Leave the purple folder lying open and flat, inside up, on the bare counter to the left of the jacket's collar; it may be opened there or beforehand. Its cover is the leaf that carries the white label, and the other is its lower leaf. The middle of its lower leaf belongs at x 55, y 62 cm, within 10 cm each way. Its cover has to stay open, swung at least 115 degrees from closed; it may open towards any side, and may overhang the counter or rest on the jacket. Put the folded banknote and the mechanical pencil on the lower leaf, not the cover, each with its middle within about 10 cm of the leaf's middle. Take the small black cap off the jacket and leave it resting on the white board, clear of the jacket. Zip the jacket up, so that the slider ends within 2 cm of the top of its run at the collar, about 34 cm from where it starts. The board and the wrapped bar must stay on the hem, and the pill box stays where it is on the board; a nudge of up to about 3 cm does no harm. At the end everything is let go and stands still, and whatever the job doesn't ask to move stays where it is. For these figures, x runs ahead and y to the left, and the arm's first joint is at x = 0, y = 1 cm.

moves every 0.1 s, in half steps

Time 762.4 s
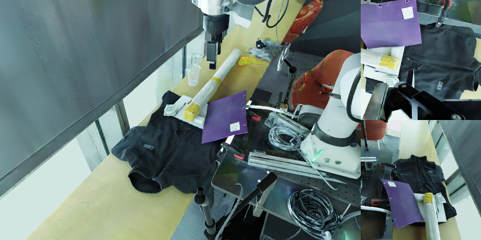C544 R529604424508600505474507404089e640523394

R491528508500500500464
R483554517498498501464
R474580525499498503467
R480568524498498501477
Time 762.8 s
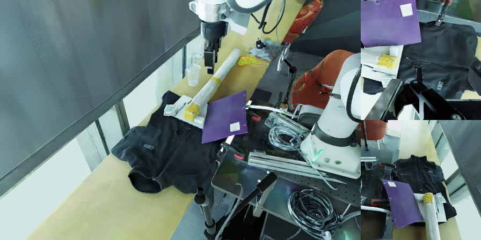C544 R527611425508600505474506404062e638523395

R479572529498498501486
R477572533499496503495
R473578538
R481560533
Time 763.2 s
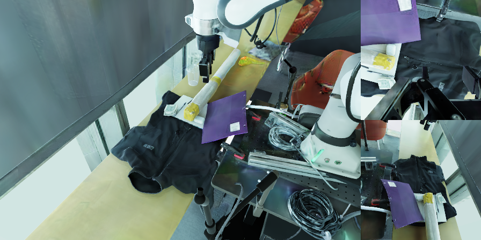C544 R523622428507600503474505404053e632523398

R481564533
R478568535501494502500
R473580538502494503500
R480562534
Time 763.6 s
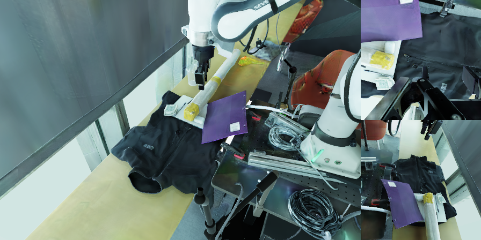C544 R520632431506600503475505403053e626524401

R480568534
R477570533499496503500
R473578538499494503500
R478562532
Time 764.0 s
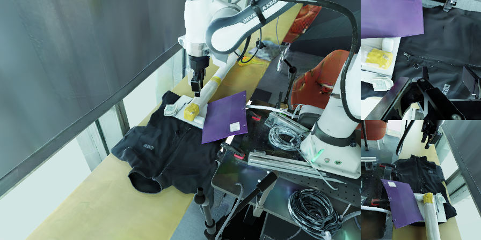C544 R517643435505600503476504403053e619526404

R478566535
R475570534501496504500
R469578539501494504500
R476562532
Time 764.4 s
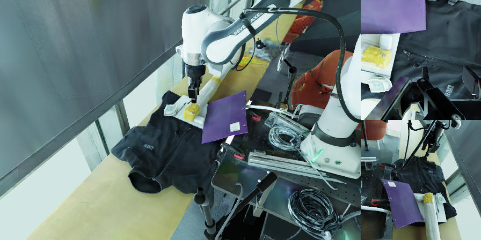C544 R514653438504600502477503403053e612528408

R475566534
R469570536
R464578539499496503500
R468560534
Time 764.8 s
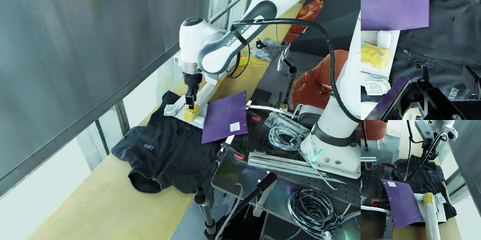C544 R512662440504600502478503403053e606531411

R467566537
R466570538501494502500
R462580541501494504500
R468562534501494504500
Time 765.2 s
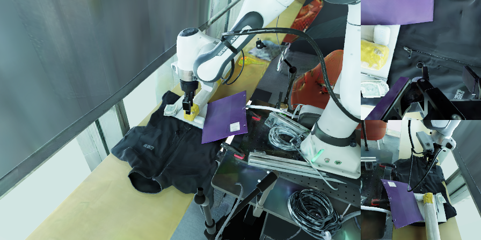C544 R509674444503600501478502402053e597537416

R469568536
R466570538
R462580541501494502500
R468564534
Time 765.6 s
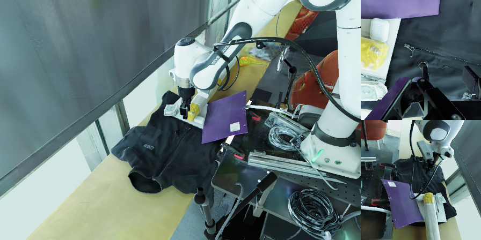C544 R506684447502600501479502402053e590543420

R466570536499494503500
R463574538499494503500
R462578541501494504500
R467564537
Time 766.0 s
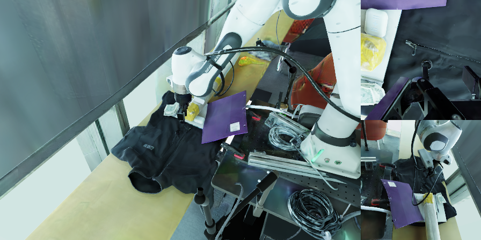C544 R502695451502600500481501402053e584550424

R470560533
R472550529
R473544528
R477538526
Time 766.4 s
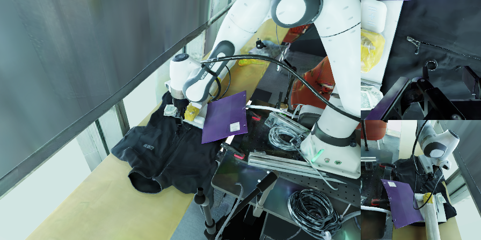C544 R500702453501600500481500402053e580555427

R479532526
R482526523499496503500
R483522521
R483520521
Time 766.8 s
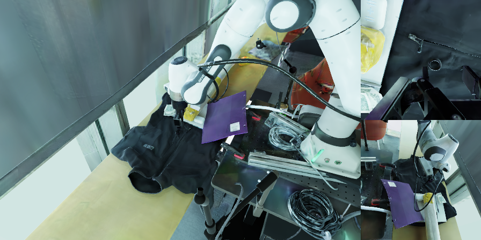C544 R499706454501600500481500402053e578559429

R484520519
R484520519
R486516515
R487510514
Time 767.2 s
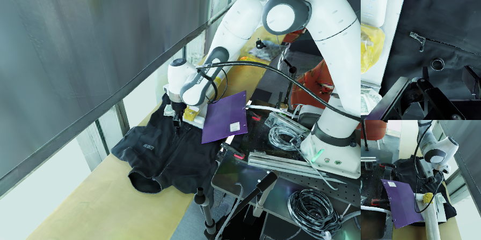C544 R498709455501600500481500402053e576562429

R489504512
R491500511
R492500510
R494500509
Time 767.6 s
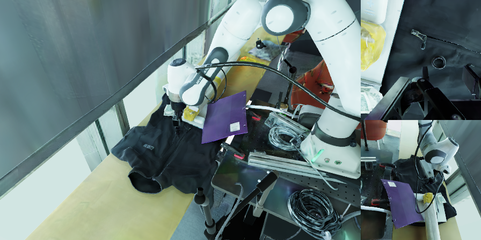C544 R497709456500600500482500402053e576562430

R497502507
hold
hold
hold
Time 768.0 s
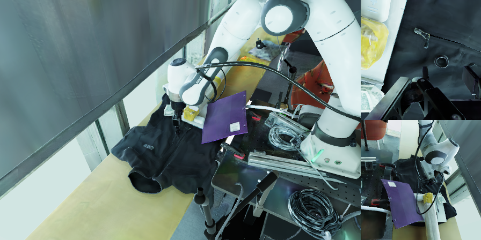C544 R497709457500600500483500402053e576563430

hold
hold
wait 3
R500516500
R499534498
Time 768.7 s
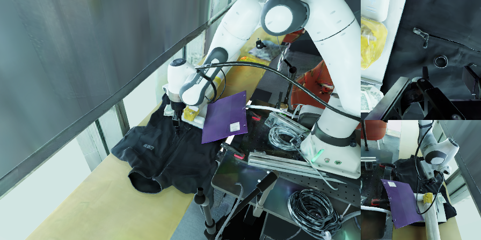C544 R497710457500600500483500402053e576563431

R498546497
R496550498
R494546499
R494532502
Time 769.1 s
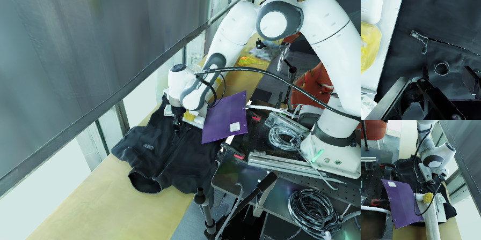C544 R497716456500600499483499401053e574567432

R494524502
R494520502
R494520502
R496520501
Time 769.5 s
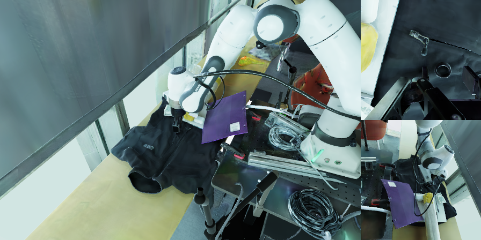C544 R496719456500600499483499401053e573570432

R496522501
R496520501
R496514501
R496510501
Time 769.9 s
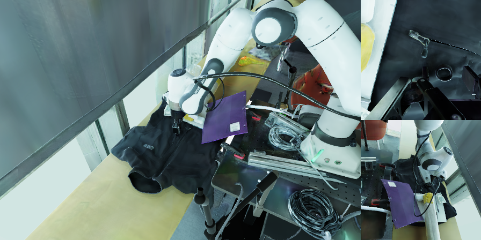C544 R496722456500600499483499401053e572572433

R497504502
hold
R498502501503500501460
R500502500503500501460
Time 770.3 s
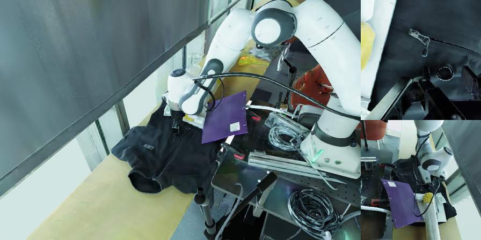C544 R496722456499600499483499401045e572572433

R500502500503500501460
R502502499503500498460
R503500501502500499469
R503500501502502499476
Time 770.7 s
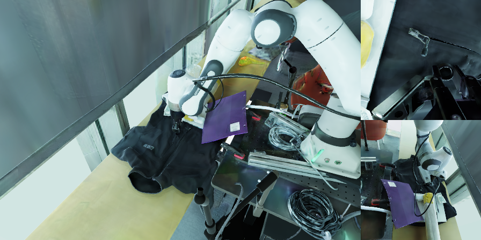C544 R496722456499600500484500401025e572572432

R503500501500502500476
R503500501500502500476
hold
hold
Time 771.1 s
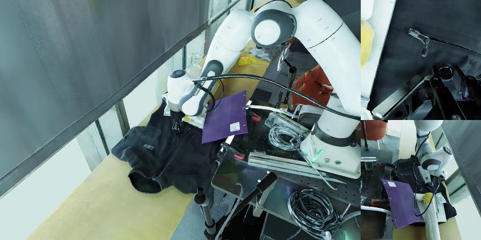C544 R496722456500600500483500401025e571572432

hold
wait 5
R502456503
R503414508
R507380539
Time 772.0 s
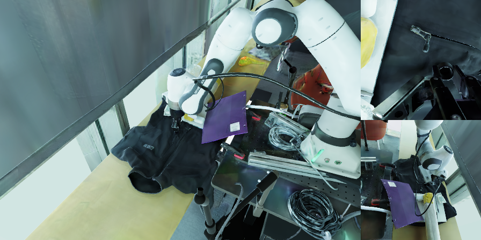C544 R495719458498600501483501401025e573570432

R517360563
R526378579498502497490
R529406584495502496490
R529434577495504496490
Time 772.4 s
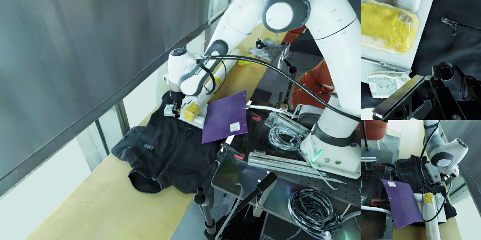C544 R496703472498600504479503402025e579561434

R524460573492506496490
R515474575492508496490
R509480579492510498490
R499486559492506498490
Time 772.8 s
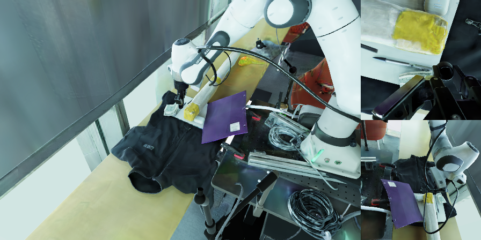C544 R500699483499600504473503404025e582560437

R497496563493506500490
R496504568493508500490
R497508580493510500490
R496508568492508498490
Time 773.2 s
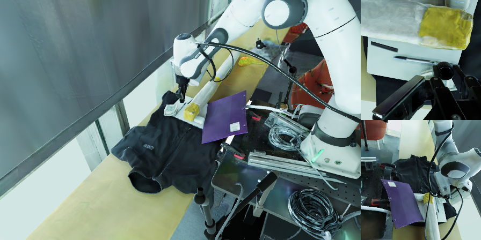C544 R501698494499600504467503406025e583563441

R494508572492510498490
R492508576493510500490
R493506585493512500490
R492506569493510500490
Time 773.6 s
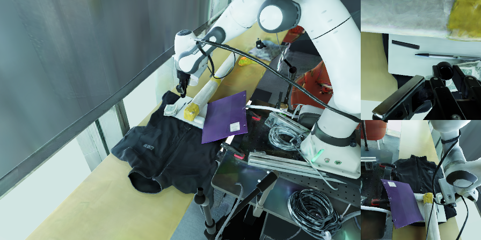C544 R503699507500600504459503409025e583568446

R492510573493510500490
R492514576491510501490
R492516576491512501490
R492532573491510501490
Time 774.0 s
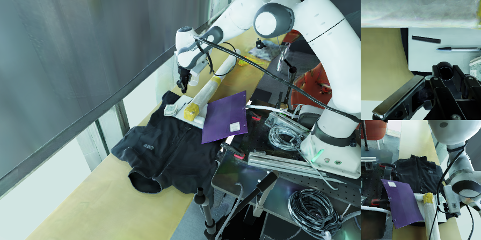C544 R505701519501600503453503412025e583575450

R493546568494508502490
R489540544494504502490
R488548528494502502490
R486548515491500501490
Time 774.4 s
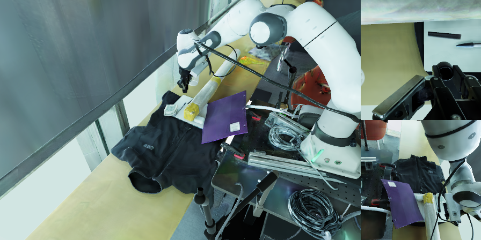C544 R506707526501600504450504414025e582583454

R488546511491498501490
R488532508492498503490
R491528508492498503490
R492522506494498502490
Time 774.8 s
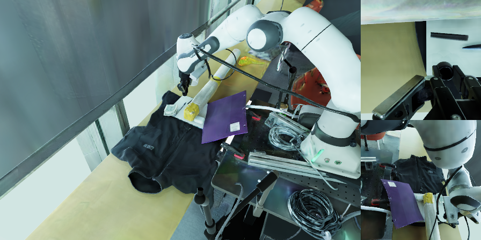C544 R506713527501600503449503414025e581589455

R492520506494498502490
R491520504494496502490
R491520504492496503490
R492518503492496503490
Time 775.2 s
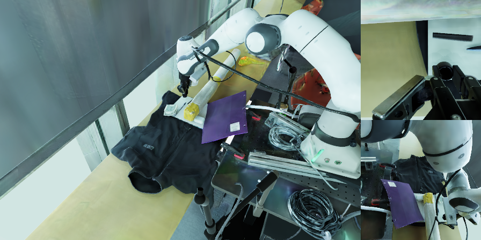C544 R506716528501600503449503414025e581591455

R493518505492496503490
R492514503492496503490
R491508501495496503490
R492504498495496503490
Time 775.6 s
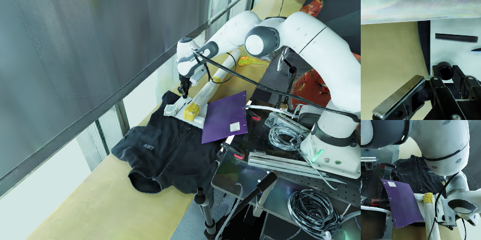C544 R506719529501600503449503414025e581594456

R492500498495496503490
R490498500495496503490
R490498500495496503490
R490498500495496503490
R492498498494496502490
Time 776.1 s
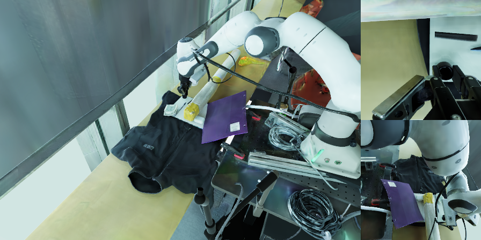C544 R505718529500600502450502414025e581594456

R496500498494498502490
hold
hold
R501500497497500499516
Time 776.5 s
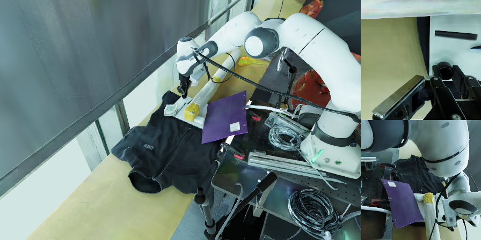C544 R505719529500600501450500413025e581595456

R499500498500500500516
R499500498500500500516
R499500498500500500509
hold
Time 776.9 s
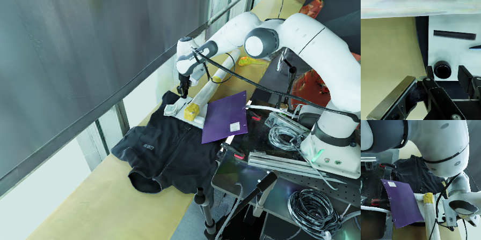C544 R505719529500600500450500413041e581595456

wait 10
R502458499
R501416497
R499394474503498498500
R503386444505496497500
R507412412507494493500
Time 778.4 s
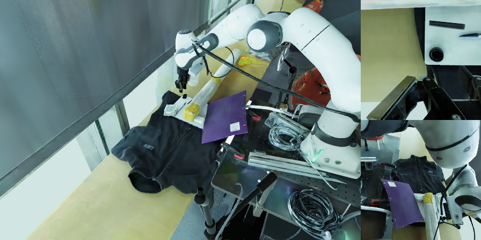C544 R502707527498600502452501412041e581588454

R513442389510492490500
R516466382515494490500
R522480412513496491500
R525484417514498493500
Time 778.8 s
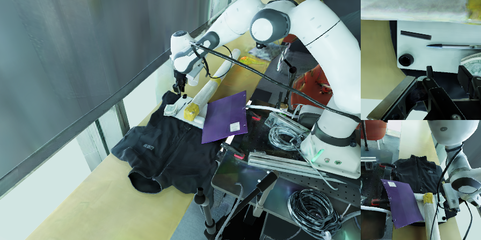C544 R500703512502600505457505410041e579576447

R526480421515498494500
R523478414518498495500
R520476428515498497500
R517474423515498497500
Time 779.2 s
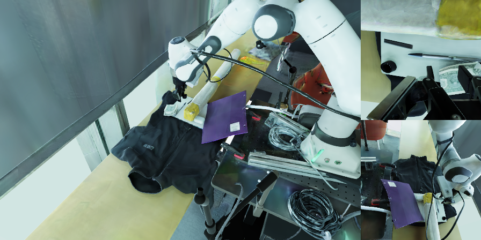C544 R500703502505599510460511409041e577571441

R517472420515498497500
R517474413517496496500
R517476430515498497500
R516478425515498497500
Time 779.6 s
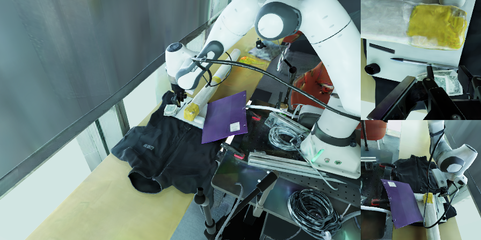C544 R499702489507599515464517408041e575565432

R517480423515498497500
R517480415516498499500
R519492409514498500500
R523500411513498501500
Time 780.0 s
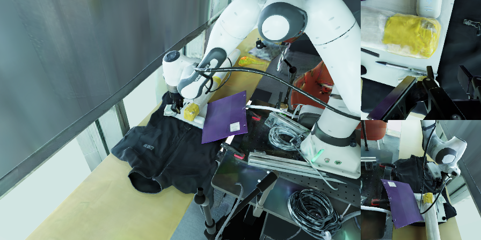C544 R499703478509597521467522408041e574563425

R527506423510500500500
R527502452507502503500
R526502467505502504500
R526502477505504504500
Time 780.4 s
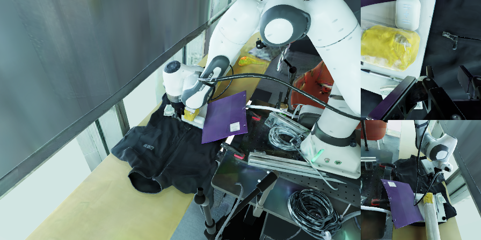C544 R500706467510597523469525408041e572562420

R525502480505504504500
R522502480503504505500
R518502480503502505500
R517500483503502505500
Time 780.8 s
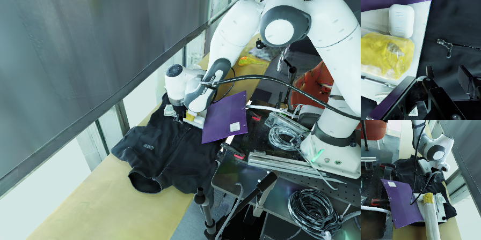C544 R502709464510597523469525408041e572562419

R514500485506504505500
R514500485506504505500
R514502485505504504500
R512500489503502505500
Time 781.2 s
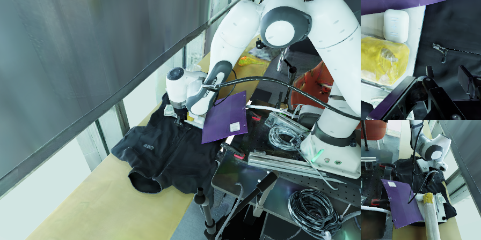C544 R504710461510597523469525408041e572562417

R509498496503502505500
R507496500503502505500
R507494503503504505500
R506494501503504505500
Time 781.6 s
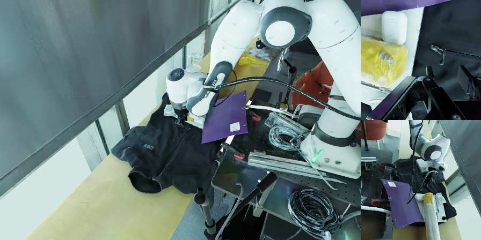C544 R504711461510597523469525408041e572562417

R506494501503504505500
R507494500
R506492498
R505490497
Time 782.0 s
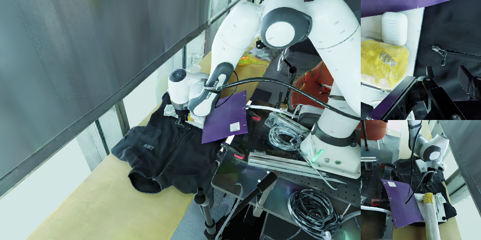C544 R504711461509597524467526409041e572562417

R503490498
R502492499
R501494502
hold
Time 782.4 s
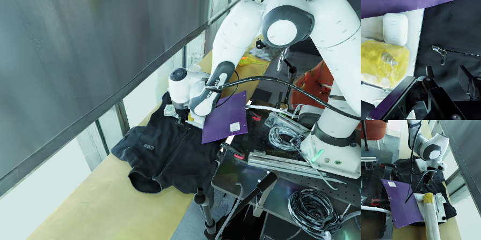C544 R505710461508597525467526409041e572561416

hold
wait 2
R500518500500498500492
R499532503500498500492
R499544503500500500494
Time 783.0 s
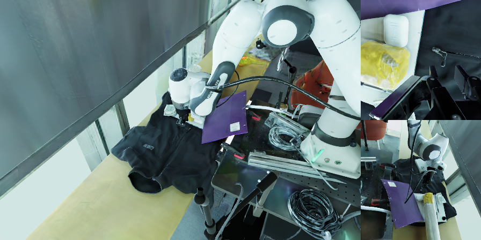C544 R505710461509597525467526409032e572561416

R496550505
R493550507
R488540508
R485534510
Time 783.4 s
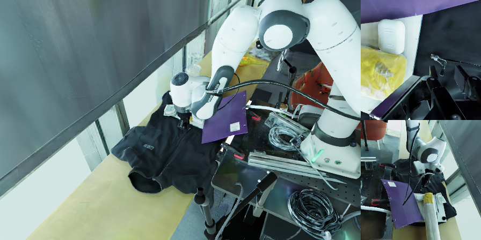C544 R507715460509597524468526409032e570563416

R482532510
R482532510
R484536511
R484538511
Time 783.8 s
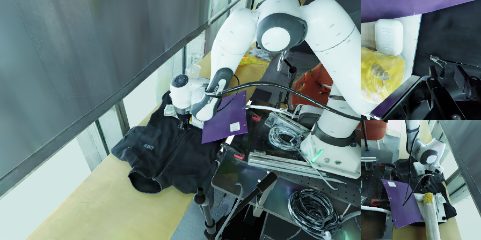C544 R507717461509597524468526409032e570565417

R484532511
R482526510
R482520510
R484516509
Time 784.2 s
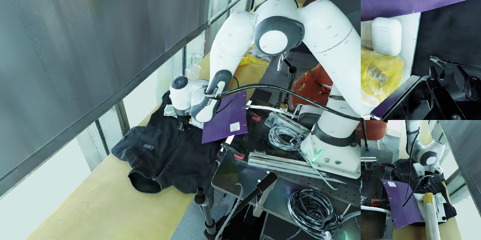C544 R506719461509597524468526409032e569567417

R486516507
R492512506
R495508503
hold
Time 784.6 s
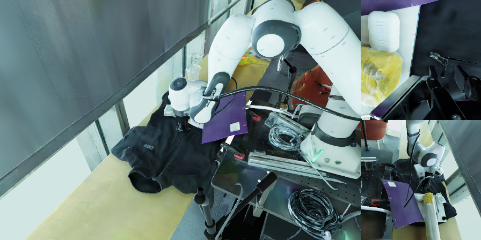C544 R505721462508596525467526409032e568569417

hold
R502496496
R502496496
R504496495
R504496495
R504496495
R504496495
R502496496
R503496498
R503496498500500500468
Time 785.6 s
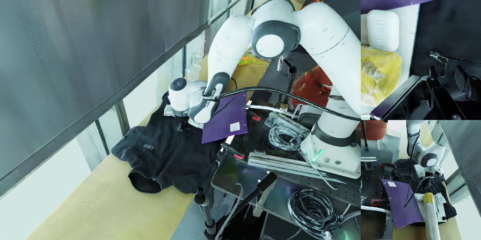C544 R504721462508596525467526409031e567569417

R503496498500500500468
R503496498500500500471
R503496498500500500481
R503498498500500500489
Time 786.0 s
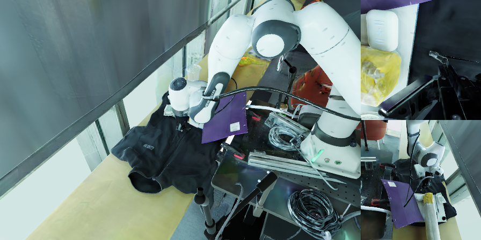C544 R504721462508597525467526409008e568569417

R504498499499500498493
R504500499499500498493
R504502499499500498493
R504502499
R504502499
R504502499
R504502499
R504502499
R504502499
R504502499
R504502499
R504502499
R504502499
R504502499
R504502499
R504502499
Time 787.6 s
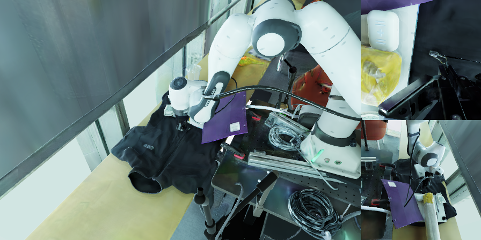C544 R504721462508597524467526409008e568569418

R504502499
R504502499
R504502499
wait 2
R487500475
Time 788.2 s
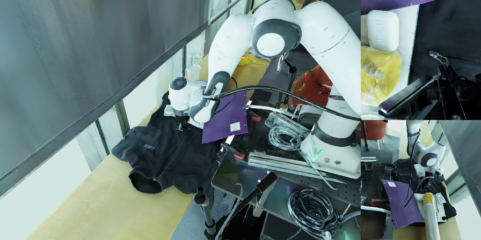C544 R505721462508597524467526409008e568569417

R474498448
R469496441
R456494426
R450492418
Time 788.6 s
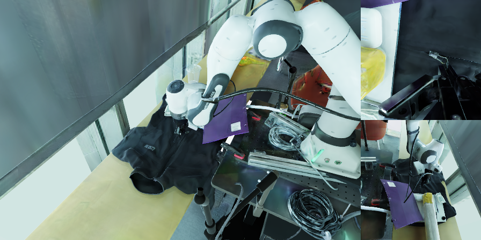C544 R502721456509597523469525408008e567569415

R455494429
R453494425
R451494422
R454496434
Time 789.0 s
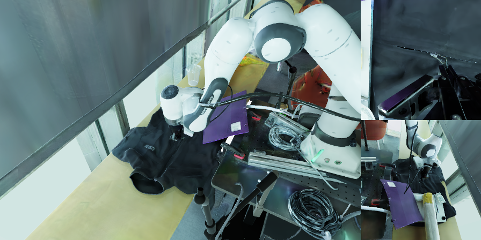C544 R497720445509597523469525408008e566569410

R452498427
R447500420
R452502431
R448504424504504502493
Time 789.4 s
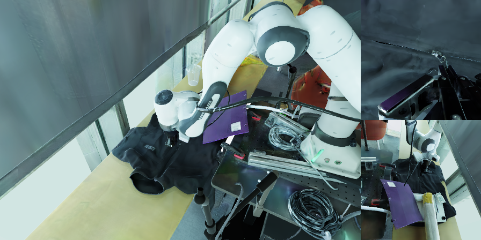C544 R492718434509597523469525408008e565569405

R444506419504504502493
R448508432504504502493
R444510422503504505493
R440510417503504505493
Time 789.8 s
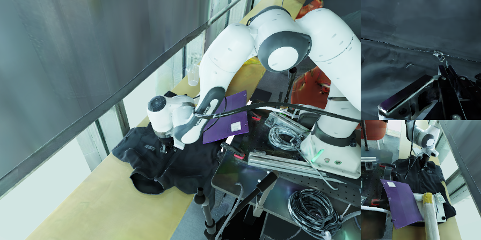C544 R487717425510597524470526408008e564571401

R445510428503504505493
R441510422503504505493
R437508417503504505493
R443510428503504505493
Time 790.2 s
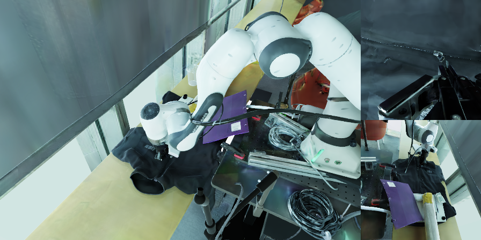C544 R482717415510597524470526408008e563573397

R438508421502504506493
R435508416502504506493
R442508426502504506493
R438508421502506506493
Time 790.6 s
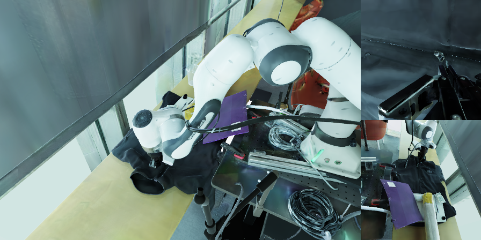C544 R478716406511597524470526408008e562576394

R438508424502506506493
R438508424502506506493
R447508442503506508493
R449510448503506508493
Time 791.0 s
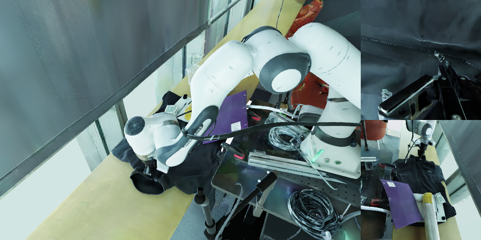C544 R474716397511597524470526408008e561580390

R452510455503506508493
R452508455503506508493
R453508457503506508493
R455506460503506508493
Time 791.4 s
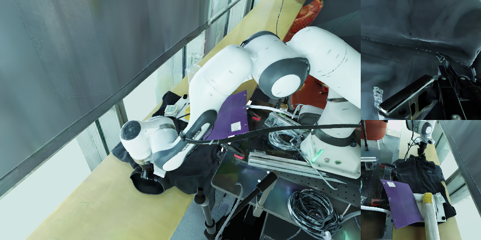C544 R471716393512596524470526408008e561582389

R458506464503506508493
R459506465501506509493
R459506465501506509493
R458506468501506509493
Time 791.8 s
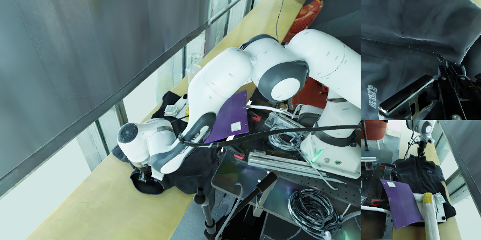C544 R470716390512596524470526408008e560584388

R462506473504506509493
R464506476504504509493
R466506480502504510493
R466504482502504510493
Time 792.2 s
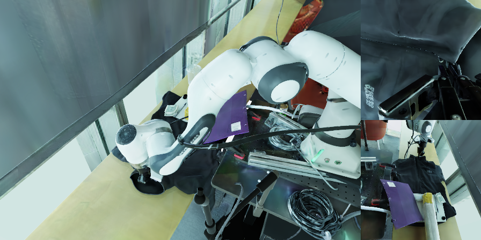C544 R469716389512596524471526408008e560585387

R467504484502506510493
R467504484502506510493
R468504486502504510493
R473502492503504508493
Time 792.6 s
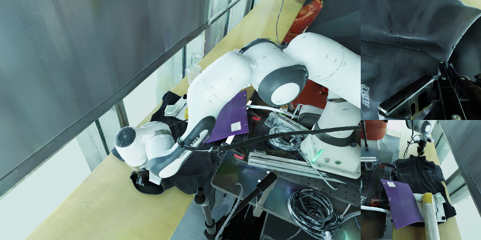C544 R468717387511596524469526409008e560586386

R478500500502502506493
R482498510
R487496509
R491496508
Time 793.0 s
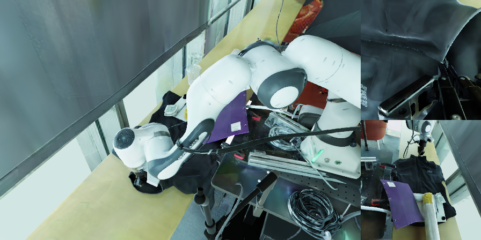C544 R466717386509597525467526409008e560588386

R496496505
R498498504
hold
hold
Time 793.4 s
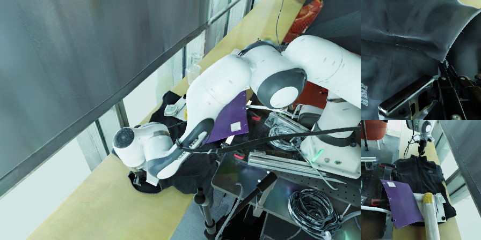C544 R465717387509597525467526409008e560588386

R501500502500498500523
R501500502500498500523
R503500501500498500521
R509502499501498497512
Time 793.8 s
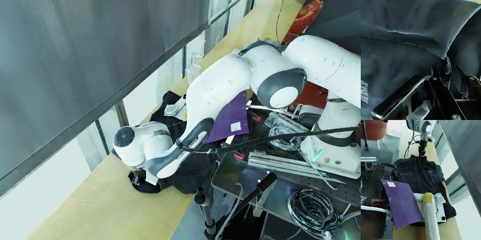C544 R464717388507597525466526409028e560588386

R512502496
R512502496
R512502496
R510502498
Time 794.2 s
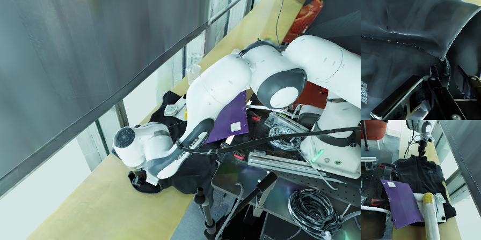C544 R464717387507597525467526409030e560588386

R509500499
R506498501
R506498501
R503496501
R503468498
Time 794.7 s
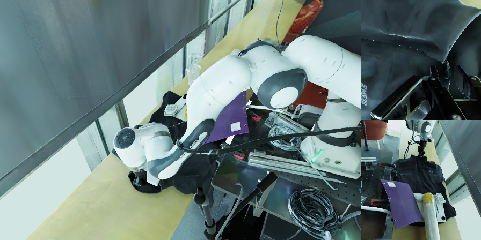C544 R465717387508596525467526409030e560588385

R503442493
R505416489
R508398487
R512420492
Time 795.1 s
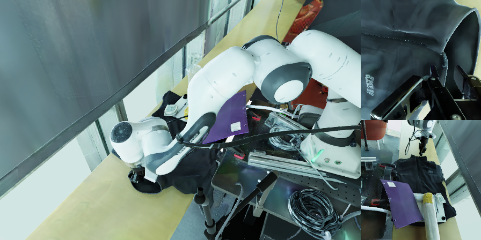C544 R464710386508597525467526409030e561584385

R514448495
R514476500
R514494503
R508500502
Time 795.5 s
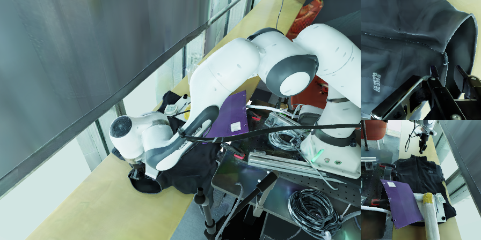C544 R466704385509596525467527409030e563578385

hold
R494496499
R493494497
R494496499
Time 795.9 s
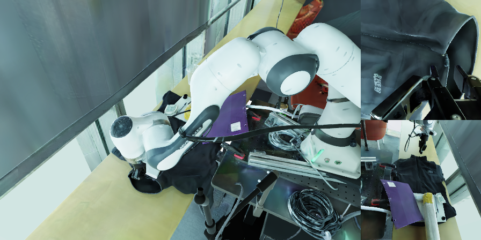C544 R466703385509596525468527409030e563578385

R494498499
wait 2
R497504499
R497504499
R497504499
R501502509497502499500e499498506
R514498534495506496500e503488518
R534492574490510492500e506470537
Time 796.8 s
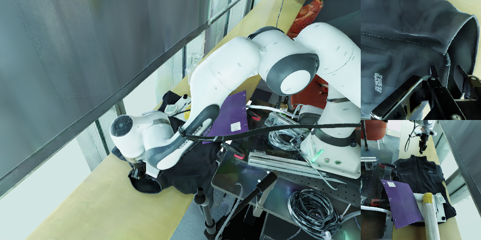C544 R466703386509596525467527409030e563577386

R559482617481518486500e513448561
R589468657471526483500e525424585
R621454681464532483500e542404602
R655444692458538485500e561386613
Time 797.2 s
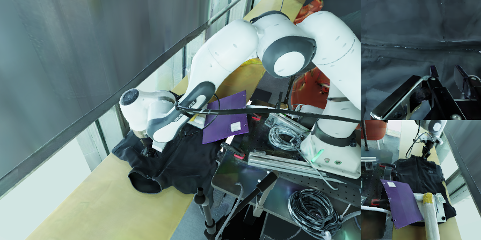C544 R478701411520597512457519412030e566569398

R688436686452542490500e583374616
R715430670446548496500e604368611
R664444603461534500500e586398572
R673442585460538506500e600398564
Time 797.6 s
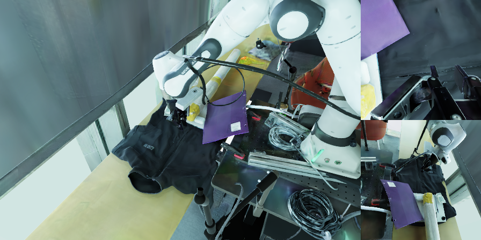C544 R505694440524596485440502420030e577554415

R685440564459544514500e617398553
R712436560453554523500e641392549
R731430559453562530500e662390541
R730426540459566538500e675394525
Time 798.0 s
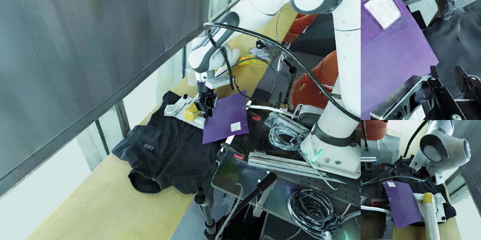C544 R536687451509590458422480441030e593542423

R712428511466566543500e677402499
R683432483475564544500e670414472
R653440465484562543500e657428452
R622448459491558540500e639442440
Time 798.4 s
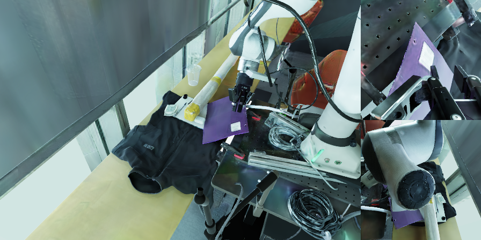C544 R564681452480582447414459470030e614531425

R596454460498552536500e619454432
R570460468502546530500e597464433
R546466478504536524500e574474439
R522472490505526518500e552482452
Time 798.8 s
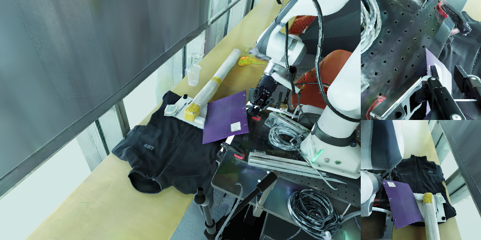C544 R580677444455576452416446492030e629526417

R502478503505518514500e532490468
R492482513506512508500
R488486521505508507500
R487488524505506507500
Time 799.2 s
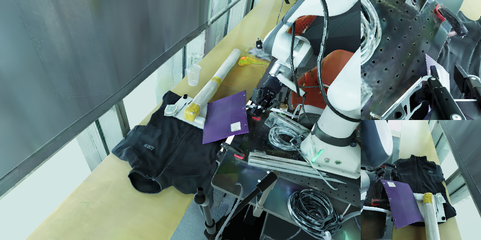C544 R581676442452575454418444495030e632525414

R485490525503506505500
R487490524503506505500
R489490522503506505500
R492492520
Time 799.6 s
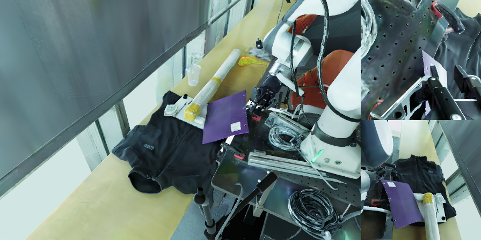C544 R580675443450574456418442496030e632525414

R495496513
R498498508
hold
hold
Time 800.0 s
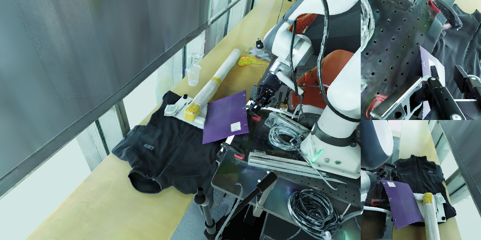C544 R579674445448574458419442496030e632525414

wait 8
R499528498507502503500
R497556499513508505500
R497578499518510505500
R503588493518508502500
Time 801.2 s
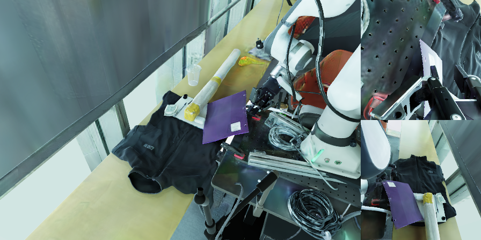C544 R578678446442573464422437497030e630525416

R503578491515504497500
R497566492511502495500
R491552497508500494500
R484542501505498494500
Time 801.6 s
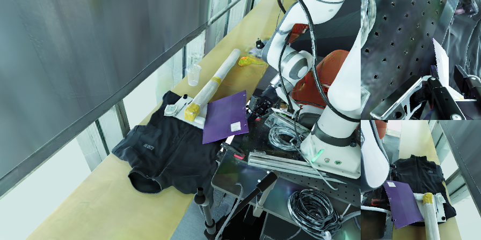C544 R577687445440574470423436496030e622529424

R487532502504498495500
R488528501503498493500
R490526500503498493500
R489526498503498493500
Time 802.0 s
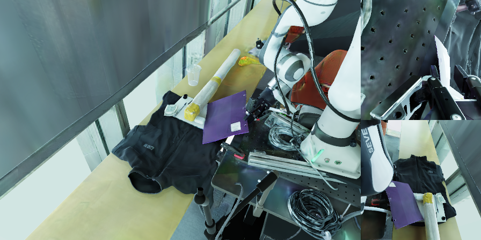C544 R575690445440574470423436496030e619531428

R488526496503498493500
R488528496503498493500
R492524496503498493500
R496520498503498493500
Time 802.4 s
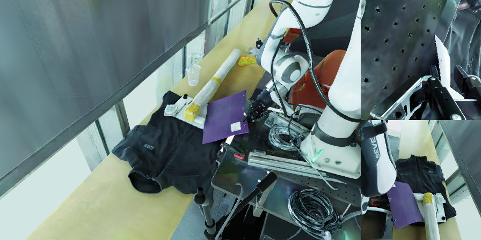C544 R573692445439574470424436496030e617532429

R501516497503498493500
R502512499503498493500
R503510498503498493500
R503510498503498493500
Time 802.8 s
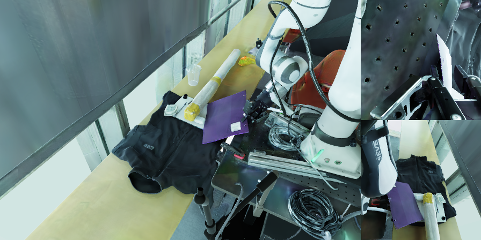C544 R573693445440575470423436495030e616533430

R501508497503498493500
R501506497
hold
hold
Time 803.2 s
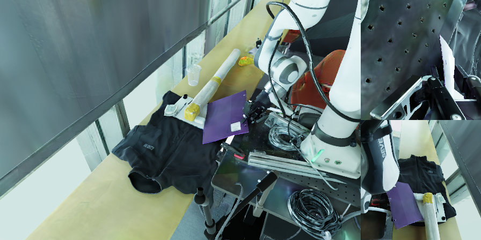C544 R573694445442576470422438493030e615533429

hold
R498498501498502501470
R496494501498502501470
R491492501498502501474
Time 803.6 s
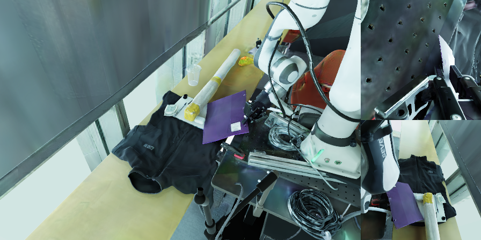C544 R573694445442576471422438493015e615533429

R487488499498502501483
R486486497499502498488
R483484497499502498490
R488488496498502497491
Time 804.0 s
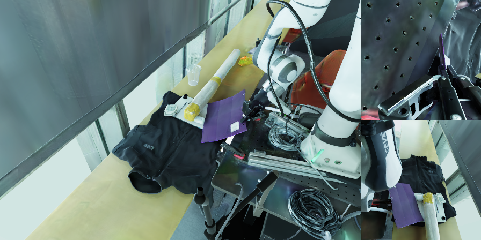C544 R570692445441575471423437493007e615532428

R495492496498502497493
R504496495499502496495
R505498497499502496495
R505498497499502496495
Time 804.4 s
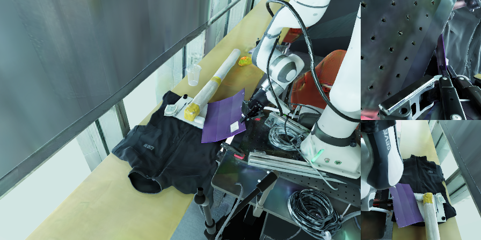C544 R569691445441575471423437494005e615532428

R505498497
R505498497
R507498495
R507498495
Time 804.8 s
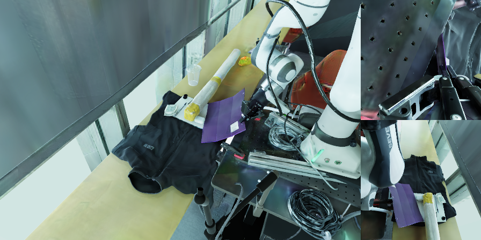C544 R569691445442576471422438494005e615532427

R507498495
R507498495
R507498495
R505498497
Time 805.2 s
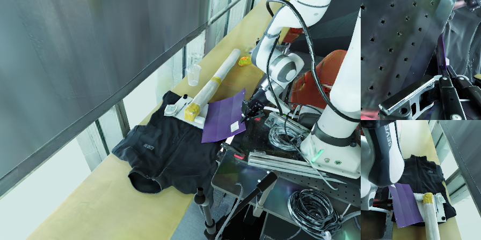C544 R569691445442576471421438495005e616531426

R505500497
R493460497500498507495
R483420497500496514495
R473380499502496520495
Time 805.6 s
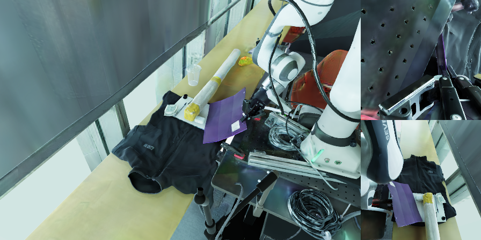C544 R570689444442576471421438494005e617530425

R462350505502496528495
R451338500502498530495
R449338494500498532495
R437372473501498529495
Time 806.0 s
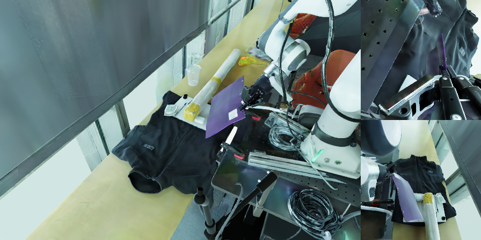C544 R564670445435571471428431492005e632524408

R428404455501498526495
R433436449499496520495
R425462440497496517495
R417478440499496516495
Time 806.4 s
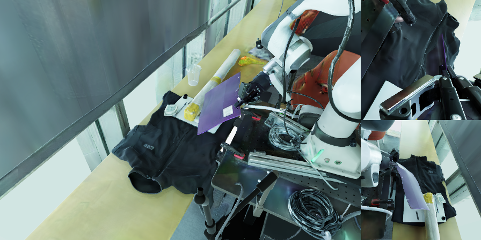C544 R556662437430566472433426491005e639523399

R411488438500498514495
R429492457502496510495
R429498457502494510495
R423500459504496512495
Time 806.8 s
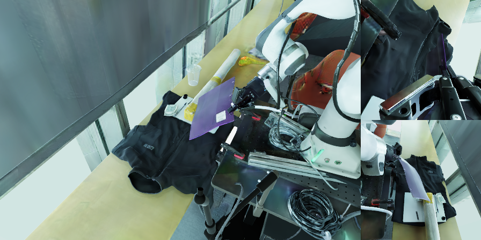C544 R548661429428564471436424492005e637523398

R409502453504496512495
R420502465504496509495
R413506463504494509495
R408510462504496512495
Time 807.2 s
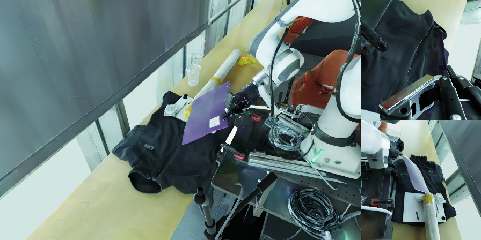C544 R541662421427562472437423492005e633523399

R398514454504498512495
R416512466504496509495
R412520464503496508495
R406524463504498509495
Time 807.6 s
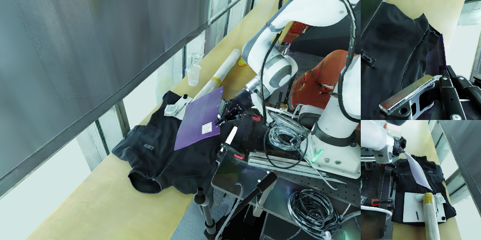C544 R534664415426561472439422492005e627524401

R397530457502500510495
R393540450504500509495
R391548449503500508495
R391554451503502508495
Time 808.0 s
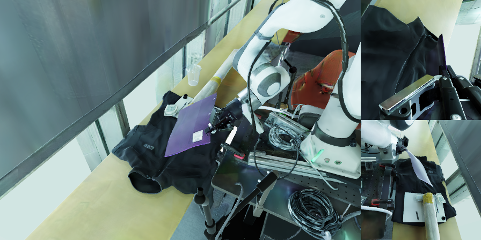C544 R523669406424559474440420492005e616526404

R410544468503500508495
R411548469502502506495
R409552471503504505495
R406554466505504507495
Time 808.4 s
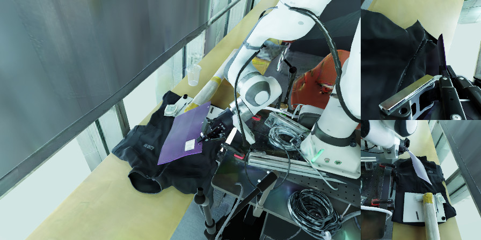C544 R516676401423559476440420494005e605531408

R421572467502502503495
R439588472502500499495
R451578485
R462578497501500497495
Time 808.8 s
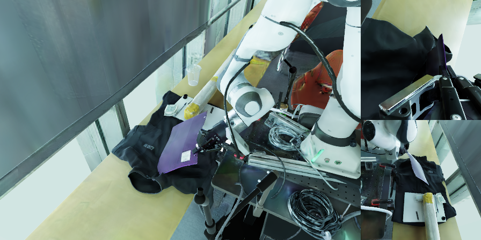C544 R513685395425562475437422495005e595536410

R466570504501500497495
R467564508
R465552512503502501495
R466548511503502501495
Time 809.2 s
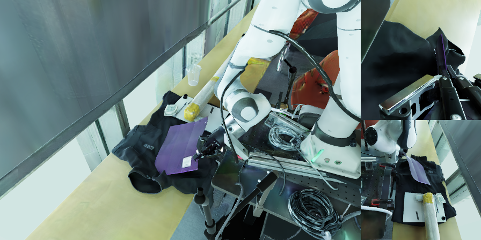C544 R514694394428565474434425496005e589542413

R467544508
R470542509503500501495
R473540507
R476540507503500501495e463534499
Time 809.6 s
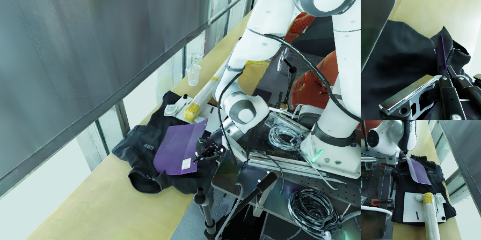C544 R513697394429565474433426497005e586544414

R477540506e463534499
R477542506502498499495
R477540506
R476536504
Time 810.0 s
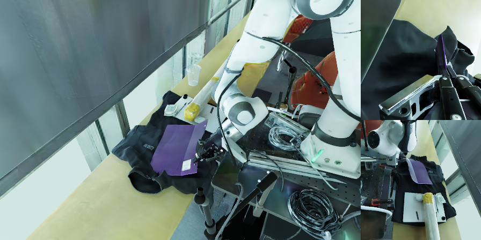C544 R513699394430566475432427496005e585545413

R477532506
R477528506
R476526504
R476526504
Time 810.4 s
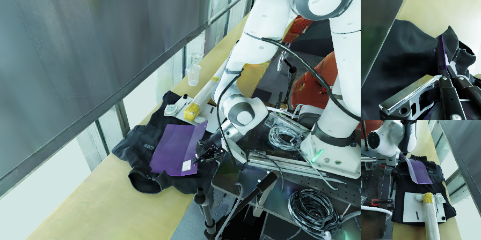C544 R513700395430567475432427496005e584546413

R476526504
R479524505
R488522504
R494516502
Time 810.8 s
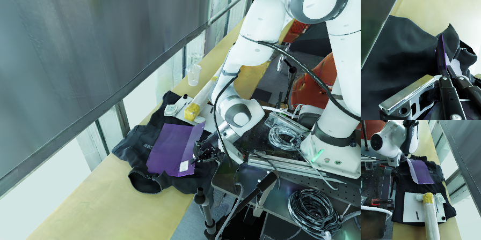C544 R511702395430566475432427496005e582548414

R498510501
R498506501
R498504501
R498504501
R498504501
R498504501
R498504501
R498504501
R498504501
R498504501
R498504501
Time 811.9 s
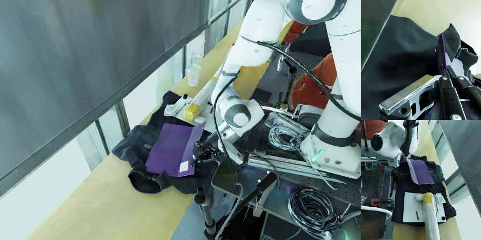C544 R511702395430567474432427496005e581548414

R498504501501500502535
R498504501501500502535
R497504499501500502533
R491496501502500503524
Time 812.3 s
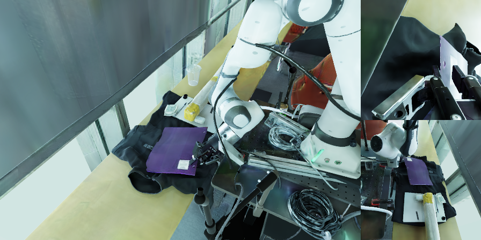C544 R512705395431568474431428496029e580550414

R488486501501500504516
R491482501501500504507
R496482501
R497484499
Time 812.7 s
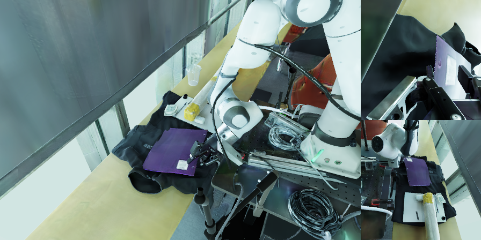C544 R511705395430567474431427496041e580550414

R499484498
R500486500
R502490499
R506494498
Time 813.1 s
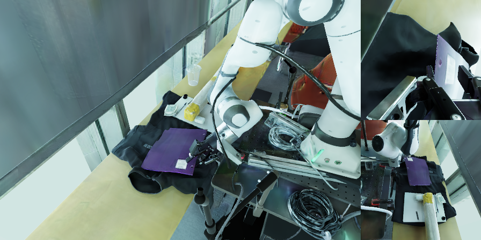C544 R510703395430566475432427496041e581549414

R508498497
R518490495
R526480492
R541462489
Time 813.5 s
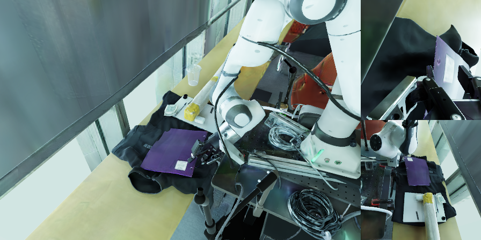C544 R512702394430567474432427495041e582547413

R551448486
R540456492
R527468496
R511482502
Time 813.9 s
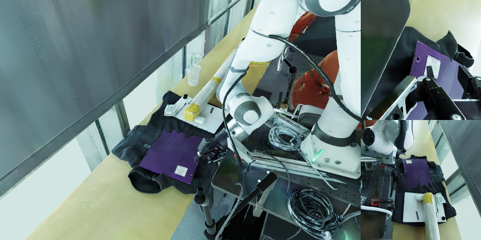C544 R518697392430567474432427495041e587542411

R502492503
hold
R497502502
R497502502
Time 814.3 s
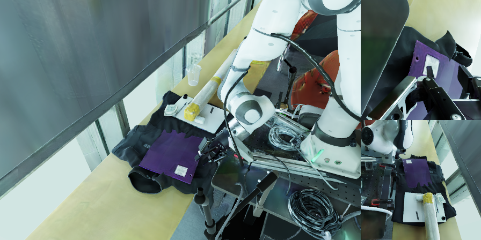C544 R518696393430566475433426495041e589541411

R497502502
hold
hold
hold
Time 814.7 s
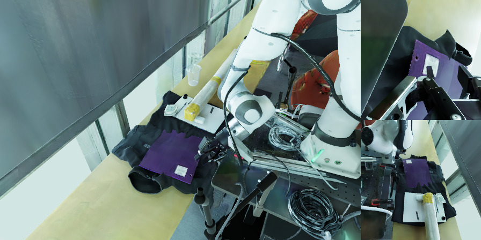C544 R518696393429566475432426496041e589541411

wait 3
Re496502501
R496504501497500499500e496504501
R492502498494502499500e494504502
R486502497492502498500e492506503
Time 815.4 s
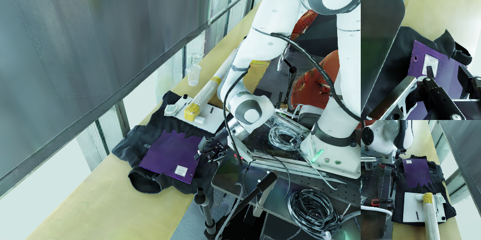C544 R518696393429566475432426498041e589541411

R483504497489502498500e491508504
R479504495486502497500e488510504
R475506495482502495500e486512505
R472506498479502495500e485514506
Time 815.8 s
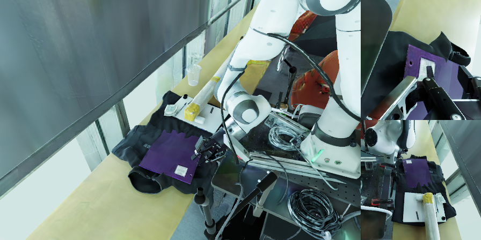C544 R515695392429565472432427504041e588542411

R468506500477504492500e483516507
R467508501476504490500e480518506
R465508502475506488500e480518506
R463510503474506487500e477520506
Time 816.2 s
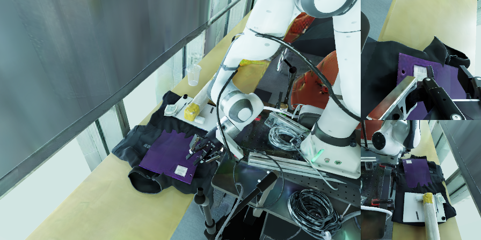C544 R509694391430562465430431517041e586544412

R462512505473506485500e477522506
R460514506471506483500e475524505
R459516507472506481500e475526505
R458516510471508479500e473526504
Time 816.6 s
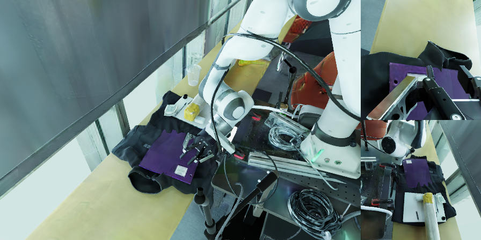C544 R503694392433560457426439530041e584546414

R458518510471508476500e473528504
R458520512473508475500e472528502
R458520512473508472500e472528502
R457522515477508470500e473530499
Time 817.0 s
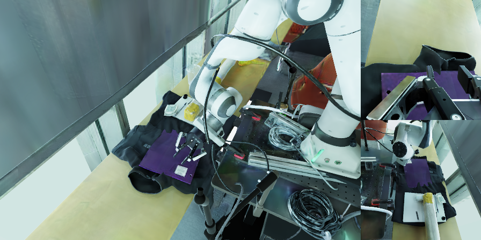C544 R497695393437560451422454543041e581549415

R456524518477510467500e473530499
R456524521480510468500e472530498
R457524522480510468500e472532498
R458526524482512466500e472532495
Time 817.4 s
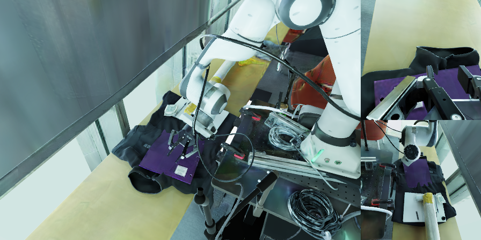C544 R491696395442561446420469551041e578552416

R459528526485512464500e472532495
R461528527487512463500e472532495
R460528530489514464500e474534494
R461528532491514465500e474534494
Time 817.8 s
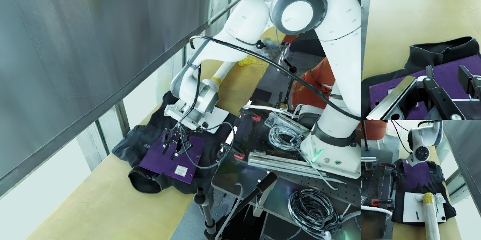C544 R485698400450565443420491560041e576556417

R461528532493516466500e473534492
R462528533495516465500e474534491
R463528535496516466500e474534491
R463528535499516467500e475532493
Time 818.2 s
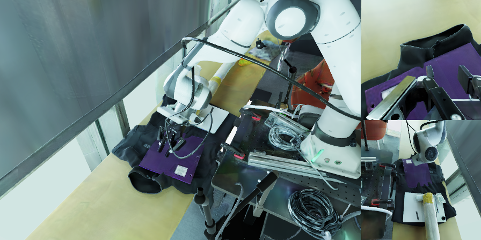C544 R481700405456569443425507566041e573560418

R465526537501516470500e477532492
R465526537502516472500e477532492
R466524536503516473500e479530490
R468524534503516473500e479530490
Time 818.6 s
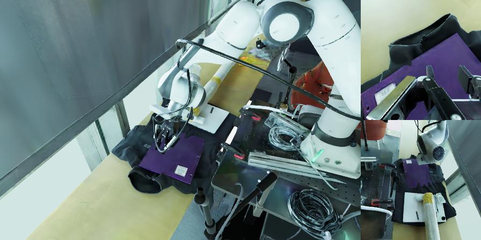C544 R477702410461574445433519572041e571563419

R470522533505516475500e482528491
R470520530504516478500e482526491
R473520528506514481500e483524490
R475518527507512483500e485522489
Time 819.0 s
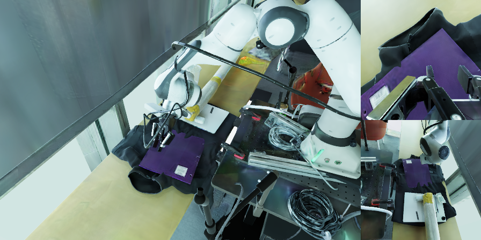C544 R474703414465578448442526577041e570566419

R477518523509510484500e485520489
R479516519508508487500e486518487
R483514517508508490500e488516489
R485512513506506491500e489514488
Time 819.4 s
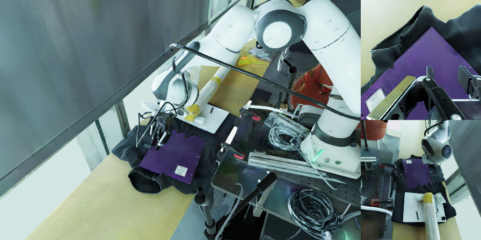C544 R472704417467580450448528580041e569567419

R488510511507504493500e492512488
R490510507507500495500e492510488
R493508505506498498500
R495508503506498498500
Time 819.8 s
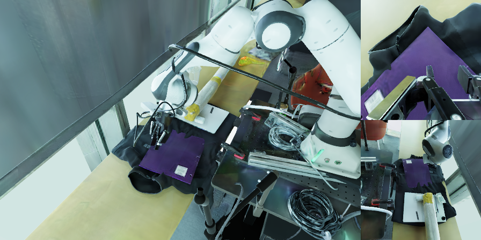C544 R471705418467581451449529581041e569568419

R495508503506498498500
R494506502506498498500
R496506501
R496504501
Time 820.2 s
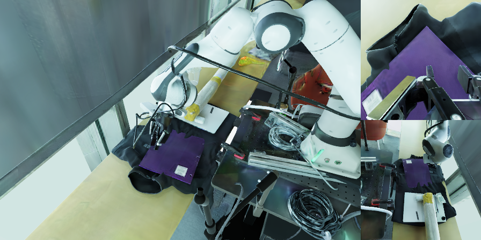C544 R471705418468582452449528581041e568569418

hold
hold
hold
hold
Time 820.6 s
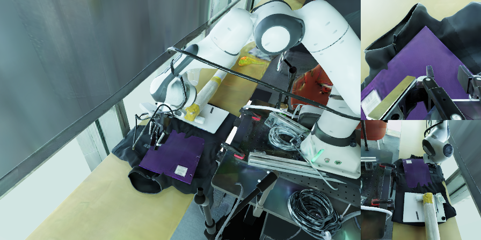C544 R470706418468582453449527581041e568569418

hold
hold
hold
R477516492500500500540
R454534486500500500540
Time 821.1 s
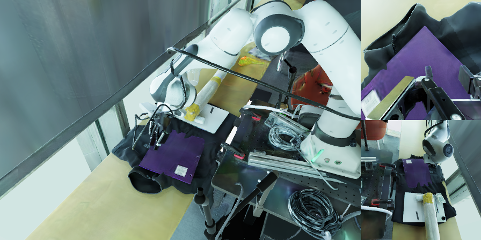C544 R470706418468582453449527582048e567570417

R444542483500500500537
R456558482498500501528
R474570487498500501519
R499556484498500501511
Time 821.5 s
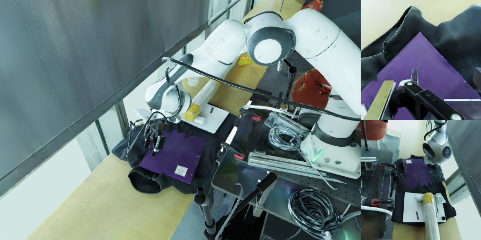C544 R465712416469582453449527581078e564577417

R515536480
R527514472
R534496464
R548492457
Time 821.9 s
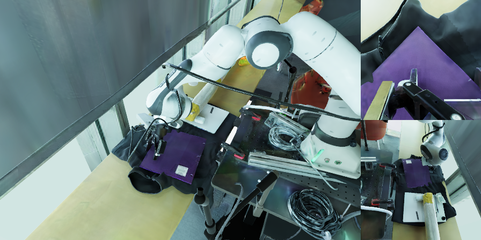C544 R467718414468583454450527582080e563579416

R562490450
R573492447
R575492453
R565492464
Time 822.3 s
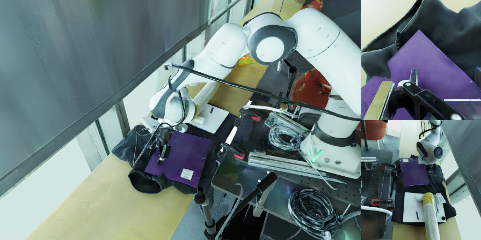C544 R471718409468583454450527582081e564576416

R562490469
R556490476
R553488478
R550490480
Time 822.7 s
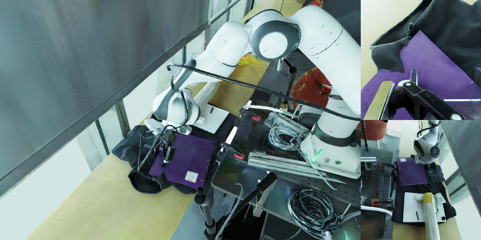C544 R476718405468582453450528582081e565574416

R549488486
R545488488
R543486492
R540482494
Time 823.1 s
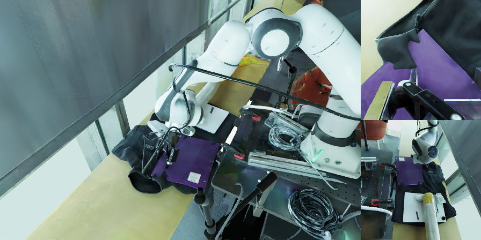C544 R479719404469582453450528582081e566572416

R535482495
R535484495
R535486495
R535488495
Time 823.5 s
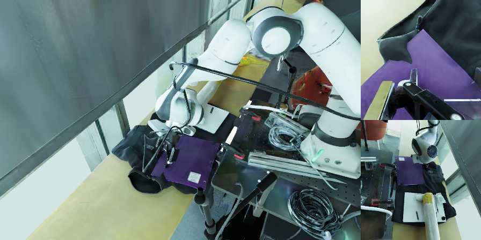C544 R480717404467582453449527582081e566571416

R535490495
R534498496
R534506496
R534514496500500493500
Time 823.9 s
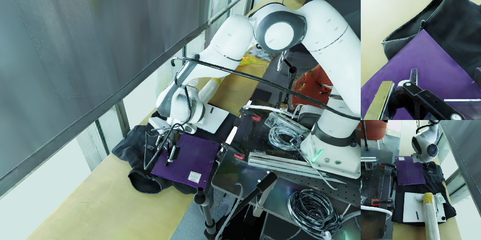C544 R480714404466581453448526582081e567569417

R533518494500500493500
R533520494500500493500
R533520494500500493500
R531520496500500493500
R532520497500500493500
R510518493501514494500
R487516492501526497500
R483508493501534502500
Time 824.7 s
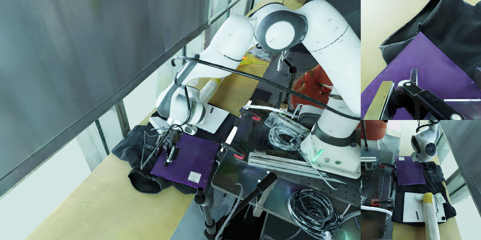C544 R479714404463581455453526584081e568569416

R481500494501536504500
R487488499502526510500
R486476505504514517500
R488460508505506521500
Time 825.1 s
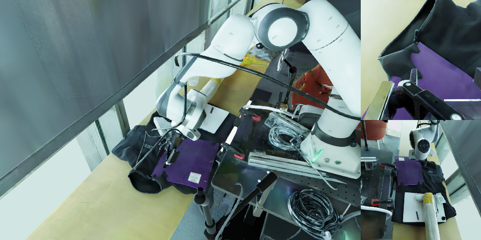C544 R479713402453580463465522591081e568568417

R491450511507502524500
R496442508509500528500
R499436506511498529500
R502434499509498530500
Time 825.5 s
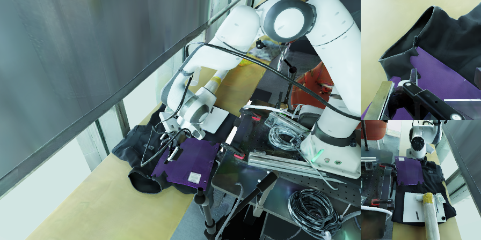C544 R480706404444576467464513593081e572562418

R503432498508496533500
R516428499507486517500
R528424498508476502500
R536416492508468490500
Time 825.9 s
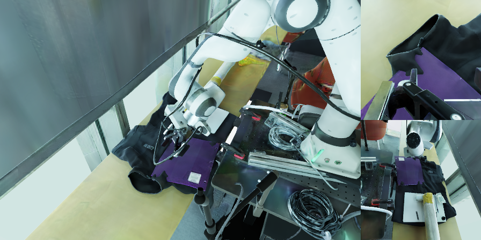C544 R485698404442574466456506590081e577554417

R544412486505468482500
R553412485506468477500
R560416485505470475500
R563424486506470474500
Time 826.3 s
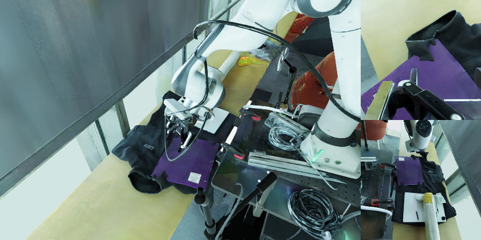C544 R493687403457582461441507580081e586544414

R564430480503470473500
R562440481503468473500
R558448482503470473500
R539462485502478479500
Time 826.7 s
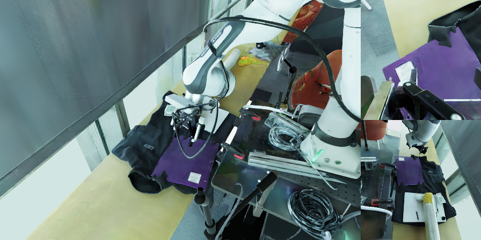C544 R502680402473587458430512571081e594537411

R530468487502480479500
R525474487504480481500
R519476489504482481500
R515478490504482481500
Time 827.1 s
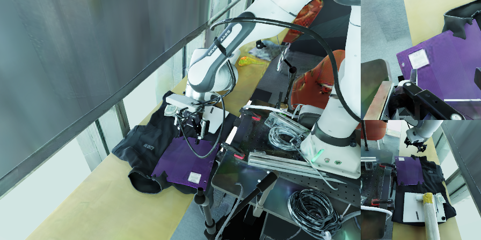C544 R509676401487590458423517562081e598535409

R510480493505482482500
R505480494503482483500
R497482495503484486500
R494482499503482483500
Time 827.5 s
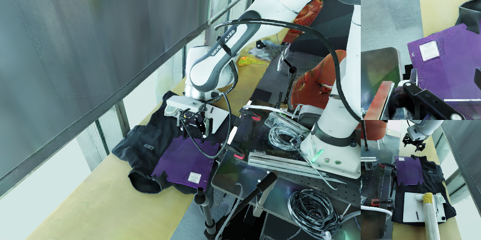C544 R513675400497591459419522554081e599534408

R496484501505480479500
R491486501506480481500
R484490501505488487500
R477494502503494491500
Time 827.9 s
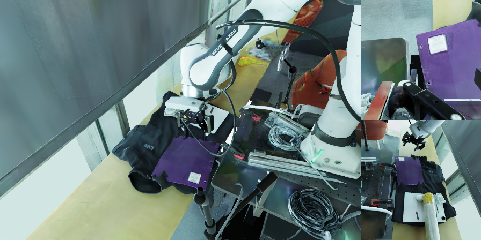C544 R515673400507592461416526547081e599534408

R477498502503498493500
R475500503503500493500
R475500503
R474500501
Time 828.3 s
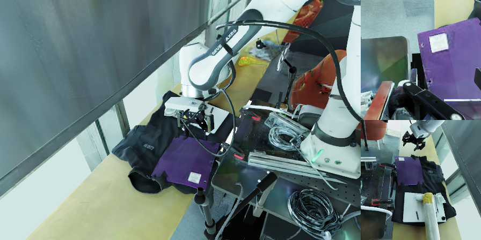C544 R516673400508592462416527547081e599534408

R474500501
R476500500
R482500503
R490500502
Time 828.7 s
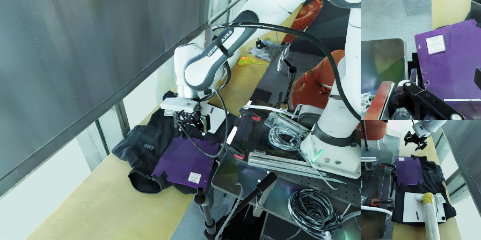C544 R513673400510592462416528547081e596535408

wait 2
R504496499
R504496499
R504496499
R504496499
R504496499
R504496499
R504496499
R504496499
R498500497498502501500e500500500
R476510490493510505500e487508502
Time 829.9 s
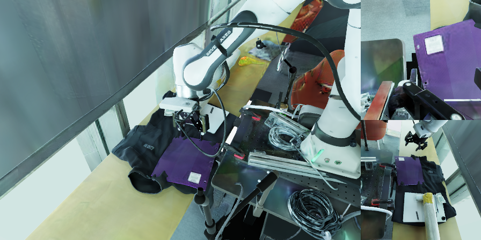C544 R512673401510592462417528547081e595536408

R446526482488522508500e465524505
R410546475481536511500e440544508
R376572476479548515500e413566512
R356600485479556515500e391590512
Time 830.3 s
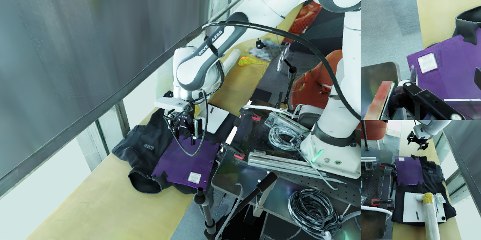C544 R502676396498588453425530560081e591539408

R349624500480562514500e380608510
R354640514482564510500e378622507
R366650525486564507500e385628502
R385650534492562506500e397628499
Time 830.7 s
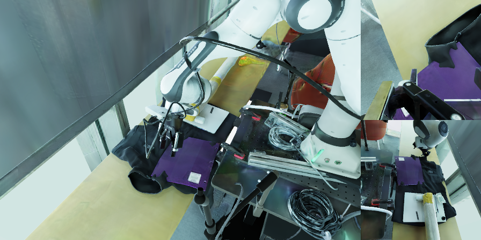C544 R485692396478583448447535577081e577552409

R407640538496556505500e414618496
R430622536499546503500e432602493
R450592530501532502500e452578494
R465560524502520503500e468554496
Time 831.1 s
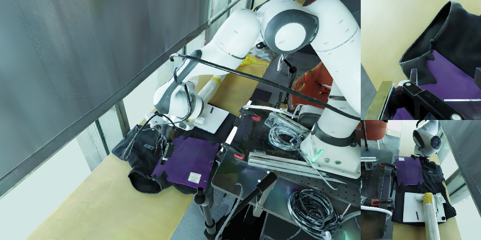C544 R477706399468581451465538586081e569564409

R475538520505512504500
R483524517505506504500
R487520516507504503500
R490522514507504503500
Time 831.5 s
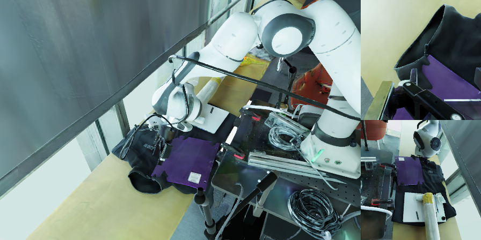C544 R475707400466581452467537587081e568566408

R495524513506504501500
R497524509
R497518507
R498512504
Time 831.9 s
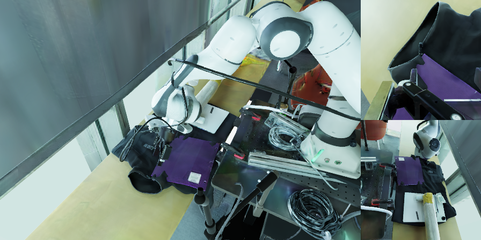C544 R475710401465582454468536588081e567567408

R497502502
hold
R500494500
R502496499
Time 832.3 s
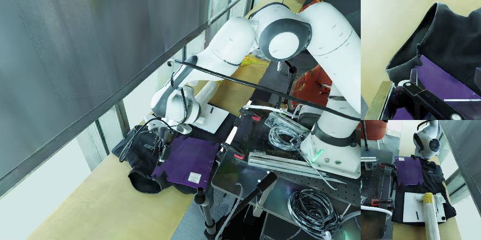C544 R474710401465582455468535588081e566568408

R502496499
R503496498
R503496498
R503496498
R503496498
R504496499
R504514499
R504526499
R504532499
R506540498
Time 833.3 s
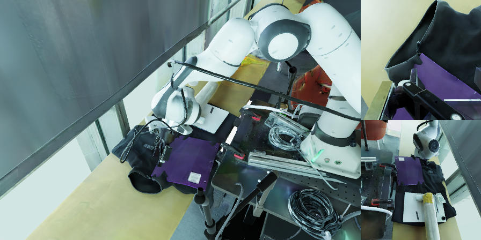C544 R475712401465582454468535588080e566569408

R503540498
R499536498
R494528499
R494522499
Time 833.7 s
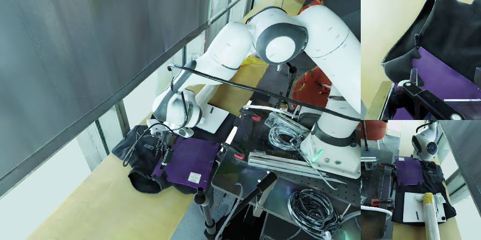C544 R477716401466582454468536588080e565571408

R496516498
R501514497
R505512497
R509510496
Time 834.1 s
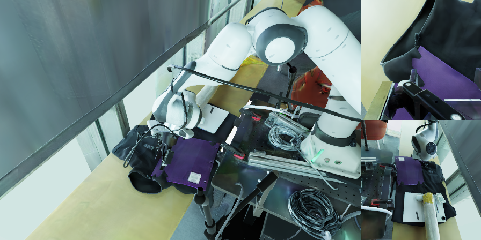C544 R477716400465582455468535588080e565571408

R509510496
R510508498
R510508498
R510508498
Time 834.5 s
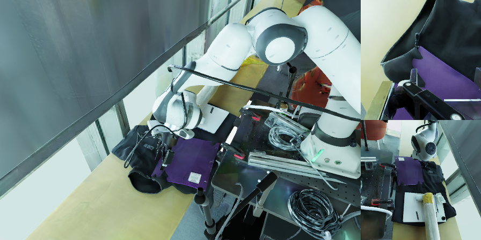C544 R477717400464582455468535588080e565571408

R510508498
R510508498
R509508499
R510508500
R510508500
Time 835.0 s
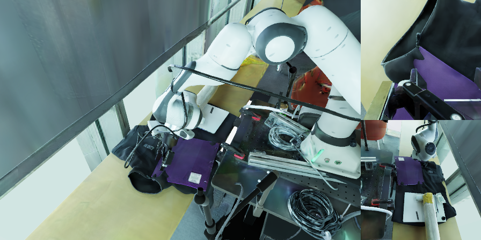C544 R477717400464581454468535588080e565571409

R508508502
R508508502
R508508502
R508508502
R507496500
R506484501500500500500
R506472501501500502500
R507460503
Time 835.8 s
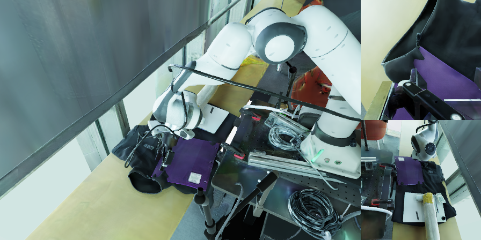C544 R477716400464581454468535588080e565571409

R508444504503500505500
R509432506502502506500
R513424505503502508500
R516418506503500508500
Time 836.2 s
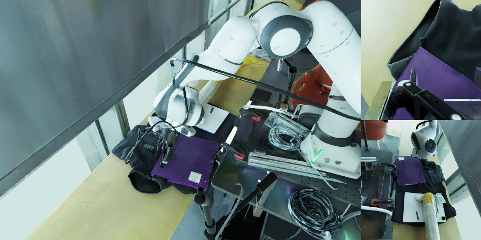C544 R477710400461581456467533589080e567566409

R522414504503500508500
R526410502503500508500
R537406501504490502500
R548404499505478497500
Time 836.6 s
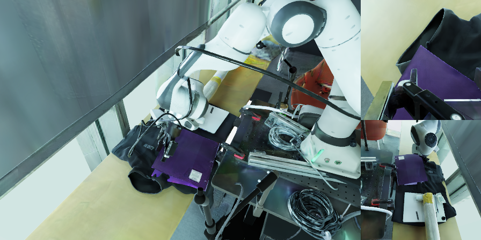C544 R479700401460580456464530588080e573558409

R561402497508468490500
R567398495504466485500
R575398492505464482500
R579400487504464481500
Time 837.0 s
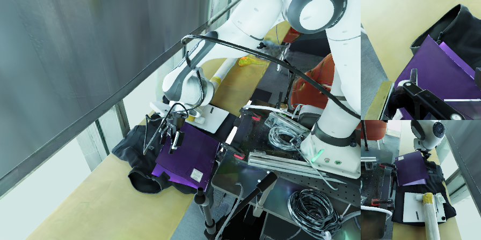C544 R487689401472584453449528581080e580549407

R581404483505464479500
R583412484506466481500
R585426482508466480500
R581438483508468480500
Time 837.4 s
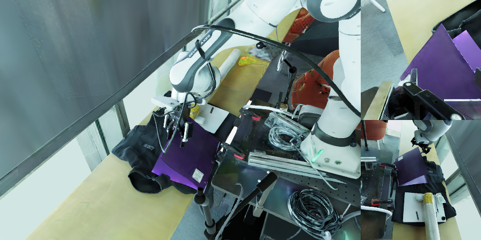C544 R497679399488587452436530571080e588541405

R560452488506476484500
R545456488505478487500
R536458492506478488500
R530460494506480488500
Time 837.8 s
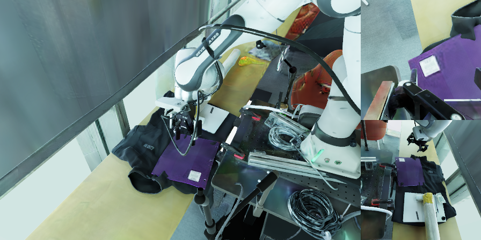C544 R505676398499589454429532563080e592538404

R525462495506480488500
R519464496506480488500
R516466499508482490500
R509468499506484491500
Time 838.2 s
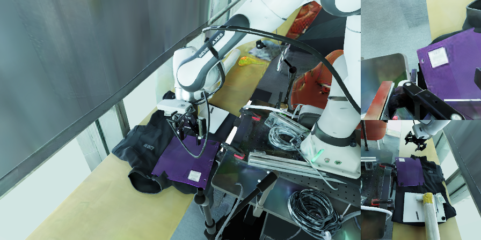C544 R510675397507589456424534556080e593537404

R506468501508482490500
R505470504506478488500
R502472506508480490500
R492474506507486493500
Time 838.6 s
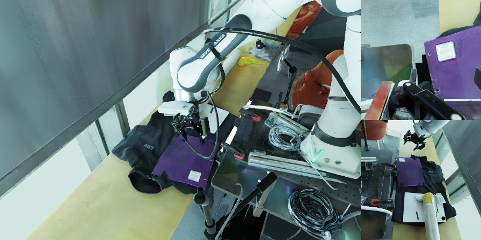C544 R514674396516590459420536548080e593537403

R487478506505492494500
R485478506505496497500
R483480507
R481480508
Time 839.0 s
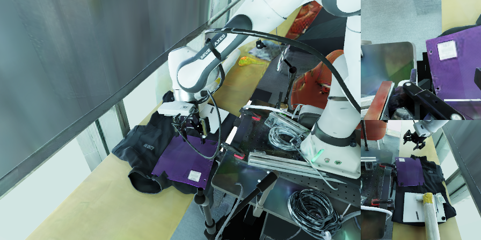C544 R514674396518590460419537546080e593537403

R481480508
R483484504
R488490504
R496496501
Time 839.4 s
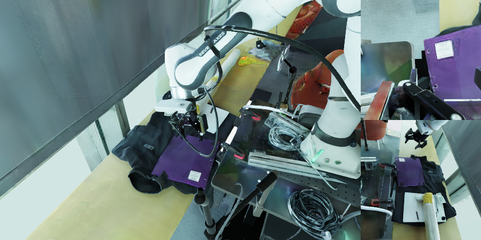C544 R512671397518590461419536546080e593537403

hold
R501504502
R500504500
hold
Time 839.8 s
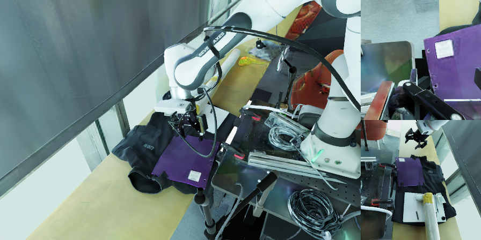C544 R512671397519590461419537546080e592537402

hold
hold
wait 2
R477518506496516505500
R456536511492530510500
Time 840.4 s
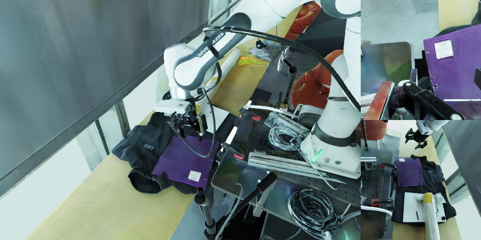C544 R511672397517590460421537548080e592538403

R435554518489542515500
R426568527487548516500
R420572529485548517500
R417572528486548519500
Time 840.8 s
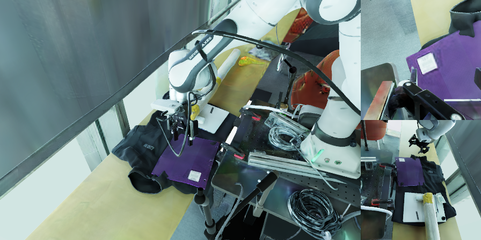C544 R502680400502588453432536564080e586543405

R414570528488546521500
R414568528488546521500
R414568528489546522500
R416568529489548522500
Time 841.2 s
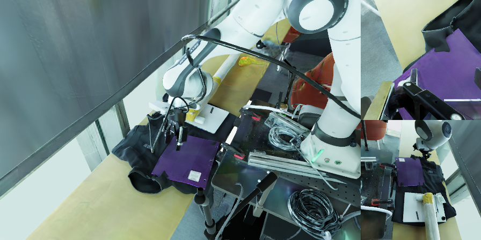C544 R492689402485585449445535576080e580549407

R421572530489544520500
R427576531491542518500
R436584530494534516500
R444592529496528512500
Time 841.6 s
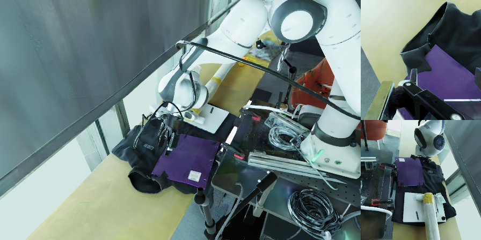C544 R482698405467580449460537584080e573557411

R460594523500516510500
R470590520502510506500
R478578518503506505500
R483560517503504505500
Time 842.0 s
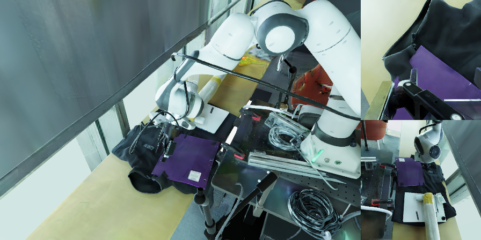C544 R478712406463578450464538585080e567568414

R489548515505504507500
R493538515505504507500
R497528514505504507500
R502522513503504505500
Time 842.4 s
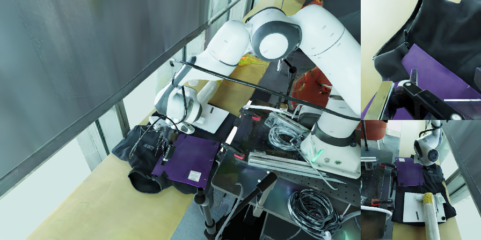C544 R477717406463578450464537585080e565573415

R504518512503502505500
R510512510503502505500
R515508507505502504500
R515506507505504504500
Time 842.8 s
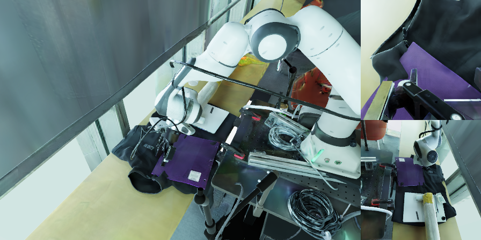C544 R477718406462578450464537585080e565574415

R519504506504504502500
R525504507
R525504507
R521502510
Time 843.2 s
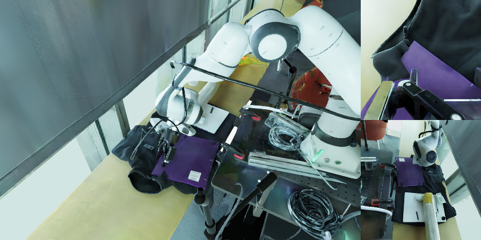C544 R478719405462578450464538586080e565574415

R520500511
R518500509
R518500509
R518500509
R516498509
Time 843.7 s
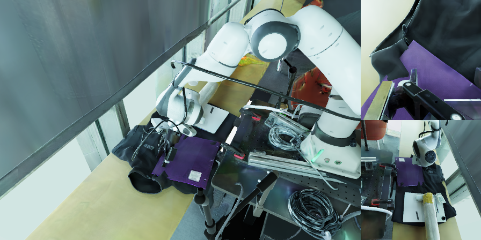C544 R478719406460578451465536586080e565574416

R515498507
R515498504
R516498501
R515500497
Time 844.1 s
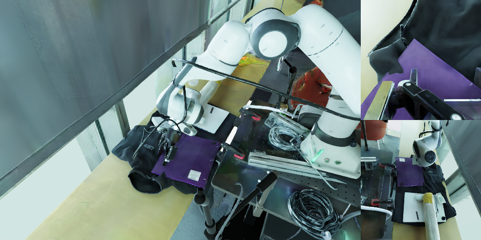C544 R478719407459578452465535587080e565573417

R517502496
R515504494
R515506497
R515508497
R515508497
R510496498501500502500
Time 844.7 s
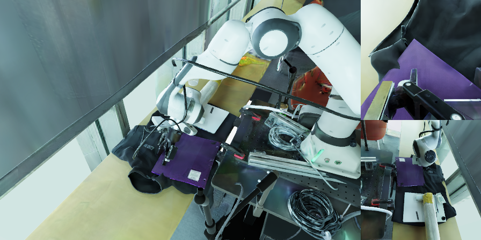C544 R478718407459578452464535587080e566572417

R504484499503500505500
R504474499504500509500
R506466501506500513500
R507458500507500517500
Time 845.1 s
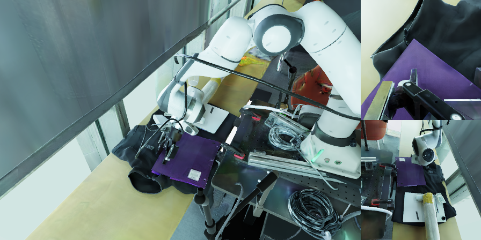C544 R478715407455577454463530588080e567570417

R510452500506500520500
R515444497509500523500
R520440498509500528500
R527434496512500531500
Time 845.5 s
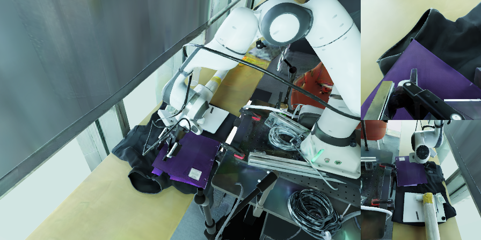C544 R479707407444572459460521589080e571564418

R533432494512500531500
R530452494508500522500
R525472495504500512500
R518492495
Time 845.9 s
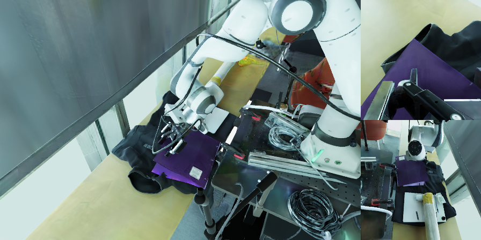C544 R481699407436567463459511591080e575557418

R515506494
R511512495
R511514495
R511514495
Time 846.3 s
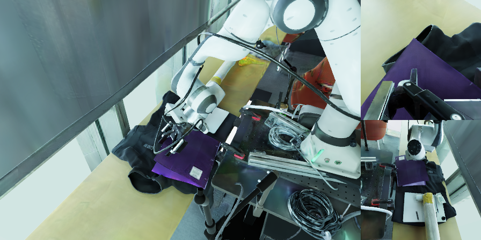C544 R481698407435567463459510590080e576555417

R510514498
R510514498
R510514498
R510514498
R510514498
R510514498
R525492495499490488500
R539468493502480482500
R556448490506472474500
R565434489508470470500
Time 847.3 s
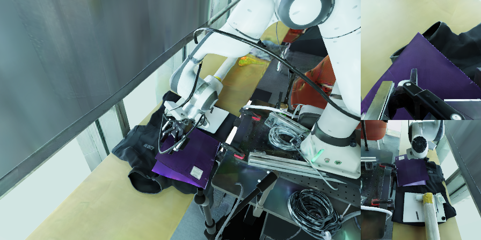C544 R484695407442570459451510586080e578553417

R575430485510470469500
R578430483510472469500
R578438483510472469500
R576446479510470469500
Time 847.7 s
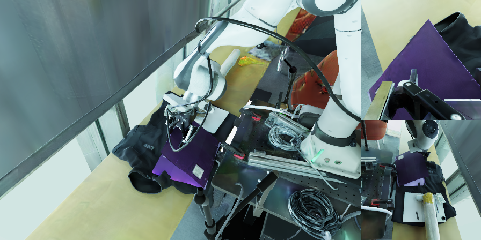C544 R493684406459580456438511577080e587543413

R573454479509470467500
R570462478508470465500
R561468482509472467500
R546470485507474471500
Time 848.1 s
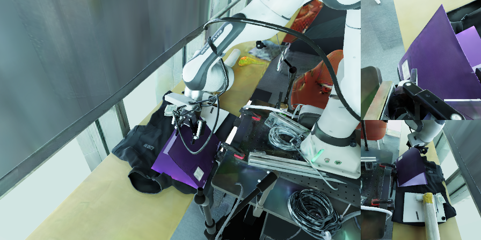C544 R504679404479587456427516566080e594537409

R529472489506480477500
R517476493505482479500
R511478495506484481500
R507480495506484481500
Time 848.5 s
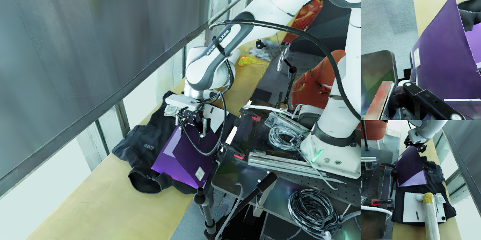C544 R511677402493590457421522558080e597535408

R499480498506486484500
R496480501507484483500
R495480503510480479500
R491482504510482479500
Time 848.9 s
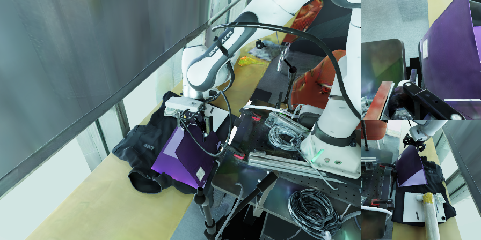C544 R515676402504591459418526550080e597535407

R482484505507490485500
R476490504505496489500
R476494507504500492500
R476496507504500492500
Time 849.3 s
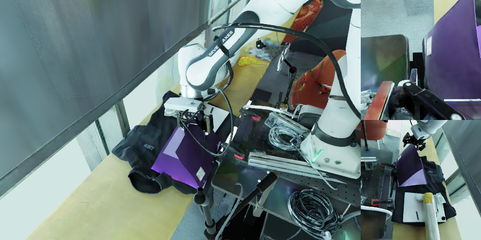C544 R516674401509592461416528546080e597535406

R474496508503502493500
R472496505
R473498504
R481498504
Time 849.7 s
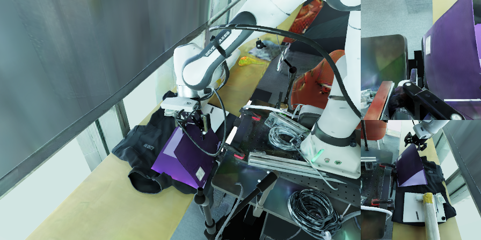C544 R514674402512592462417530547080e595536406

R488498501
R496498501
hold
R504498499
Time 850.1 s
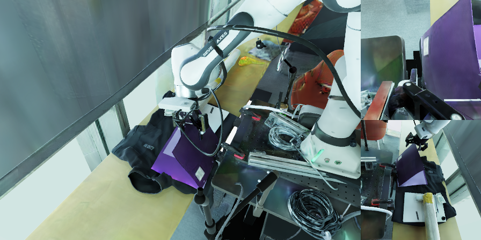C544 R512674402512592462417530548080e594537406

R504498499
R504498499
R504498499
R504498499
R504498499
R504498499
R504498499
R502498503505490494460
R500500507510482486460
R492500510514474478460
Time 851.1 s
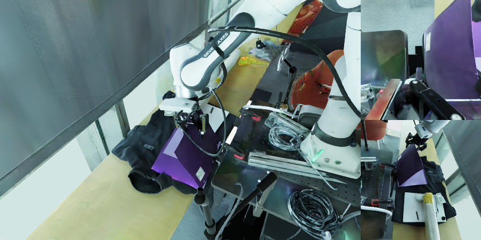C544 R514674403517592466416532543063e594537406

R481504511515474475460
R473512514515474475460
R468520517515474475460
R471522515511480480460
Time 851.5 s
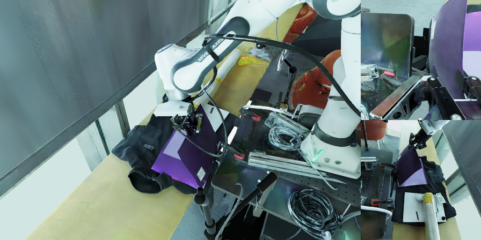C544 R513673405532591476415539534027e589540405

R471522515511482480469
R471520515511482480478
R475516513507488485488
R476514507506492491500
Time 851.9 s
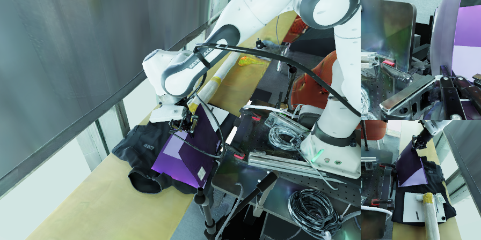C544 R512674406541589482415545529003e583545404

R479512505504496495500
R483510504
R485510503
R488510504
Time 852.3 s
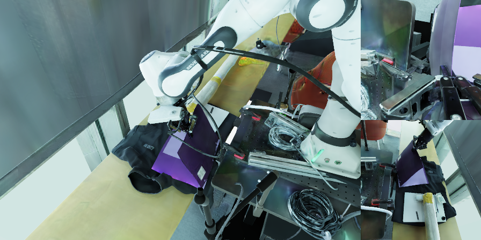C544 R511674407543589483416546528003e582547404

R490510502
R493508500
R496504501
hold
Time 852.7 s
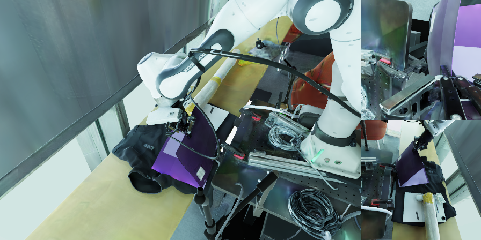C544 R509675407543589484416546528003e580548404

hold
hold
hold
R501456504501500504497
R500414510504500509497
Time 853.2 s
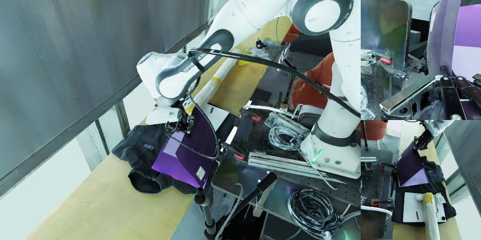C544 R509674407543589485416546529003e581547404

R503374515507500514497
R507346514508498519497
R518336509508496526497
R532340507507492531497
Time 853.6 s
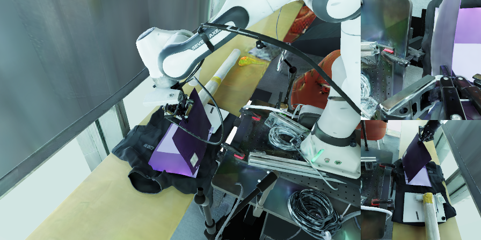C544 R506655411535593490412536529003e591539403

R545350505508488536497
R551356504510484542497
R548372503507478546497
R547384501504474548497
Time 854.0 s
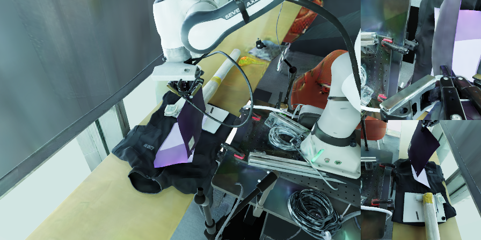C544 R509633412518598497405519525003e610528401

R543406502501468548497
R538424503499464544497
R532442504498460543497
R525454505497458541497
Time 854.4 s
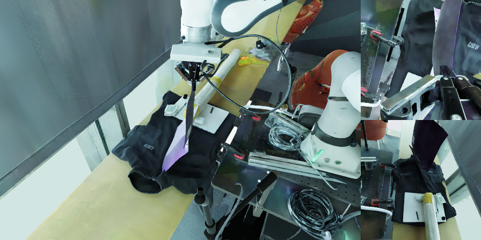C544 R512620413499600499401499510003e629524401

R519464504496456539497
R517468500493456539498
R512474496490454538498
R508478494489454537498
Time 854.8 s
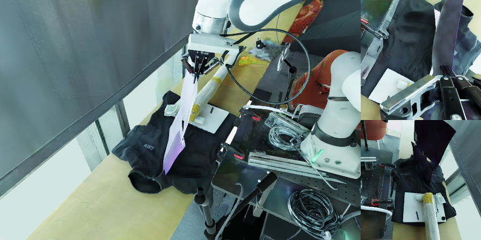C544 R512615415484599495402483490003e639523402

R507484493489452537498
R503488491489452537498
R499494488489452537498
R498498487488452535498
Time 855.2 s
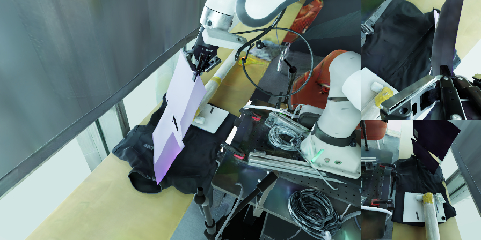C544 R511614415472595485410468470003e645523404

R495506482488454535498
R491512480488456535498
R485524471488458535498
R483532468488458535498
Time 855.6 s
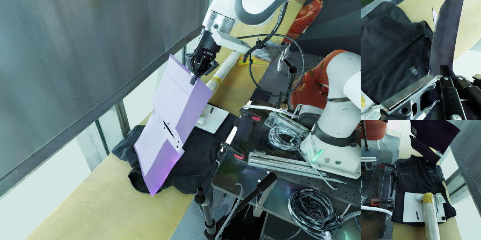C544 R510616412464589471424454454003e645524408

R475548461487460534498
R469562458487462531498
R465574456488466528498
R462582459490472524498
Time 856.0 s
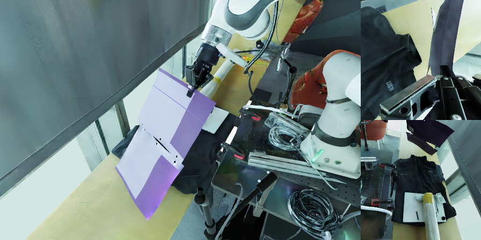C544 R507624403460580455440440447003e638524410

R459582462493476522498
R456580465494478519498
R454578466494480519498
R453578464493480517498
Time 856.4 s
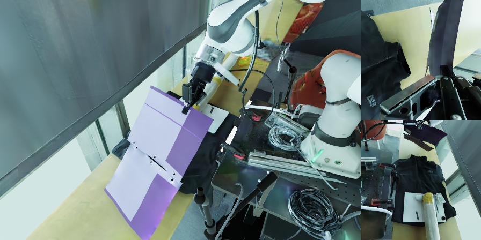C544 R503636395460573445452432445003e625525406

R461562479495484513498
R462564480495484513498
R461568476493484515498
R460576470491482516498
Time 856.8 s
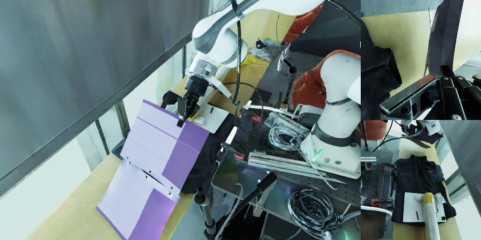C544 R499643390462569439459428444003e614527401

R467562484496488512498
R470572492495488511498
R469578494494490512498
R471580493492490513498
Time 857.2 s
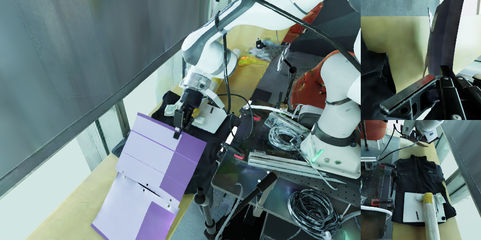C544 R495654384465564432467424445003e601533394

R475592503494492512498
R478602508495492511498
R482592513494494509498
R485596520496496508498
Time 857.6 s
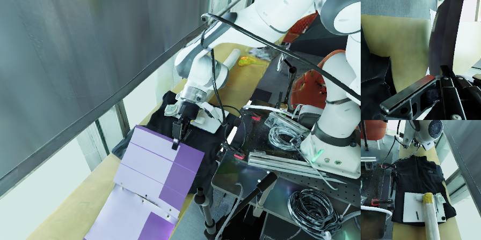C544 R494667383467561428472421446003e589541391

R485596525496498508498
R488588525496500508498
R489592527492502510498
R492594527491502511498
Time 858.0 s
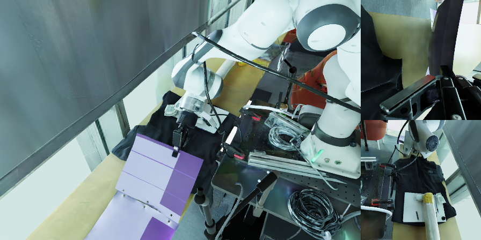C544 R494678384468559426474420447003e580548391

R494592531487502514498
R497590534485502513498
R493564529488504511498
R492556527490504510498
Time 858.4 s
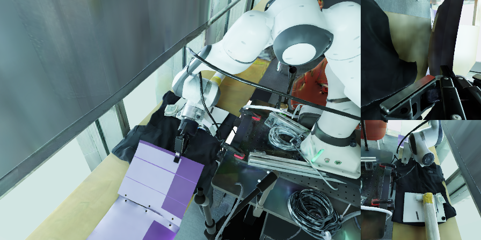C544 R495691387467553422477415453003e571559394

R492548523491506511498
R492542520491506511498
R493532517492506510498
R494530519492506510498
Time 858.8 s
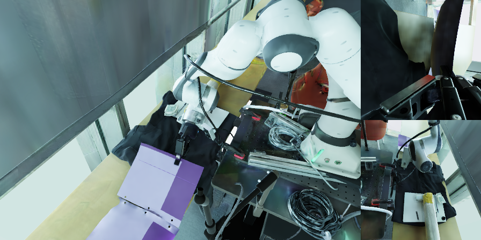C544 R496697389466549420478413456003e567565397

R494526519494506509498
R493526517494506509498
R493526517494506509498
R494526516494506509498
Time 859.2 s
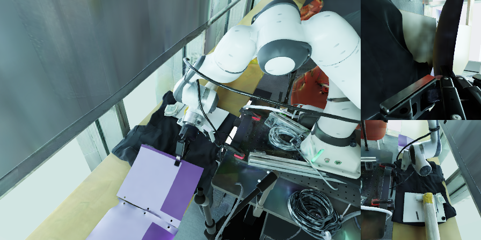C544 R496700389465546418480411459003e565569399

R495526518496506508498
R495526518496506508498
R494518516497506507498
R495512513497506507498
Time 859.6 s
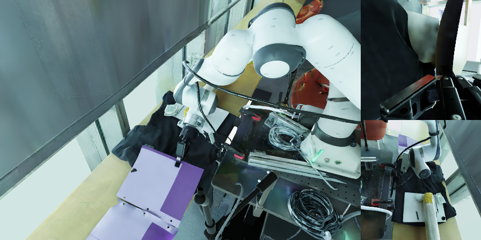C544 R496702390465544417480410460003e564572400

R494508512500506507498
R494506512500506507498
R494504512500506507498
R494504512499508506498
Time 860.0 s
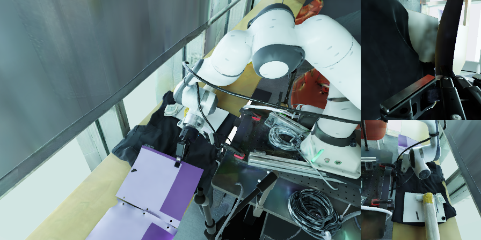C544 R495703390464543417482410461003e564572401

R496504512501506504498
R498504511499506503498
R500504507
hold
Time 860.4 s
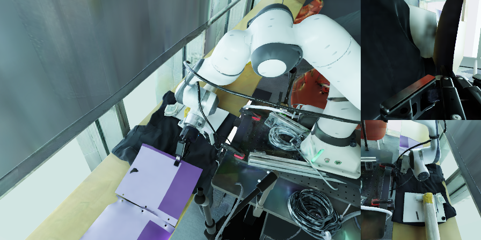C544 R495703392461542418482409462003e564573403

hold
hold
hold
hold
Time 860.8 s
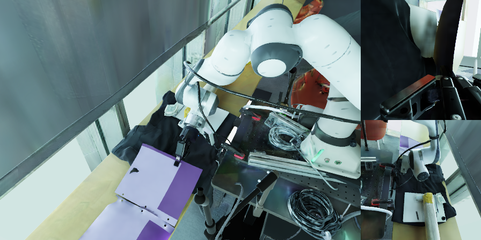C544 R495704392461542418482409462003e564573403

hold
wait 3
R502496499
R501496497502500499522
R501496497502500499522
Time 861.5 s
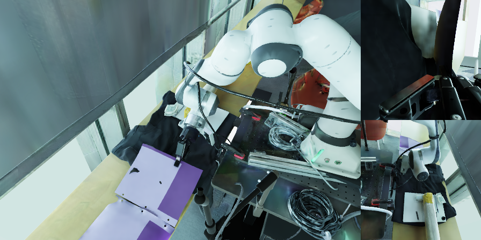C544 R495704392461542418482409462010e564573403

R502496499502500499519
R500494500500500500510
R499496503
R499496506
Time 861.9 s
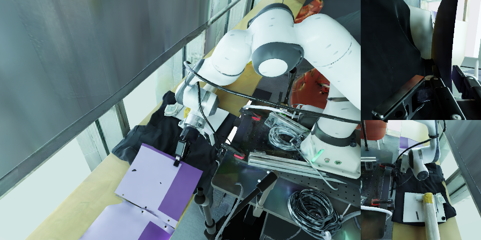C544 R495704391461543418482410461025e564572402

R501498504
hold
hold
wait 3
R510488522
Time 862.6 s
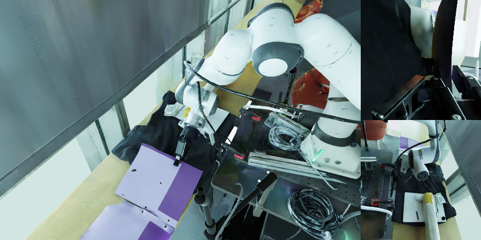C544 R495703392461543418482410461025e564572403

R518478541
R524472549
R528446561
R528422568
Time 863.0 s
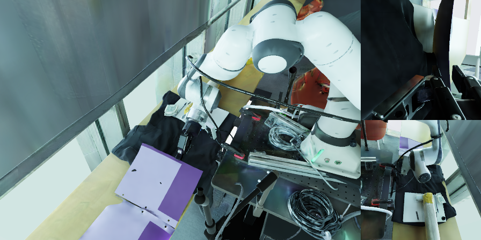C544 R498700399461544419482410460025e565570404

R523432550
R515450529
R511474505
R510490493
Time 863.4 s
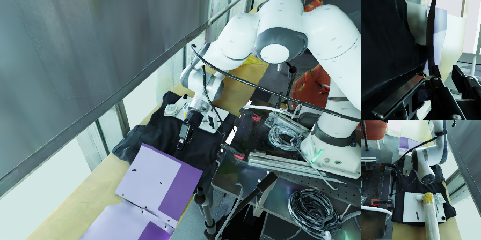C544 R499693405460543419482410460025e568565407

R509498492498496497500
R505500494
hold
hold
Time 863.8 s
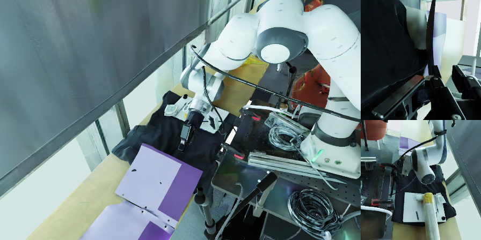C544 R500693404461543418482410461025e568565407

R497498502
R497496502
R497498502
R497498502
R498500504
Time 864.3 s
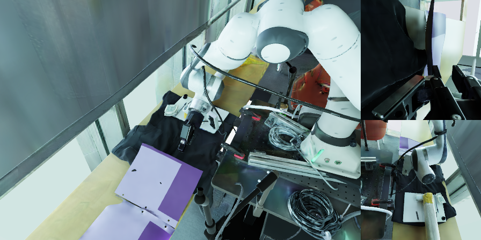C544 R500693404461543418482410461025e568565407

hold
hold
Re498504504
R504506499500494500500e497504507
R510510498502490499500e498506511
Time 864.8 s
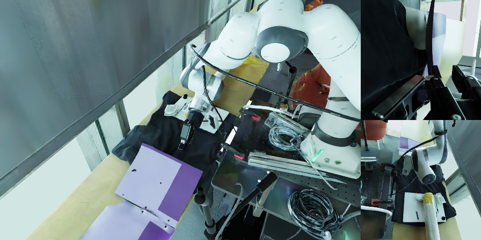C544 R501693404462543418482410461025e568565408

R517516500506484498500e498506518
R523524506509478499500e499508523
R528532512514472500500e499510530
R531538517517466503500e500512534
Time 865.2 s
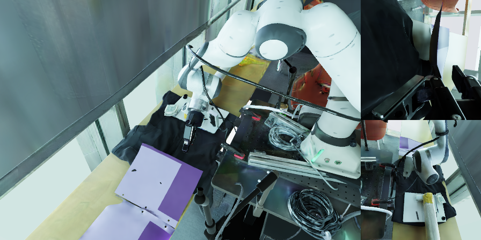C544 R504694404471545416484411458025e568565411

R533540526521460505500e500514539
R534542535522456507500e501516543
R532544546524452510500e503518547
R528546558526450513500e504520551
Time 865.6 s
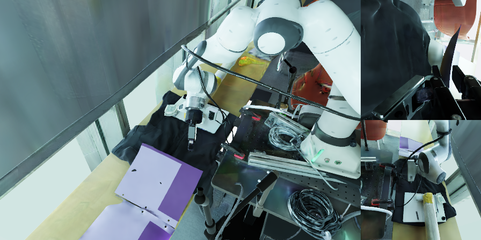C544 R510698408490553416495415447025e569566417

R522546570527448518500e505520553
R515544585528446519500e506522554
R506542596530444523500e507524556
R496540610532442524500e510526556
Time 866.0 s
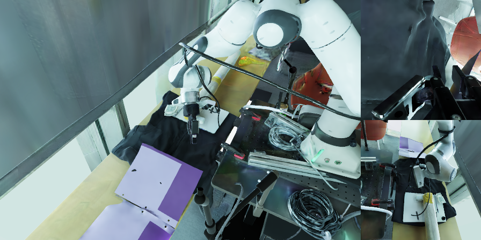C544 R515702423509567427520427435025e572566426

R484536621533442526500e511526558
R473530630534442528500e513528557
R462526638533444530500e514528556
R454518644533446530500e515528553
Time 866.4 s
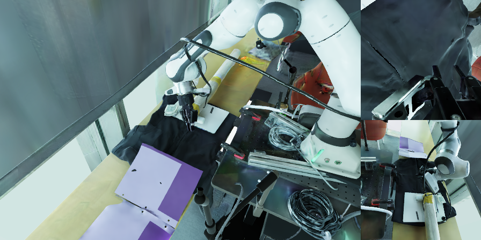C544 R513702441518580443544442431025e575567434

R448512646533448530500e515528553
R443504646533450530500e515528550
R441496643532454529500e516528547
R439490637533456526500e516526545
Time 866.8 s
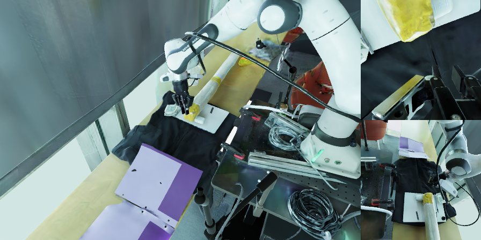C544 R505698470516594469569467436025e580567442

R441486629532460524500e516526540
R443484618528462522500e513526537
R448486604524466520500e510526532
R454488588521470517500e507526527
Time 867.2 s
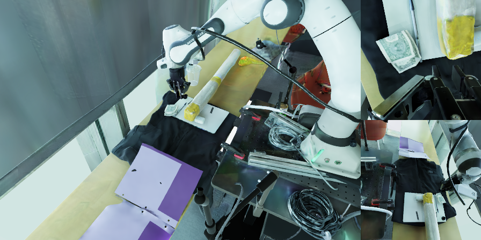C544 R499691489510599487580484442025e584568447

R460496569516474513500e504526524
R466504546511478509500e500524517
R473516521506484508500e496524512
R478526500501488504500e491524508
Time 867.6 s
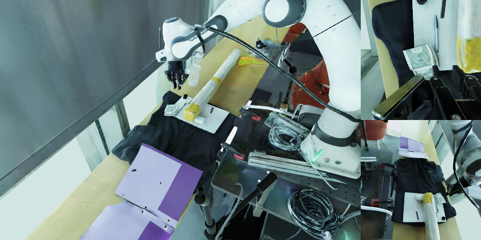C544 R496685501505600498585495448025e586568450

R484532487497490502500
R487534482496490501500
R487534482496490501500
R489534481496492501500
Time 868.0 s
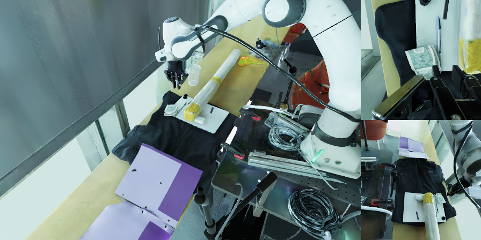C544 R495685502504600499586496449025e586568450

R489534481496492501500
R490532482496494501500
R492522488
R494510495
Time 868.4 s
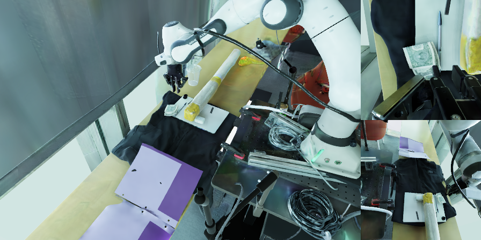C544 R494690499504600497587495452025e585571451

R493500497
R496494498
R499494498
R503496498
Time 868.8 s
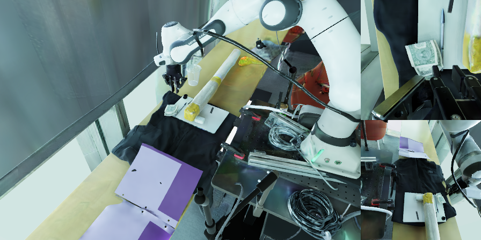C544 R493690499504600497588495452025e585572451

R507498500
R507498500
R507498500
R506496498
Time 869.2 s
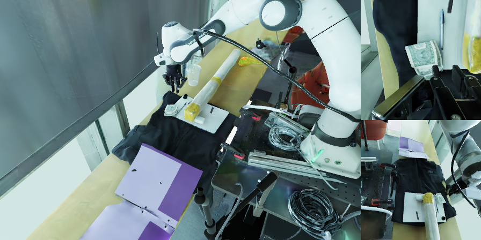C544 R493690499504600497587495451025e585572451

R503496498
R503496498
R513524505
R525550515
R526562516500498500500
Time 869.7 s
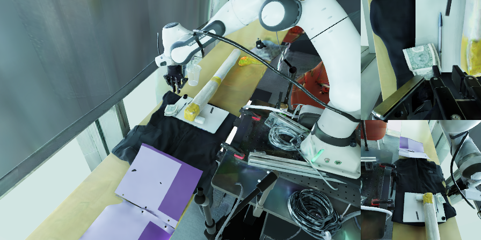C544 R495691500505600497587494452025e585572451

R526582521
R525592522
R521586520
R520586522499498503500
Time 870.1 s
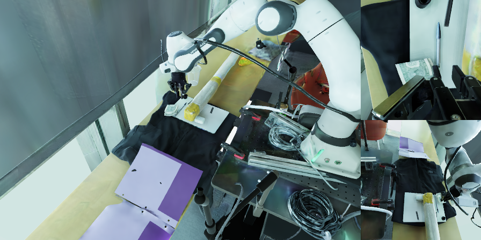C544 R500703503506600497587493452025e584577453

R518578522
R514572524
R506558523501496504500
R499552520503496505500
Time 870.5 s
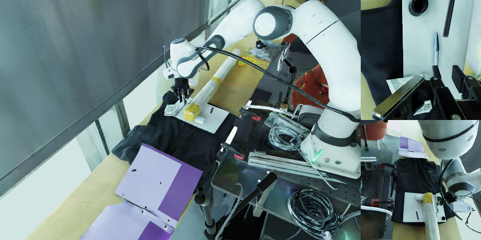C544 R504712504506600496588493453025e584581455

R495546518
R495542513
R494536512
R492534510
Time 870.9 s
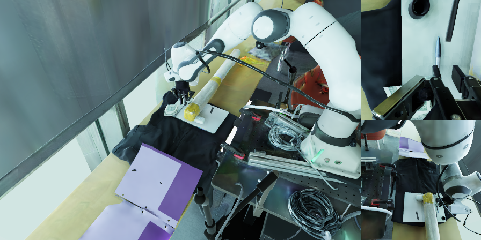C544 R504716505506600496588493453025e584584456

R491532511
R491532511
R492534510
R492532510
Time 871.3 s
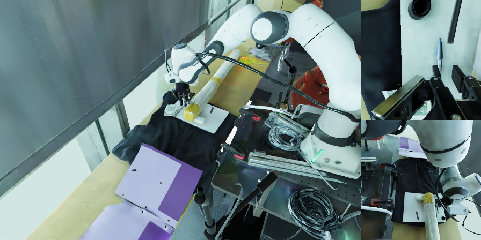C544 R505718505505600496588493453025e584586456

R492526510
R491522511
R490516510
R490514510
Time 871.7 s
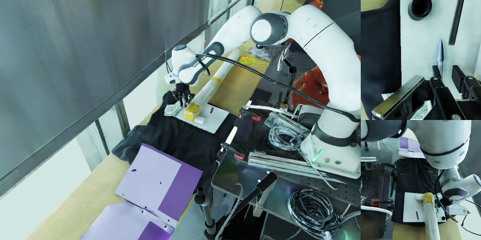C544 R505720505505600496588494453025e583587456

R491514508
R491514508
R492514506
R494512502
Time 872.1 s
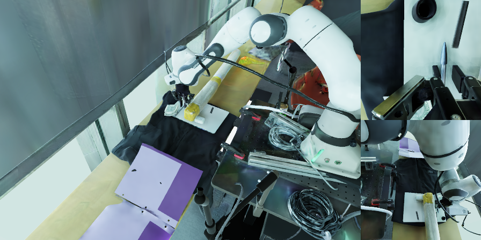C544 R504721506505600498589495454025e583588457

R494506499
R496504498
R499504498
R501504497
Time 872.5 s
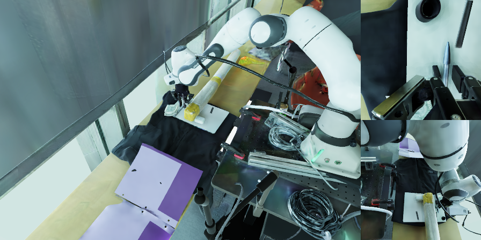C544 R503721507504600498589495455025e583589457

R502504496
R502504496
R503504498
R503504498
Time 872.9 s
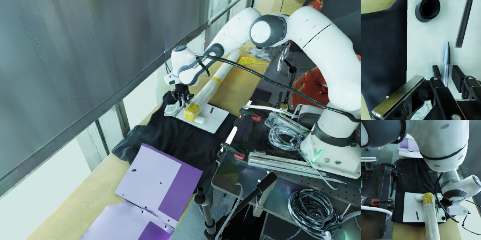C544 R503721507504600498589495454025e584589457

R503504498
R503504498
R503504498
R503504498499500498476
R503504498499500498476
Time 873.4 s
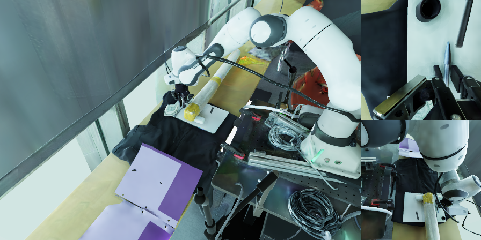C544 R503721507504600498589496454017e584589457

R503504498499500498479
R507504495499500498488
R508502497499500498492
R508502497499500498492
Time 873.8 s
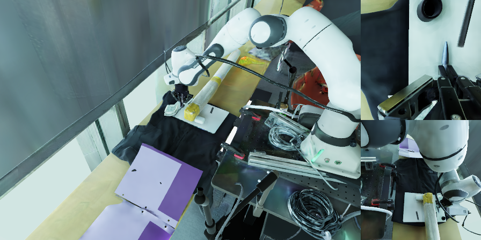C544 R503721507503600498588496454009e584589457

R508502497499500498492
R508502497
R508502497
R508502497
R508502497
R508502497
R508502497
R508502497
R508502497
R508502497
R508502497
R508502497
R508502497
R508502497
R508502497
R508502497
R508502497
R508502497
R521500512
R533496530
R535470539
R532446543
R516412530
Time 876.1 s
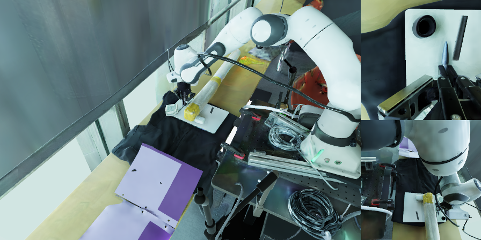C544 R506721510503600497587496451009e585589459

R495376511499494498492
R476368475500490500492
R467374445500488500492
R472396432500488500492
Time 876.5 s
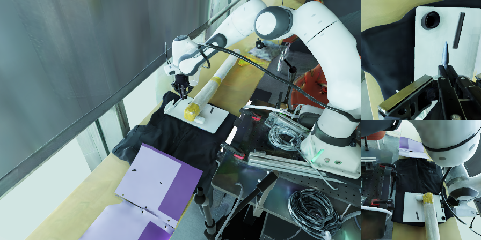C544 R502709510502600497588497453009e587582458

R479416420502488499492
R481428413502490499492
R480432412503492501492
R487438431503494501492
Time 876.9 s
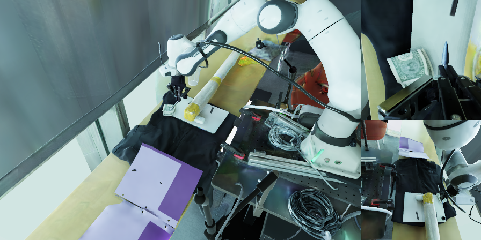C544 R497704497502600496591497458009e586576454

R483438434506494501492
R481436433507494503492
R475434425508494504492
R482438439507494503492
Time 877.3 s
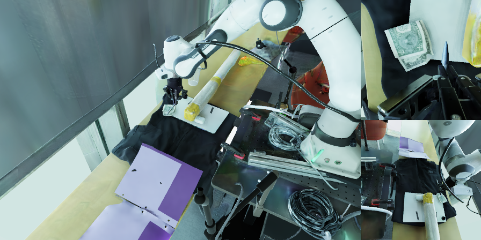C544 R493700486501600496592498461009e584571450

R483438437507494503492
R482436435508494504492
R477434428508494504492
R482440442508494504492
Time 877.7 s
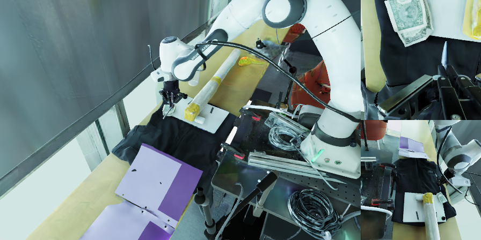C544 R489697477500600497593499463009e583568446

R484440438508492504492
R482442435506492505492
R480442426506490505492
R486446441506492505492
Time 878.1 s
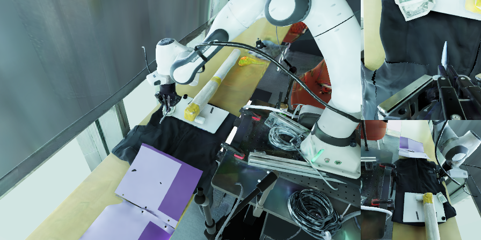C544 R485693464498600497595501467009e582564442

R487448439508492504492
R488448433508490504492
R485448423507488507492
R489452439506490505492
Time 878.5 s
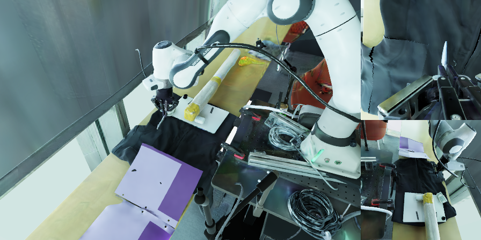C544 R482691453497600497596502472009e582562438

R491452438506490505492
R492454435507488507492
R489454425507486507492
R495458440507488507492
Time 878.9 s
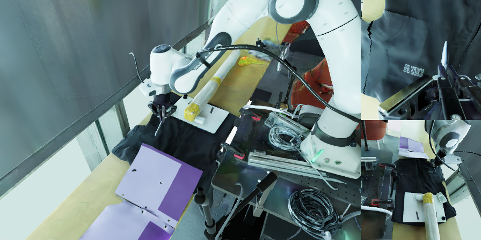C544 R479690442495600497598505478009e581560435

R496460435507488507492
R497460432507486507492
R495462423506484508492
R497462439506486505492
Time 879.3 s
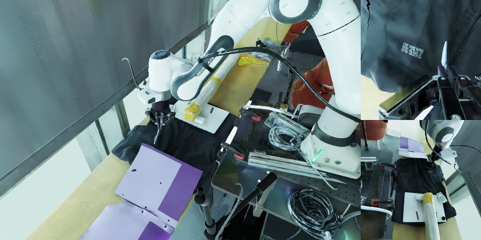C544 R478689430492600497599507486009e580558432

R497464436506486508492
R498464433506484508492
R495464423507482510492
R499466440507486507492
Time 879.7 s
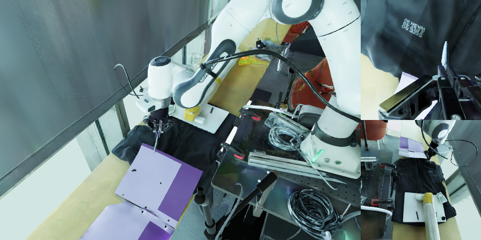C544 R476689418490599496599510494009e579558429

R497464436507484507492
R495464433506484508492
R494464424507482510492
R496466442506486508492
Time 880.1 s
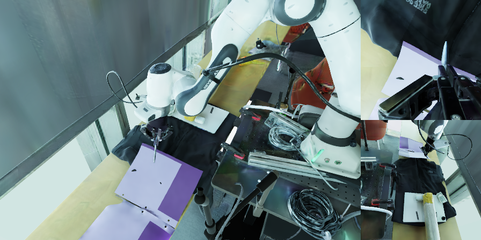C544 R475689406488599495599512502009e578557425

R496466437506484508492
R495466433506484508492
R492466425507482510492
R494468439506486508492
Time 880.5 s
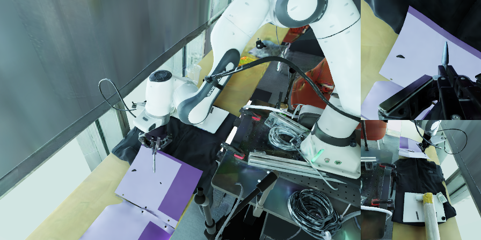C544 R475688395486599494598515511009e576557421

R492470435506486508492
R489472432504484509492
R486474424505482511492
R488476440504486509492
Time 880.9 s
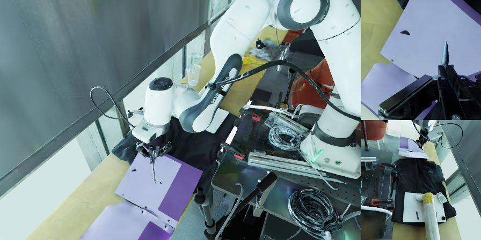C544 R474687383484598493597517519009e575557417

R487486436504488509492
R482494432503488508492
R478500426503486508492
R469512420503486508492
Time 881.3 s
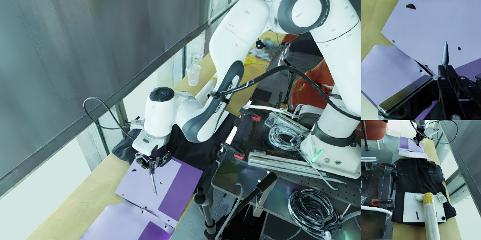C544 R474688373483598492595518525009e573558414

R460520421502488510492
R456524426502490510492
R453534433503494508492
R450542438503496508492
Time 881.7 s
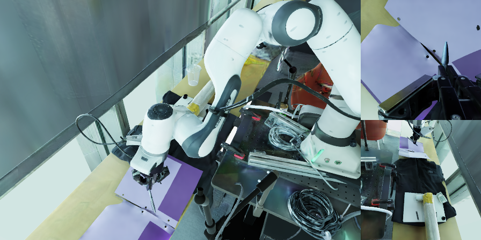C544 R472694360482598491593520531009e569564409

R445546438503498508492
R452530458503498508492
R450534459503500508492
R445536460503500508492
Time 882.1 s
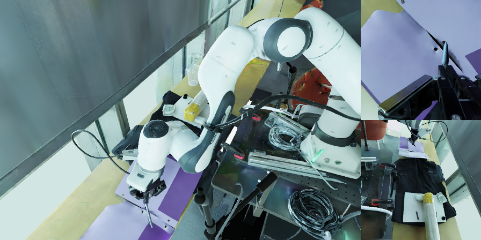C544 R470703352482598490593520532009e564572404

R443544452503500508492
R448534460505500507492
R451536461505500507492
R452532470505500507492
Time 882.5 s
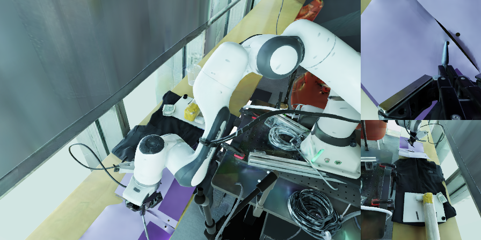C544 R466712344481598490592521532009e560583398

R453526474505500507492
R456520479505500507492
R460512484506500505492
R464506491506500505492
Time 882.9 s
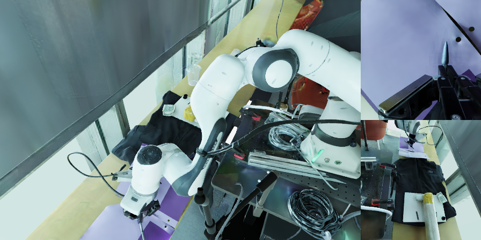C544 R464719341481598489592522532009e558590395

R469502497506500505492
R471498501506500505492
R473498504506500505492
R475496503506500505492
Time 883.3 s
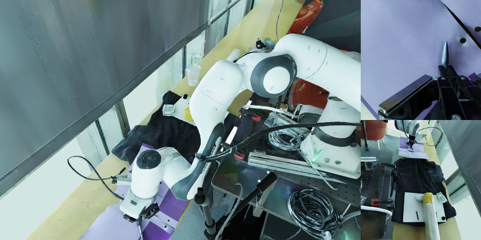C544 R463722340481598489592522532009e558593394

R475496503506500505492
R476498504505500504492
R479496505505500504492
R480496506507500503492
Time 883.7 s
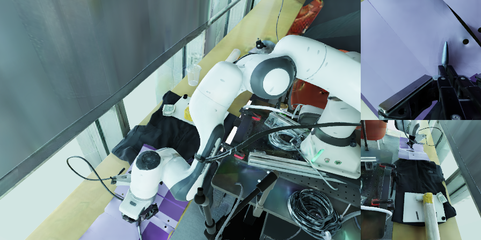C544 R462722339480597489592522531009e558594394

R482496505507500503492
R483496507507500503492
R483496507507500503492
R486496507507500503492
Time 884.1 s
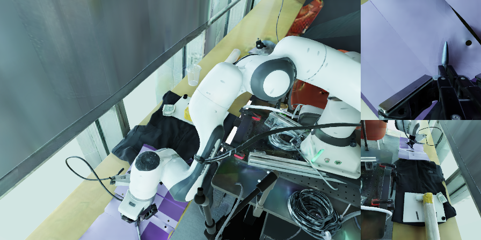C544 R461722340479597490592523532009e558595393

R490496507
R492494506
R496494505
R498494504
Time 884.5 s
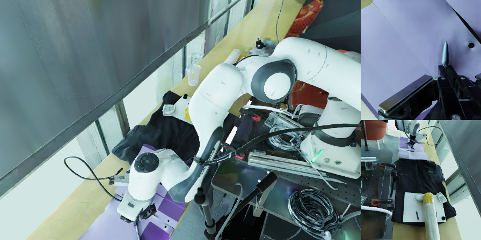C544 R460722340479597492592523532009e558595392

R499496503
R500496500
R502496499
R502496499
R503496498
R503496498
R503496498
R503496498
R503496498
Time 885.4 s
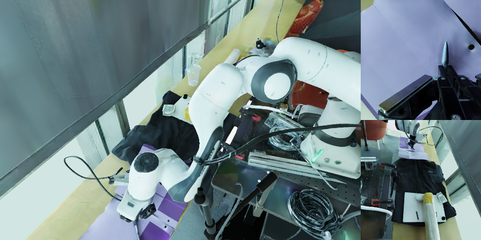C544 R460722341479597493592523532009e558595392

R503496498499500498518
R503496498499500498518
R503496498499500498517
R503498498499500498508
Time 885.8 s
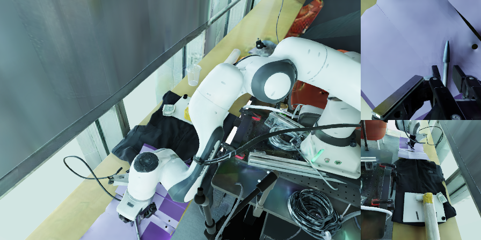C544 R459722340479597492592523532027e558595392

hold
hold
hold
hold
hold
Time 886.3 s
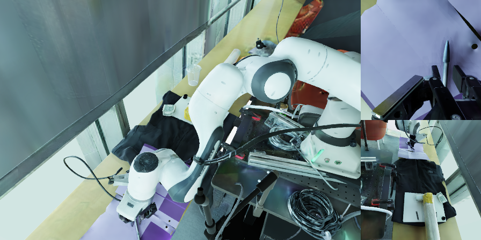C544 R460722340479597492592522532027e558595392

hold
hold
R508470504
R513440505
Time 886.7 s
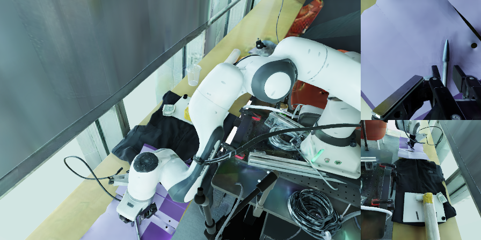C544 R460721340479598492592522532027e558594392

R512442506
R510452508
R508472509
R509490506
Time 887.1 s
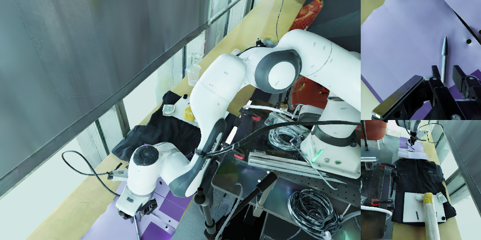C544 R461715340479598492592522532027e559589393

R506498505
R503498505
R499496503
R497494502
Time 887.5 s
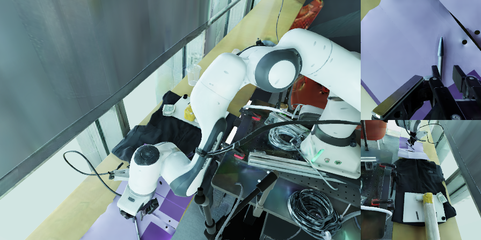C544 R462715341480598492592521532027e559588394

R497494499
R496496498
hold
hold
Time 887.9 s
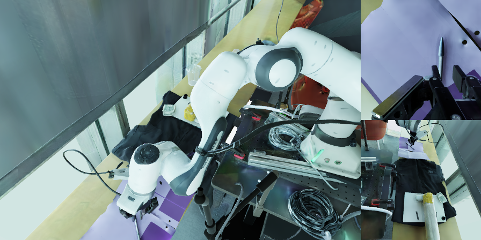C544 R462714341480598492592522532027e559587394

hold
hold
hold
hold
hold
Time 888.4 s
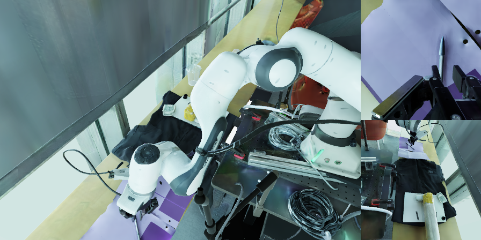C544 R461714341479598492592522532027e559587394

R512466528501500502540
R525430558501500502540
R540398586500500500540
R550374604502500499540
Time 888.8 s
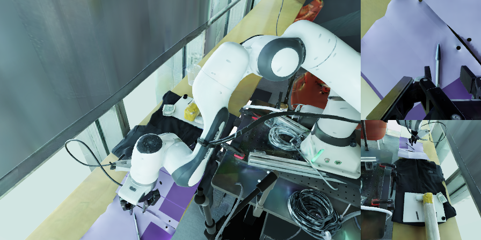C544 R462707347478597491592524530051e561580398

R557376614503500498540
R561386616503500498533
R558414608504502495524
R552438600503506493516
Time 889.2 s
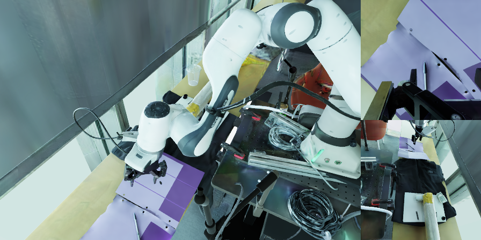C544 R467692363478597493593523527081e568565408

R544454589500506493507
R535470585500508493500
R526478587500510493500
R521482590500512493500
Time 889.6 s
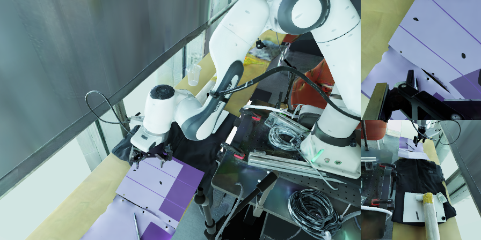C544 R471688377480598494596521520089e573558414

R516484565500508493500
R512486567500508493500
R512488570500510490500
R511490582500512490500
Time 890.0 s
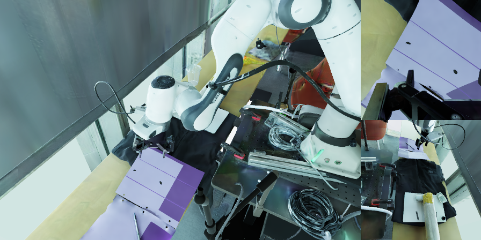C544 R473687388481598495597519512089e576556418

R509490569502508492500
R508490575502510492500
R509492576502512492500
R510490588500514490500
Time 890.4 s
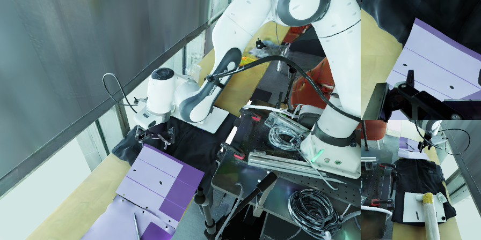C544 R474687401484599497599516503089e578556422

R506490571502510492500
R505490577502510492500
R501490579502510492500
R501490589500514490500
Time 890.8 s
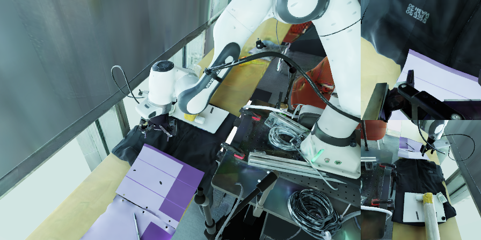C544 R476687413486599498599513494089e579555425

R498490574502510492500
R497490577500510493500
R499492579499510491500
R498494589499512491500
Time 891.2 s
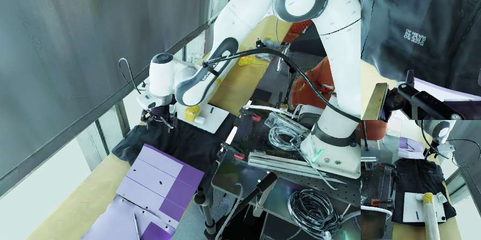C544 R477686425489599500598511485089e581555428

R496494571499508491500
R494500575499508491500
R494504575499506491500
R493510585497506492500
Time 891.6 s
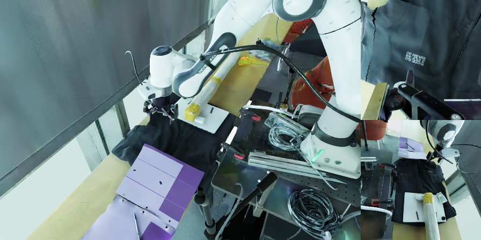C544 R478685436492600501597508479089e582556430

R491512567497504492500
R490518573495500493500
R489522576495498493500
R490524584495498493500
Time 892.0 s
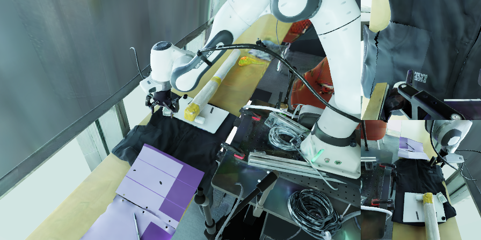C544 R480687449494600502597506475089e582558434

R488520567497498495500
R489524568497494495500
R490528570495490493500
R491534582495488493500
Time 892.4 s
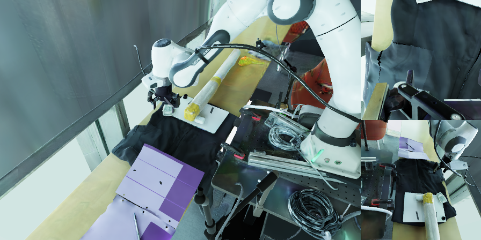C544 R481690460496600502597504475089e581562438

R489528568495490496500
R489534571495486496500
R492538573495484496500
R493542581497480495500
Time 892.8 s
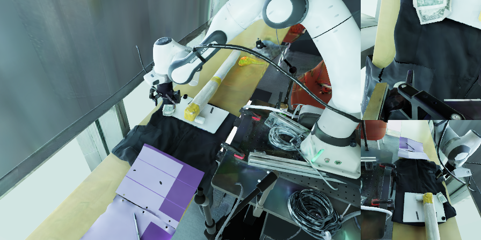C544 R482693469497600501598504478089e581566442

R491538567497484495500
R491540572497482495500
R491542575497482495500
R491544579497480495500
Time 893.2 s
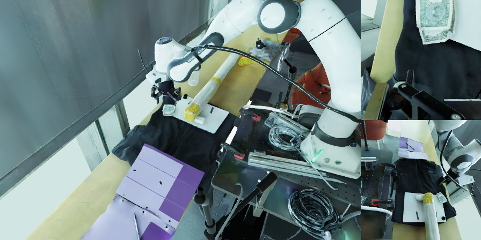C544 R483698481498600501599502485089e581573447

R491540572498482497500
R492544559498486497500
R492544545498488497500
R492542535498490497500
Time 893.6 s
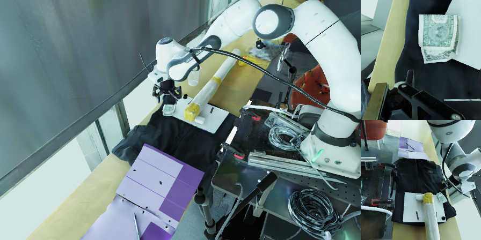C544 R483702488498600500599502489089e580579450

R493538529498492497500
R495532528501492497500
R495526525501492497500
R497524524501492497500
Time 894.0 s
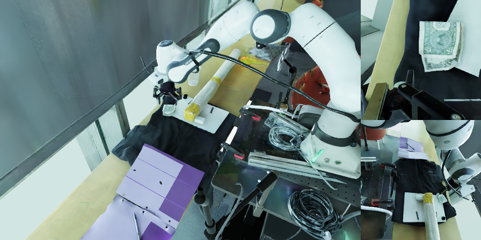C544 R483707491499600500599501490089e579584451

R496522522501492497500
R497524524501492497500
R498522521501492497500
R497518517499492498500
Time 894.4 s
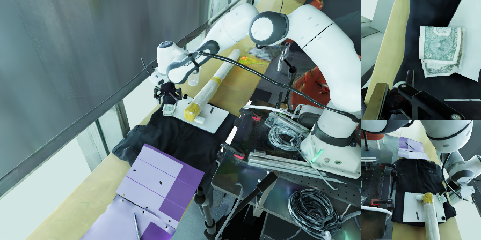C544 R484709493499600500600501490089e579585451

R496514512498492497500
R495510511499494498500
R494508509499494498500
R496508508498494497500
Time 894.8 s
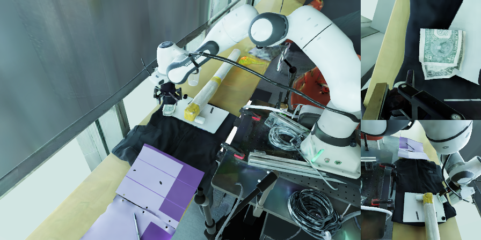C544 R484709494499600500600501491089e579586452

R495508506498494497500
R495506503
R493504500
R496502498
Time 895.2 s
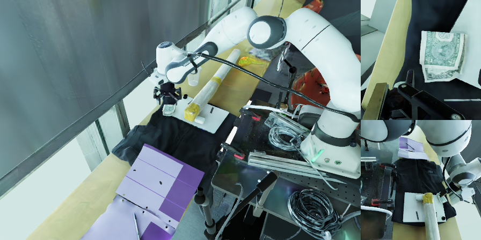C544 R483710495500600499600500493089e579589452

hold
hold
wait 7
R507518500
R510534498
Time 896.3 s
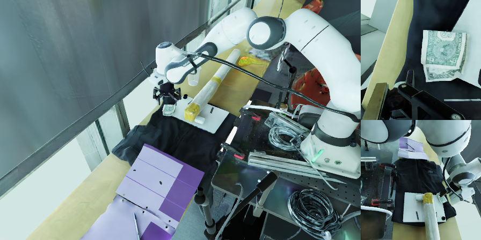C544 R483711495500600498600500494089e578590452

R512540496
R510548498
R504546499
R498542501
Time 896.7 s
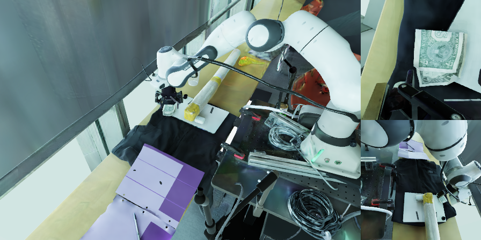C544 R486716493502600497600498494089e578592452

R493532505503502505500
R490528507503502505500
R488524508503502505500
R487526509503502505500
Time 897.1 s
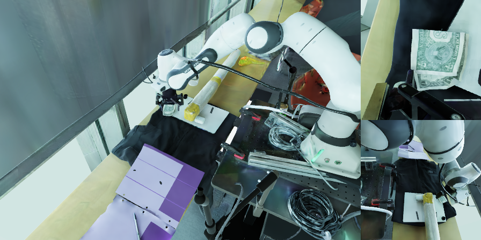C544 R486719493502600497600498494089e578594452

R487528509505502507500
R487528509505502507500
R487524509503502505500
R487518509503502505500
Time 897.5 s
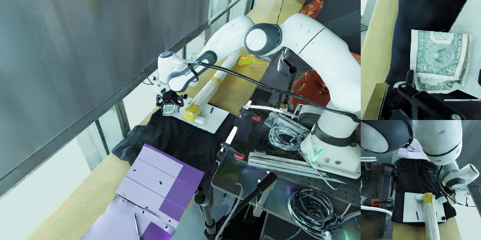C544 R487722493502600498600498494089e578595452

R485512510503502505500
R487510509503502505500
R487510509503502505500
R488510508
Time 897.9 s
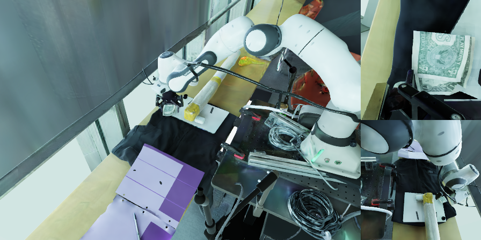C544 R486722493501600498600498494089e578596452

R490510507
R492508503
R496504501
hold
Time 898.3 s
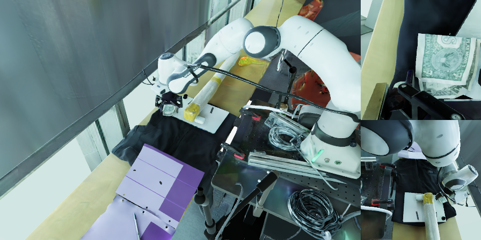C544 R485723494500600499600500494089e577597452

hold
hold
hold
hold
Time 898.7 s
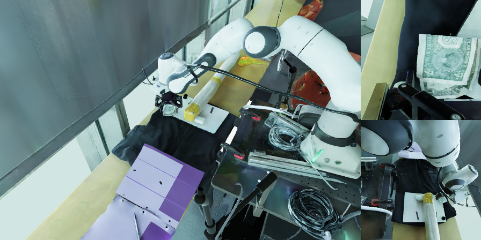C544 R484723494499600499600501493089e577597452

R502498499500500500460
R502498499500500500460
R502498499500500500460
R502498499500500500460
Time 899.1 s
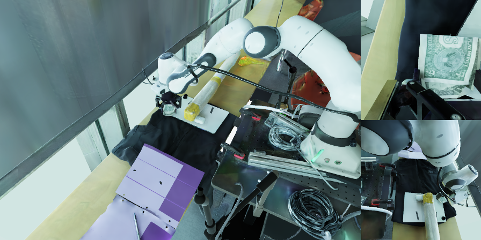C544 R484723494499600499600501493073e577597452

R502500499499500498460
R503500498499500498460
R503500498499500498460
hold
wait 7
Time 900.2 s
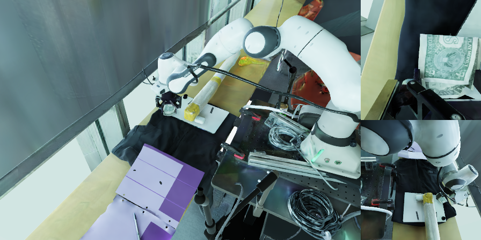C544 R484723494499600499600500493073e577597452

hold
hold
R495462503
R487424506
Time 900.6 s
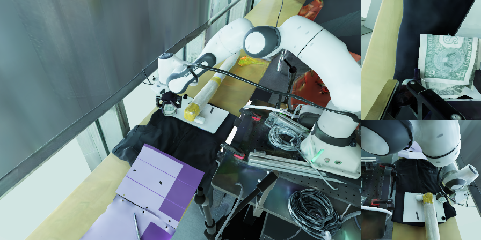C544 R485723494500600499600500493073e577597452

R483392497
R480370485
R487372450499498503490
R498384416
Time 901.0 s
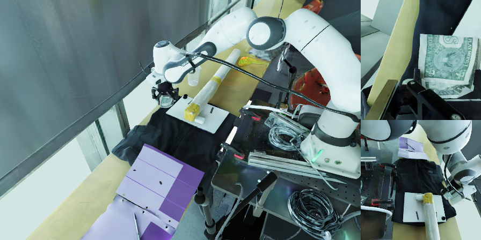C544 R480706493499600500600501494073e578587450

R511396386498498504490
R517404369
R518416375501498504490
R517426388
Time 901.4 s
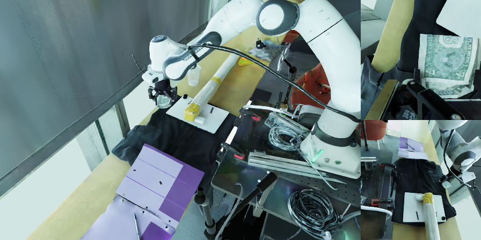C544 R479695477500600499600500495073e580574446

R515434402500498507490
R513454435500498507490
R509460435500498507490
R503462430498498508490
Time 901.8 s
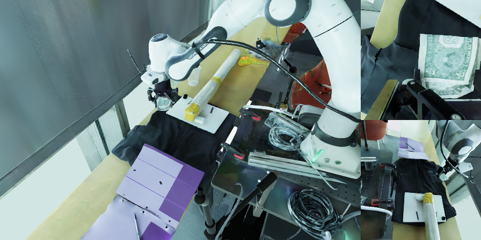C544 R480688464499600499600501497073e582564441

R496460417500498510490
R491460406500496510490
R488460401500496510490
R488462401500494510490
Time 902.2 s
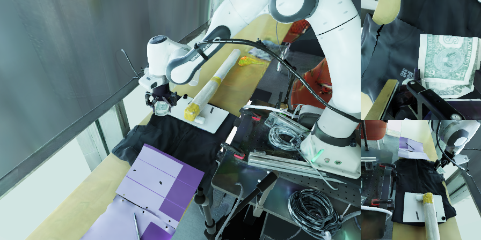C544 R479684450498600499600502500073e582560437

R484468404501494512490
R483472405499494513490
R481476406499494513490
R486480434500496510490
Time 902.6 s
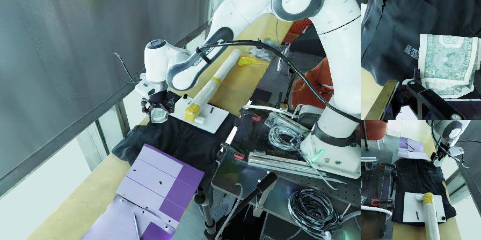C544 R476681436495600498600505503073e582557433

R484484435501496512490
R481486430501494512490
R476486417499492513490
R481486433501494512490
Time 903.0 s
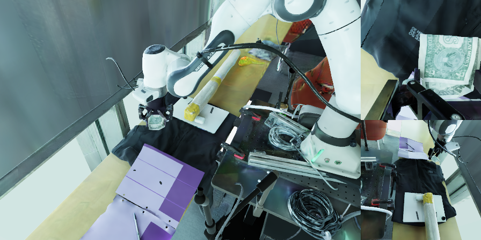C544 R474681425493600497600507506072e580556429

R479486432501494512490
R477486431502494513490
R473486419502492513490
R478488437501494512490
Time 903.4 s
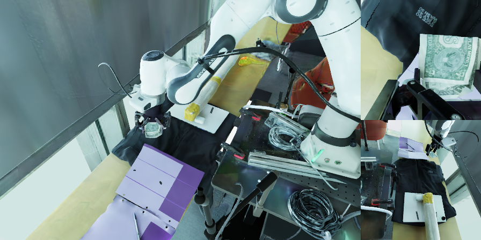C544 R472681415491600497599510509072e579556426

R477488431501492512490
R474488428502492513490
R470490418500492514490
R473492433499494513490
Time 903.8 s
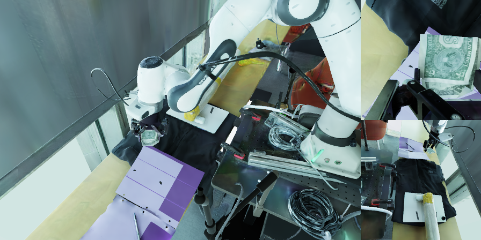C544 R469680403488599497598512513072e577556422

R473494429499494513490
R469494427499492513490
R464496416499492513490
R468498432498494511490
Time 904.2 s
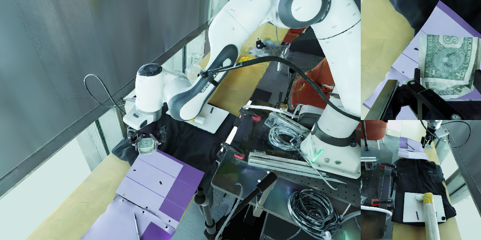C544 R468680392486599496598515517072e576556418

R463498429496494512490
R458498425497492514490
R454500415497492514490
R458500432496494512490
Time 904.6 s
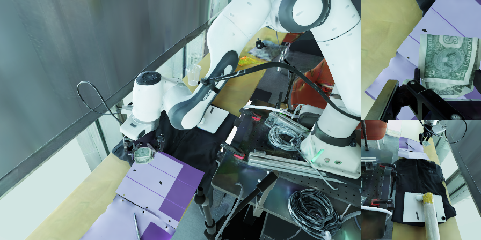C544 R465680381483599495596517520072e574558414

R457504428496494512490
R453508425497494514490
R450512418497494514490
R448522412497494514490
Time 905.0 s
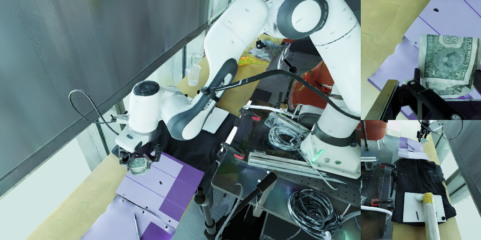C544 R463681369481598494595520523072e571561410

R446530408496494512490
R445532417498494511490
R444544422498494511490
R442552426498496511490
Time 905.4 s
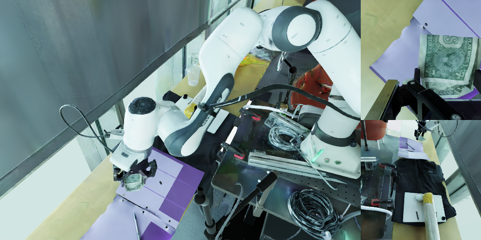C544 R459686357479598494594521526072e567567404

R444556429497498509490
R443564432497498509490
R441570436497498509490
R441574439497500509490
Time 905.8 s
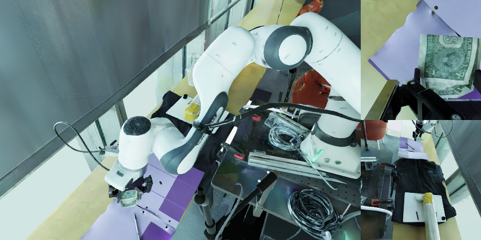C544 R456695347479597493594522527072e562577398

R449554458498500508490
R449556458498500508490
R449560458498500508490
R447568452498502508490
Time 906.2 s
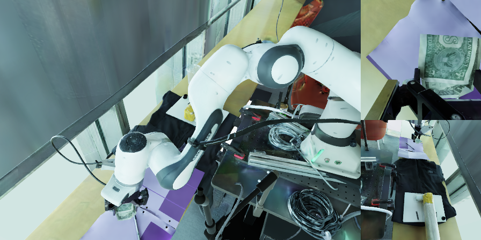C544 R452702341478597492593523527072e559586394

R455556460500502507490
R458558464500502507490
R460552470
R461548476
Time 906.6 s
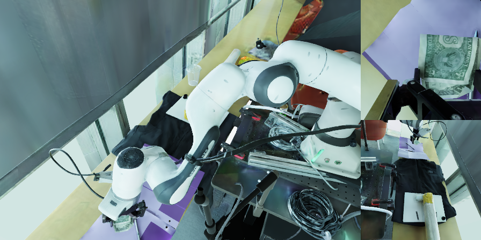C544 R449712335477597492593524527072e558598388

R464542479
R467534484
R469530490
R473524497
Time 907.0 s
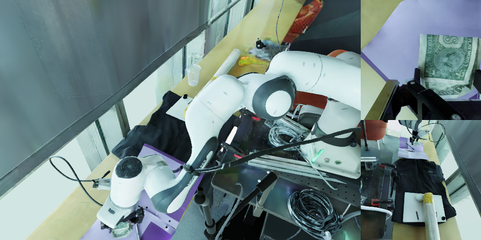C544 R448718332477597492593524526072e558605385

R477522499
R480520502
R481520501
R483520500
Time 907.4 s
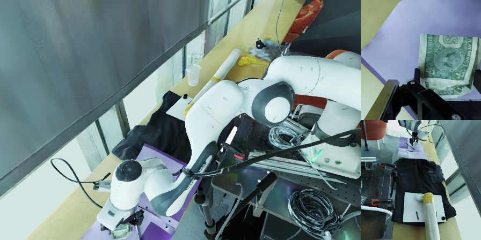C544 R447721332476597492594525525072e559609383

R483516500502496503490
R484510501502494503490
R484504501501494504490
R484500501501494504490
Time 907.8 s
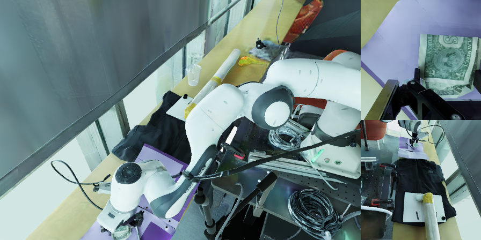C544 R447722332477597493594524525072e559612383

R487500502
R487500502
R488502501
R493502500
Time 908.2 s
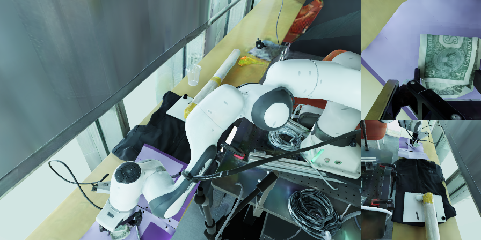C544 R445722332476597493593526527072e559613382

R496502498
hold
hold
hold
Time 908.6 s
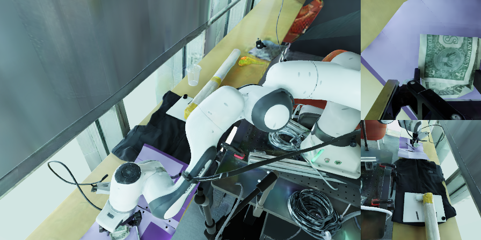C544 R445722332475597493593526528072e559614382

R500498500497502499514
R500498500499502498510
R500500500499502498510
hold
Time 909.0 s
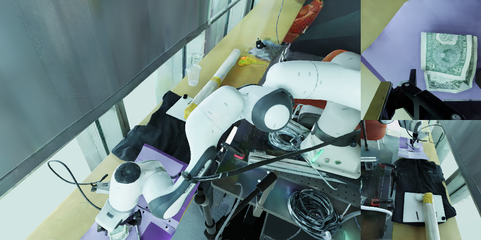C544 R445722332475597492593526527083e559614382

hold
hold
hold
hold
hold
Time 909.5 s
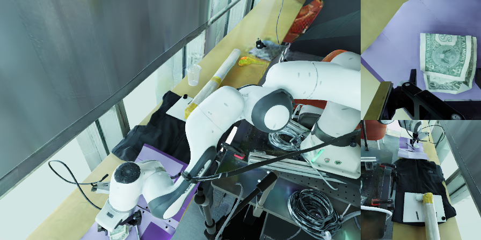C544 R445722332475597492593526527082e559614382

hold
hold
R509466503
R518434505
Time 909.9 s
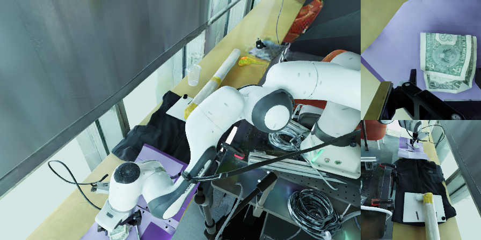C544 R445722332476597493593526527082e559614382

R536402514
R553378527
R582364548
R605362564
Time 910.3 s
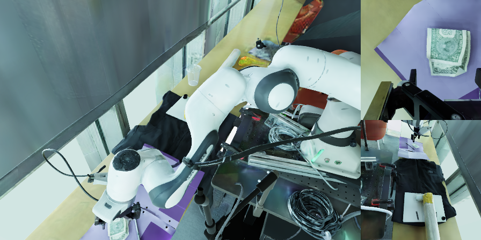C544 R446707333474596491592527527082e559597386

R600398557
R615400561
R623398561
R604422545
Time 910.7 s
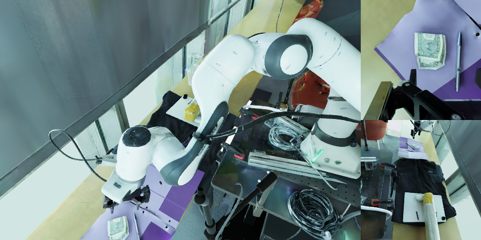C544 R455693340476597492593525527082e562577394

R583444535
R561468521
R546486510
R535492505
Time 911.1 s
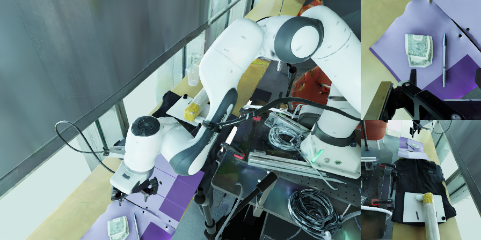C544 R461688343477597493593524528082e566568397

R526492506
R525494507
R523500506
R521504502
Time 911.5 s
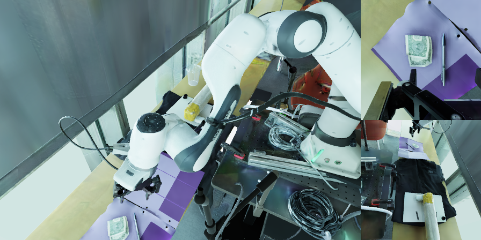C544 R463686344475596492593526526082e567566398

R515508497
R508506497
R501504497
R494502499
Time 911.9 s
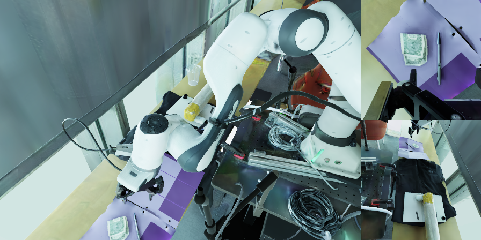C544 R465687343476597492593525527082e567565398

R493502500
R493500500
R493500500
R494500499
R494502499
R494502499
R494502499
R496504498
R497504499
R499506498
R499506498
R499506498
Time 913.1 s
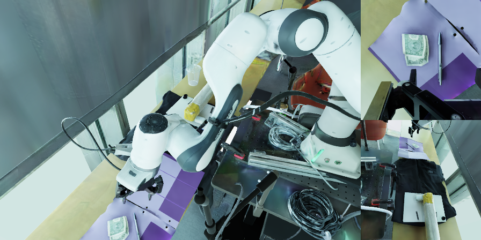C544 R464687344475597492593526526082e567565398

R499504498
hold
hold
hold
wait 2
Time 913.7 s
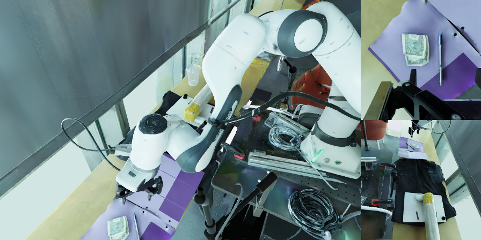C544 R464687343475597492593526526082e567566398

hold
hold
hold
hold
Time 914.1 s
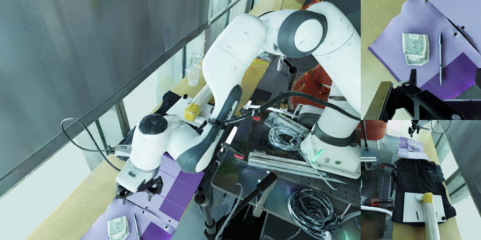C544 R464687343475597492593526526082e567566398

done
